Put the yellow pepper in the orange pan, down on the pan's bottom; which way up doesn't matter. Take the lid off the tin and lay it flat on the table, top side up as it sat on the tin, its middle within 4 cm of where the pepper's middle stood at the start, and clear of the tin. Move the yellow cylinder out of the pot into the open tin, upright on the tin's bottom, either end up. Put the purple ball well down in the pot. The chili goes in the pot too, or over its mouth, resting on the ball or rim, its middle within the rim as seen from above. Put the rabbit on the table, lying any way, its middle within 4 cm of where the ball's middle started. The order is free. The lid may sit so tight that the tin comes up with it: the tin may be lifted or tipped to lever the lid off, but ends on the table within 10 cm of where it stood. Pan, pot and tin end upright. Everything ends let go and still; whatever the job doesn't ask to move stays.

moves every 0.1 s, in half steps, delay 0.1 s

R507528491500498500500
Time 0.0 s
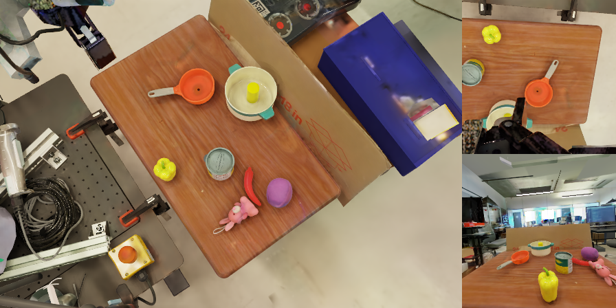C573 R443653341496599511435489576088e346590266

R512556484498494498500
R516570480498492498500
R521586473498490496500
R525590471498490496500
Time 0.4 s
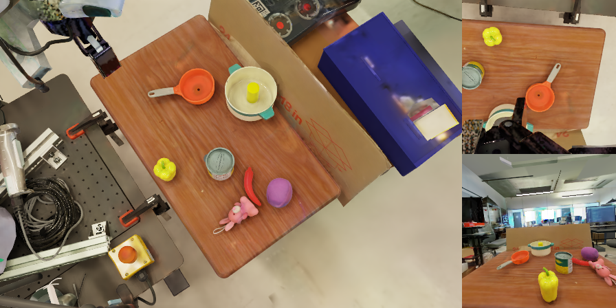C573 R444661340495599510434489574088e347590267

R526594466495490495500
R526594466495490495495
R524596467495488495495
R524594467497488494495
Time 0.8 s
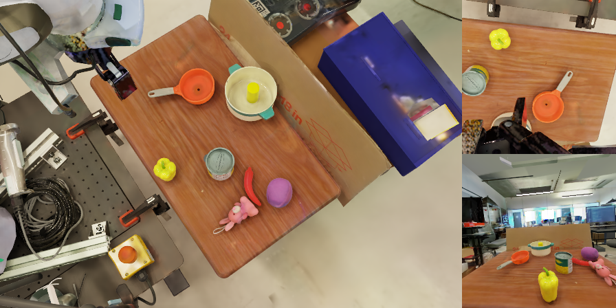C573 R447674336495600508431491572083e349589268

R524594467497488494500
R526594465497488494500
R526594465497488494500
R526594466495488495500
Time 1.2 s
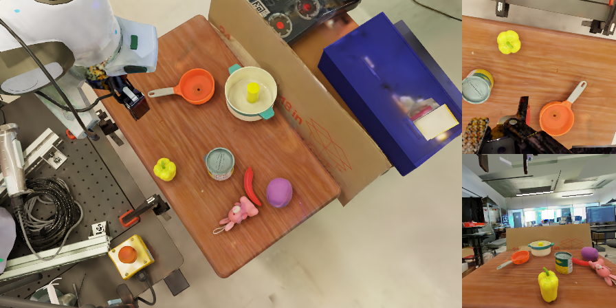C573 R450688332496600506427493568083e353588270

R526596466495488495500
R526594466495488495500
R526594466496488497500
R526594466496488497500
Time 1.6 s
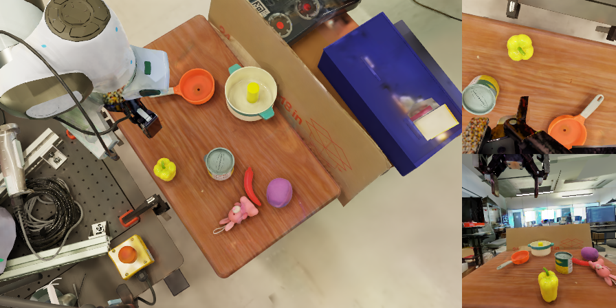C573 R453702328497600504424495565083e359588273

R528594466496488497500
R528596466495488495494
R526592466497488494494
R524584469498488496500
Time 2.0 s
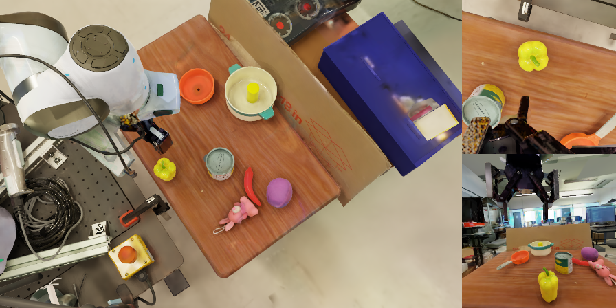C573 R456716324498600502421497562077e366588278

R521568473498490496500
R519554477498492496500
R518544482498492496500
R516538484498494496500
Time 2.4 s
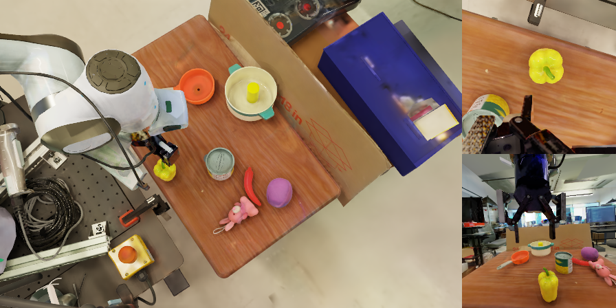C573 R458725321498600501419498559077e373588281

R514532484500494496500
R512526486500494496500
R510522487500494496500
R510520487
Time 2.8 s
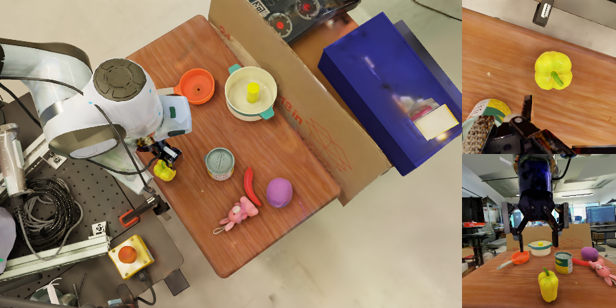C573 R459730320499600500418499557077e377589284

R510520487
R508520487
R506514487
R505508491
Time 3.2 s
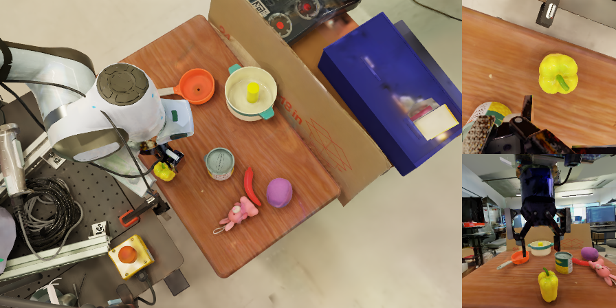C573 R460732319499600500418499557077e379589285

R505504491
R505500493
R505500493
R505500493
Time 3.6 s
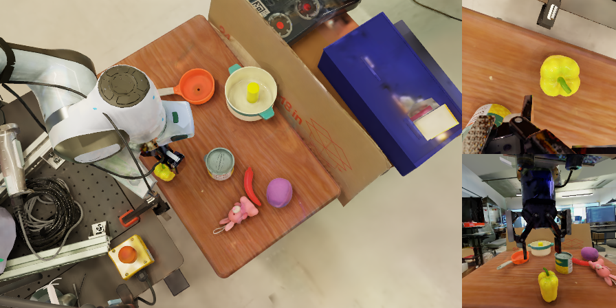C573 R460733319499600500418499557077e380590285

R503500494
R501500496
hold
hold
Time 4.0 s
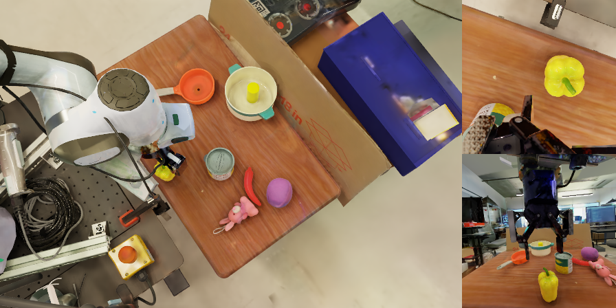C573 R461733318500600500417500556077e380590285

hold
hold
R498528496500506500500
R497558492500512500500
R497558492500512500500
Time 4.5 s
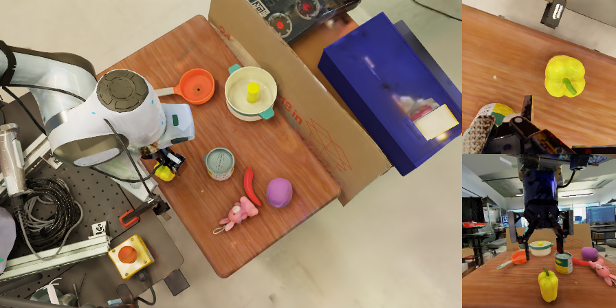C573 R460735318501600501418500557077e381590286

R497570494498510502500
R502574498498506502500
R504564501
R504554503
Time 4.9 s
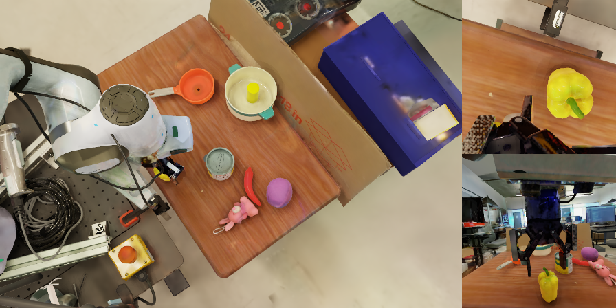C573 R460744316500600500420500560077e387592290

R505536507
R507520509
R509506509
R509500511
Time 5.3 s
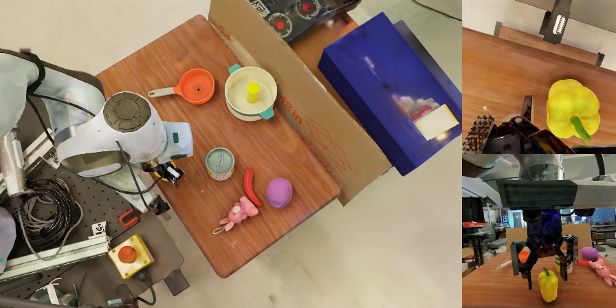C573 R459748316500600500420500560077e391594292

R509498511
R507498509
R505500505500500502460
R502502504500500502460
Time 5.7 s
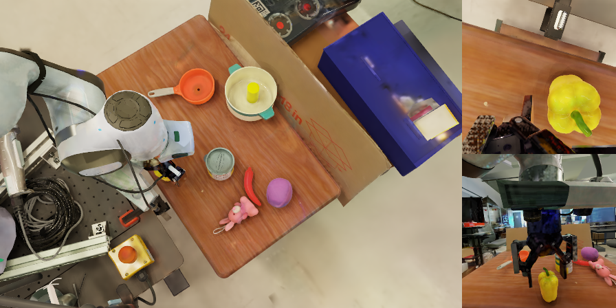C573 R460748317501600500420501560074e391594293

R502502504500500502460
R503502506500500502460
R502502504498500502460
R502502504498500502460
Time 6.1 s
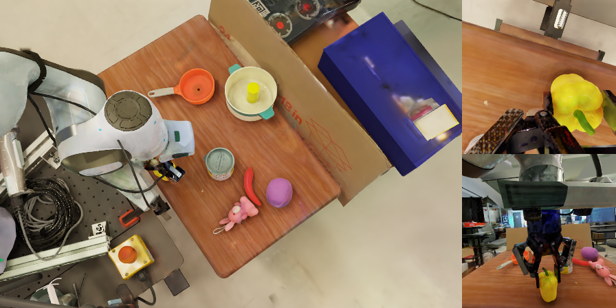C573 R460748317501600501420500560041e391594293

R500504500498500502460
R498502500498500502460
R496502499498502502460
R496502499
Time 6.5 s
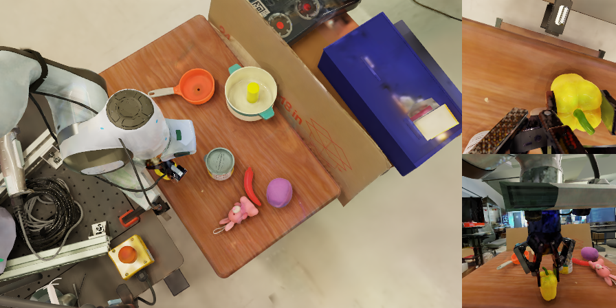C573 R461748317501600500420500560041e391594293

R496502499
R496502499
R496502499
R496482499
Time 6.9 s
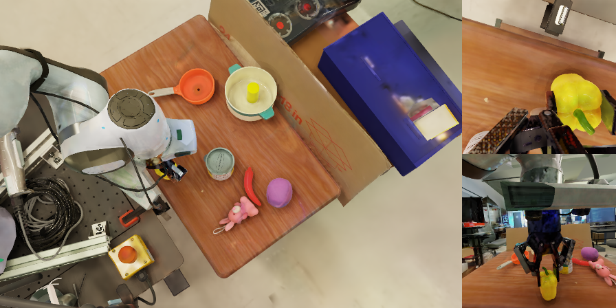C573 R461748317500600500420500560041e391594293

R496460499
R496440499
R498420498
R500426500
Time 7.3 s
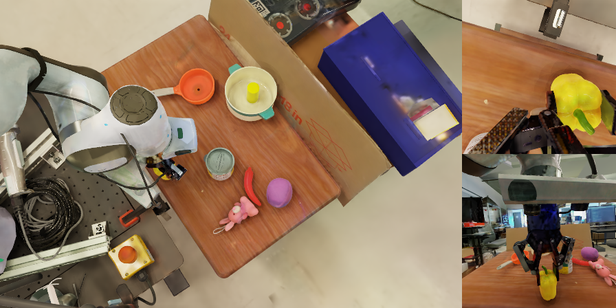C573 R460745317498600498420499560041e389593292

R500442500
R498460500
R494474501
R494480499
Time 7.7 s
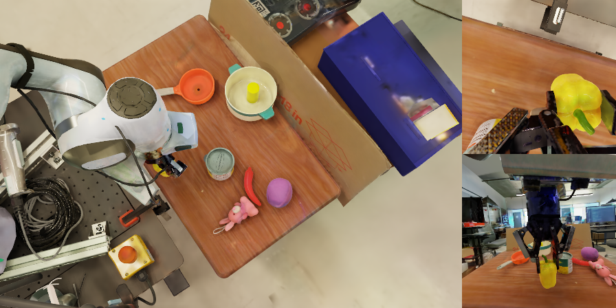C573 R461740317498600499420499561041e385591289

R494482499
R494482499
R492486501
R492490501
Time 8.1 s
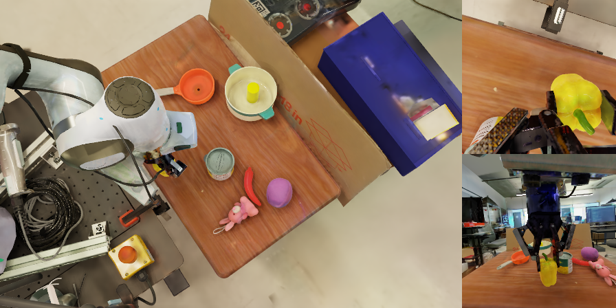C573 R461738317500600499420500561041e384591288

R494496501
hold
hold
R504504500
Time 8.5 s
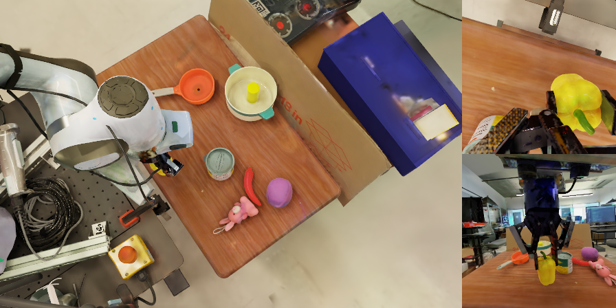C573 R460737317500600500420500561041e382590287

R504504500
R504504501
R504504501
R504504501
R504504501
R504504501
R514500529
R521498558
R530496579
R532496595
R535498598
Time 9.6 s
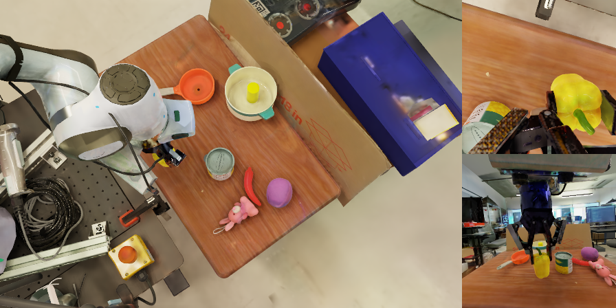C573 R462736325501600500420501560041e384591290

R537498600
R530502579
R530502579
R531502583
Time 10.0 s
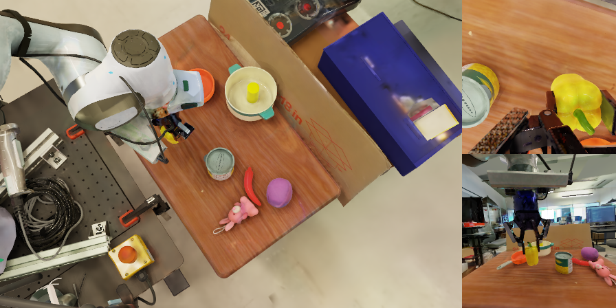C573 R466735337502600499420502560041e387593295

R532500595
R526500581
R527502585
R529502587
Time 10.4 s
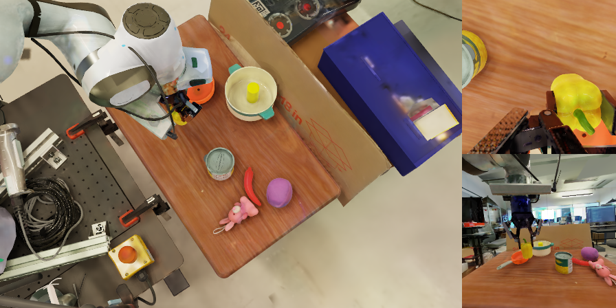C573 R470734348502600499420502560041e390595300

R532500597
R526502581
R527504585
R527506589
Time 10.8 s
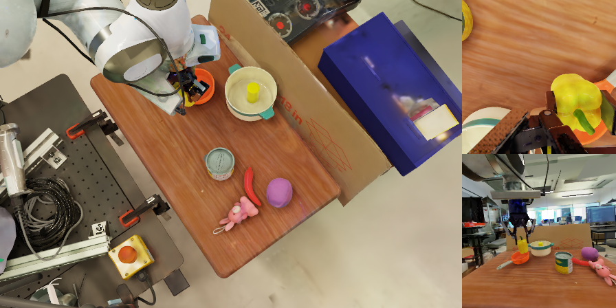C573 R473732360502600499420502560041e393598304

R524506580
R518506560
R511510539
R505510526
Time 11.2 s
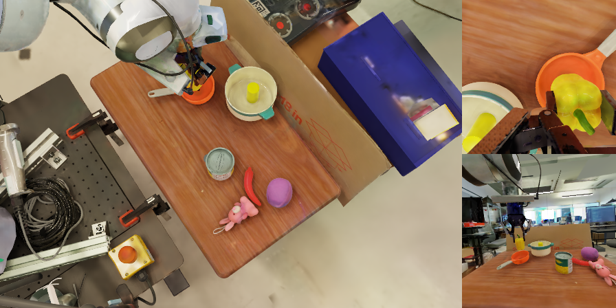C573 R476732368502600499420502560041e396601308

R502508520503502506490
R500508518503502506490
R498508516
R498510514
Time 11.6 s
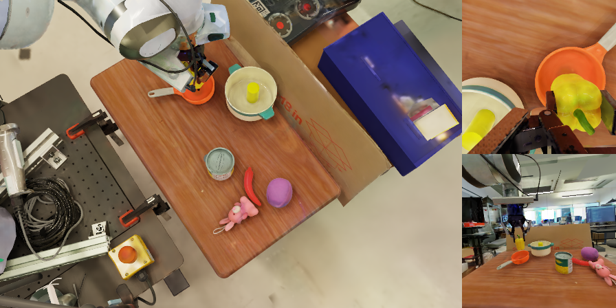C573 R477733369502600499420502560041e397602309

R498512514
R498516514
R498518514
R498534514
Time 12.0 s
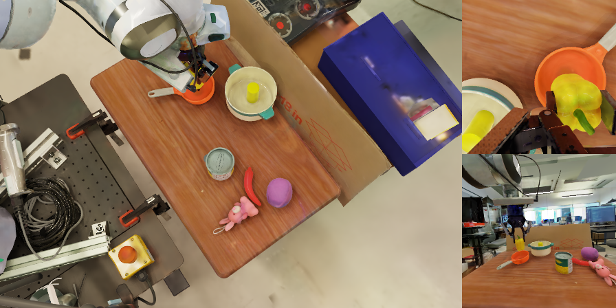C573 R477734369502600498420502560041e398603310

R498546514
R500550514
R504550518
R506544517
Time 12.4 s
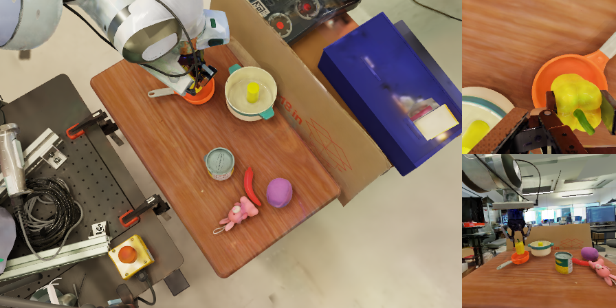C573 R476739368500600497420502560041e399604312

R506536519506500499490
R506530519506500499490
R506528519506500499490
R506528517506500501490
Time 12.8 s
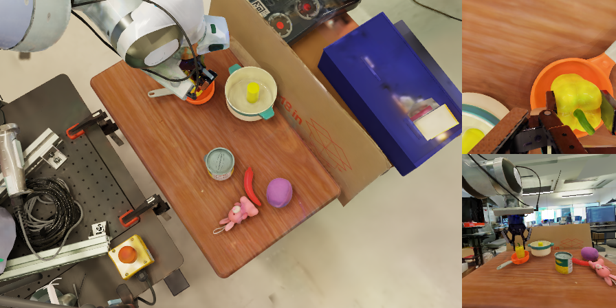C573 R476743369500600497420502560041e401606313

R506524517506502501490
R508520517506502501490
R508516517506502499490
R508512517506500499490
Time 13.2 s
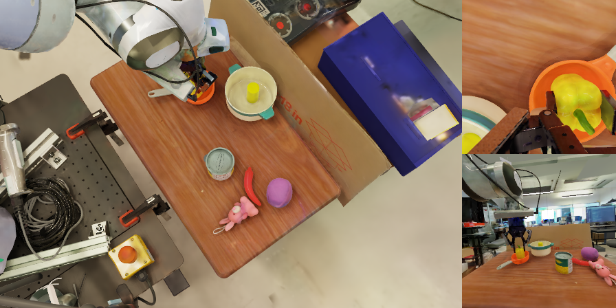C573 R476745369500600497420502560041e402607314

R506510515506500499490
R506508515506500499490
R506508515506500499490
R504508514506500501490
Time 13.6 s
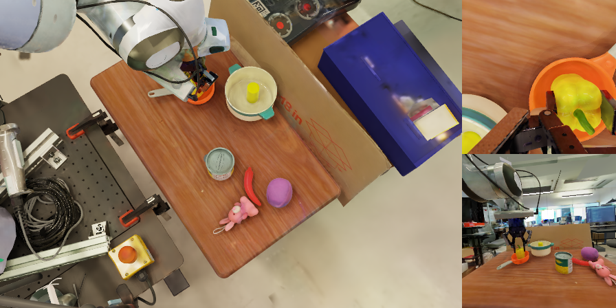C573 R476746370500600498420502560041e402607314

R503506508
R502504504502500502530
R502504500502498502530
R500504498500498500530
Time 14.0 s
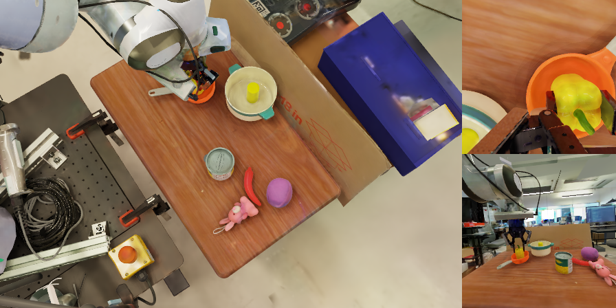C573 R477746371500600500421500561045e403608314

R500502498500498500522
R500498498500500500514
R500494500500500500505
R500494500
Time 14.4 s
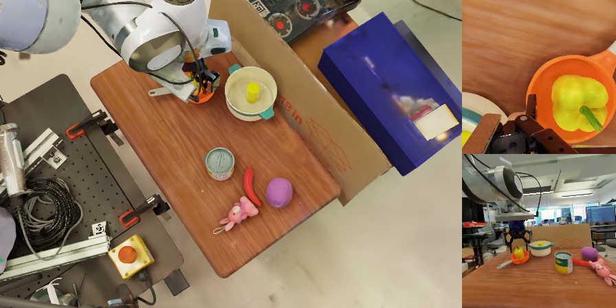C573 R477747371500600500420500560071e403608315

R500494498
R498496498
R498496498
R498496498
R498496498
R498496498
R498496496
R498496496
R498454496
R498414498
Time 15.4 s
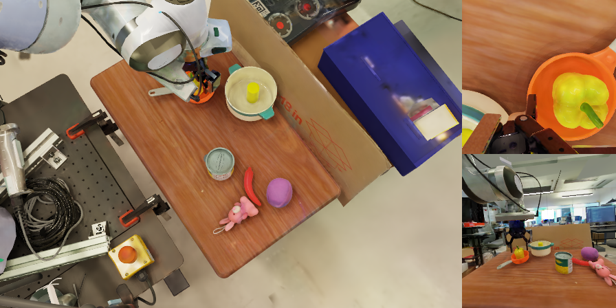C573 R477746371500600500420500560071e402607314

R504394469500504500500
R511390440498510500500
R515428411498514500506
R515470391496516502506
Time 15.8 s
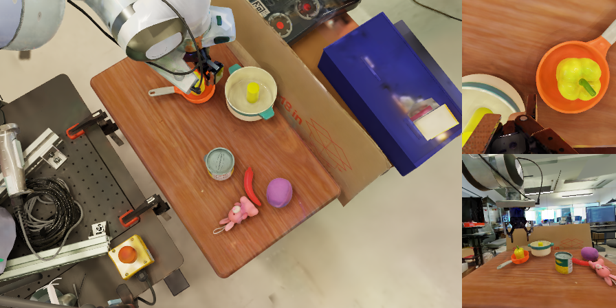C573 R480733369501600501422500562072e399603310

R510504386496518502500
R501518413496514502500
R502520419498514502500
R508516422500514500500
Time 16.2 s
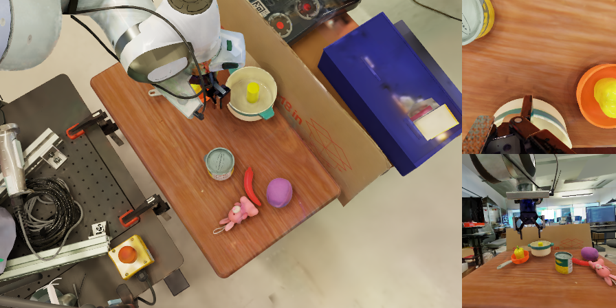C573 R484732353499600499428500569077e398600304

R515514413502516498500
R513510430502512498500
R513510426502512498507
R513512426501514496507
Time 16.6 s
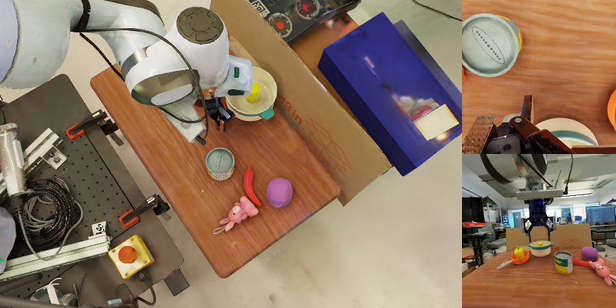C573 R486734343498600499432499574078e399600302

R514512422501514496506
R513512430501512496500
R510510438501510496500
R508508451501510496500
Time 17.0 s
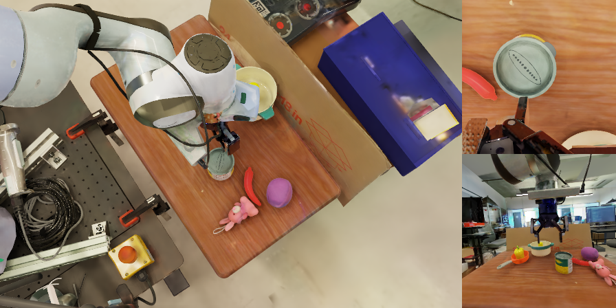C573 R490735331498600499438500578085e400600299

R505506459502508498500
R504506465502506498500
R504506469502506498500
R503506473
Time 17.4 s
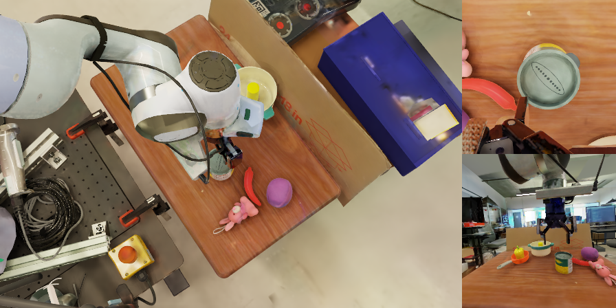C573 R491736325498600500441499581085e401600298

R503506475
R503506477500504496500
R503508477
R502508482
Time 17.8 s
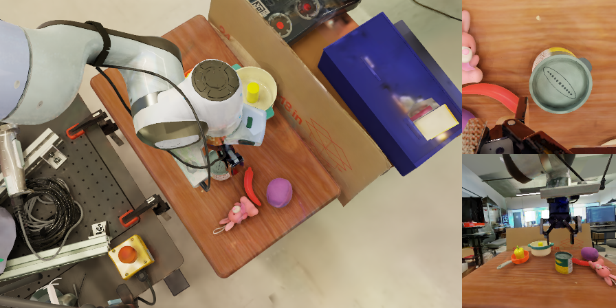C573 R492736323498600500442499582085e401600297

R500506486
R499506490
R499506492
R499506494
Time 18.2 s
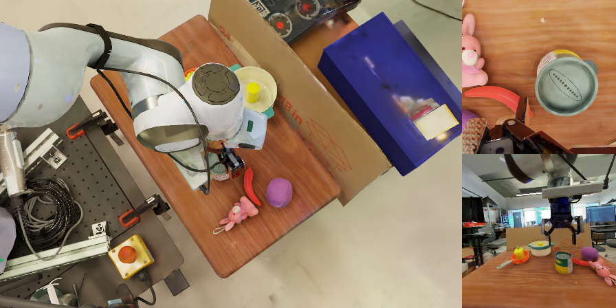C573 R492736322498600500443499582085e402600297

R499506494
R499504494
R498502496
hold
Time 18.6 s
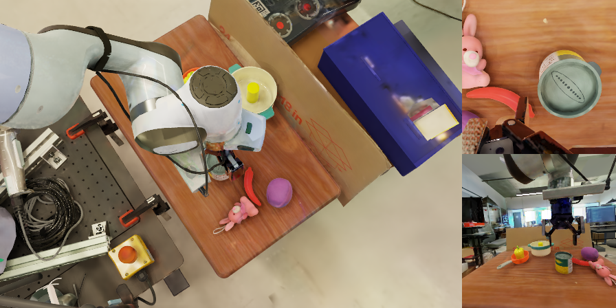C573 R492737321500600500443500582085e402600297

hold
R498496502
R498496502
hold
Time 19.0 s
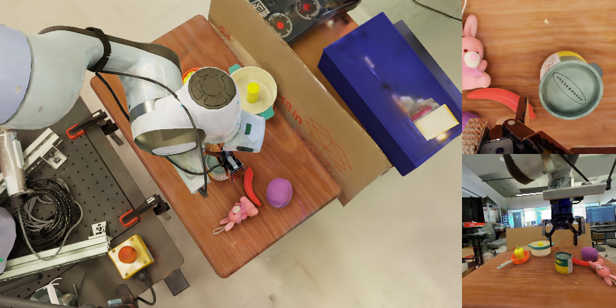C573 R492737321500600500443500582085e401600297

hold
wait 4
R500520502
R502536502
R502548504
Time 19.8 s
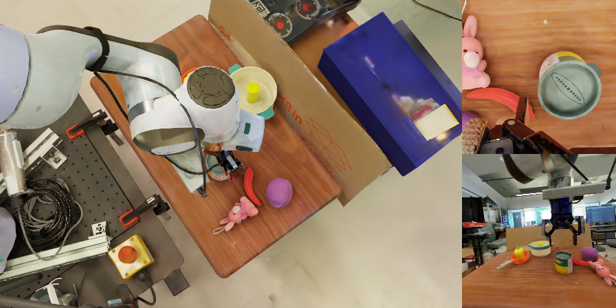C573 R491738321500600500443500582085e402600297

R507550505
R509550507
R511546509
R511542509
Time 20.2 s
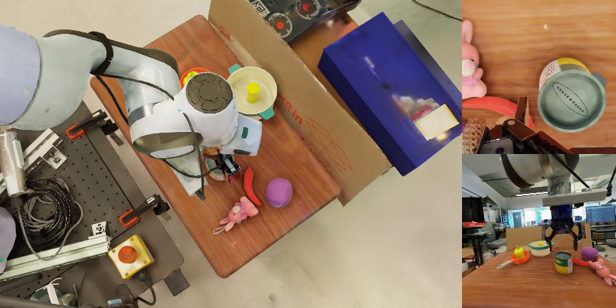C573 R491743320500600499443500582085e403601298

R511538509
R511536509
R513536506
R513534506
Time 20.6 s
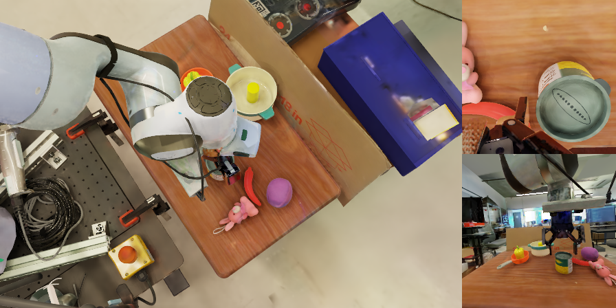C573 R490746320500600499443501582085e405603299

R513528506
R513524506
R513518508
R513516508
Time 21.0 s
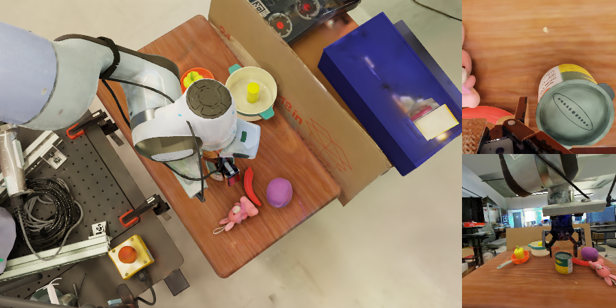C573 R490747320500600499443501582085e406604300

R513516508
R513516508
R513516506
R514512502
R512508500
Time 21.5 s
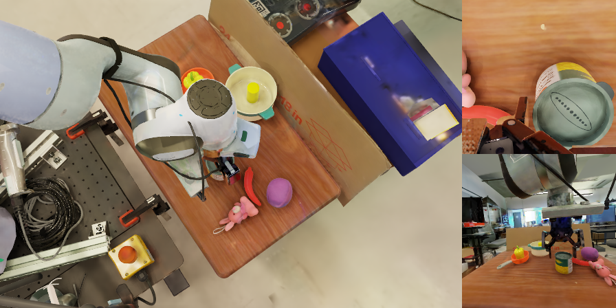C573 R491749321500600500443500582085e407605300

R508502501
hold
R498496502
R496496500
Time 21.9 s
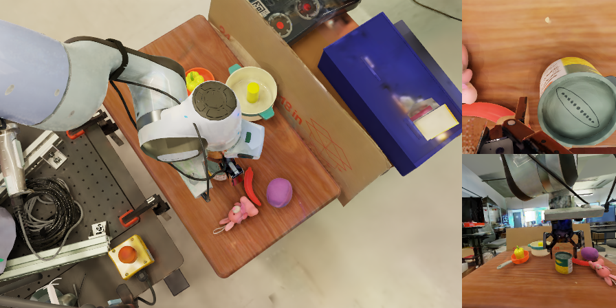C573 R493750321500600500443500582085e408606300

R496496499
R496496499
R496496499
R496496499
R496496499
R496496499
R496496499500502500460
R496496499500502500460
R496496499500502500460
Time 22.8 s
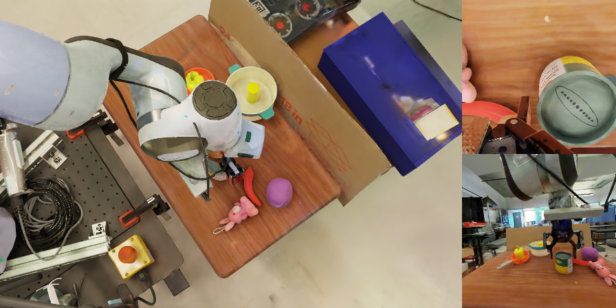C573 R493750321500600500443500582072e408606300

R496496499500500500460
R494498499500500500460
R494498499500500502460
R494498499500500502460
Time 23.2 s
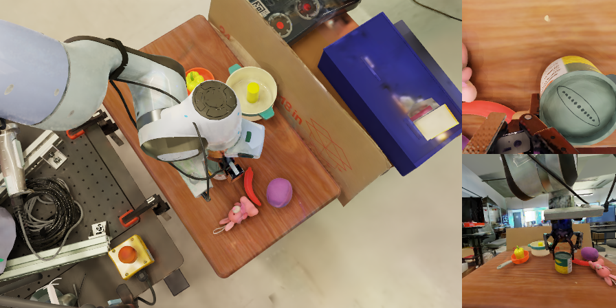C573 R493750321500600500443500582066e408606300

R496498499
R496498499
R496498499
hold
R498472498
R500444500
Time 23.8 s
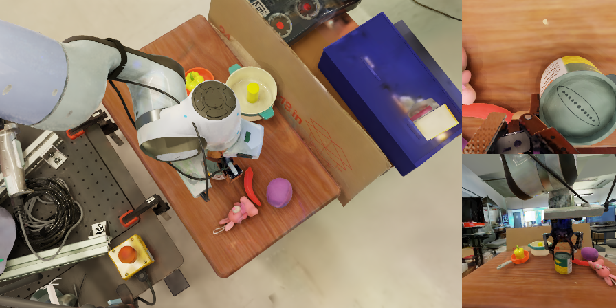C573 R492749321499600500443500582066e407605300

R502446500
R502460498
R500480496
R500498496
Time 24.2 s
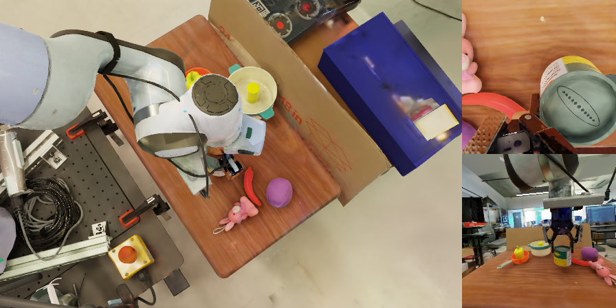C573 R492742322499600502444498583066e405602298

R500506496
R501506496
R504504498
R506504499
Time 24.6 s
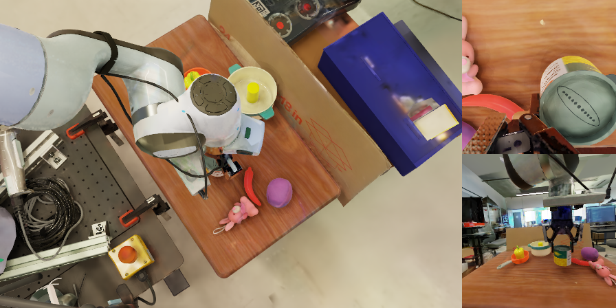C573 R491742321499600501443499582066e404602298

R504504500
R504504501
R504504501
R504504501
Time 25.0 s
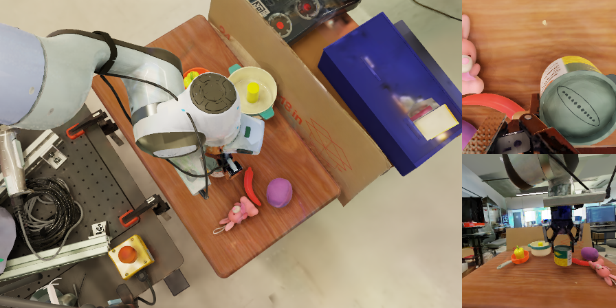C573 R491742321499600500442499582066e404602298

R504504501
R504504501
R506502501
R506502501
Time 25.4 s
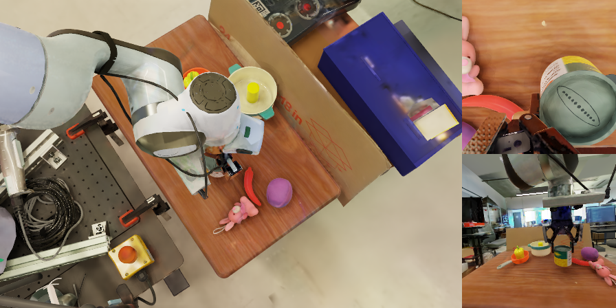C573 R491742321499600500443499582066e404602298

R506500501
R506500501
R502502504486500488490
R499506506471500479490
R490510513462500471490
R476514519458500469490
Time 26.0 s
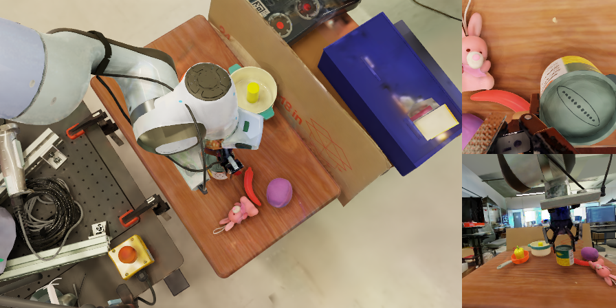C573 R493742321507599488443514581066e402602302

R472516518458500469490
R473518513458502469490
R477518509458502467490
R478522505458502467490
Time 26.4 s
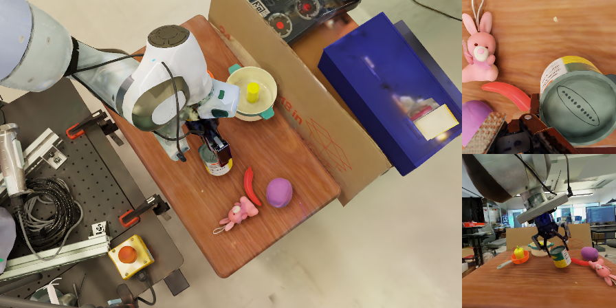C573 R490744325524591466448542575066e397604314

R478516501456502469490
R480510499452502470490
R484504498450502470490
R490500501450502468490
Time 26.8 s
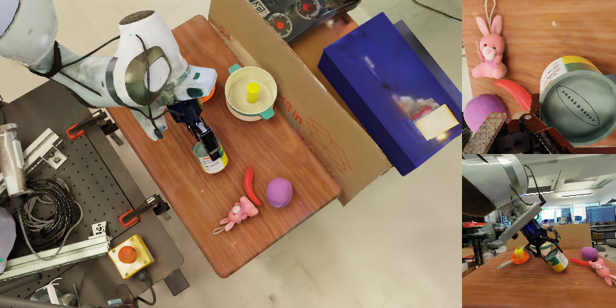C573 R486746327537577448456564563066e390610327

R496500500452502468490
R500502498452502470490
R503506494463502476490
R507510491471502481490
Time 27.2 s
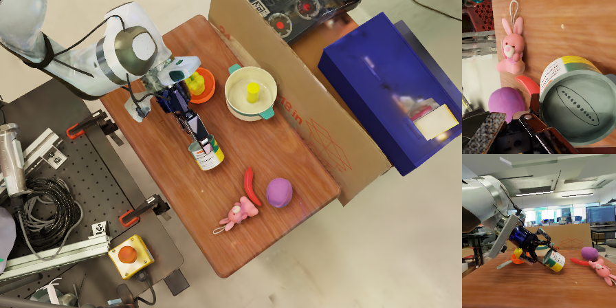C573 R484747329548558434467582548066e384618338

R507514489481504490490
R504522487487504496490
R499528488494504501490
R493534491496504502490
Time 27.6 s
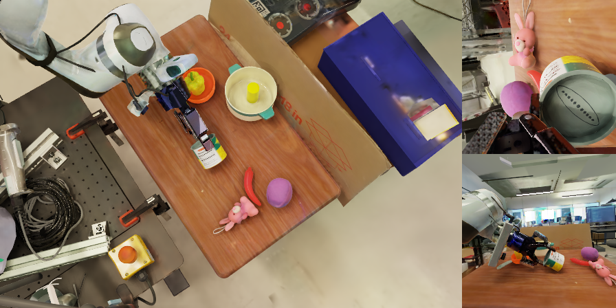C573 R486747329551550430472587541066e382623344

R487534494
R483534496499504504490
R480534499499504506490
R478534499499504506490
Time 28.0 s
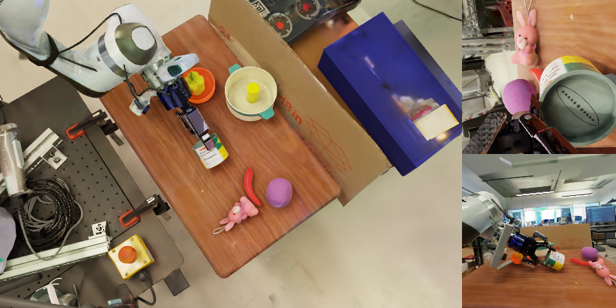C573 R487747329552548429473587540066e382624344

R474534503501504506490
R471534508501504506490
R469534512501504506490
R466534514501504506490
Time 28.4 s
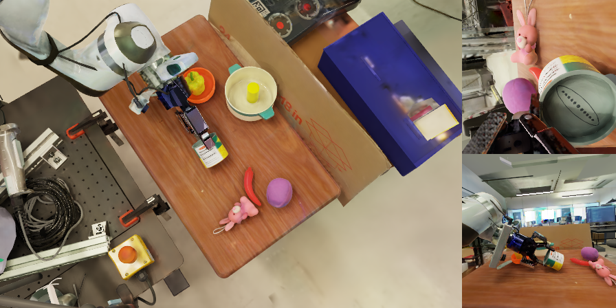C573 R486747330552548429474588540066e382625345

R466534514501504508490
R469532508501506508490
R472530500501506508490
R473530497503506508490
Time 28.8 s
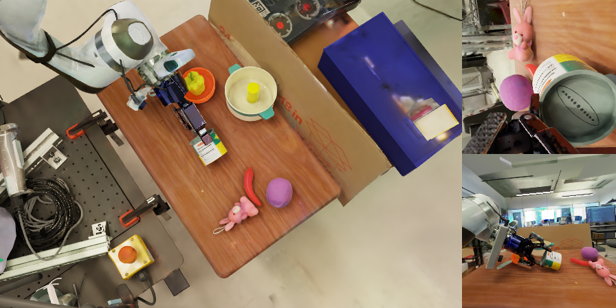C573 R485748332553547429473588539066e381625345

R475530497503506508490
R475530497503506508490
R475530497503506508490
R475530495501506508490
R475528495501506508490
R475528495501506508490
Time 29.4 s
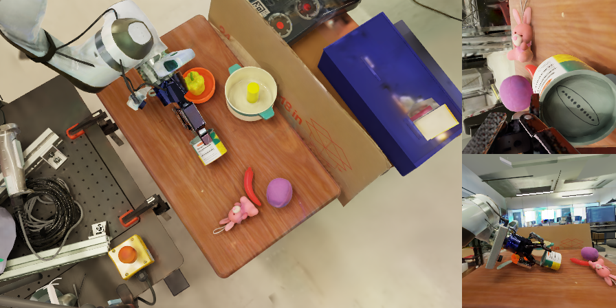C573 R485748333552547429474588540066e381625345

R475528495501506508490
R475528495503504508490
R477528495503504508490
R477528495503504508490
R480520488514504516490
R486512484527504525490
R488508481538504533490
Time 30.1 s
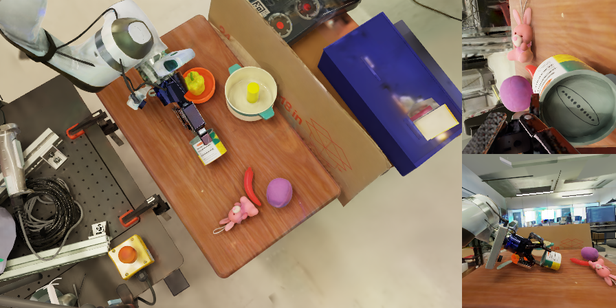C573 R485748333552548429474587541066e382624344

R487504479547502540490
R485502478552502544490
R479500478554500546490
R473496481554500544490
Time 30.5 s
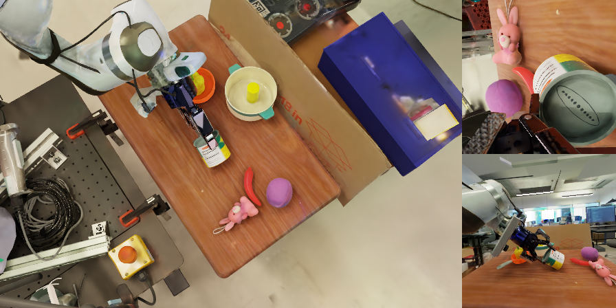C573 R488747330542568440463573557066e388615334

R472492483552498542490
R470492484549496540490
R472490483549496538490
R474496483549496538490
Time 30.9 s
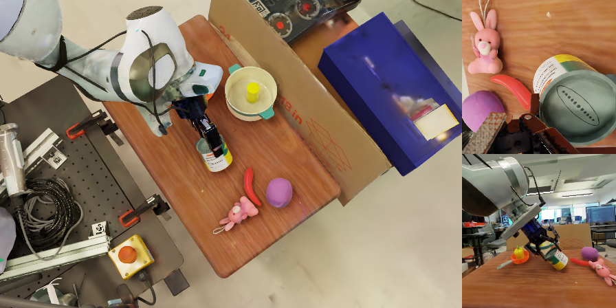C573 R489746328531584456454554571066e394608322

R478500485549494536490
R482506484549494534490
R484514484546494532490
R482516484533494524490
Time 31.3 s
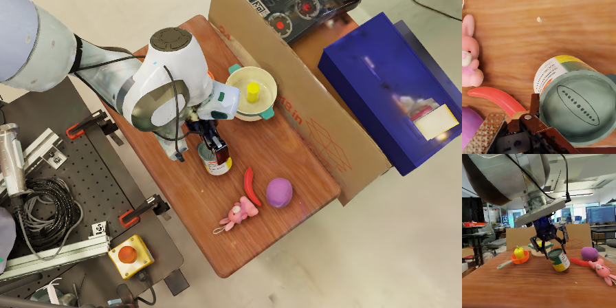C573 R490746325513597479448525581066e400604310

R482516486520494514490
R481514492511494507490
R486508498506494503490
R486498500513494506490
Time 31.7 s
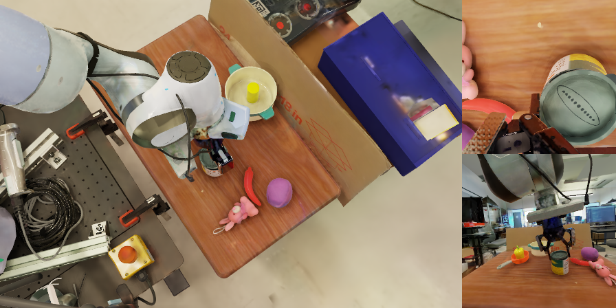C573 R490748323509599486446517583066e404604304

R484490498518494512490
R484446498522494515490
R487400496524494517490
R487402496518494514490
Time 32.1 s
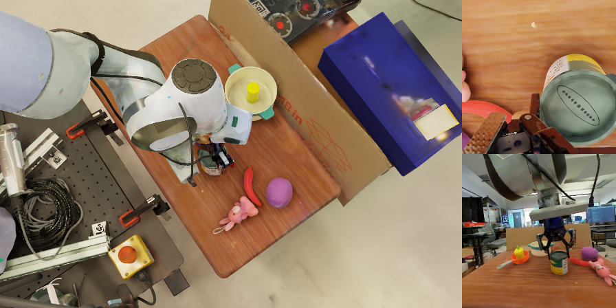C573 R490746324504600494445507584066e403602301

R487418496513494508490
R481450496509494507490
R478478499505494505490
R475492497503496506490
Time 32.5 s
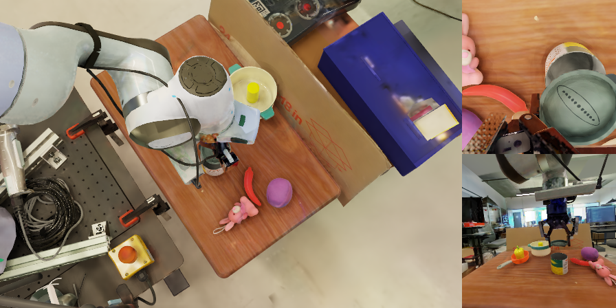C573 R491736324502600499445502583066e400599297

R477494495503496506490
R481492492502496504490
R487490492
R491490495
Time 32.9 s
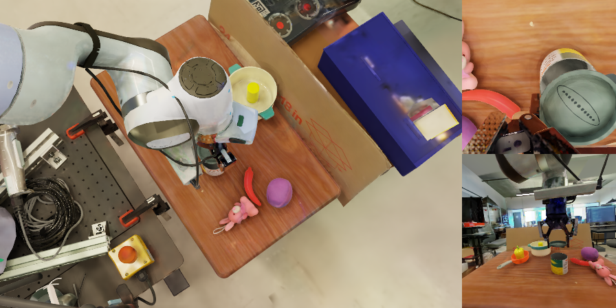C573 R489737323500600499443501582066e399599296

R494492499
R498496502
hold
hold
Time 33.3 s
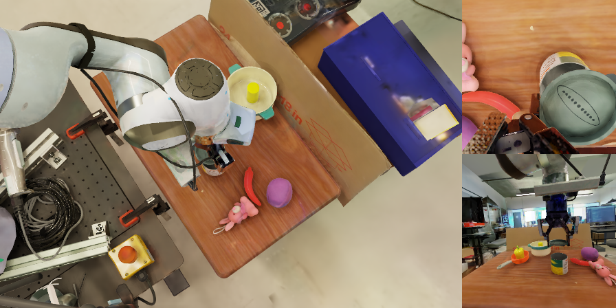C573 R488735323500600500443500582066e398598295

R502504500
R502504500
R504504500
R504502500
R504502500
R504502500
R504502500
R475514495
R448524490
R432530488
R418530488
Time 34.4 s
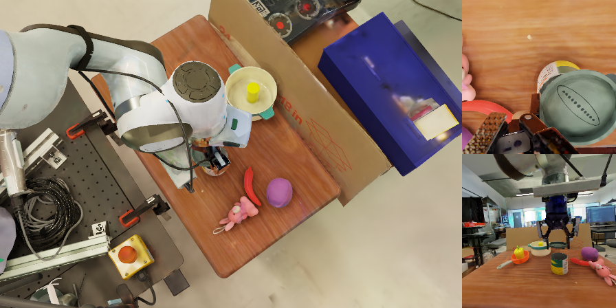C573 R484738322498600499443500582066e398598295

R410526489
R404522490
R427510493501502494490
R437518496501502494490
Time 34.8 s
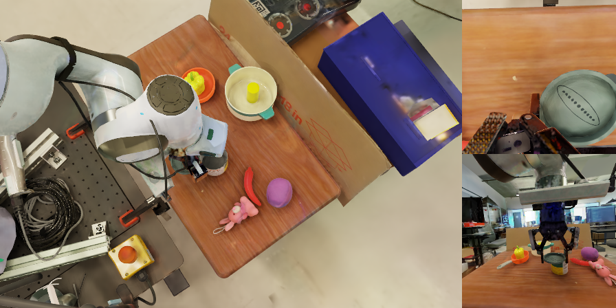C573 R470744319497600499442499582066e395596294

R447526497501502494490
R462524499501502494490
R474532503501504494490
R489536505501504494490
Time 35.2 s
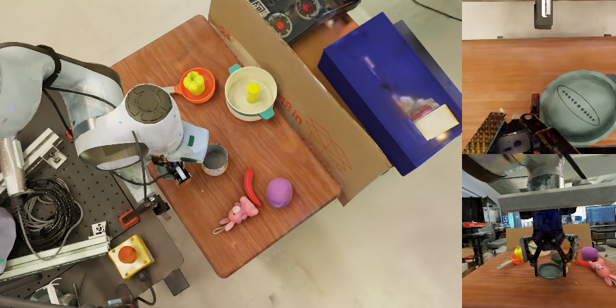C573 R464748318497600499442499581066e394596294

R499540508501504494490
R503542508501504496490
R507540507
R509536505
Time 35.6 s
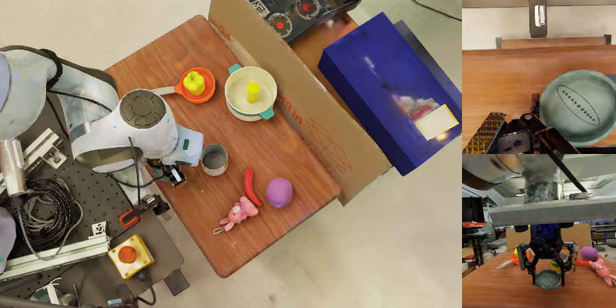C573 R462753318498600499443499582066e396597296

R513530504
R515528504
R515526506
R517520506
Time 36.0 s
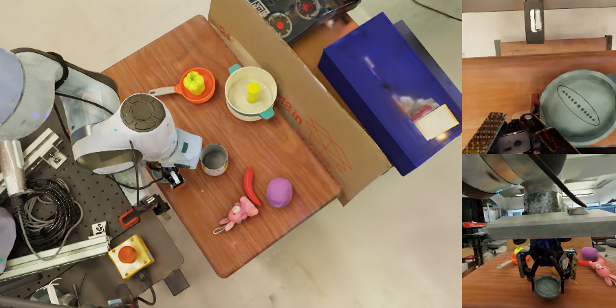C573 R461756318498600499444499583066e399599297

R517516506501498494490
R519512506501498494490
R519510506
R517508506
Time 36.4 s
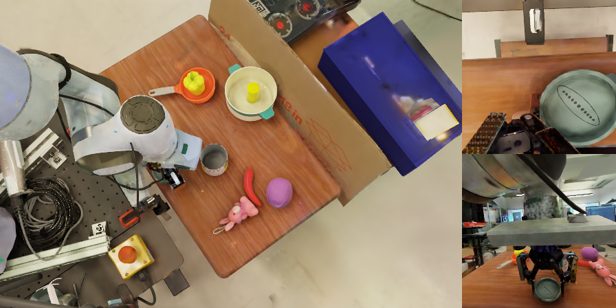C573 R461758318498600499444500583066e400599298

R517506506
R517506506
R517504506
R513504504
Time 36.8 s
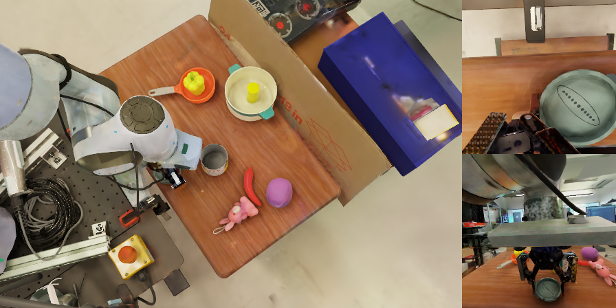C573 R462758319499600500444500583066e401600298

R508504503500498498514
R504504501500498500514
R502502500500500500514
R500500500500500500508
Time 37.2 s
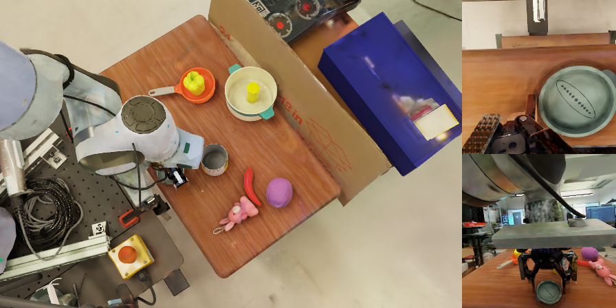C573 R463759319500600500443500582080e401600298

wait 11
R498458500
R498418500
R502378504
R501348508
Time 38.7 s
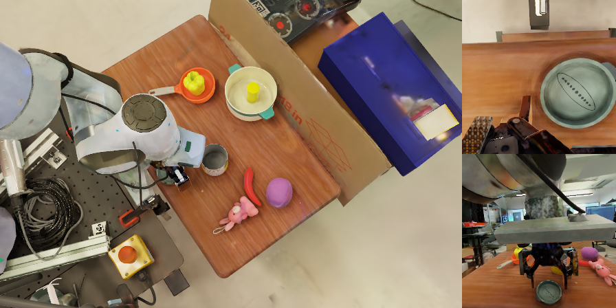C573 R465753319501600500443500582080e397598296

R517374526498502502495
R534412542498502502495
R547454555496504502495
R558488561495504505500
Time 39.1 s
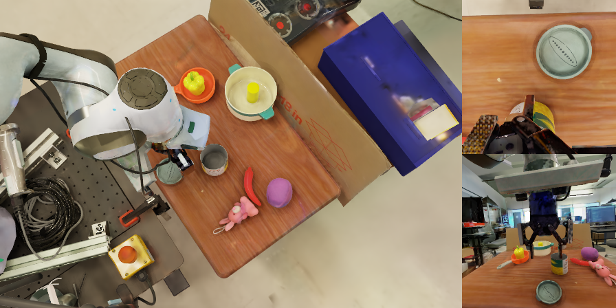C573 R470737325502600502442499582074e389593292

R567504564495504505500
R573514569495504505500
R555516552495504507500
R555516554495504507493
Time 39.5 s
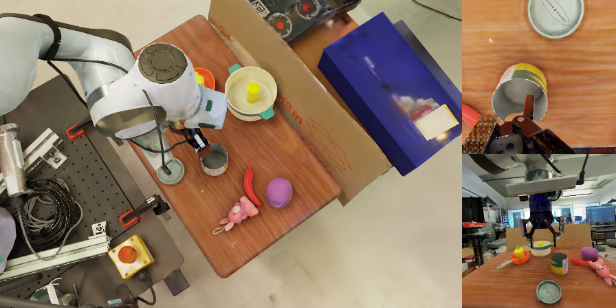C573 R477735333503600502442500581074e392595295

R560514557495504507493
R569510566495504505495
R553510554497506504500
R555512556497506504500
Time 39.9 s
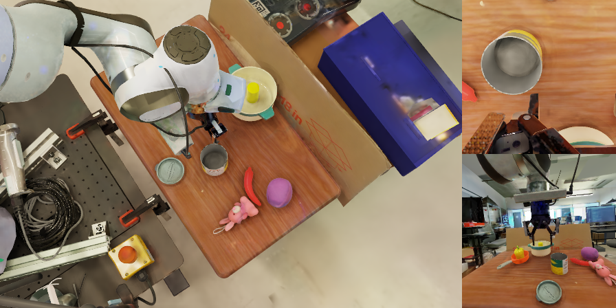C573 R487736341503600502441500581067e399600301

R558514559497506506500
R567512566495504507500
R553512552495504507500
R557512555495504505492
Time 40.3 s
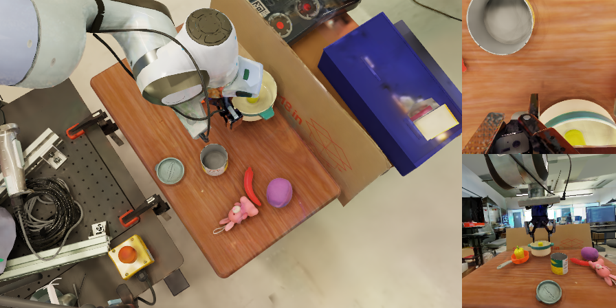C573 R495736349502600502441500581067e404604305

R558514557497506504492
R560512559497506504494
R553512554497506504500
R546514547495506505500
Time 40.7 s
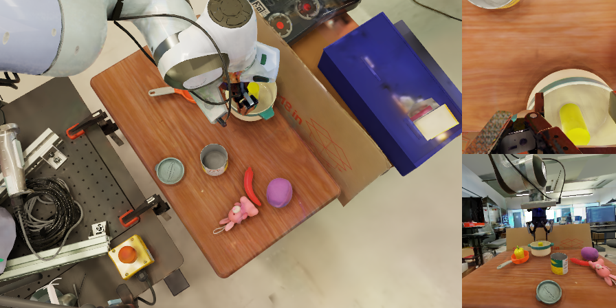C573 R502736357502600502442499581059e409610309

R539514539495506505500
R535512534495504505500
R528512529495504505500
R523510525495504505500
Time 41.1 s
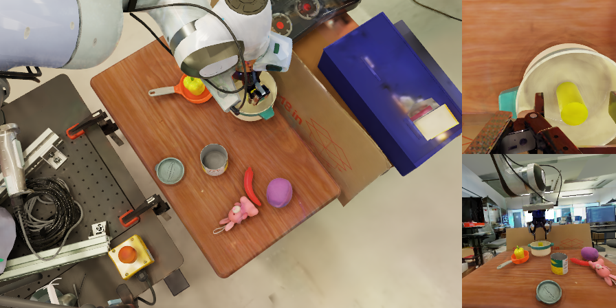C573 R508736362502600502441500581059e413614311

R519510522497506504500
R517510520497506504500
R516510518497506504500
R514510516495506505500
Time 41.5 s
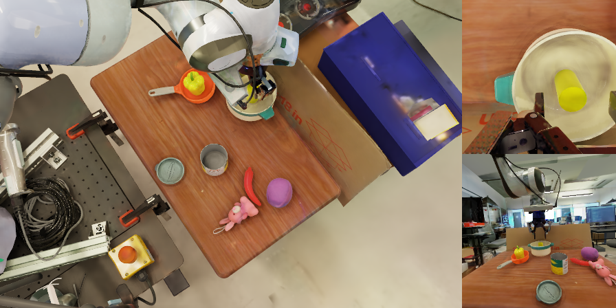C573 R510736364502600502442499581059e415617313

R510510513495506505500
R505510509495504505500
R503510506494504503500
R500510504494504503500
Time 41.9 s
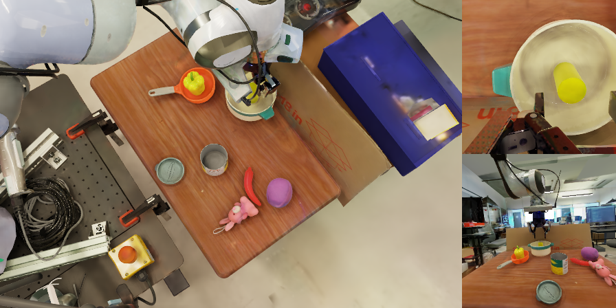C573 R512736366501600502442499581059e416618314

R498508502494504503500
R498508500494504503500
R500508500496504502500
R502506498
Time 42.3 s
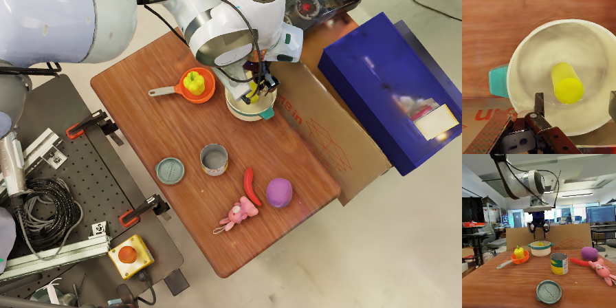C573 R511737366500600501443499582059e416619314

R503502496
R503500494
R501498496
R500498496
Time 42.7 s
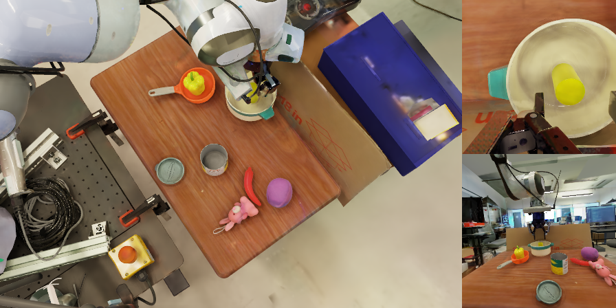C573 R512738366500600500444500583059e416620315

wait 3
R498514500
R498532500
R498544500
R500552502
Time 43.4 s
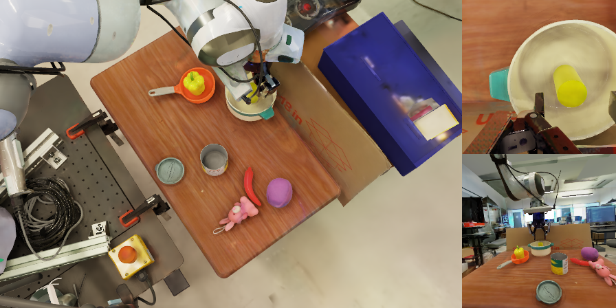C573 R511740365499600499443500582059e417621315

R505544505
R509534507
R511520509
R511510511
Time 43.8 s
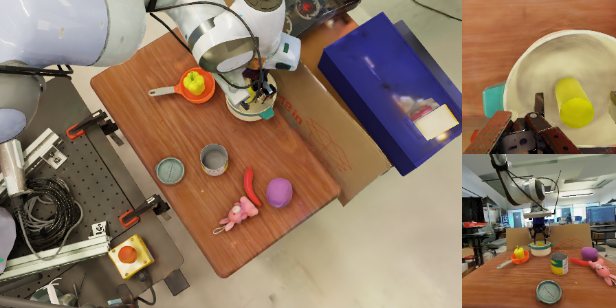C573 R510745365498600498443500582059e418623316

R511502511
R511500511
R511500509
R507502507
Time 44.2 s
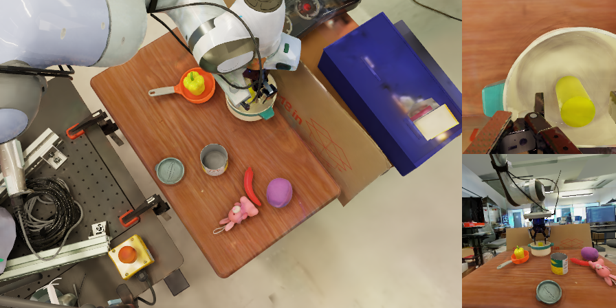C573 R511745365499600499443500582059e418624316

R503502506502500498460
R500502504502500500460
R498502502502500500460
R498502502500500500460
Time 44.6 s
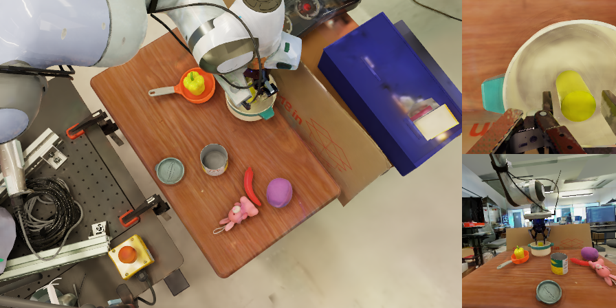C573 R512745366500600499443501582042e418624316

R498500500500500502463
R498500500500500502471
R498500500500500502471
R498500500500500502471
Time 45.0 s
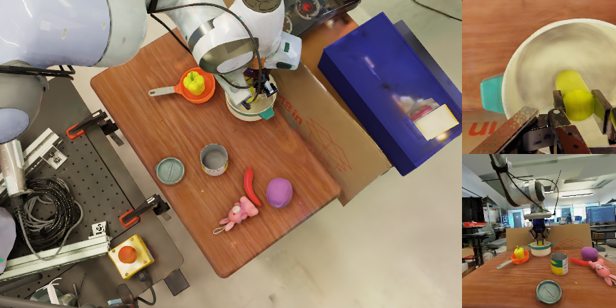C573 R512745366500600500443500582029e418623316

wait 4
R498476498
R498452498
R498428498
R496410497
R493400495
R491398491
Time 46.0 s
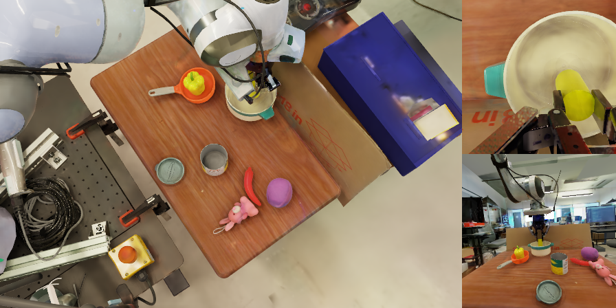C573 R513737367500600500443500582029e417621315

R491424489
R490450487
R490474485
R490488485
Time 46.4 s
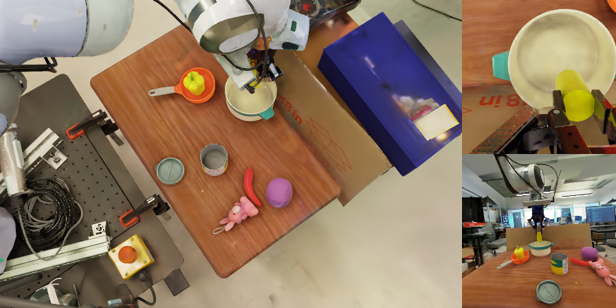C573 R513729368500600501443499582029e415618314

R490490485
R492490487
R493490489
R493492491
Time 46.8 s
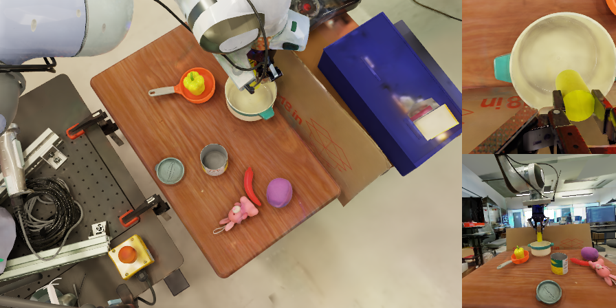C573 R513728367499600501443499582029e415617313

R493494493
R494498497
hold
hold
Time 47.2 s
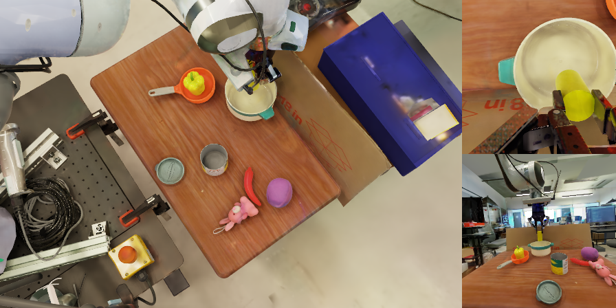C573 R511727366499600500443500582029e414616313

hold
R504502501
R504500501
R506500501
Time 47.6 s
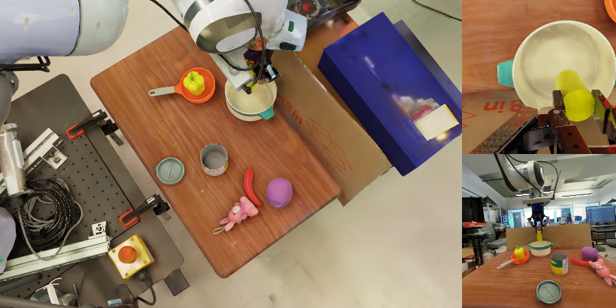C573 R511727365499600499443500582029e413615312

R504500501
R504500503
R504500503
R504500503
R491500477
R476500451
R465498434
R454496419
R445492412
R440490409
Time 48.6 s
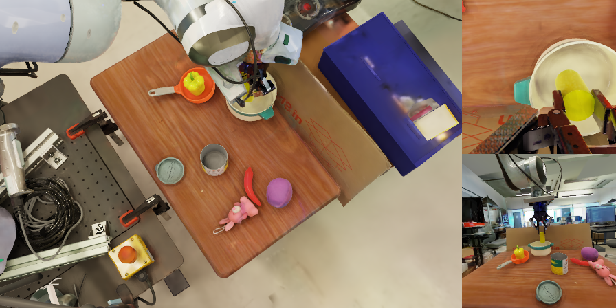C573 R507728356499600498445501584029e410611309

R453492431504496500490
R451492430504494500490
R451492428504494498490
R447494418504494498490
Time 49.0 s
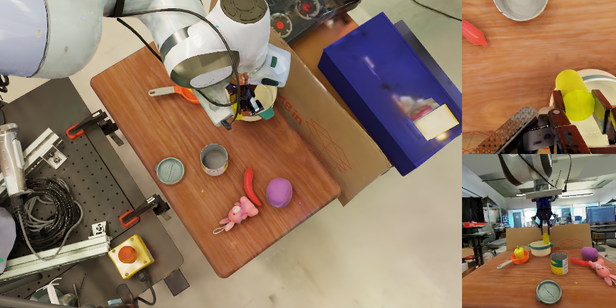C573 R501727345499600498445501584029e405605304

R458494435504494498490
R455492433504494498490
R455490429504494498490
R452490419502494498490
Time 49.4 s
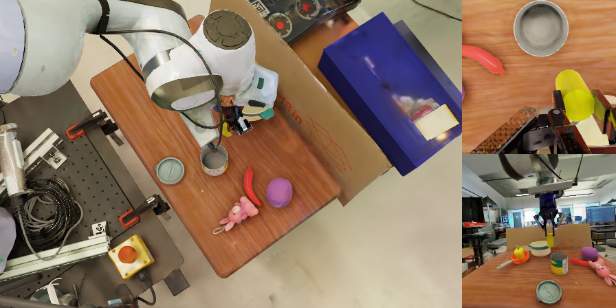C573 R495727335499600499445501584029e401600299

R457492427502494498490
R462492438504494498490
R475494461504494498490
R483496476504494498490
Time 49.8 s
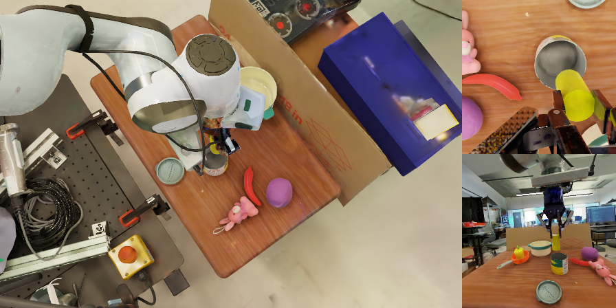C573 R490727326499600499445501584029e396597295

R493498489504494498490
R497502494502494498490
R501504496502494498490
R503506496502496498490
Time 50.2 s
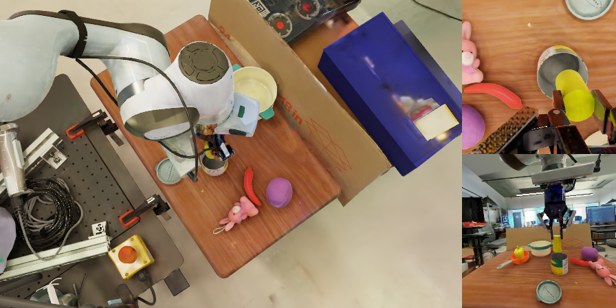C573 R488728325499600499445500584029e395596294

R506524497502496498490
R508544497502496498490
R508556499502496498490
R510562499502494498490
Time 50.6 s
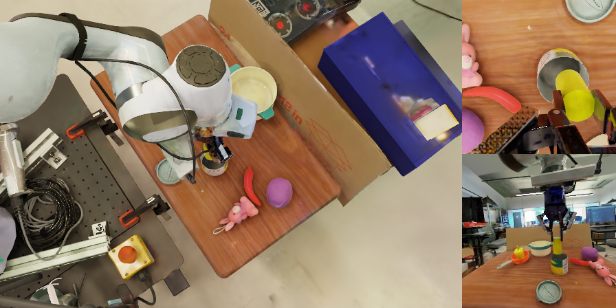C573 R487730324499600499445501584029e396596294

R512558502504494498490
R513542504504496500490
R513534506
R513528506506496499490
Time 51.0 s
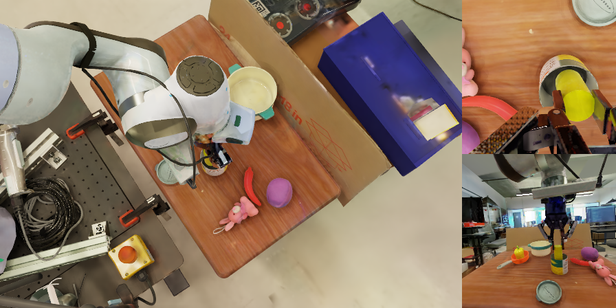C573 R487738323499600497445502583029e399599297

R513528506506496499490
R513528506506496499490
R513530506
R513530506
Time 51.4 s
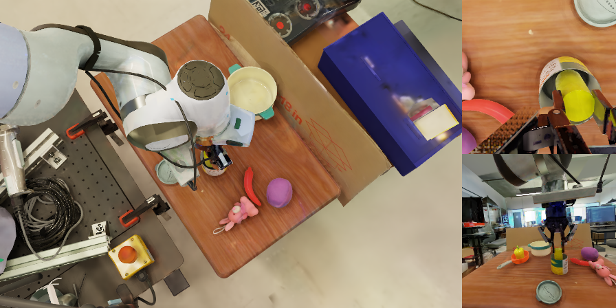C573 R487740323499600498444501583029e401600297

R513526506
R513520506
R513514508
R513510508
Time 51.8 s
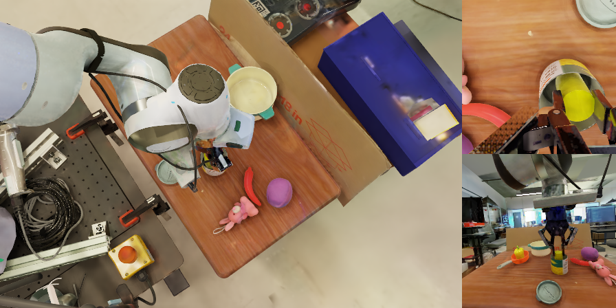C573 R487743323499600498444501583029e402601298

R513508508
R513508504
R510506503
R508504503
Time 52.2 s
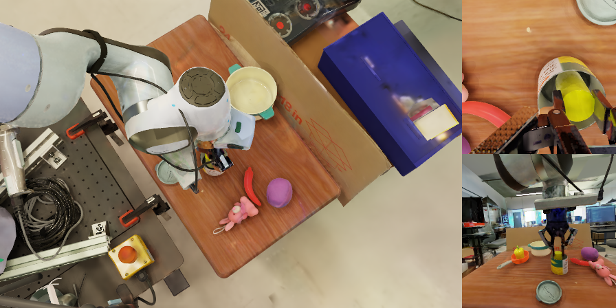C573 R488743324500600500443500582029e403601298

R506502503
R502500504
hold
hold
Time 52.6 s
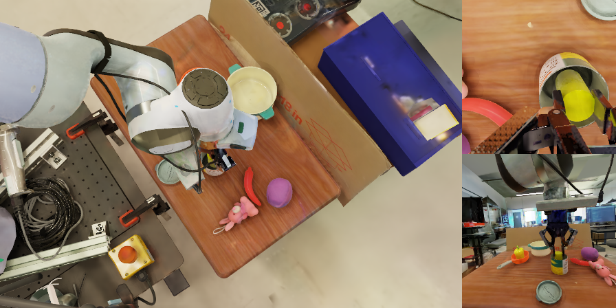C573 R489744324500600500443500582029e404602298

hold
hold
R498498498498502500521
R498498498498502500521
R498498498498502500521
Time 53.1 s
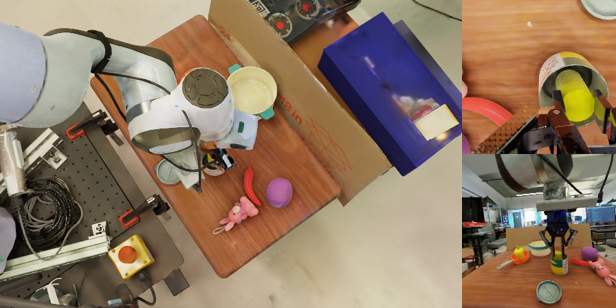C573 R489744324500600500443500582036e404602298

R498498498498502500513
R498498498498502500505
hold
hold
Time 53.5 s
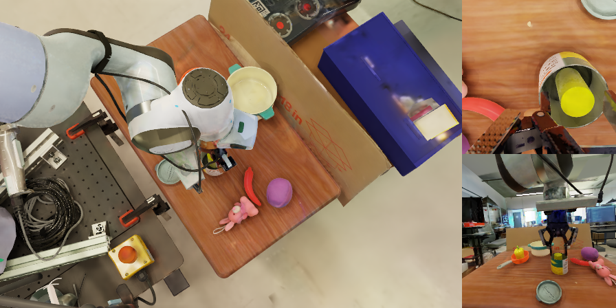C573 R489744324500600500443500582050e404602298

hold
hold
hold
hold
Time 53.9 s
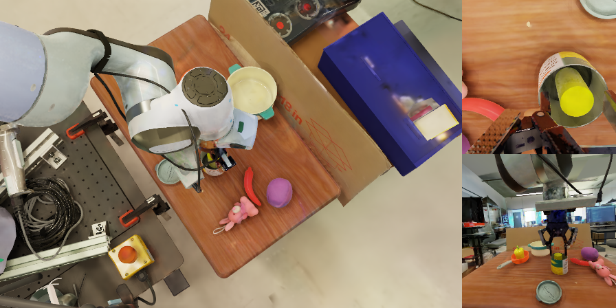C573 R489744324500600500444500583050e404602298

hold
R503480496500496500500
R509460493500492500500
R515462488500476500500
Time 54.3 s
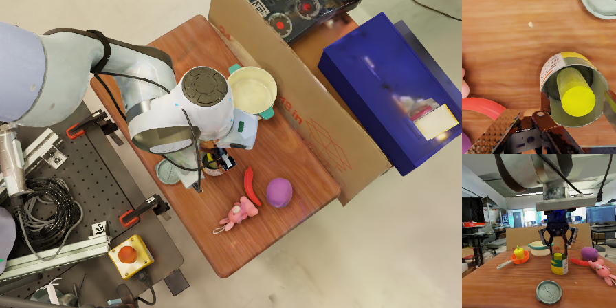C573 R490743324500600499443501582050e403602298

R520466485502462502500
R526482481502450502505
R529494476502444502505
R533502476502442502506
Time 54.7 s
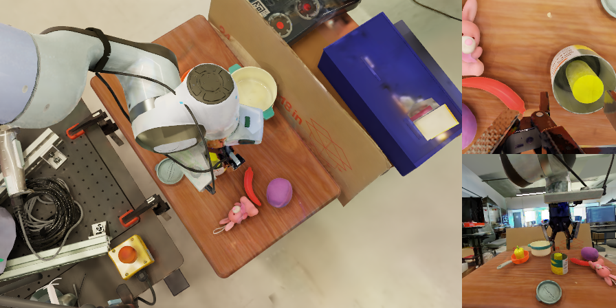C573 R493739321501600499429501570055e403601296

R535508477502442502500
R540512481502440502500
R542516481502440504500
R544518482500440504505
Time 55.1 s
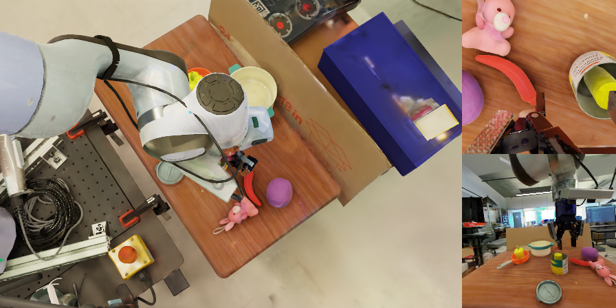C573 R497739317501600499412501548057e405602294

R546518482502440504505
R544518484502444502505
R541516487502450502500
R535514490502456502500
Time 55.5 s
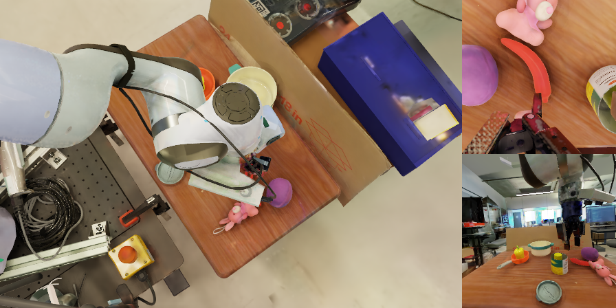C573 R502740314501600499403501524064e409604293

R524512497502468502500
R522512497502472502500
R520512498502472502500
R522510495504470503500
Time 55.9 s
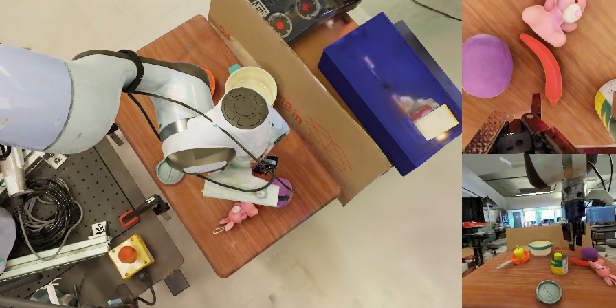C573 R505740313501600498401501511064e411606292

R524510495504470503500
R522510495504474501500
R518510498504482501500
R512510502504488501500
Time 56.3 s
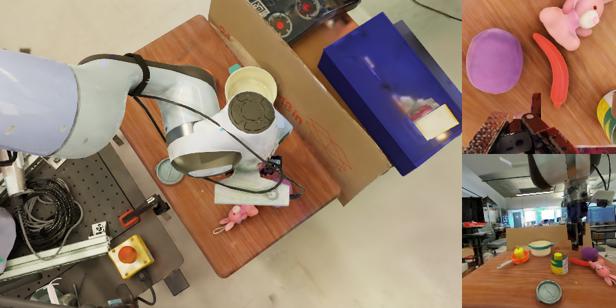C573 R507741311501600498400501500064e412606291

R509510505504492501500
R507508505502492502500
R507508505502494502500
R506508503
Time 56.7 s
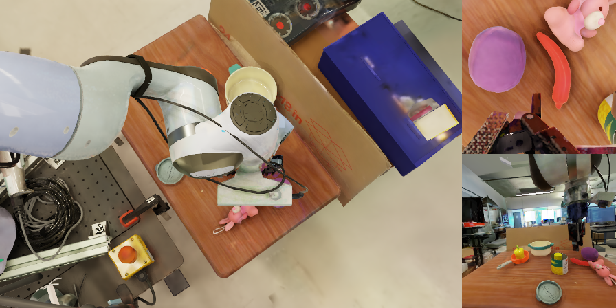C573 R508741311501600499400500498064e413607291

R506506501
R504504500
R500500502
hold
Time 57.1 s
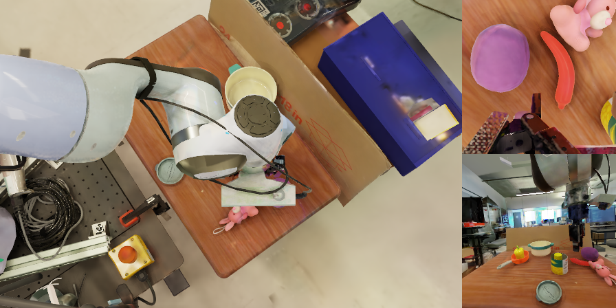C573 R508742311500600499400500497064e414608291

R498498502
hold
hold
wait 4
R498528502500498500472
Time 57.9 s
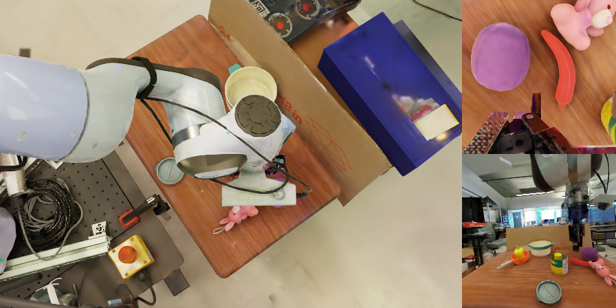C573 R508742312500600500400500496064e415608291

R499558506500496500472
R499558506500496500475
R503572508502496498485
R511578507501498496494
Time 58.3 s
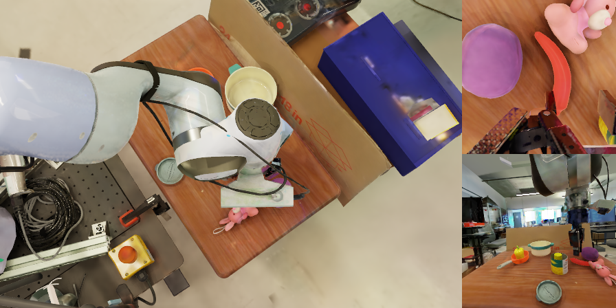C573 R506748312498600499400498496035e417610291

R515568506501498494500
R515556506501498494500
R517536506501498494500
R513524504
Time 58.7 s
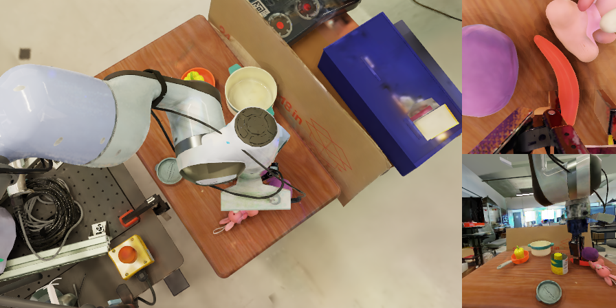C573 R506756312498600499400498496036e420614292

R515512506
R515504506501498494500
R513502504501498494500
R509502505
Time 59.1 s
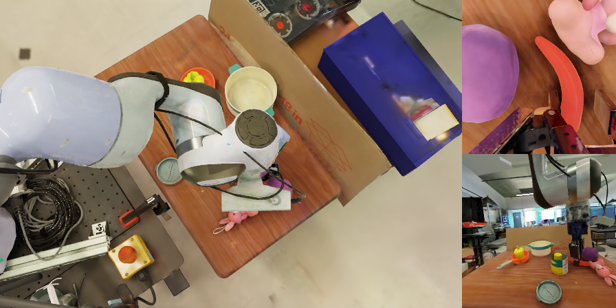C573 R508757312499600499400499495036e421615292

R504504503502498498464
R502504502502500498464
R502504502502500498467
R502504502502500498477
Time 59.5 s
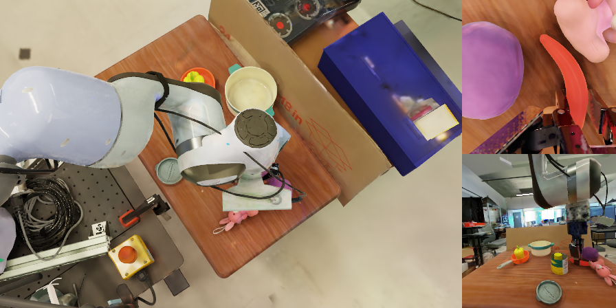C573 R508757312500600500400500495016e421615292

R500504502500500500484
R498504500500500500484
R498504500500500500484
R498504500
R498504500
R498504500
R498504500
R498472500
R498442500
R498410500
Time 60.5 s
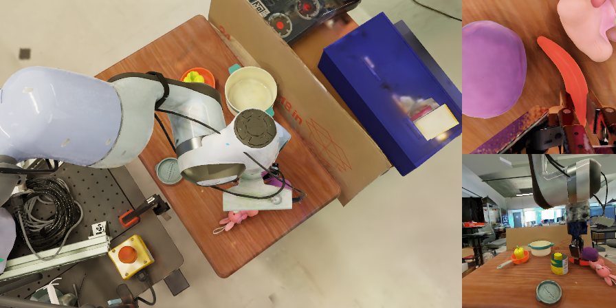C573 R509757312500600500400500495016e421614292

R496382499
R490396497
R483420496
R479450495
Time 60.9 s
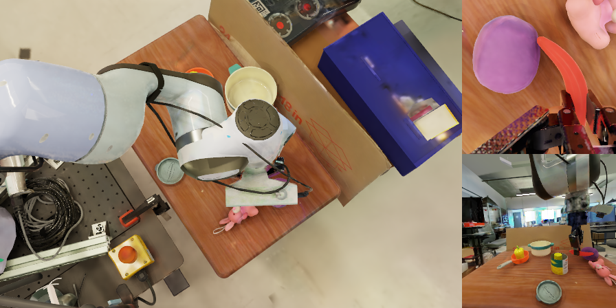C573 R511745313503600500400503495016e417611292

R477472493499500506490
R475480493499500506490
R481480494
R487480496
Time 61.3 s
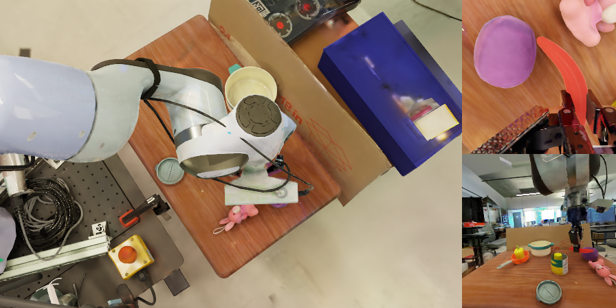C573 R509744313500600500400500495016e416609291

R494484497
R496492499
R500498498
R502504498
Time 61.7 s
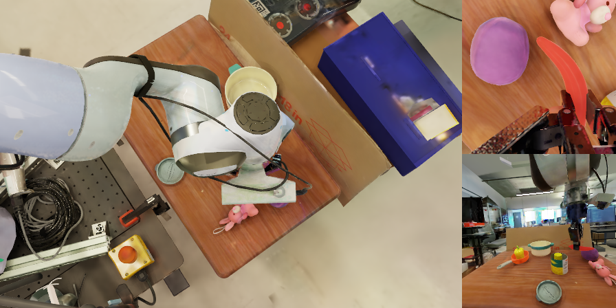C573 R508741313500600500400500495016e414607291

R504506500
R504504500
R506504499
R506504501
R504504501
R504504501
R504504501
R504504501
R505484511500504500490
R504462520500508502490
R505462542503522506490
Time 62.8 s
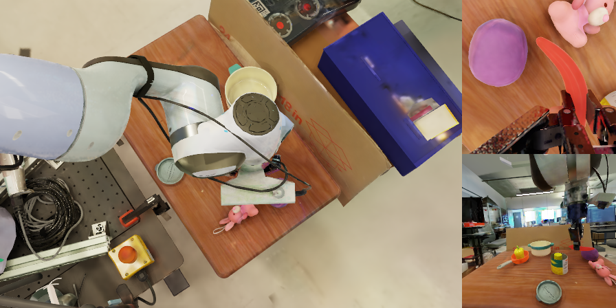C573 R508741313500600500400500495016e414607291

R504466560503536510490
R502476578501548512490
R501486589502552514490
R504496594502556516490
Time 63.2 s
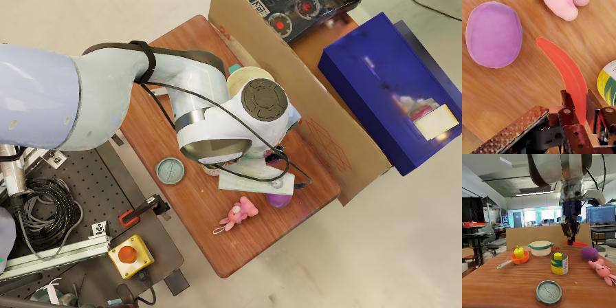C573 R508736322496600503401495513016e414608293

R508504594500556516490
R513508589500558516490
R515508589500558516490
R515508589500558516490
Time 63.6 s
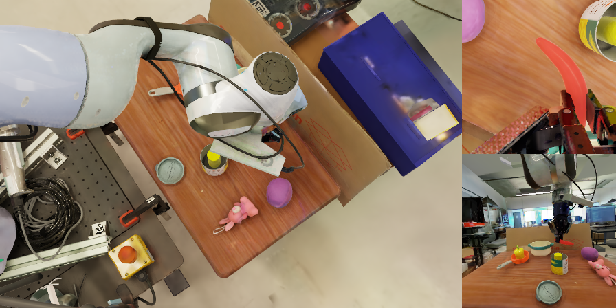C573 R507736335489599507408487538016e416611297

R515508589500556516490
R515506589500556516490
R513506589500556516490
R513506589500558516490
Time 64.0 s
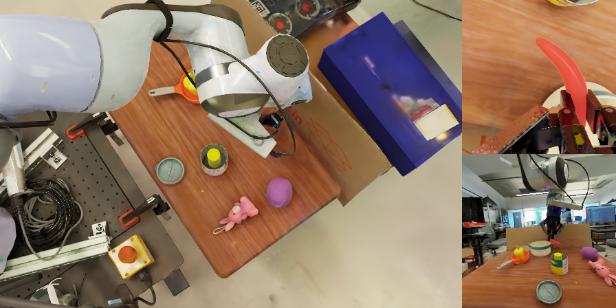C573 R508737348485598513422480560016e419615301

R513506591498558516490
R513506591498556516490
R513506591498556516490
R512508583498554516490
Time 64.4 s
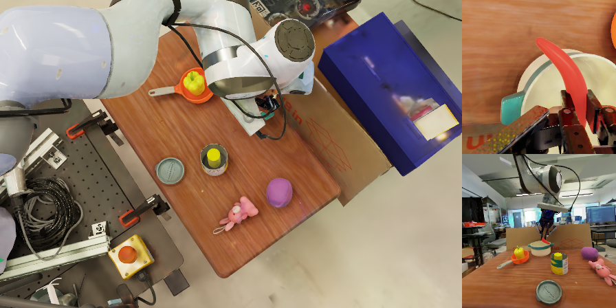C573 R508737361482596519443474577016e421620305

R511510573498554516490
R510510549498538512490
R510508529497524508490
R508506515497514506490
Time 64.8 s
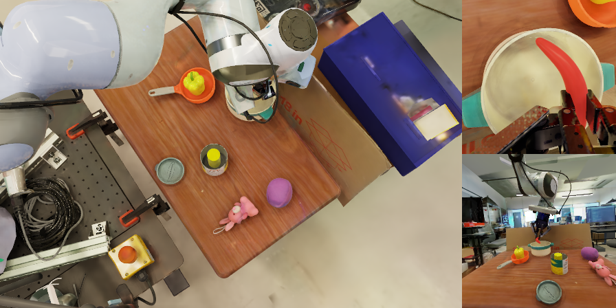C573 R509738370481595524460470586016e422623308

R505504511495510505490
R505506509495508505490
R503506508494506503490
R503508506494506503490
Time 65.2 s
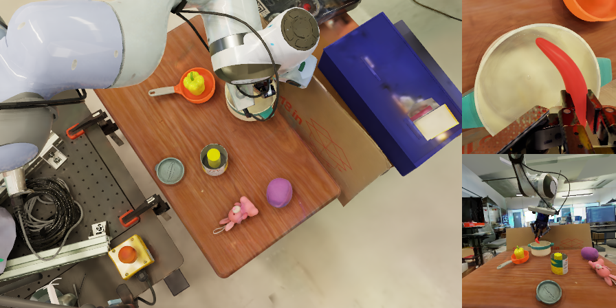C573 R509738371480595525462469587016e423624309

R503510506494506503490
R502510504494506503490
R504512503496506502490
R504530503496506502490
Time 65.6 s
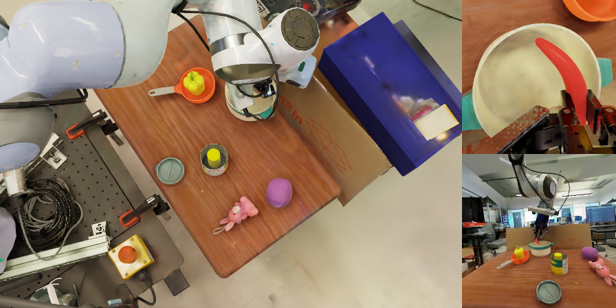C573 R509739371480595525462469587016e423625309

R504546503496504502490
R506560503496504500490
R509564505496504499490
R513560506
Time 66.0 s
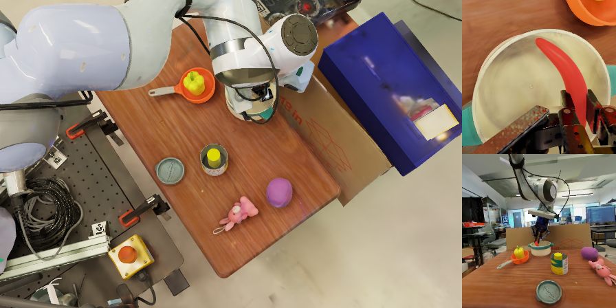C573 R508745370478595524463469588016e425627310

R513550508
R513538510
R513530510
R513526510
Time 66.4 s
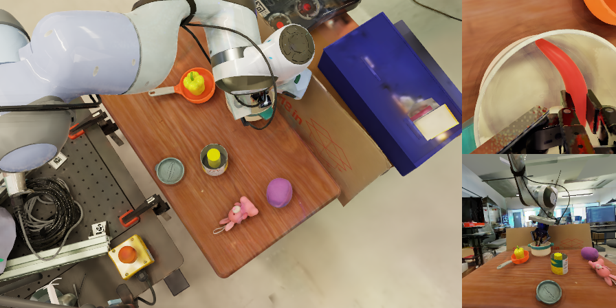C573 R508751370478595523464470588016e426631311

R513526510
R511526511
R511524511
R511520511
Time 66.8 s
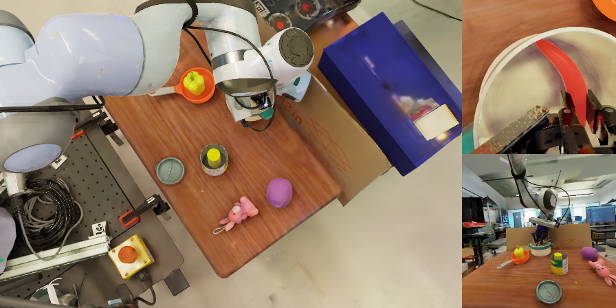C573 R508754370479595523464470588015e427632311

R511514511
R511510511
R511508511
R509506511
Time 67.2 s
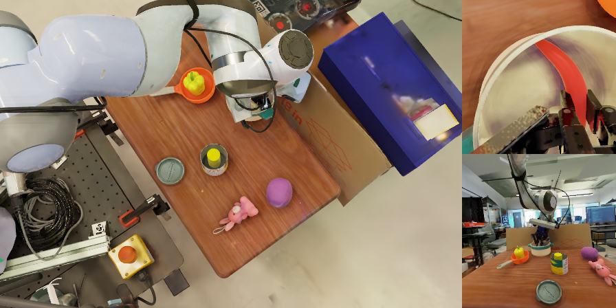C573 R509755370479595523464470588015e427633311

R507506509
R505506505
R504504501
R504502498498502500514
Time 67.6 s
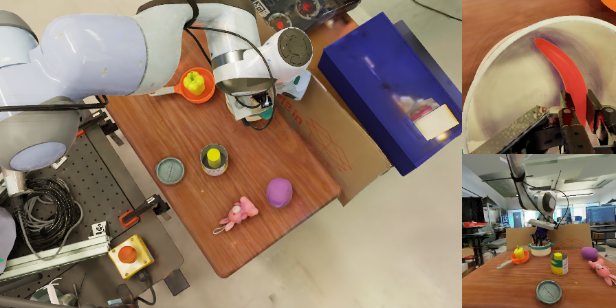C573 R509755372480595524463470588015e427634312

R503500496498502500511
R501500496498502502511
hold
R496500499
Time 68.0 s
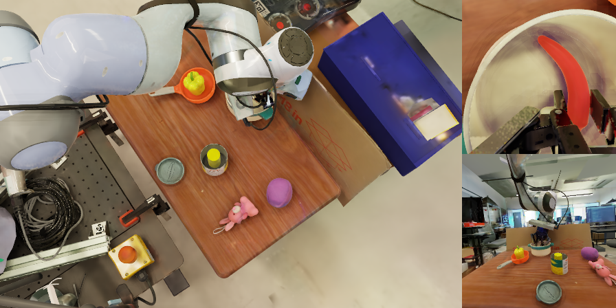C573 R510755372481595523463471588027e428634312

R494500499
R494500499
R494500499
R494500499
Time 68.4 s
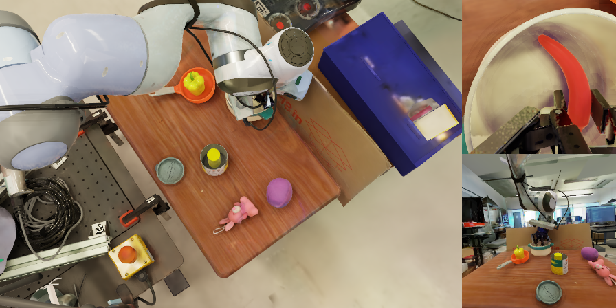C573 R510755372480595523464471589027e428634312

R496500499
hold
hold
hold
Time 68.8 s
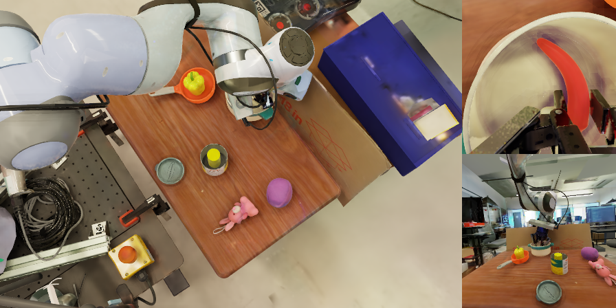C573 R510755372479595523464471589027e428634312

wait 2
R500460498
R500420498
R503378490
R501348480
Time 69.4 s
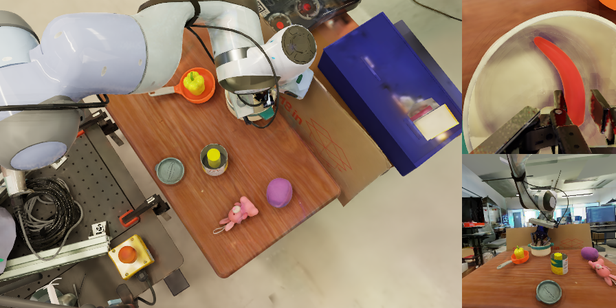C573 R510750372479595524465470589027e427632312

R504376449495500495512
R506418421491500491512
R505462399489500491509
R494490418491500495500
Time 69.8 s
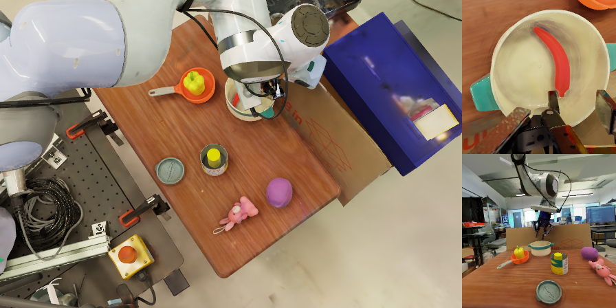C573 R514735365482596521464474590039e424625309

R493498416493498493510
R497498414493496491510
R504494403492496487508
R503490425495496489500
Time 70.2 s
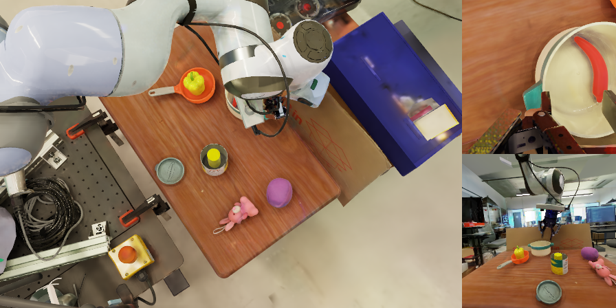C573 R516737353483597516466479592049e423623307

R502488421497496488510
R504488419495494489510
R506490406494494487508
R503490425497494488500
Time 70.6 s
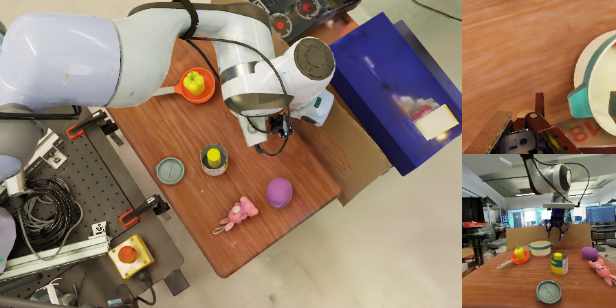C573 R519737342486598512466484593059e423621304

R502490423496494486511
R504492419494494487511
R507492408492494487509
R501490427497494488500
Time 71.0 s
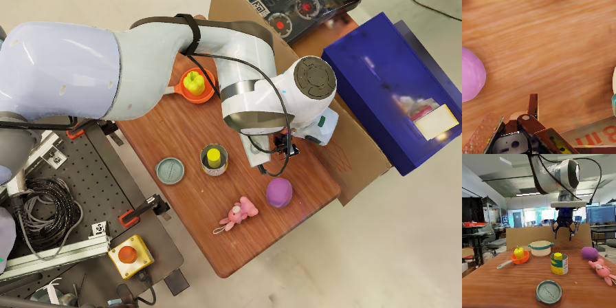C573 R521738330490599508465489593070e423620302

R503490425497494488510
R504490423496494486510
R504490419494492487508
R501490429495492489500
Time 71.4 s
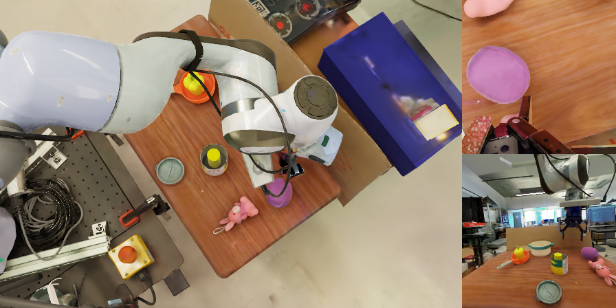C573 R524739319493600504465494594080e423619300

R498490438497492490508
R498490450499494490508
R496490456499494490506
R495490462499492490500
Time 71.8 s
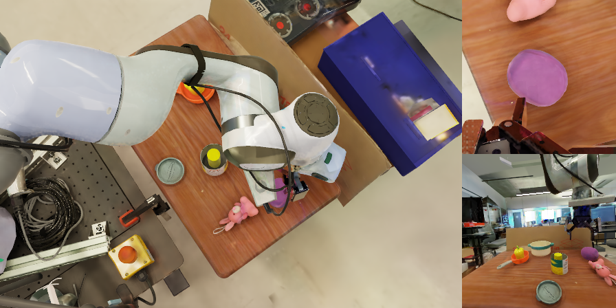C573 R526739311495600501466497594088e423618298

R494488468499492492500
R493488473499492492500
R493486475499492492500
R493488475501492492500
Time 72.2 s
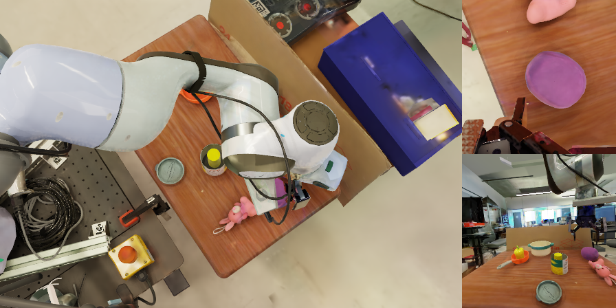C573 R526739307496600500465499594088e423618297

R493488477501492492500
R492488481501494494500
R490486485501494494500
R491486491501492494500
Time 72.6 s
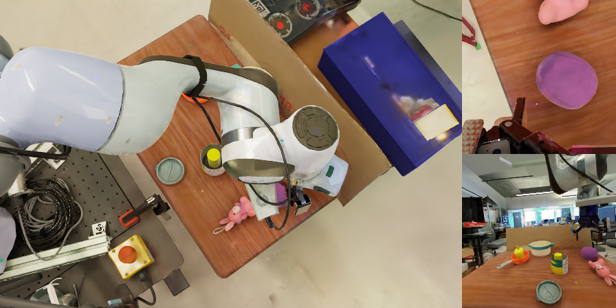C573 R527740305497600499465500594088e423618297

R489486493501492494500
R489488495501492494500
R489488495503492494500
R485490496503494496500
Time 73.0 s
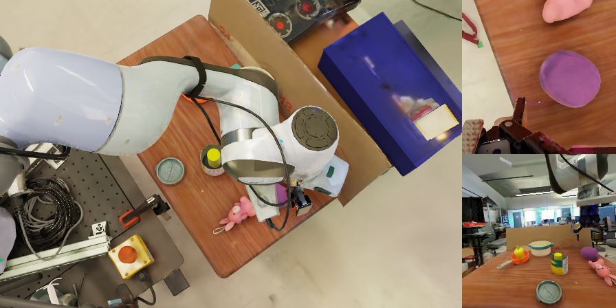C573 R528739304499600499464501593088e422617297

R484494498
R486500498
R492504499
R498506500
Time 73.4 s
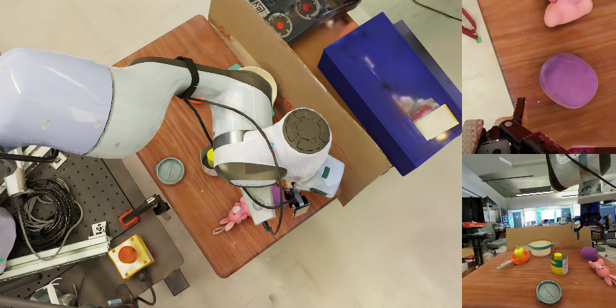C573 R525737304500600500462500593088e421615295

R502506502
R504504501
R506502501
R506502499
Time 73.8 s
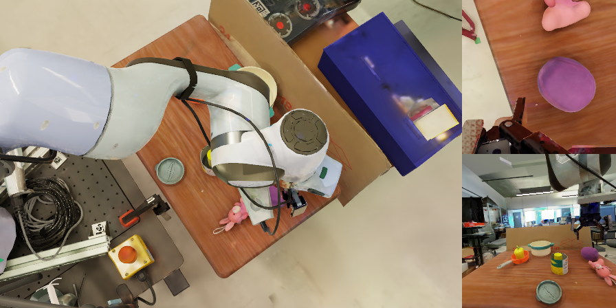C573 R525738304500600500462500592088e421615295

R506502499
R506502499
R506502499
R506502499
R506502499
R510532503
R513562506
R513562508
R511576509
R511578507
R509566507
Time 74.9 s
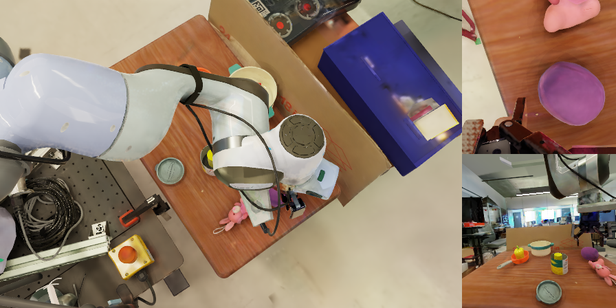C573 R525748304500600499461501592088e424619296

R509552507
R509532507
R509514509
R509504509
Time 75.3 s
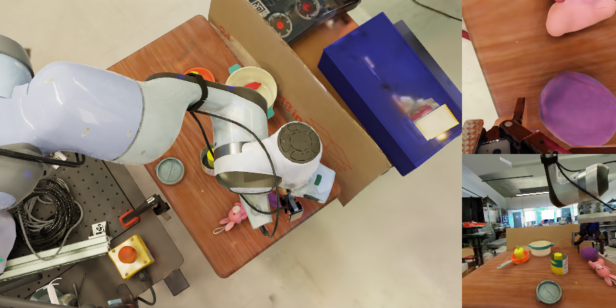C573 R526754304500600498461501592088e426623297

R507498509
R505498509
R503500506
R501502506502502502460
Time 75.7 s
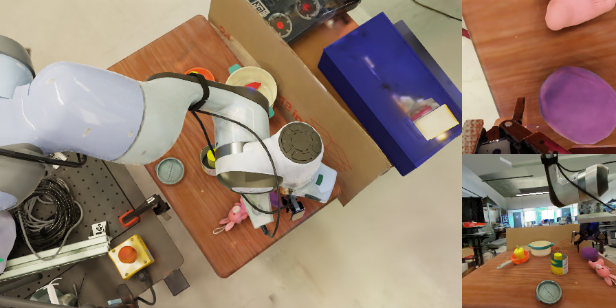C573 R527753304501600499462501592088e427623297

R499502504502502502460
R499504504502502502460
R499504504502502502460
R499504504500500502460
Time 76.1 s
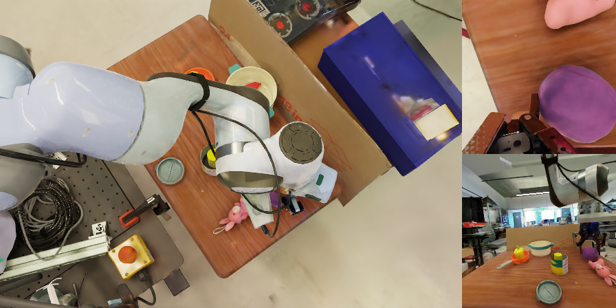C573 R527753304501600500462501593057e427623297

R498504502500500502460
R498502502500500502460
R498502502500500502460
R496502500500500502460
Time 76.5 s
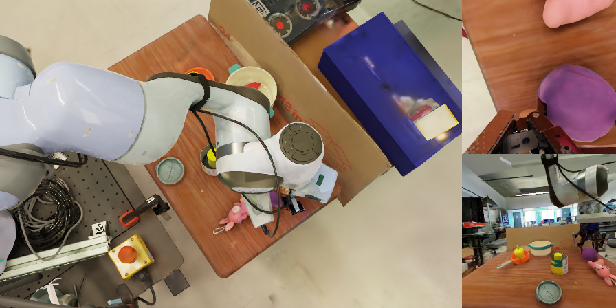C573 R527754305501600500463500593056e427624297

R496500500
hold
hold
hold
R498468500
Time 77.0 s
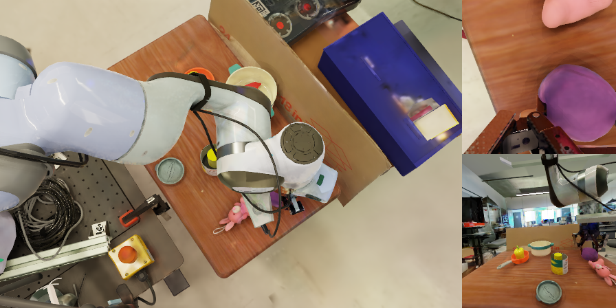C573 R527754305500600500463500593056e427623297

R498434500
R498404498
R498378496
R493400493
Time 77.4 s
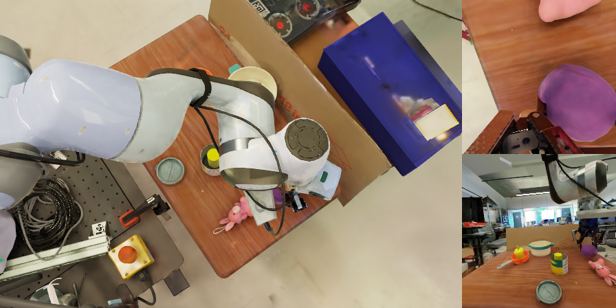C573 R528746306499600501463499593056e425621296

R489430491
R487464490
R486486488494498499490
R486494488494498499490
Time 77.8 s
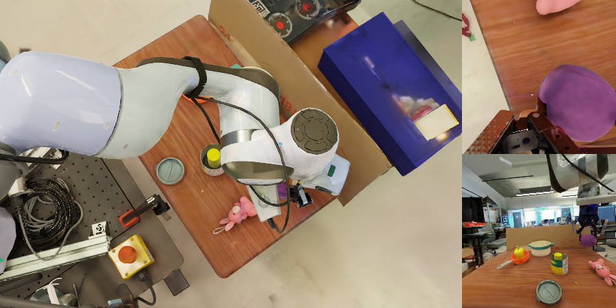C573 R528738306499600503463497593056e423617295

R486494488494500499490
R487492490
R491490493
R494490497
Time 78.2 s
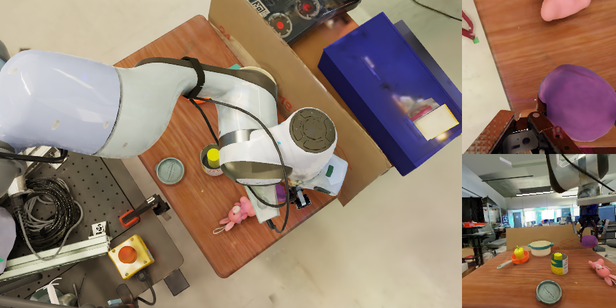C573 R527739305499600500462499592056e422617296

R498492500
R500496500
hold
R506504499
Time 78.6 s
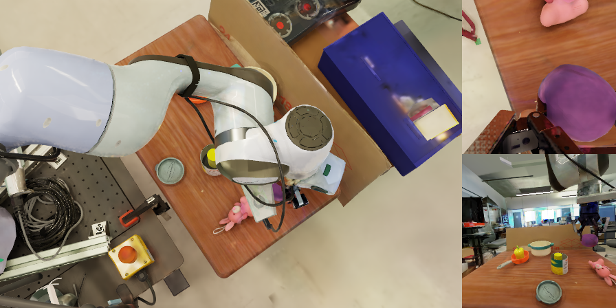C573 R526737305499600500463500593056e421615296

R506504501
R504504501
R504502501
R504504501
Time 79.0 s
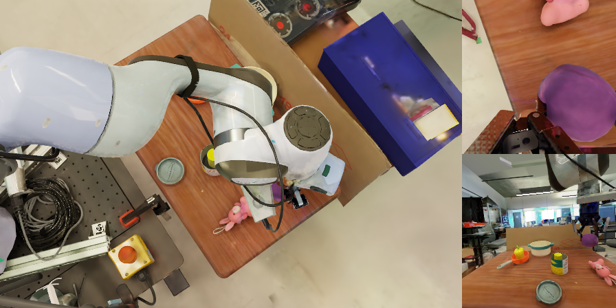C573 R526737305500600500463500593056e421615296

R504504501
R504504501
R504504501
R496502531
R487500558
R483500577
R479498589
R475498590
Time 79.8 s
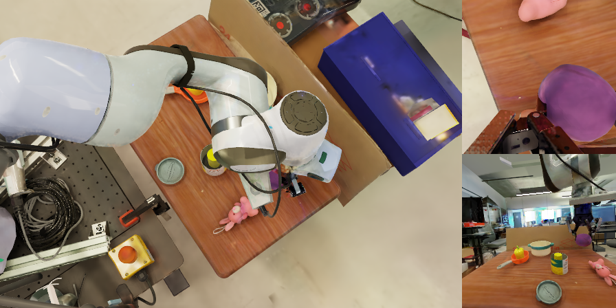C573 R525737312500600500463500593056e420615298

R475496590
R481496561
R479494561
R480492565
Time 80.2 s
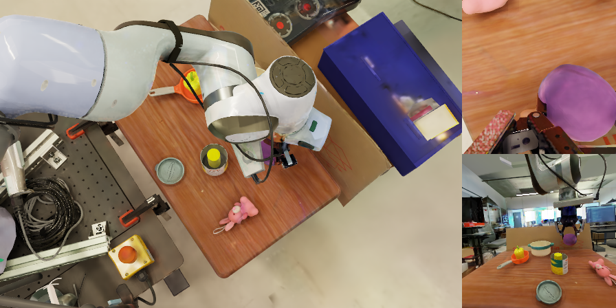C573 R521737326500600500462500593056e418615303

R476492578
R482492563
R482490569
R483488571
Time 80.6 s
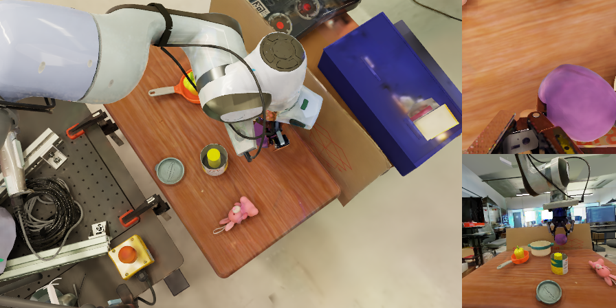C573 R518737337500600500463500593056e416615307

R482488583
R488488564
R486490568
R487490572
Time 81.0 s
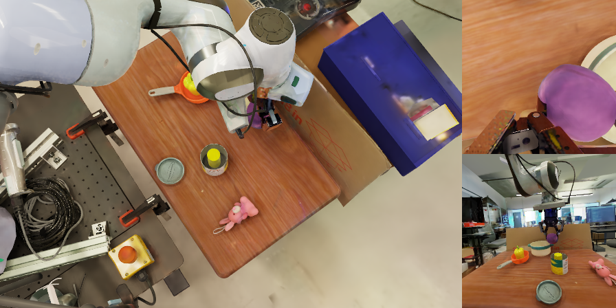C573 R514736349501600500463500593056e415615310

R484492583
R488494564
R491500554
R493504543
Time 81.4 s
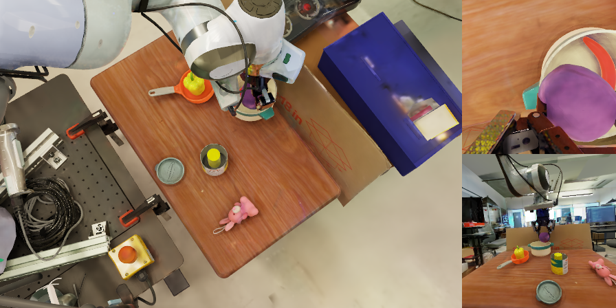C573 R511735359502600501462500593056e413616313

R498504531497500506490
R501504522497500506490
R502506514497500506490
R503508508
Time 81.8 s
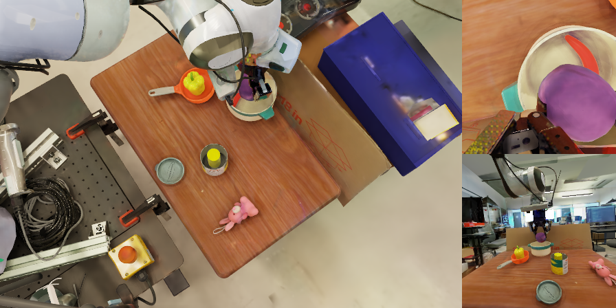C573 R511735363502600501462500593056e413617314

R502510504
R502512502
R502528502
R502546502
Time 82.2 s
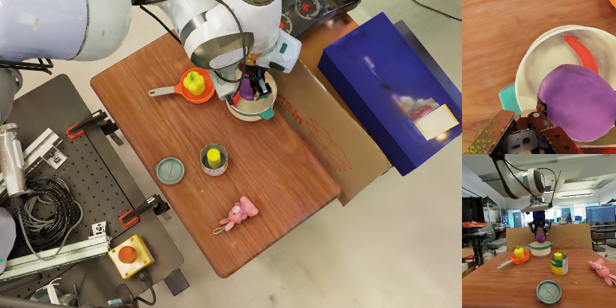C573 R511737363502600500462500593056e414618315

R504558503
R507560505
R511554509
R511544509
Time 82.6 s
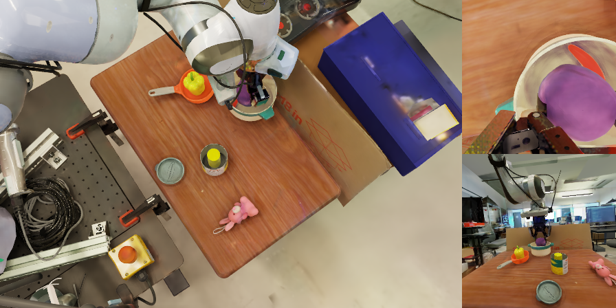C573 R509745363500600499462501593056e416621317

R513534510
R513528510
R513524508
R511522509
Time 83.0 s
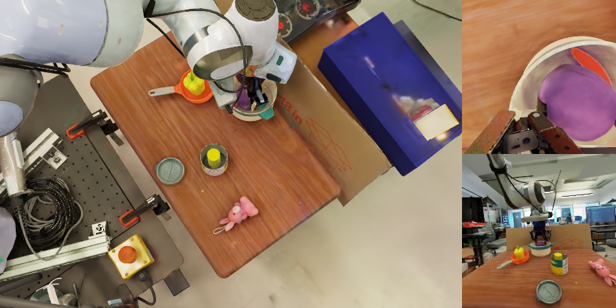C573 R510749363500600498462502592056e417623318

R511524509
R511518509
R511514509
R511510509
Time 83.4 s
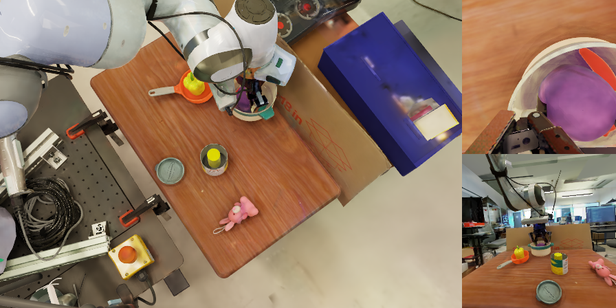C573 R510752363500600498462502592055e418625318

R511508509
R509506507
R505504505
R503502506
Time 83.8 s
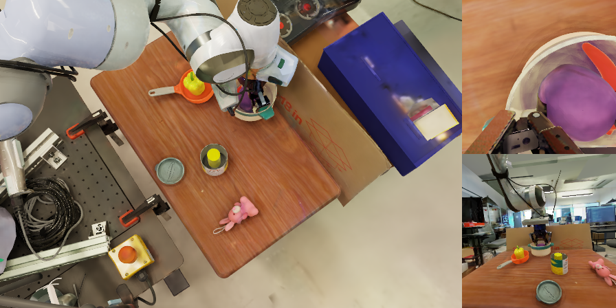C573 R511752363501600499462502593055e419626318

R500502504
hold
R498502500502500502519
R498500500500498502519
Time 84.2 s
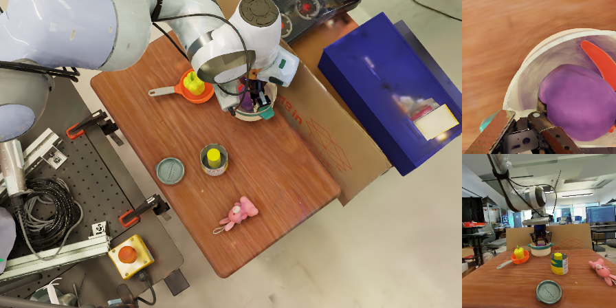C573 R511753364500600500463500593055e419626318

R498500500500498500519
R498498500500498500513
hold
hold
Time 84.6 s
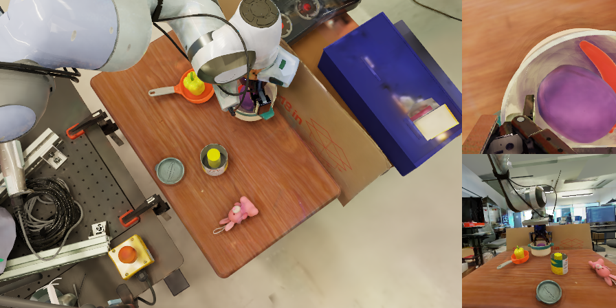C573 R511753364500600500463500593074e419626318

hold
hold
hold
hold
hold
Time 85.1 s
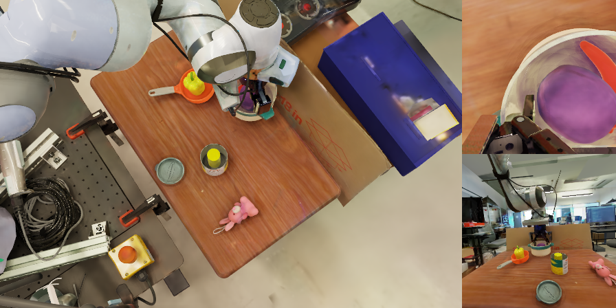C573 R511752364500600500463500593075e419626318

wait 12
R498500498
R496500499
R496500499
R496458499
R496418499
R494380485
R491356473498498502500
R485396441498494502500
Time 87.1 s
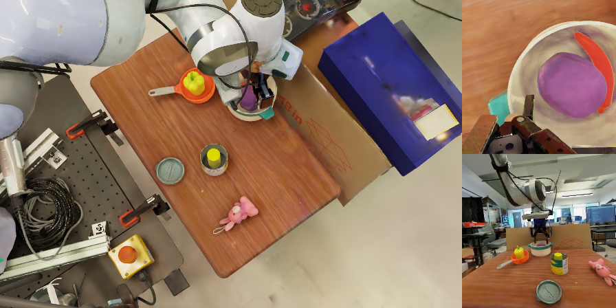C573 R512742364501600501463500593075e417622316

R479444416498490500500
R477492396496488500500
R479514414496490500500
R485520415498490498500
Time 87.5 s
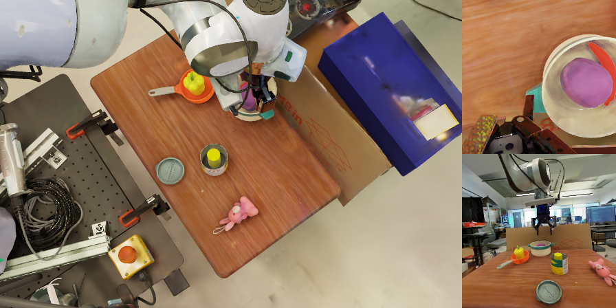C573 R510732352498600500459499591075e412613310

R490516417500488496500
R491514410500486496500
R495506426499490494500
R494506424499490494500
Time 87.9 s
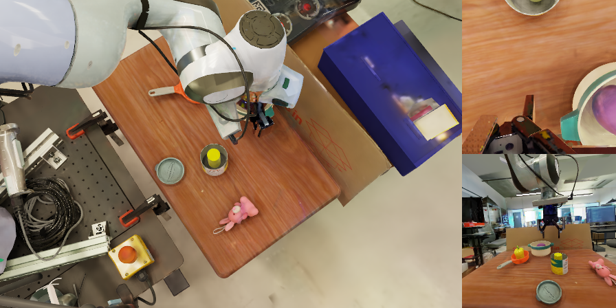C573 R508735340497600500454499589075e411610306

R494506420499488494500
R493508410499486494500
R497506426499490494500
R496506422499490494500
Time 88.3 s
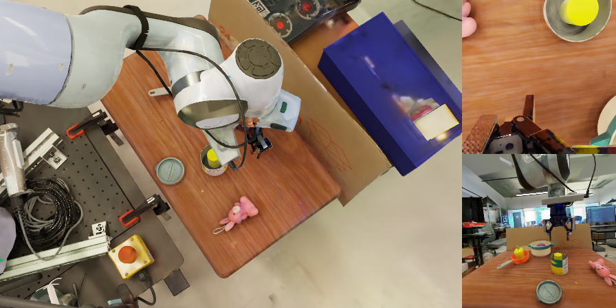C573 R506736328497600500450499587075e411608302

R496506422499488494500
R495506412499486494500
R499504428499490494500
R498504424499490494500
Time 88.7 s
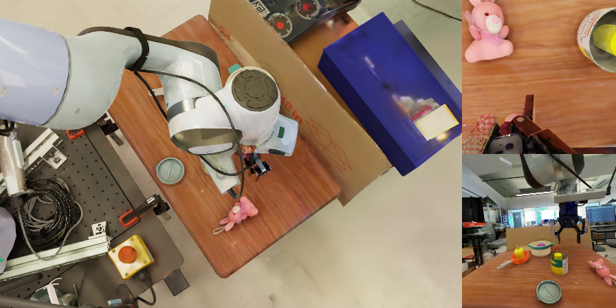C573 R505738318497600500447499584075e410606298

R498504424499488494500
R498506422499488494500
R499504430499488494500
R502504437499490494500
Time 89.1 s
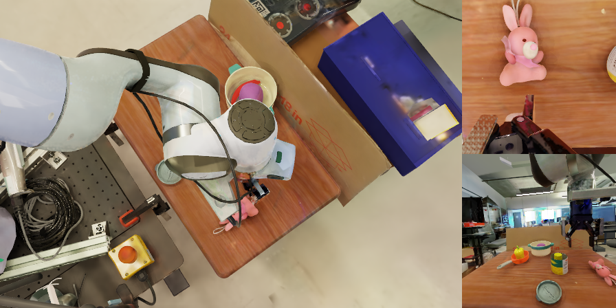C573 R503739305497600500442498582075e410605294

R504502449499492494500
R505500457499492494500
R506500465499494494500
R508498471499494492500
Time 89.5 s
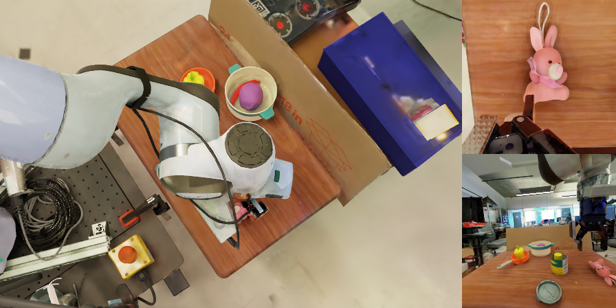C573 R502740298497600500440498580075e409604291

R509498475499496492500
R509498477499496494500
R509498477499496494500
R509498477499496494500
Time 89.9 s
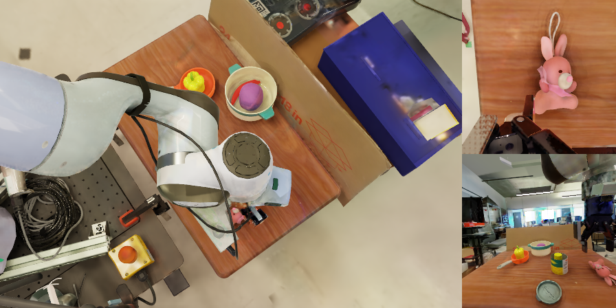C573 R502741295497600500438498579075e409604290

R510498481499496494500
R510498487499496494500
R511496493499498494500
R513496494499498494500
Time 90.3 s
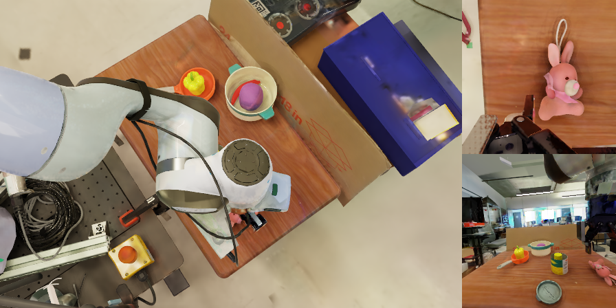C573 R502741293497600500438498578075e409604290

R514496496499498494500
R514496496499498494500
R510496497
R506498497
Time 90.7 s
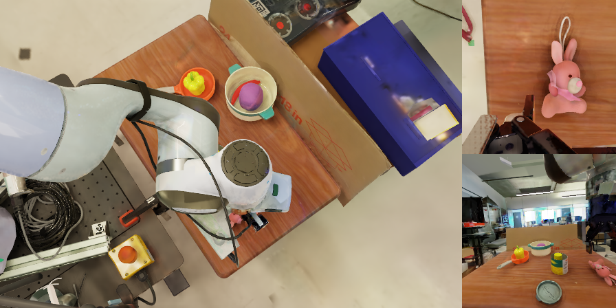C573 R503741293499600500437499578075e409604289

hold
hold
hold
hold
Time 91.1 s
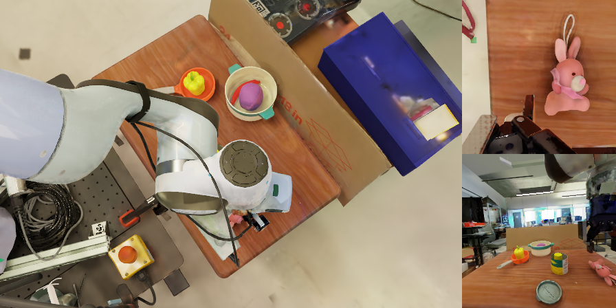C573 R503740293500600500437500577075e409604289

hold
R502530504
R505558507
R507562507
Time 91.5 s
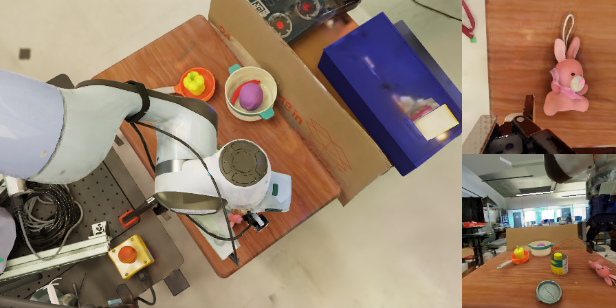C573 R503741293500600500436500577075e410604289

R509580505
R510588503
R512580502
R514568502
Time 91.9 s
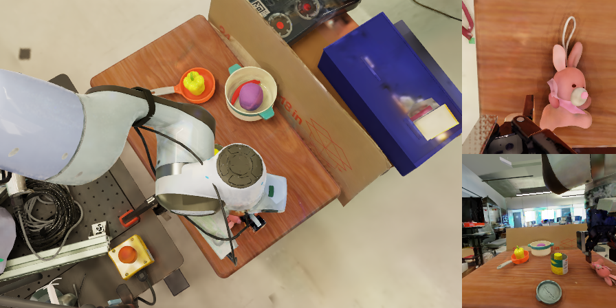C573 R502751293500600499436501577075e414607290

R517546504
R519528504
R521514505
R521510505
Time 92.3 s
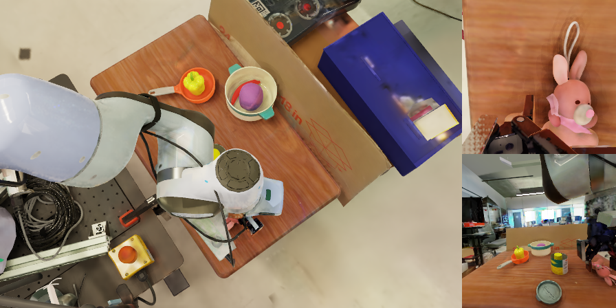C573 R501755293500600498436501577075e416610291

R519510506
R517510504
R515512504502502500460
R512512502502500502460
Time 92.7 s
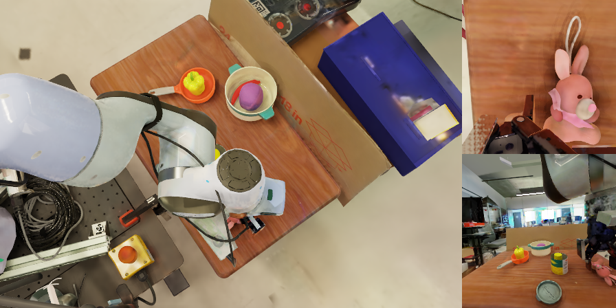C573 R502755293500600499437501577072e417610291

R510512503502500502460
R510510501502500502460
R506508501500500502460
R502504502500500502460
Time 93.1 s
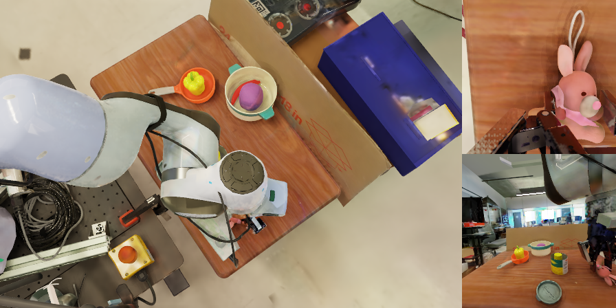C573 R504756294500600500437500578035e418611291

R500500502500500502465
R496498500500500502475
R494496501500500502478
R494496501500500502478
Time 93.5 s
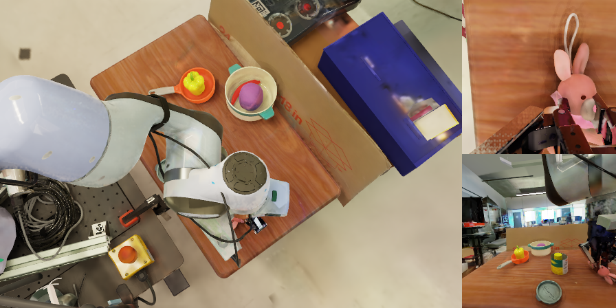C573 R505757294500600500437500578022e419612291

R496496500500500500478
R496496500
R496496500
R496496500
R496496500
R496474500
R496452500
R496430499
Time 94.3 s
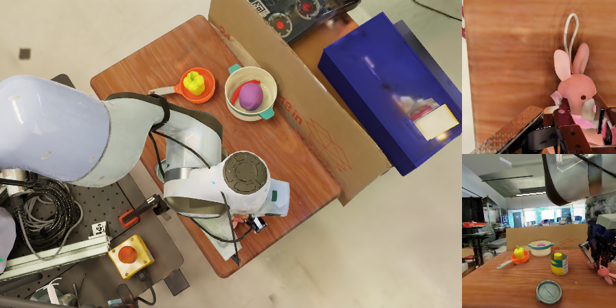C573 R505755294500600500437500578023e417611291

R494416499
R491434495
R489456493
R487480492
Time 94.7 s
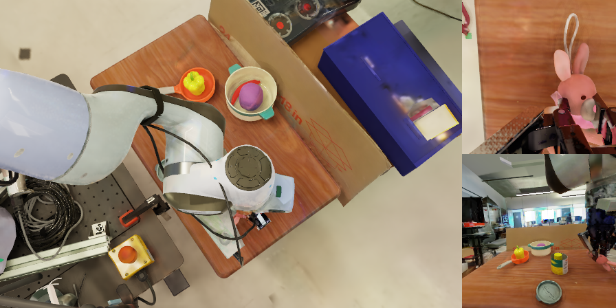C573 R506746295500600502437499578023e414607290

R485496490
R487500490
R489498489
R491496493
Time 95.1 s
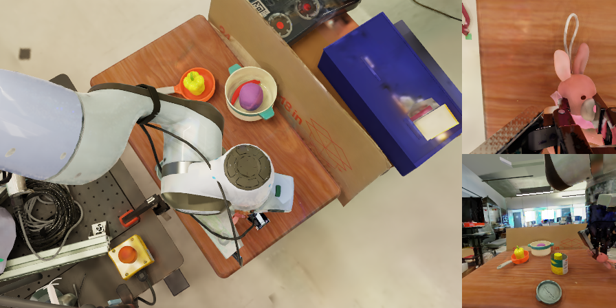C573 R504746294500600501437499577023e413606289

R496494497
R498494500
R500496500
hold
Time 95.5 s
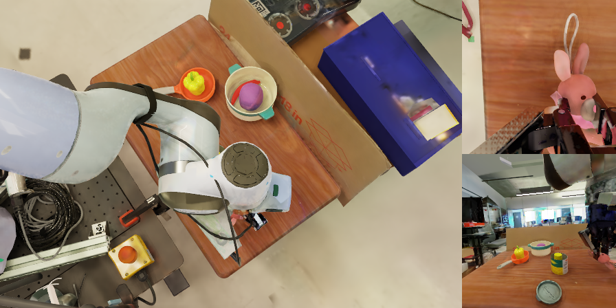C573 R504745294500600500436500577023e412606290

hold
R504502500
R504502500
R504502500
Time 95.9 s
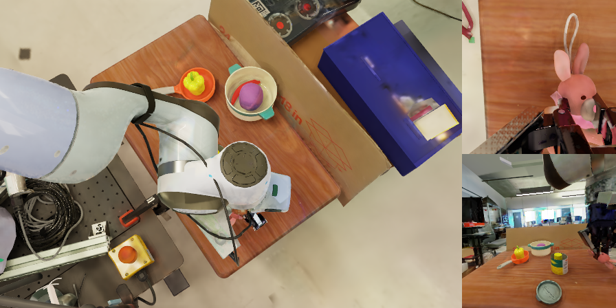C573 R504744294500600500437500578022e412606290

R504502500
R504502500
R504502500
R530508512
R556514525
R573520533
R590528543
R594536545
R592538543501500506490
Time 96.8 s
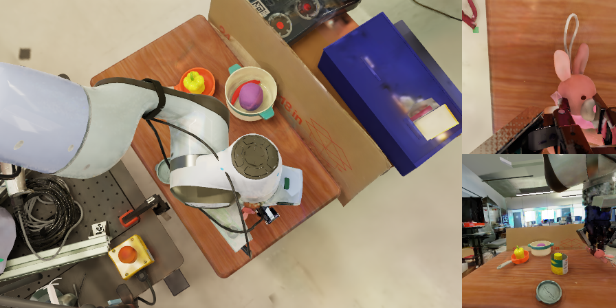C573 R512745297503600500437502578022e415609291

R577534537501500508490
R567532532501500508490
R558530529501500508490
R543526523501502506490
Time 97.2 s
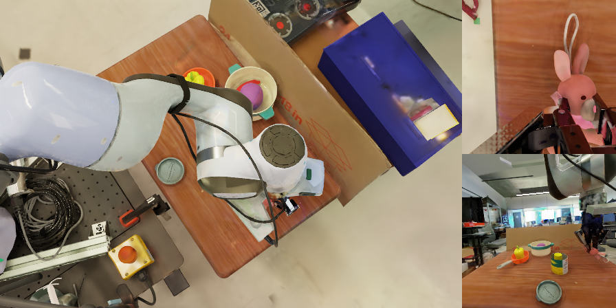C573 R522748302503600499437502577022e422616294

R531526518501502506490
R520528516501500506490
R514530512503500508490
R509532511503500508490
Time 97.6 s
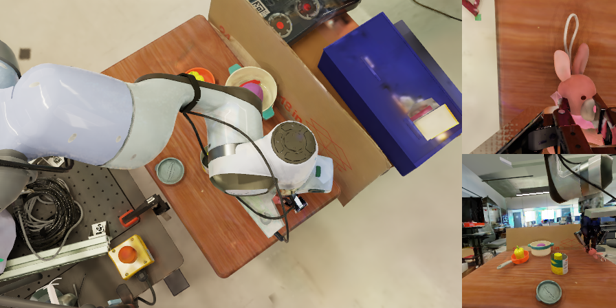C573 R526750303503600499437503578022e425620295

R507534509503500508490
R505534509503500508490
R505534509503500506490
R507528511503500506490
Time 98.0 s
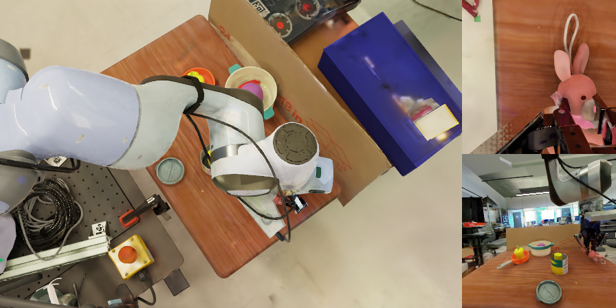C573 R526752303502600498437503577022e426621295

R507524511503500506490
R509520511
R509516511
R507514509
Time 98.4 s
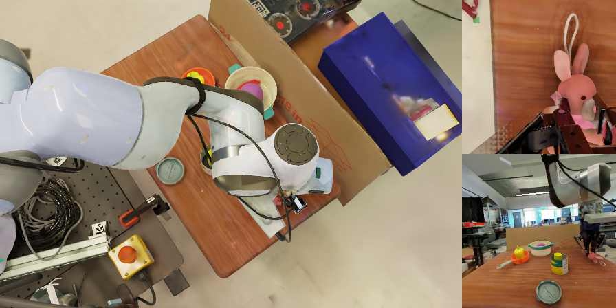C573 R526754303502600498437502577022e427622295

R507514509
R505514509
R505512509
R505510505
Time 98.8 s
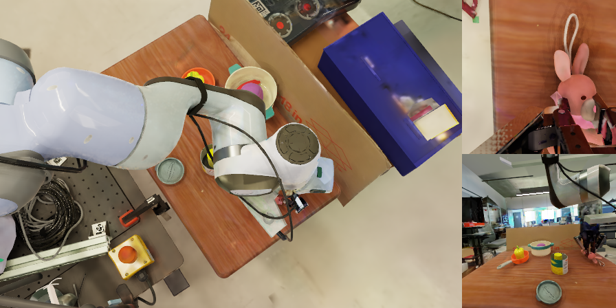C573 R526755304501600498436502577022e427624295

R502504504504502501540
R502500500502502500540
R498498500502500500540
R498496500502500500536
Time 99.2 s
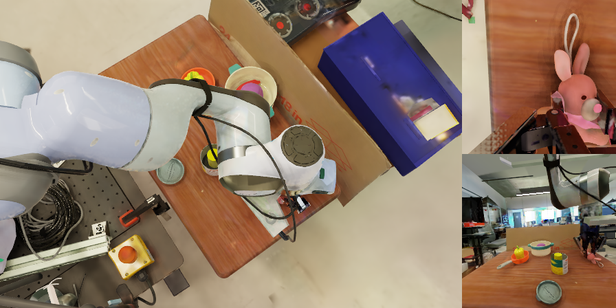C573 R527756304500600499437500578040e428625295

R496496500500498500527
R496496500500498500518
R496496500500498500509
R496496499
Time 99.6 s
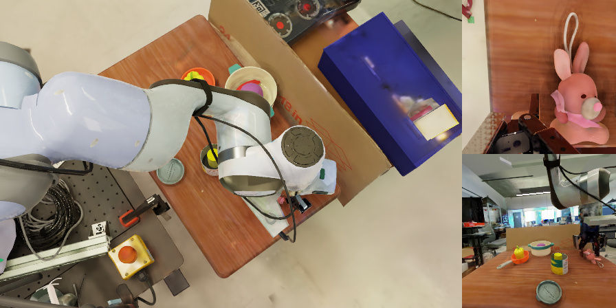C573 R527756304500600500438500578067e428625295

R496496499
R496496499
R496496499
R496496499
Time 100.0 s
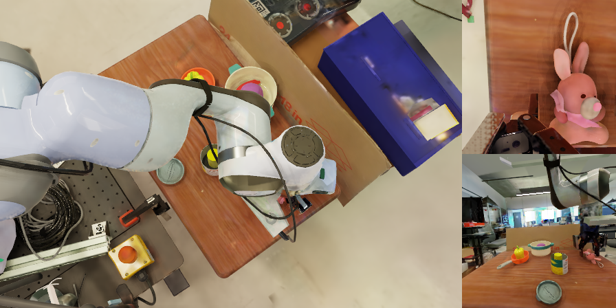C573 R527756304500600500437500578067e428625295

R496496499
R496498499
R496498499
R496498499
R496500499
R496464499
R496430499
R498392498500500500510
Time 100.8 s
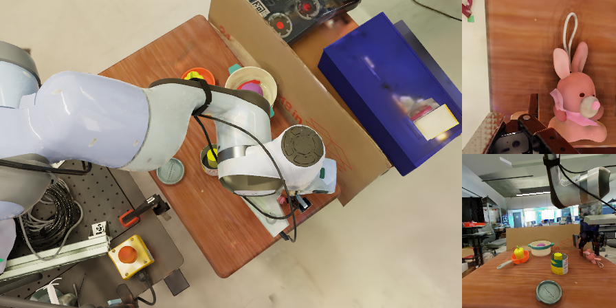C573 R527753305500600500437500578067e427623295

R496366497500500500510
R493364495498500500519
R491372495496500500511
R493418493496500499510
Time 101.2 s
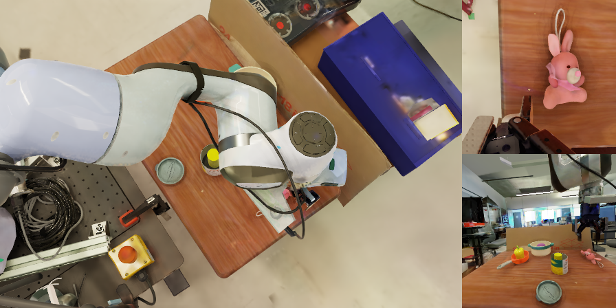C573 R527733305499600502437498578087e421615293

R493460495
R495494493494500499500
R497512492492500501500
R501512494492500501500
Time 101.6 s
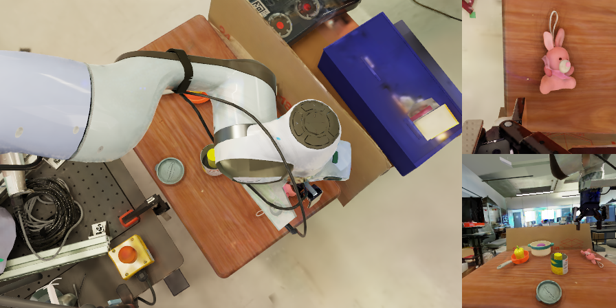C573 R526727305499600503437497578088e418611292

R505508495494500499500
R508506497
R508506497
R508506499
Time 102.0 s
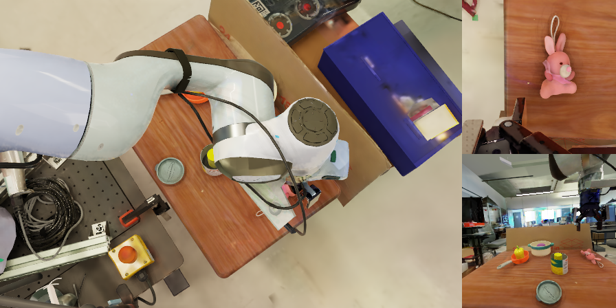C573 R526727304499600501436499577088e418611292

R508506499
R508504501
R510502501
R510500501
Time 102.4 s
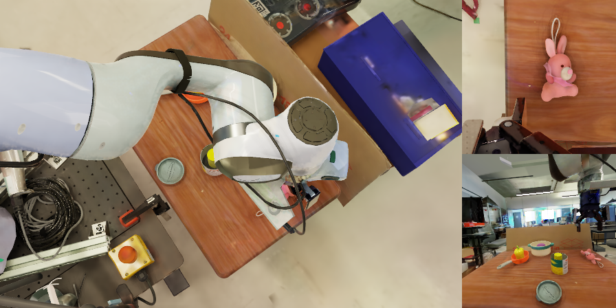C573 R525728304499600500437499578088e418611293

R510500501
R510500501
R506500501
R504500501
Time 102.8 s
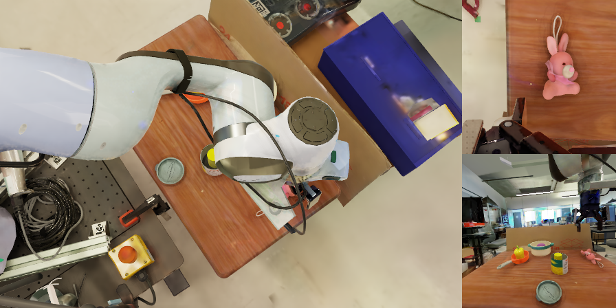C573 R526728304500600500437500578088e418612293

hold
hold
hold
hold
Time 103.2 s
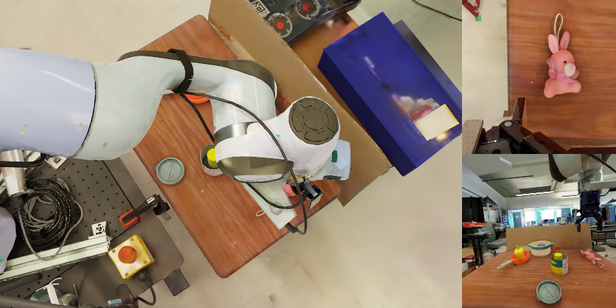C573 R527728304500600500437500578088e418612293

hold
hold
hold
hold
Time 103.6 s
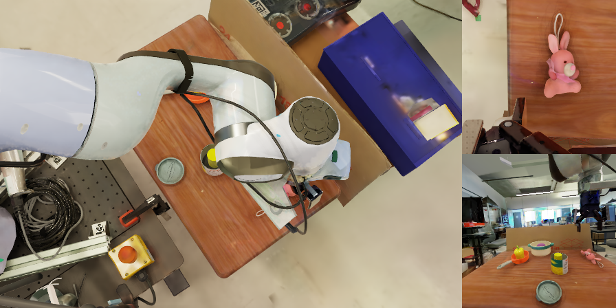C573 R527728304500600500437500578088e418612293

hold
hold
hold
hold
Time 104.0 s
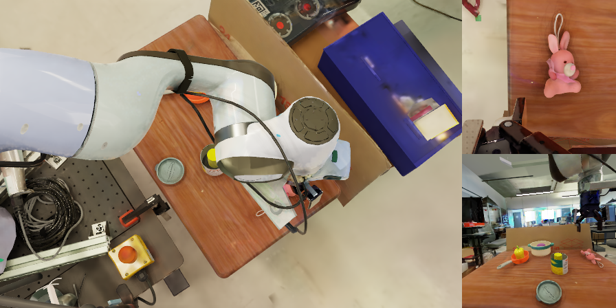C573 R527728304500600500437500578088e418612293

hold
hold
hold
hold
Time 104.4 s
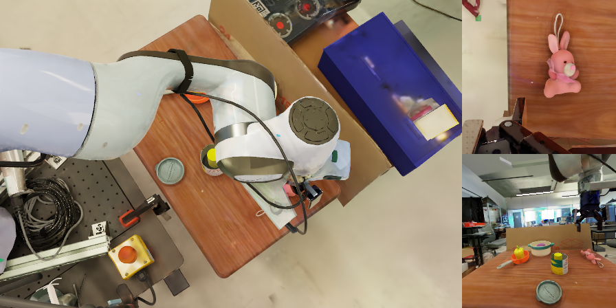C573 R527728304500600500437500578088e418612293

done
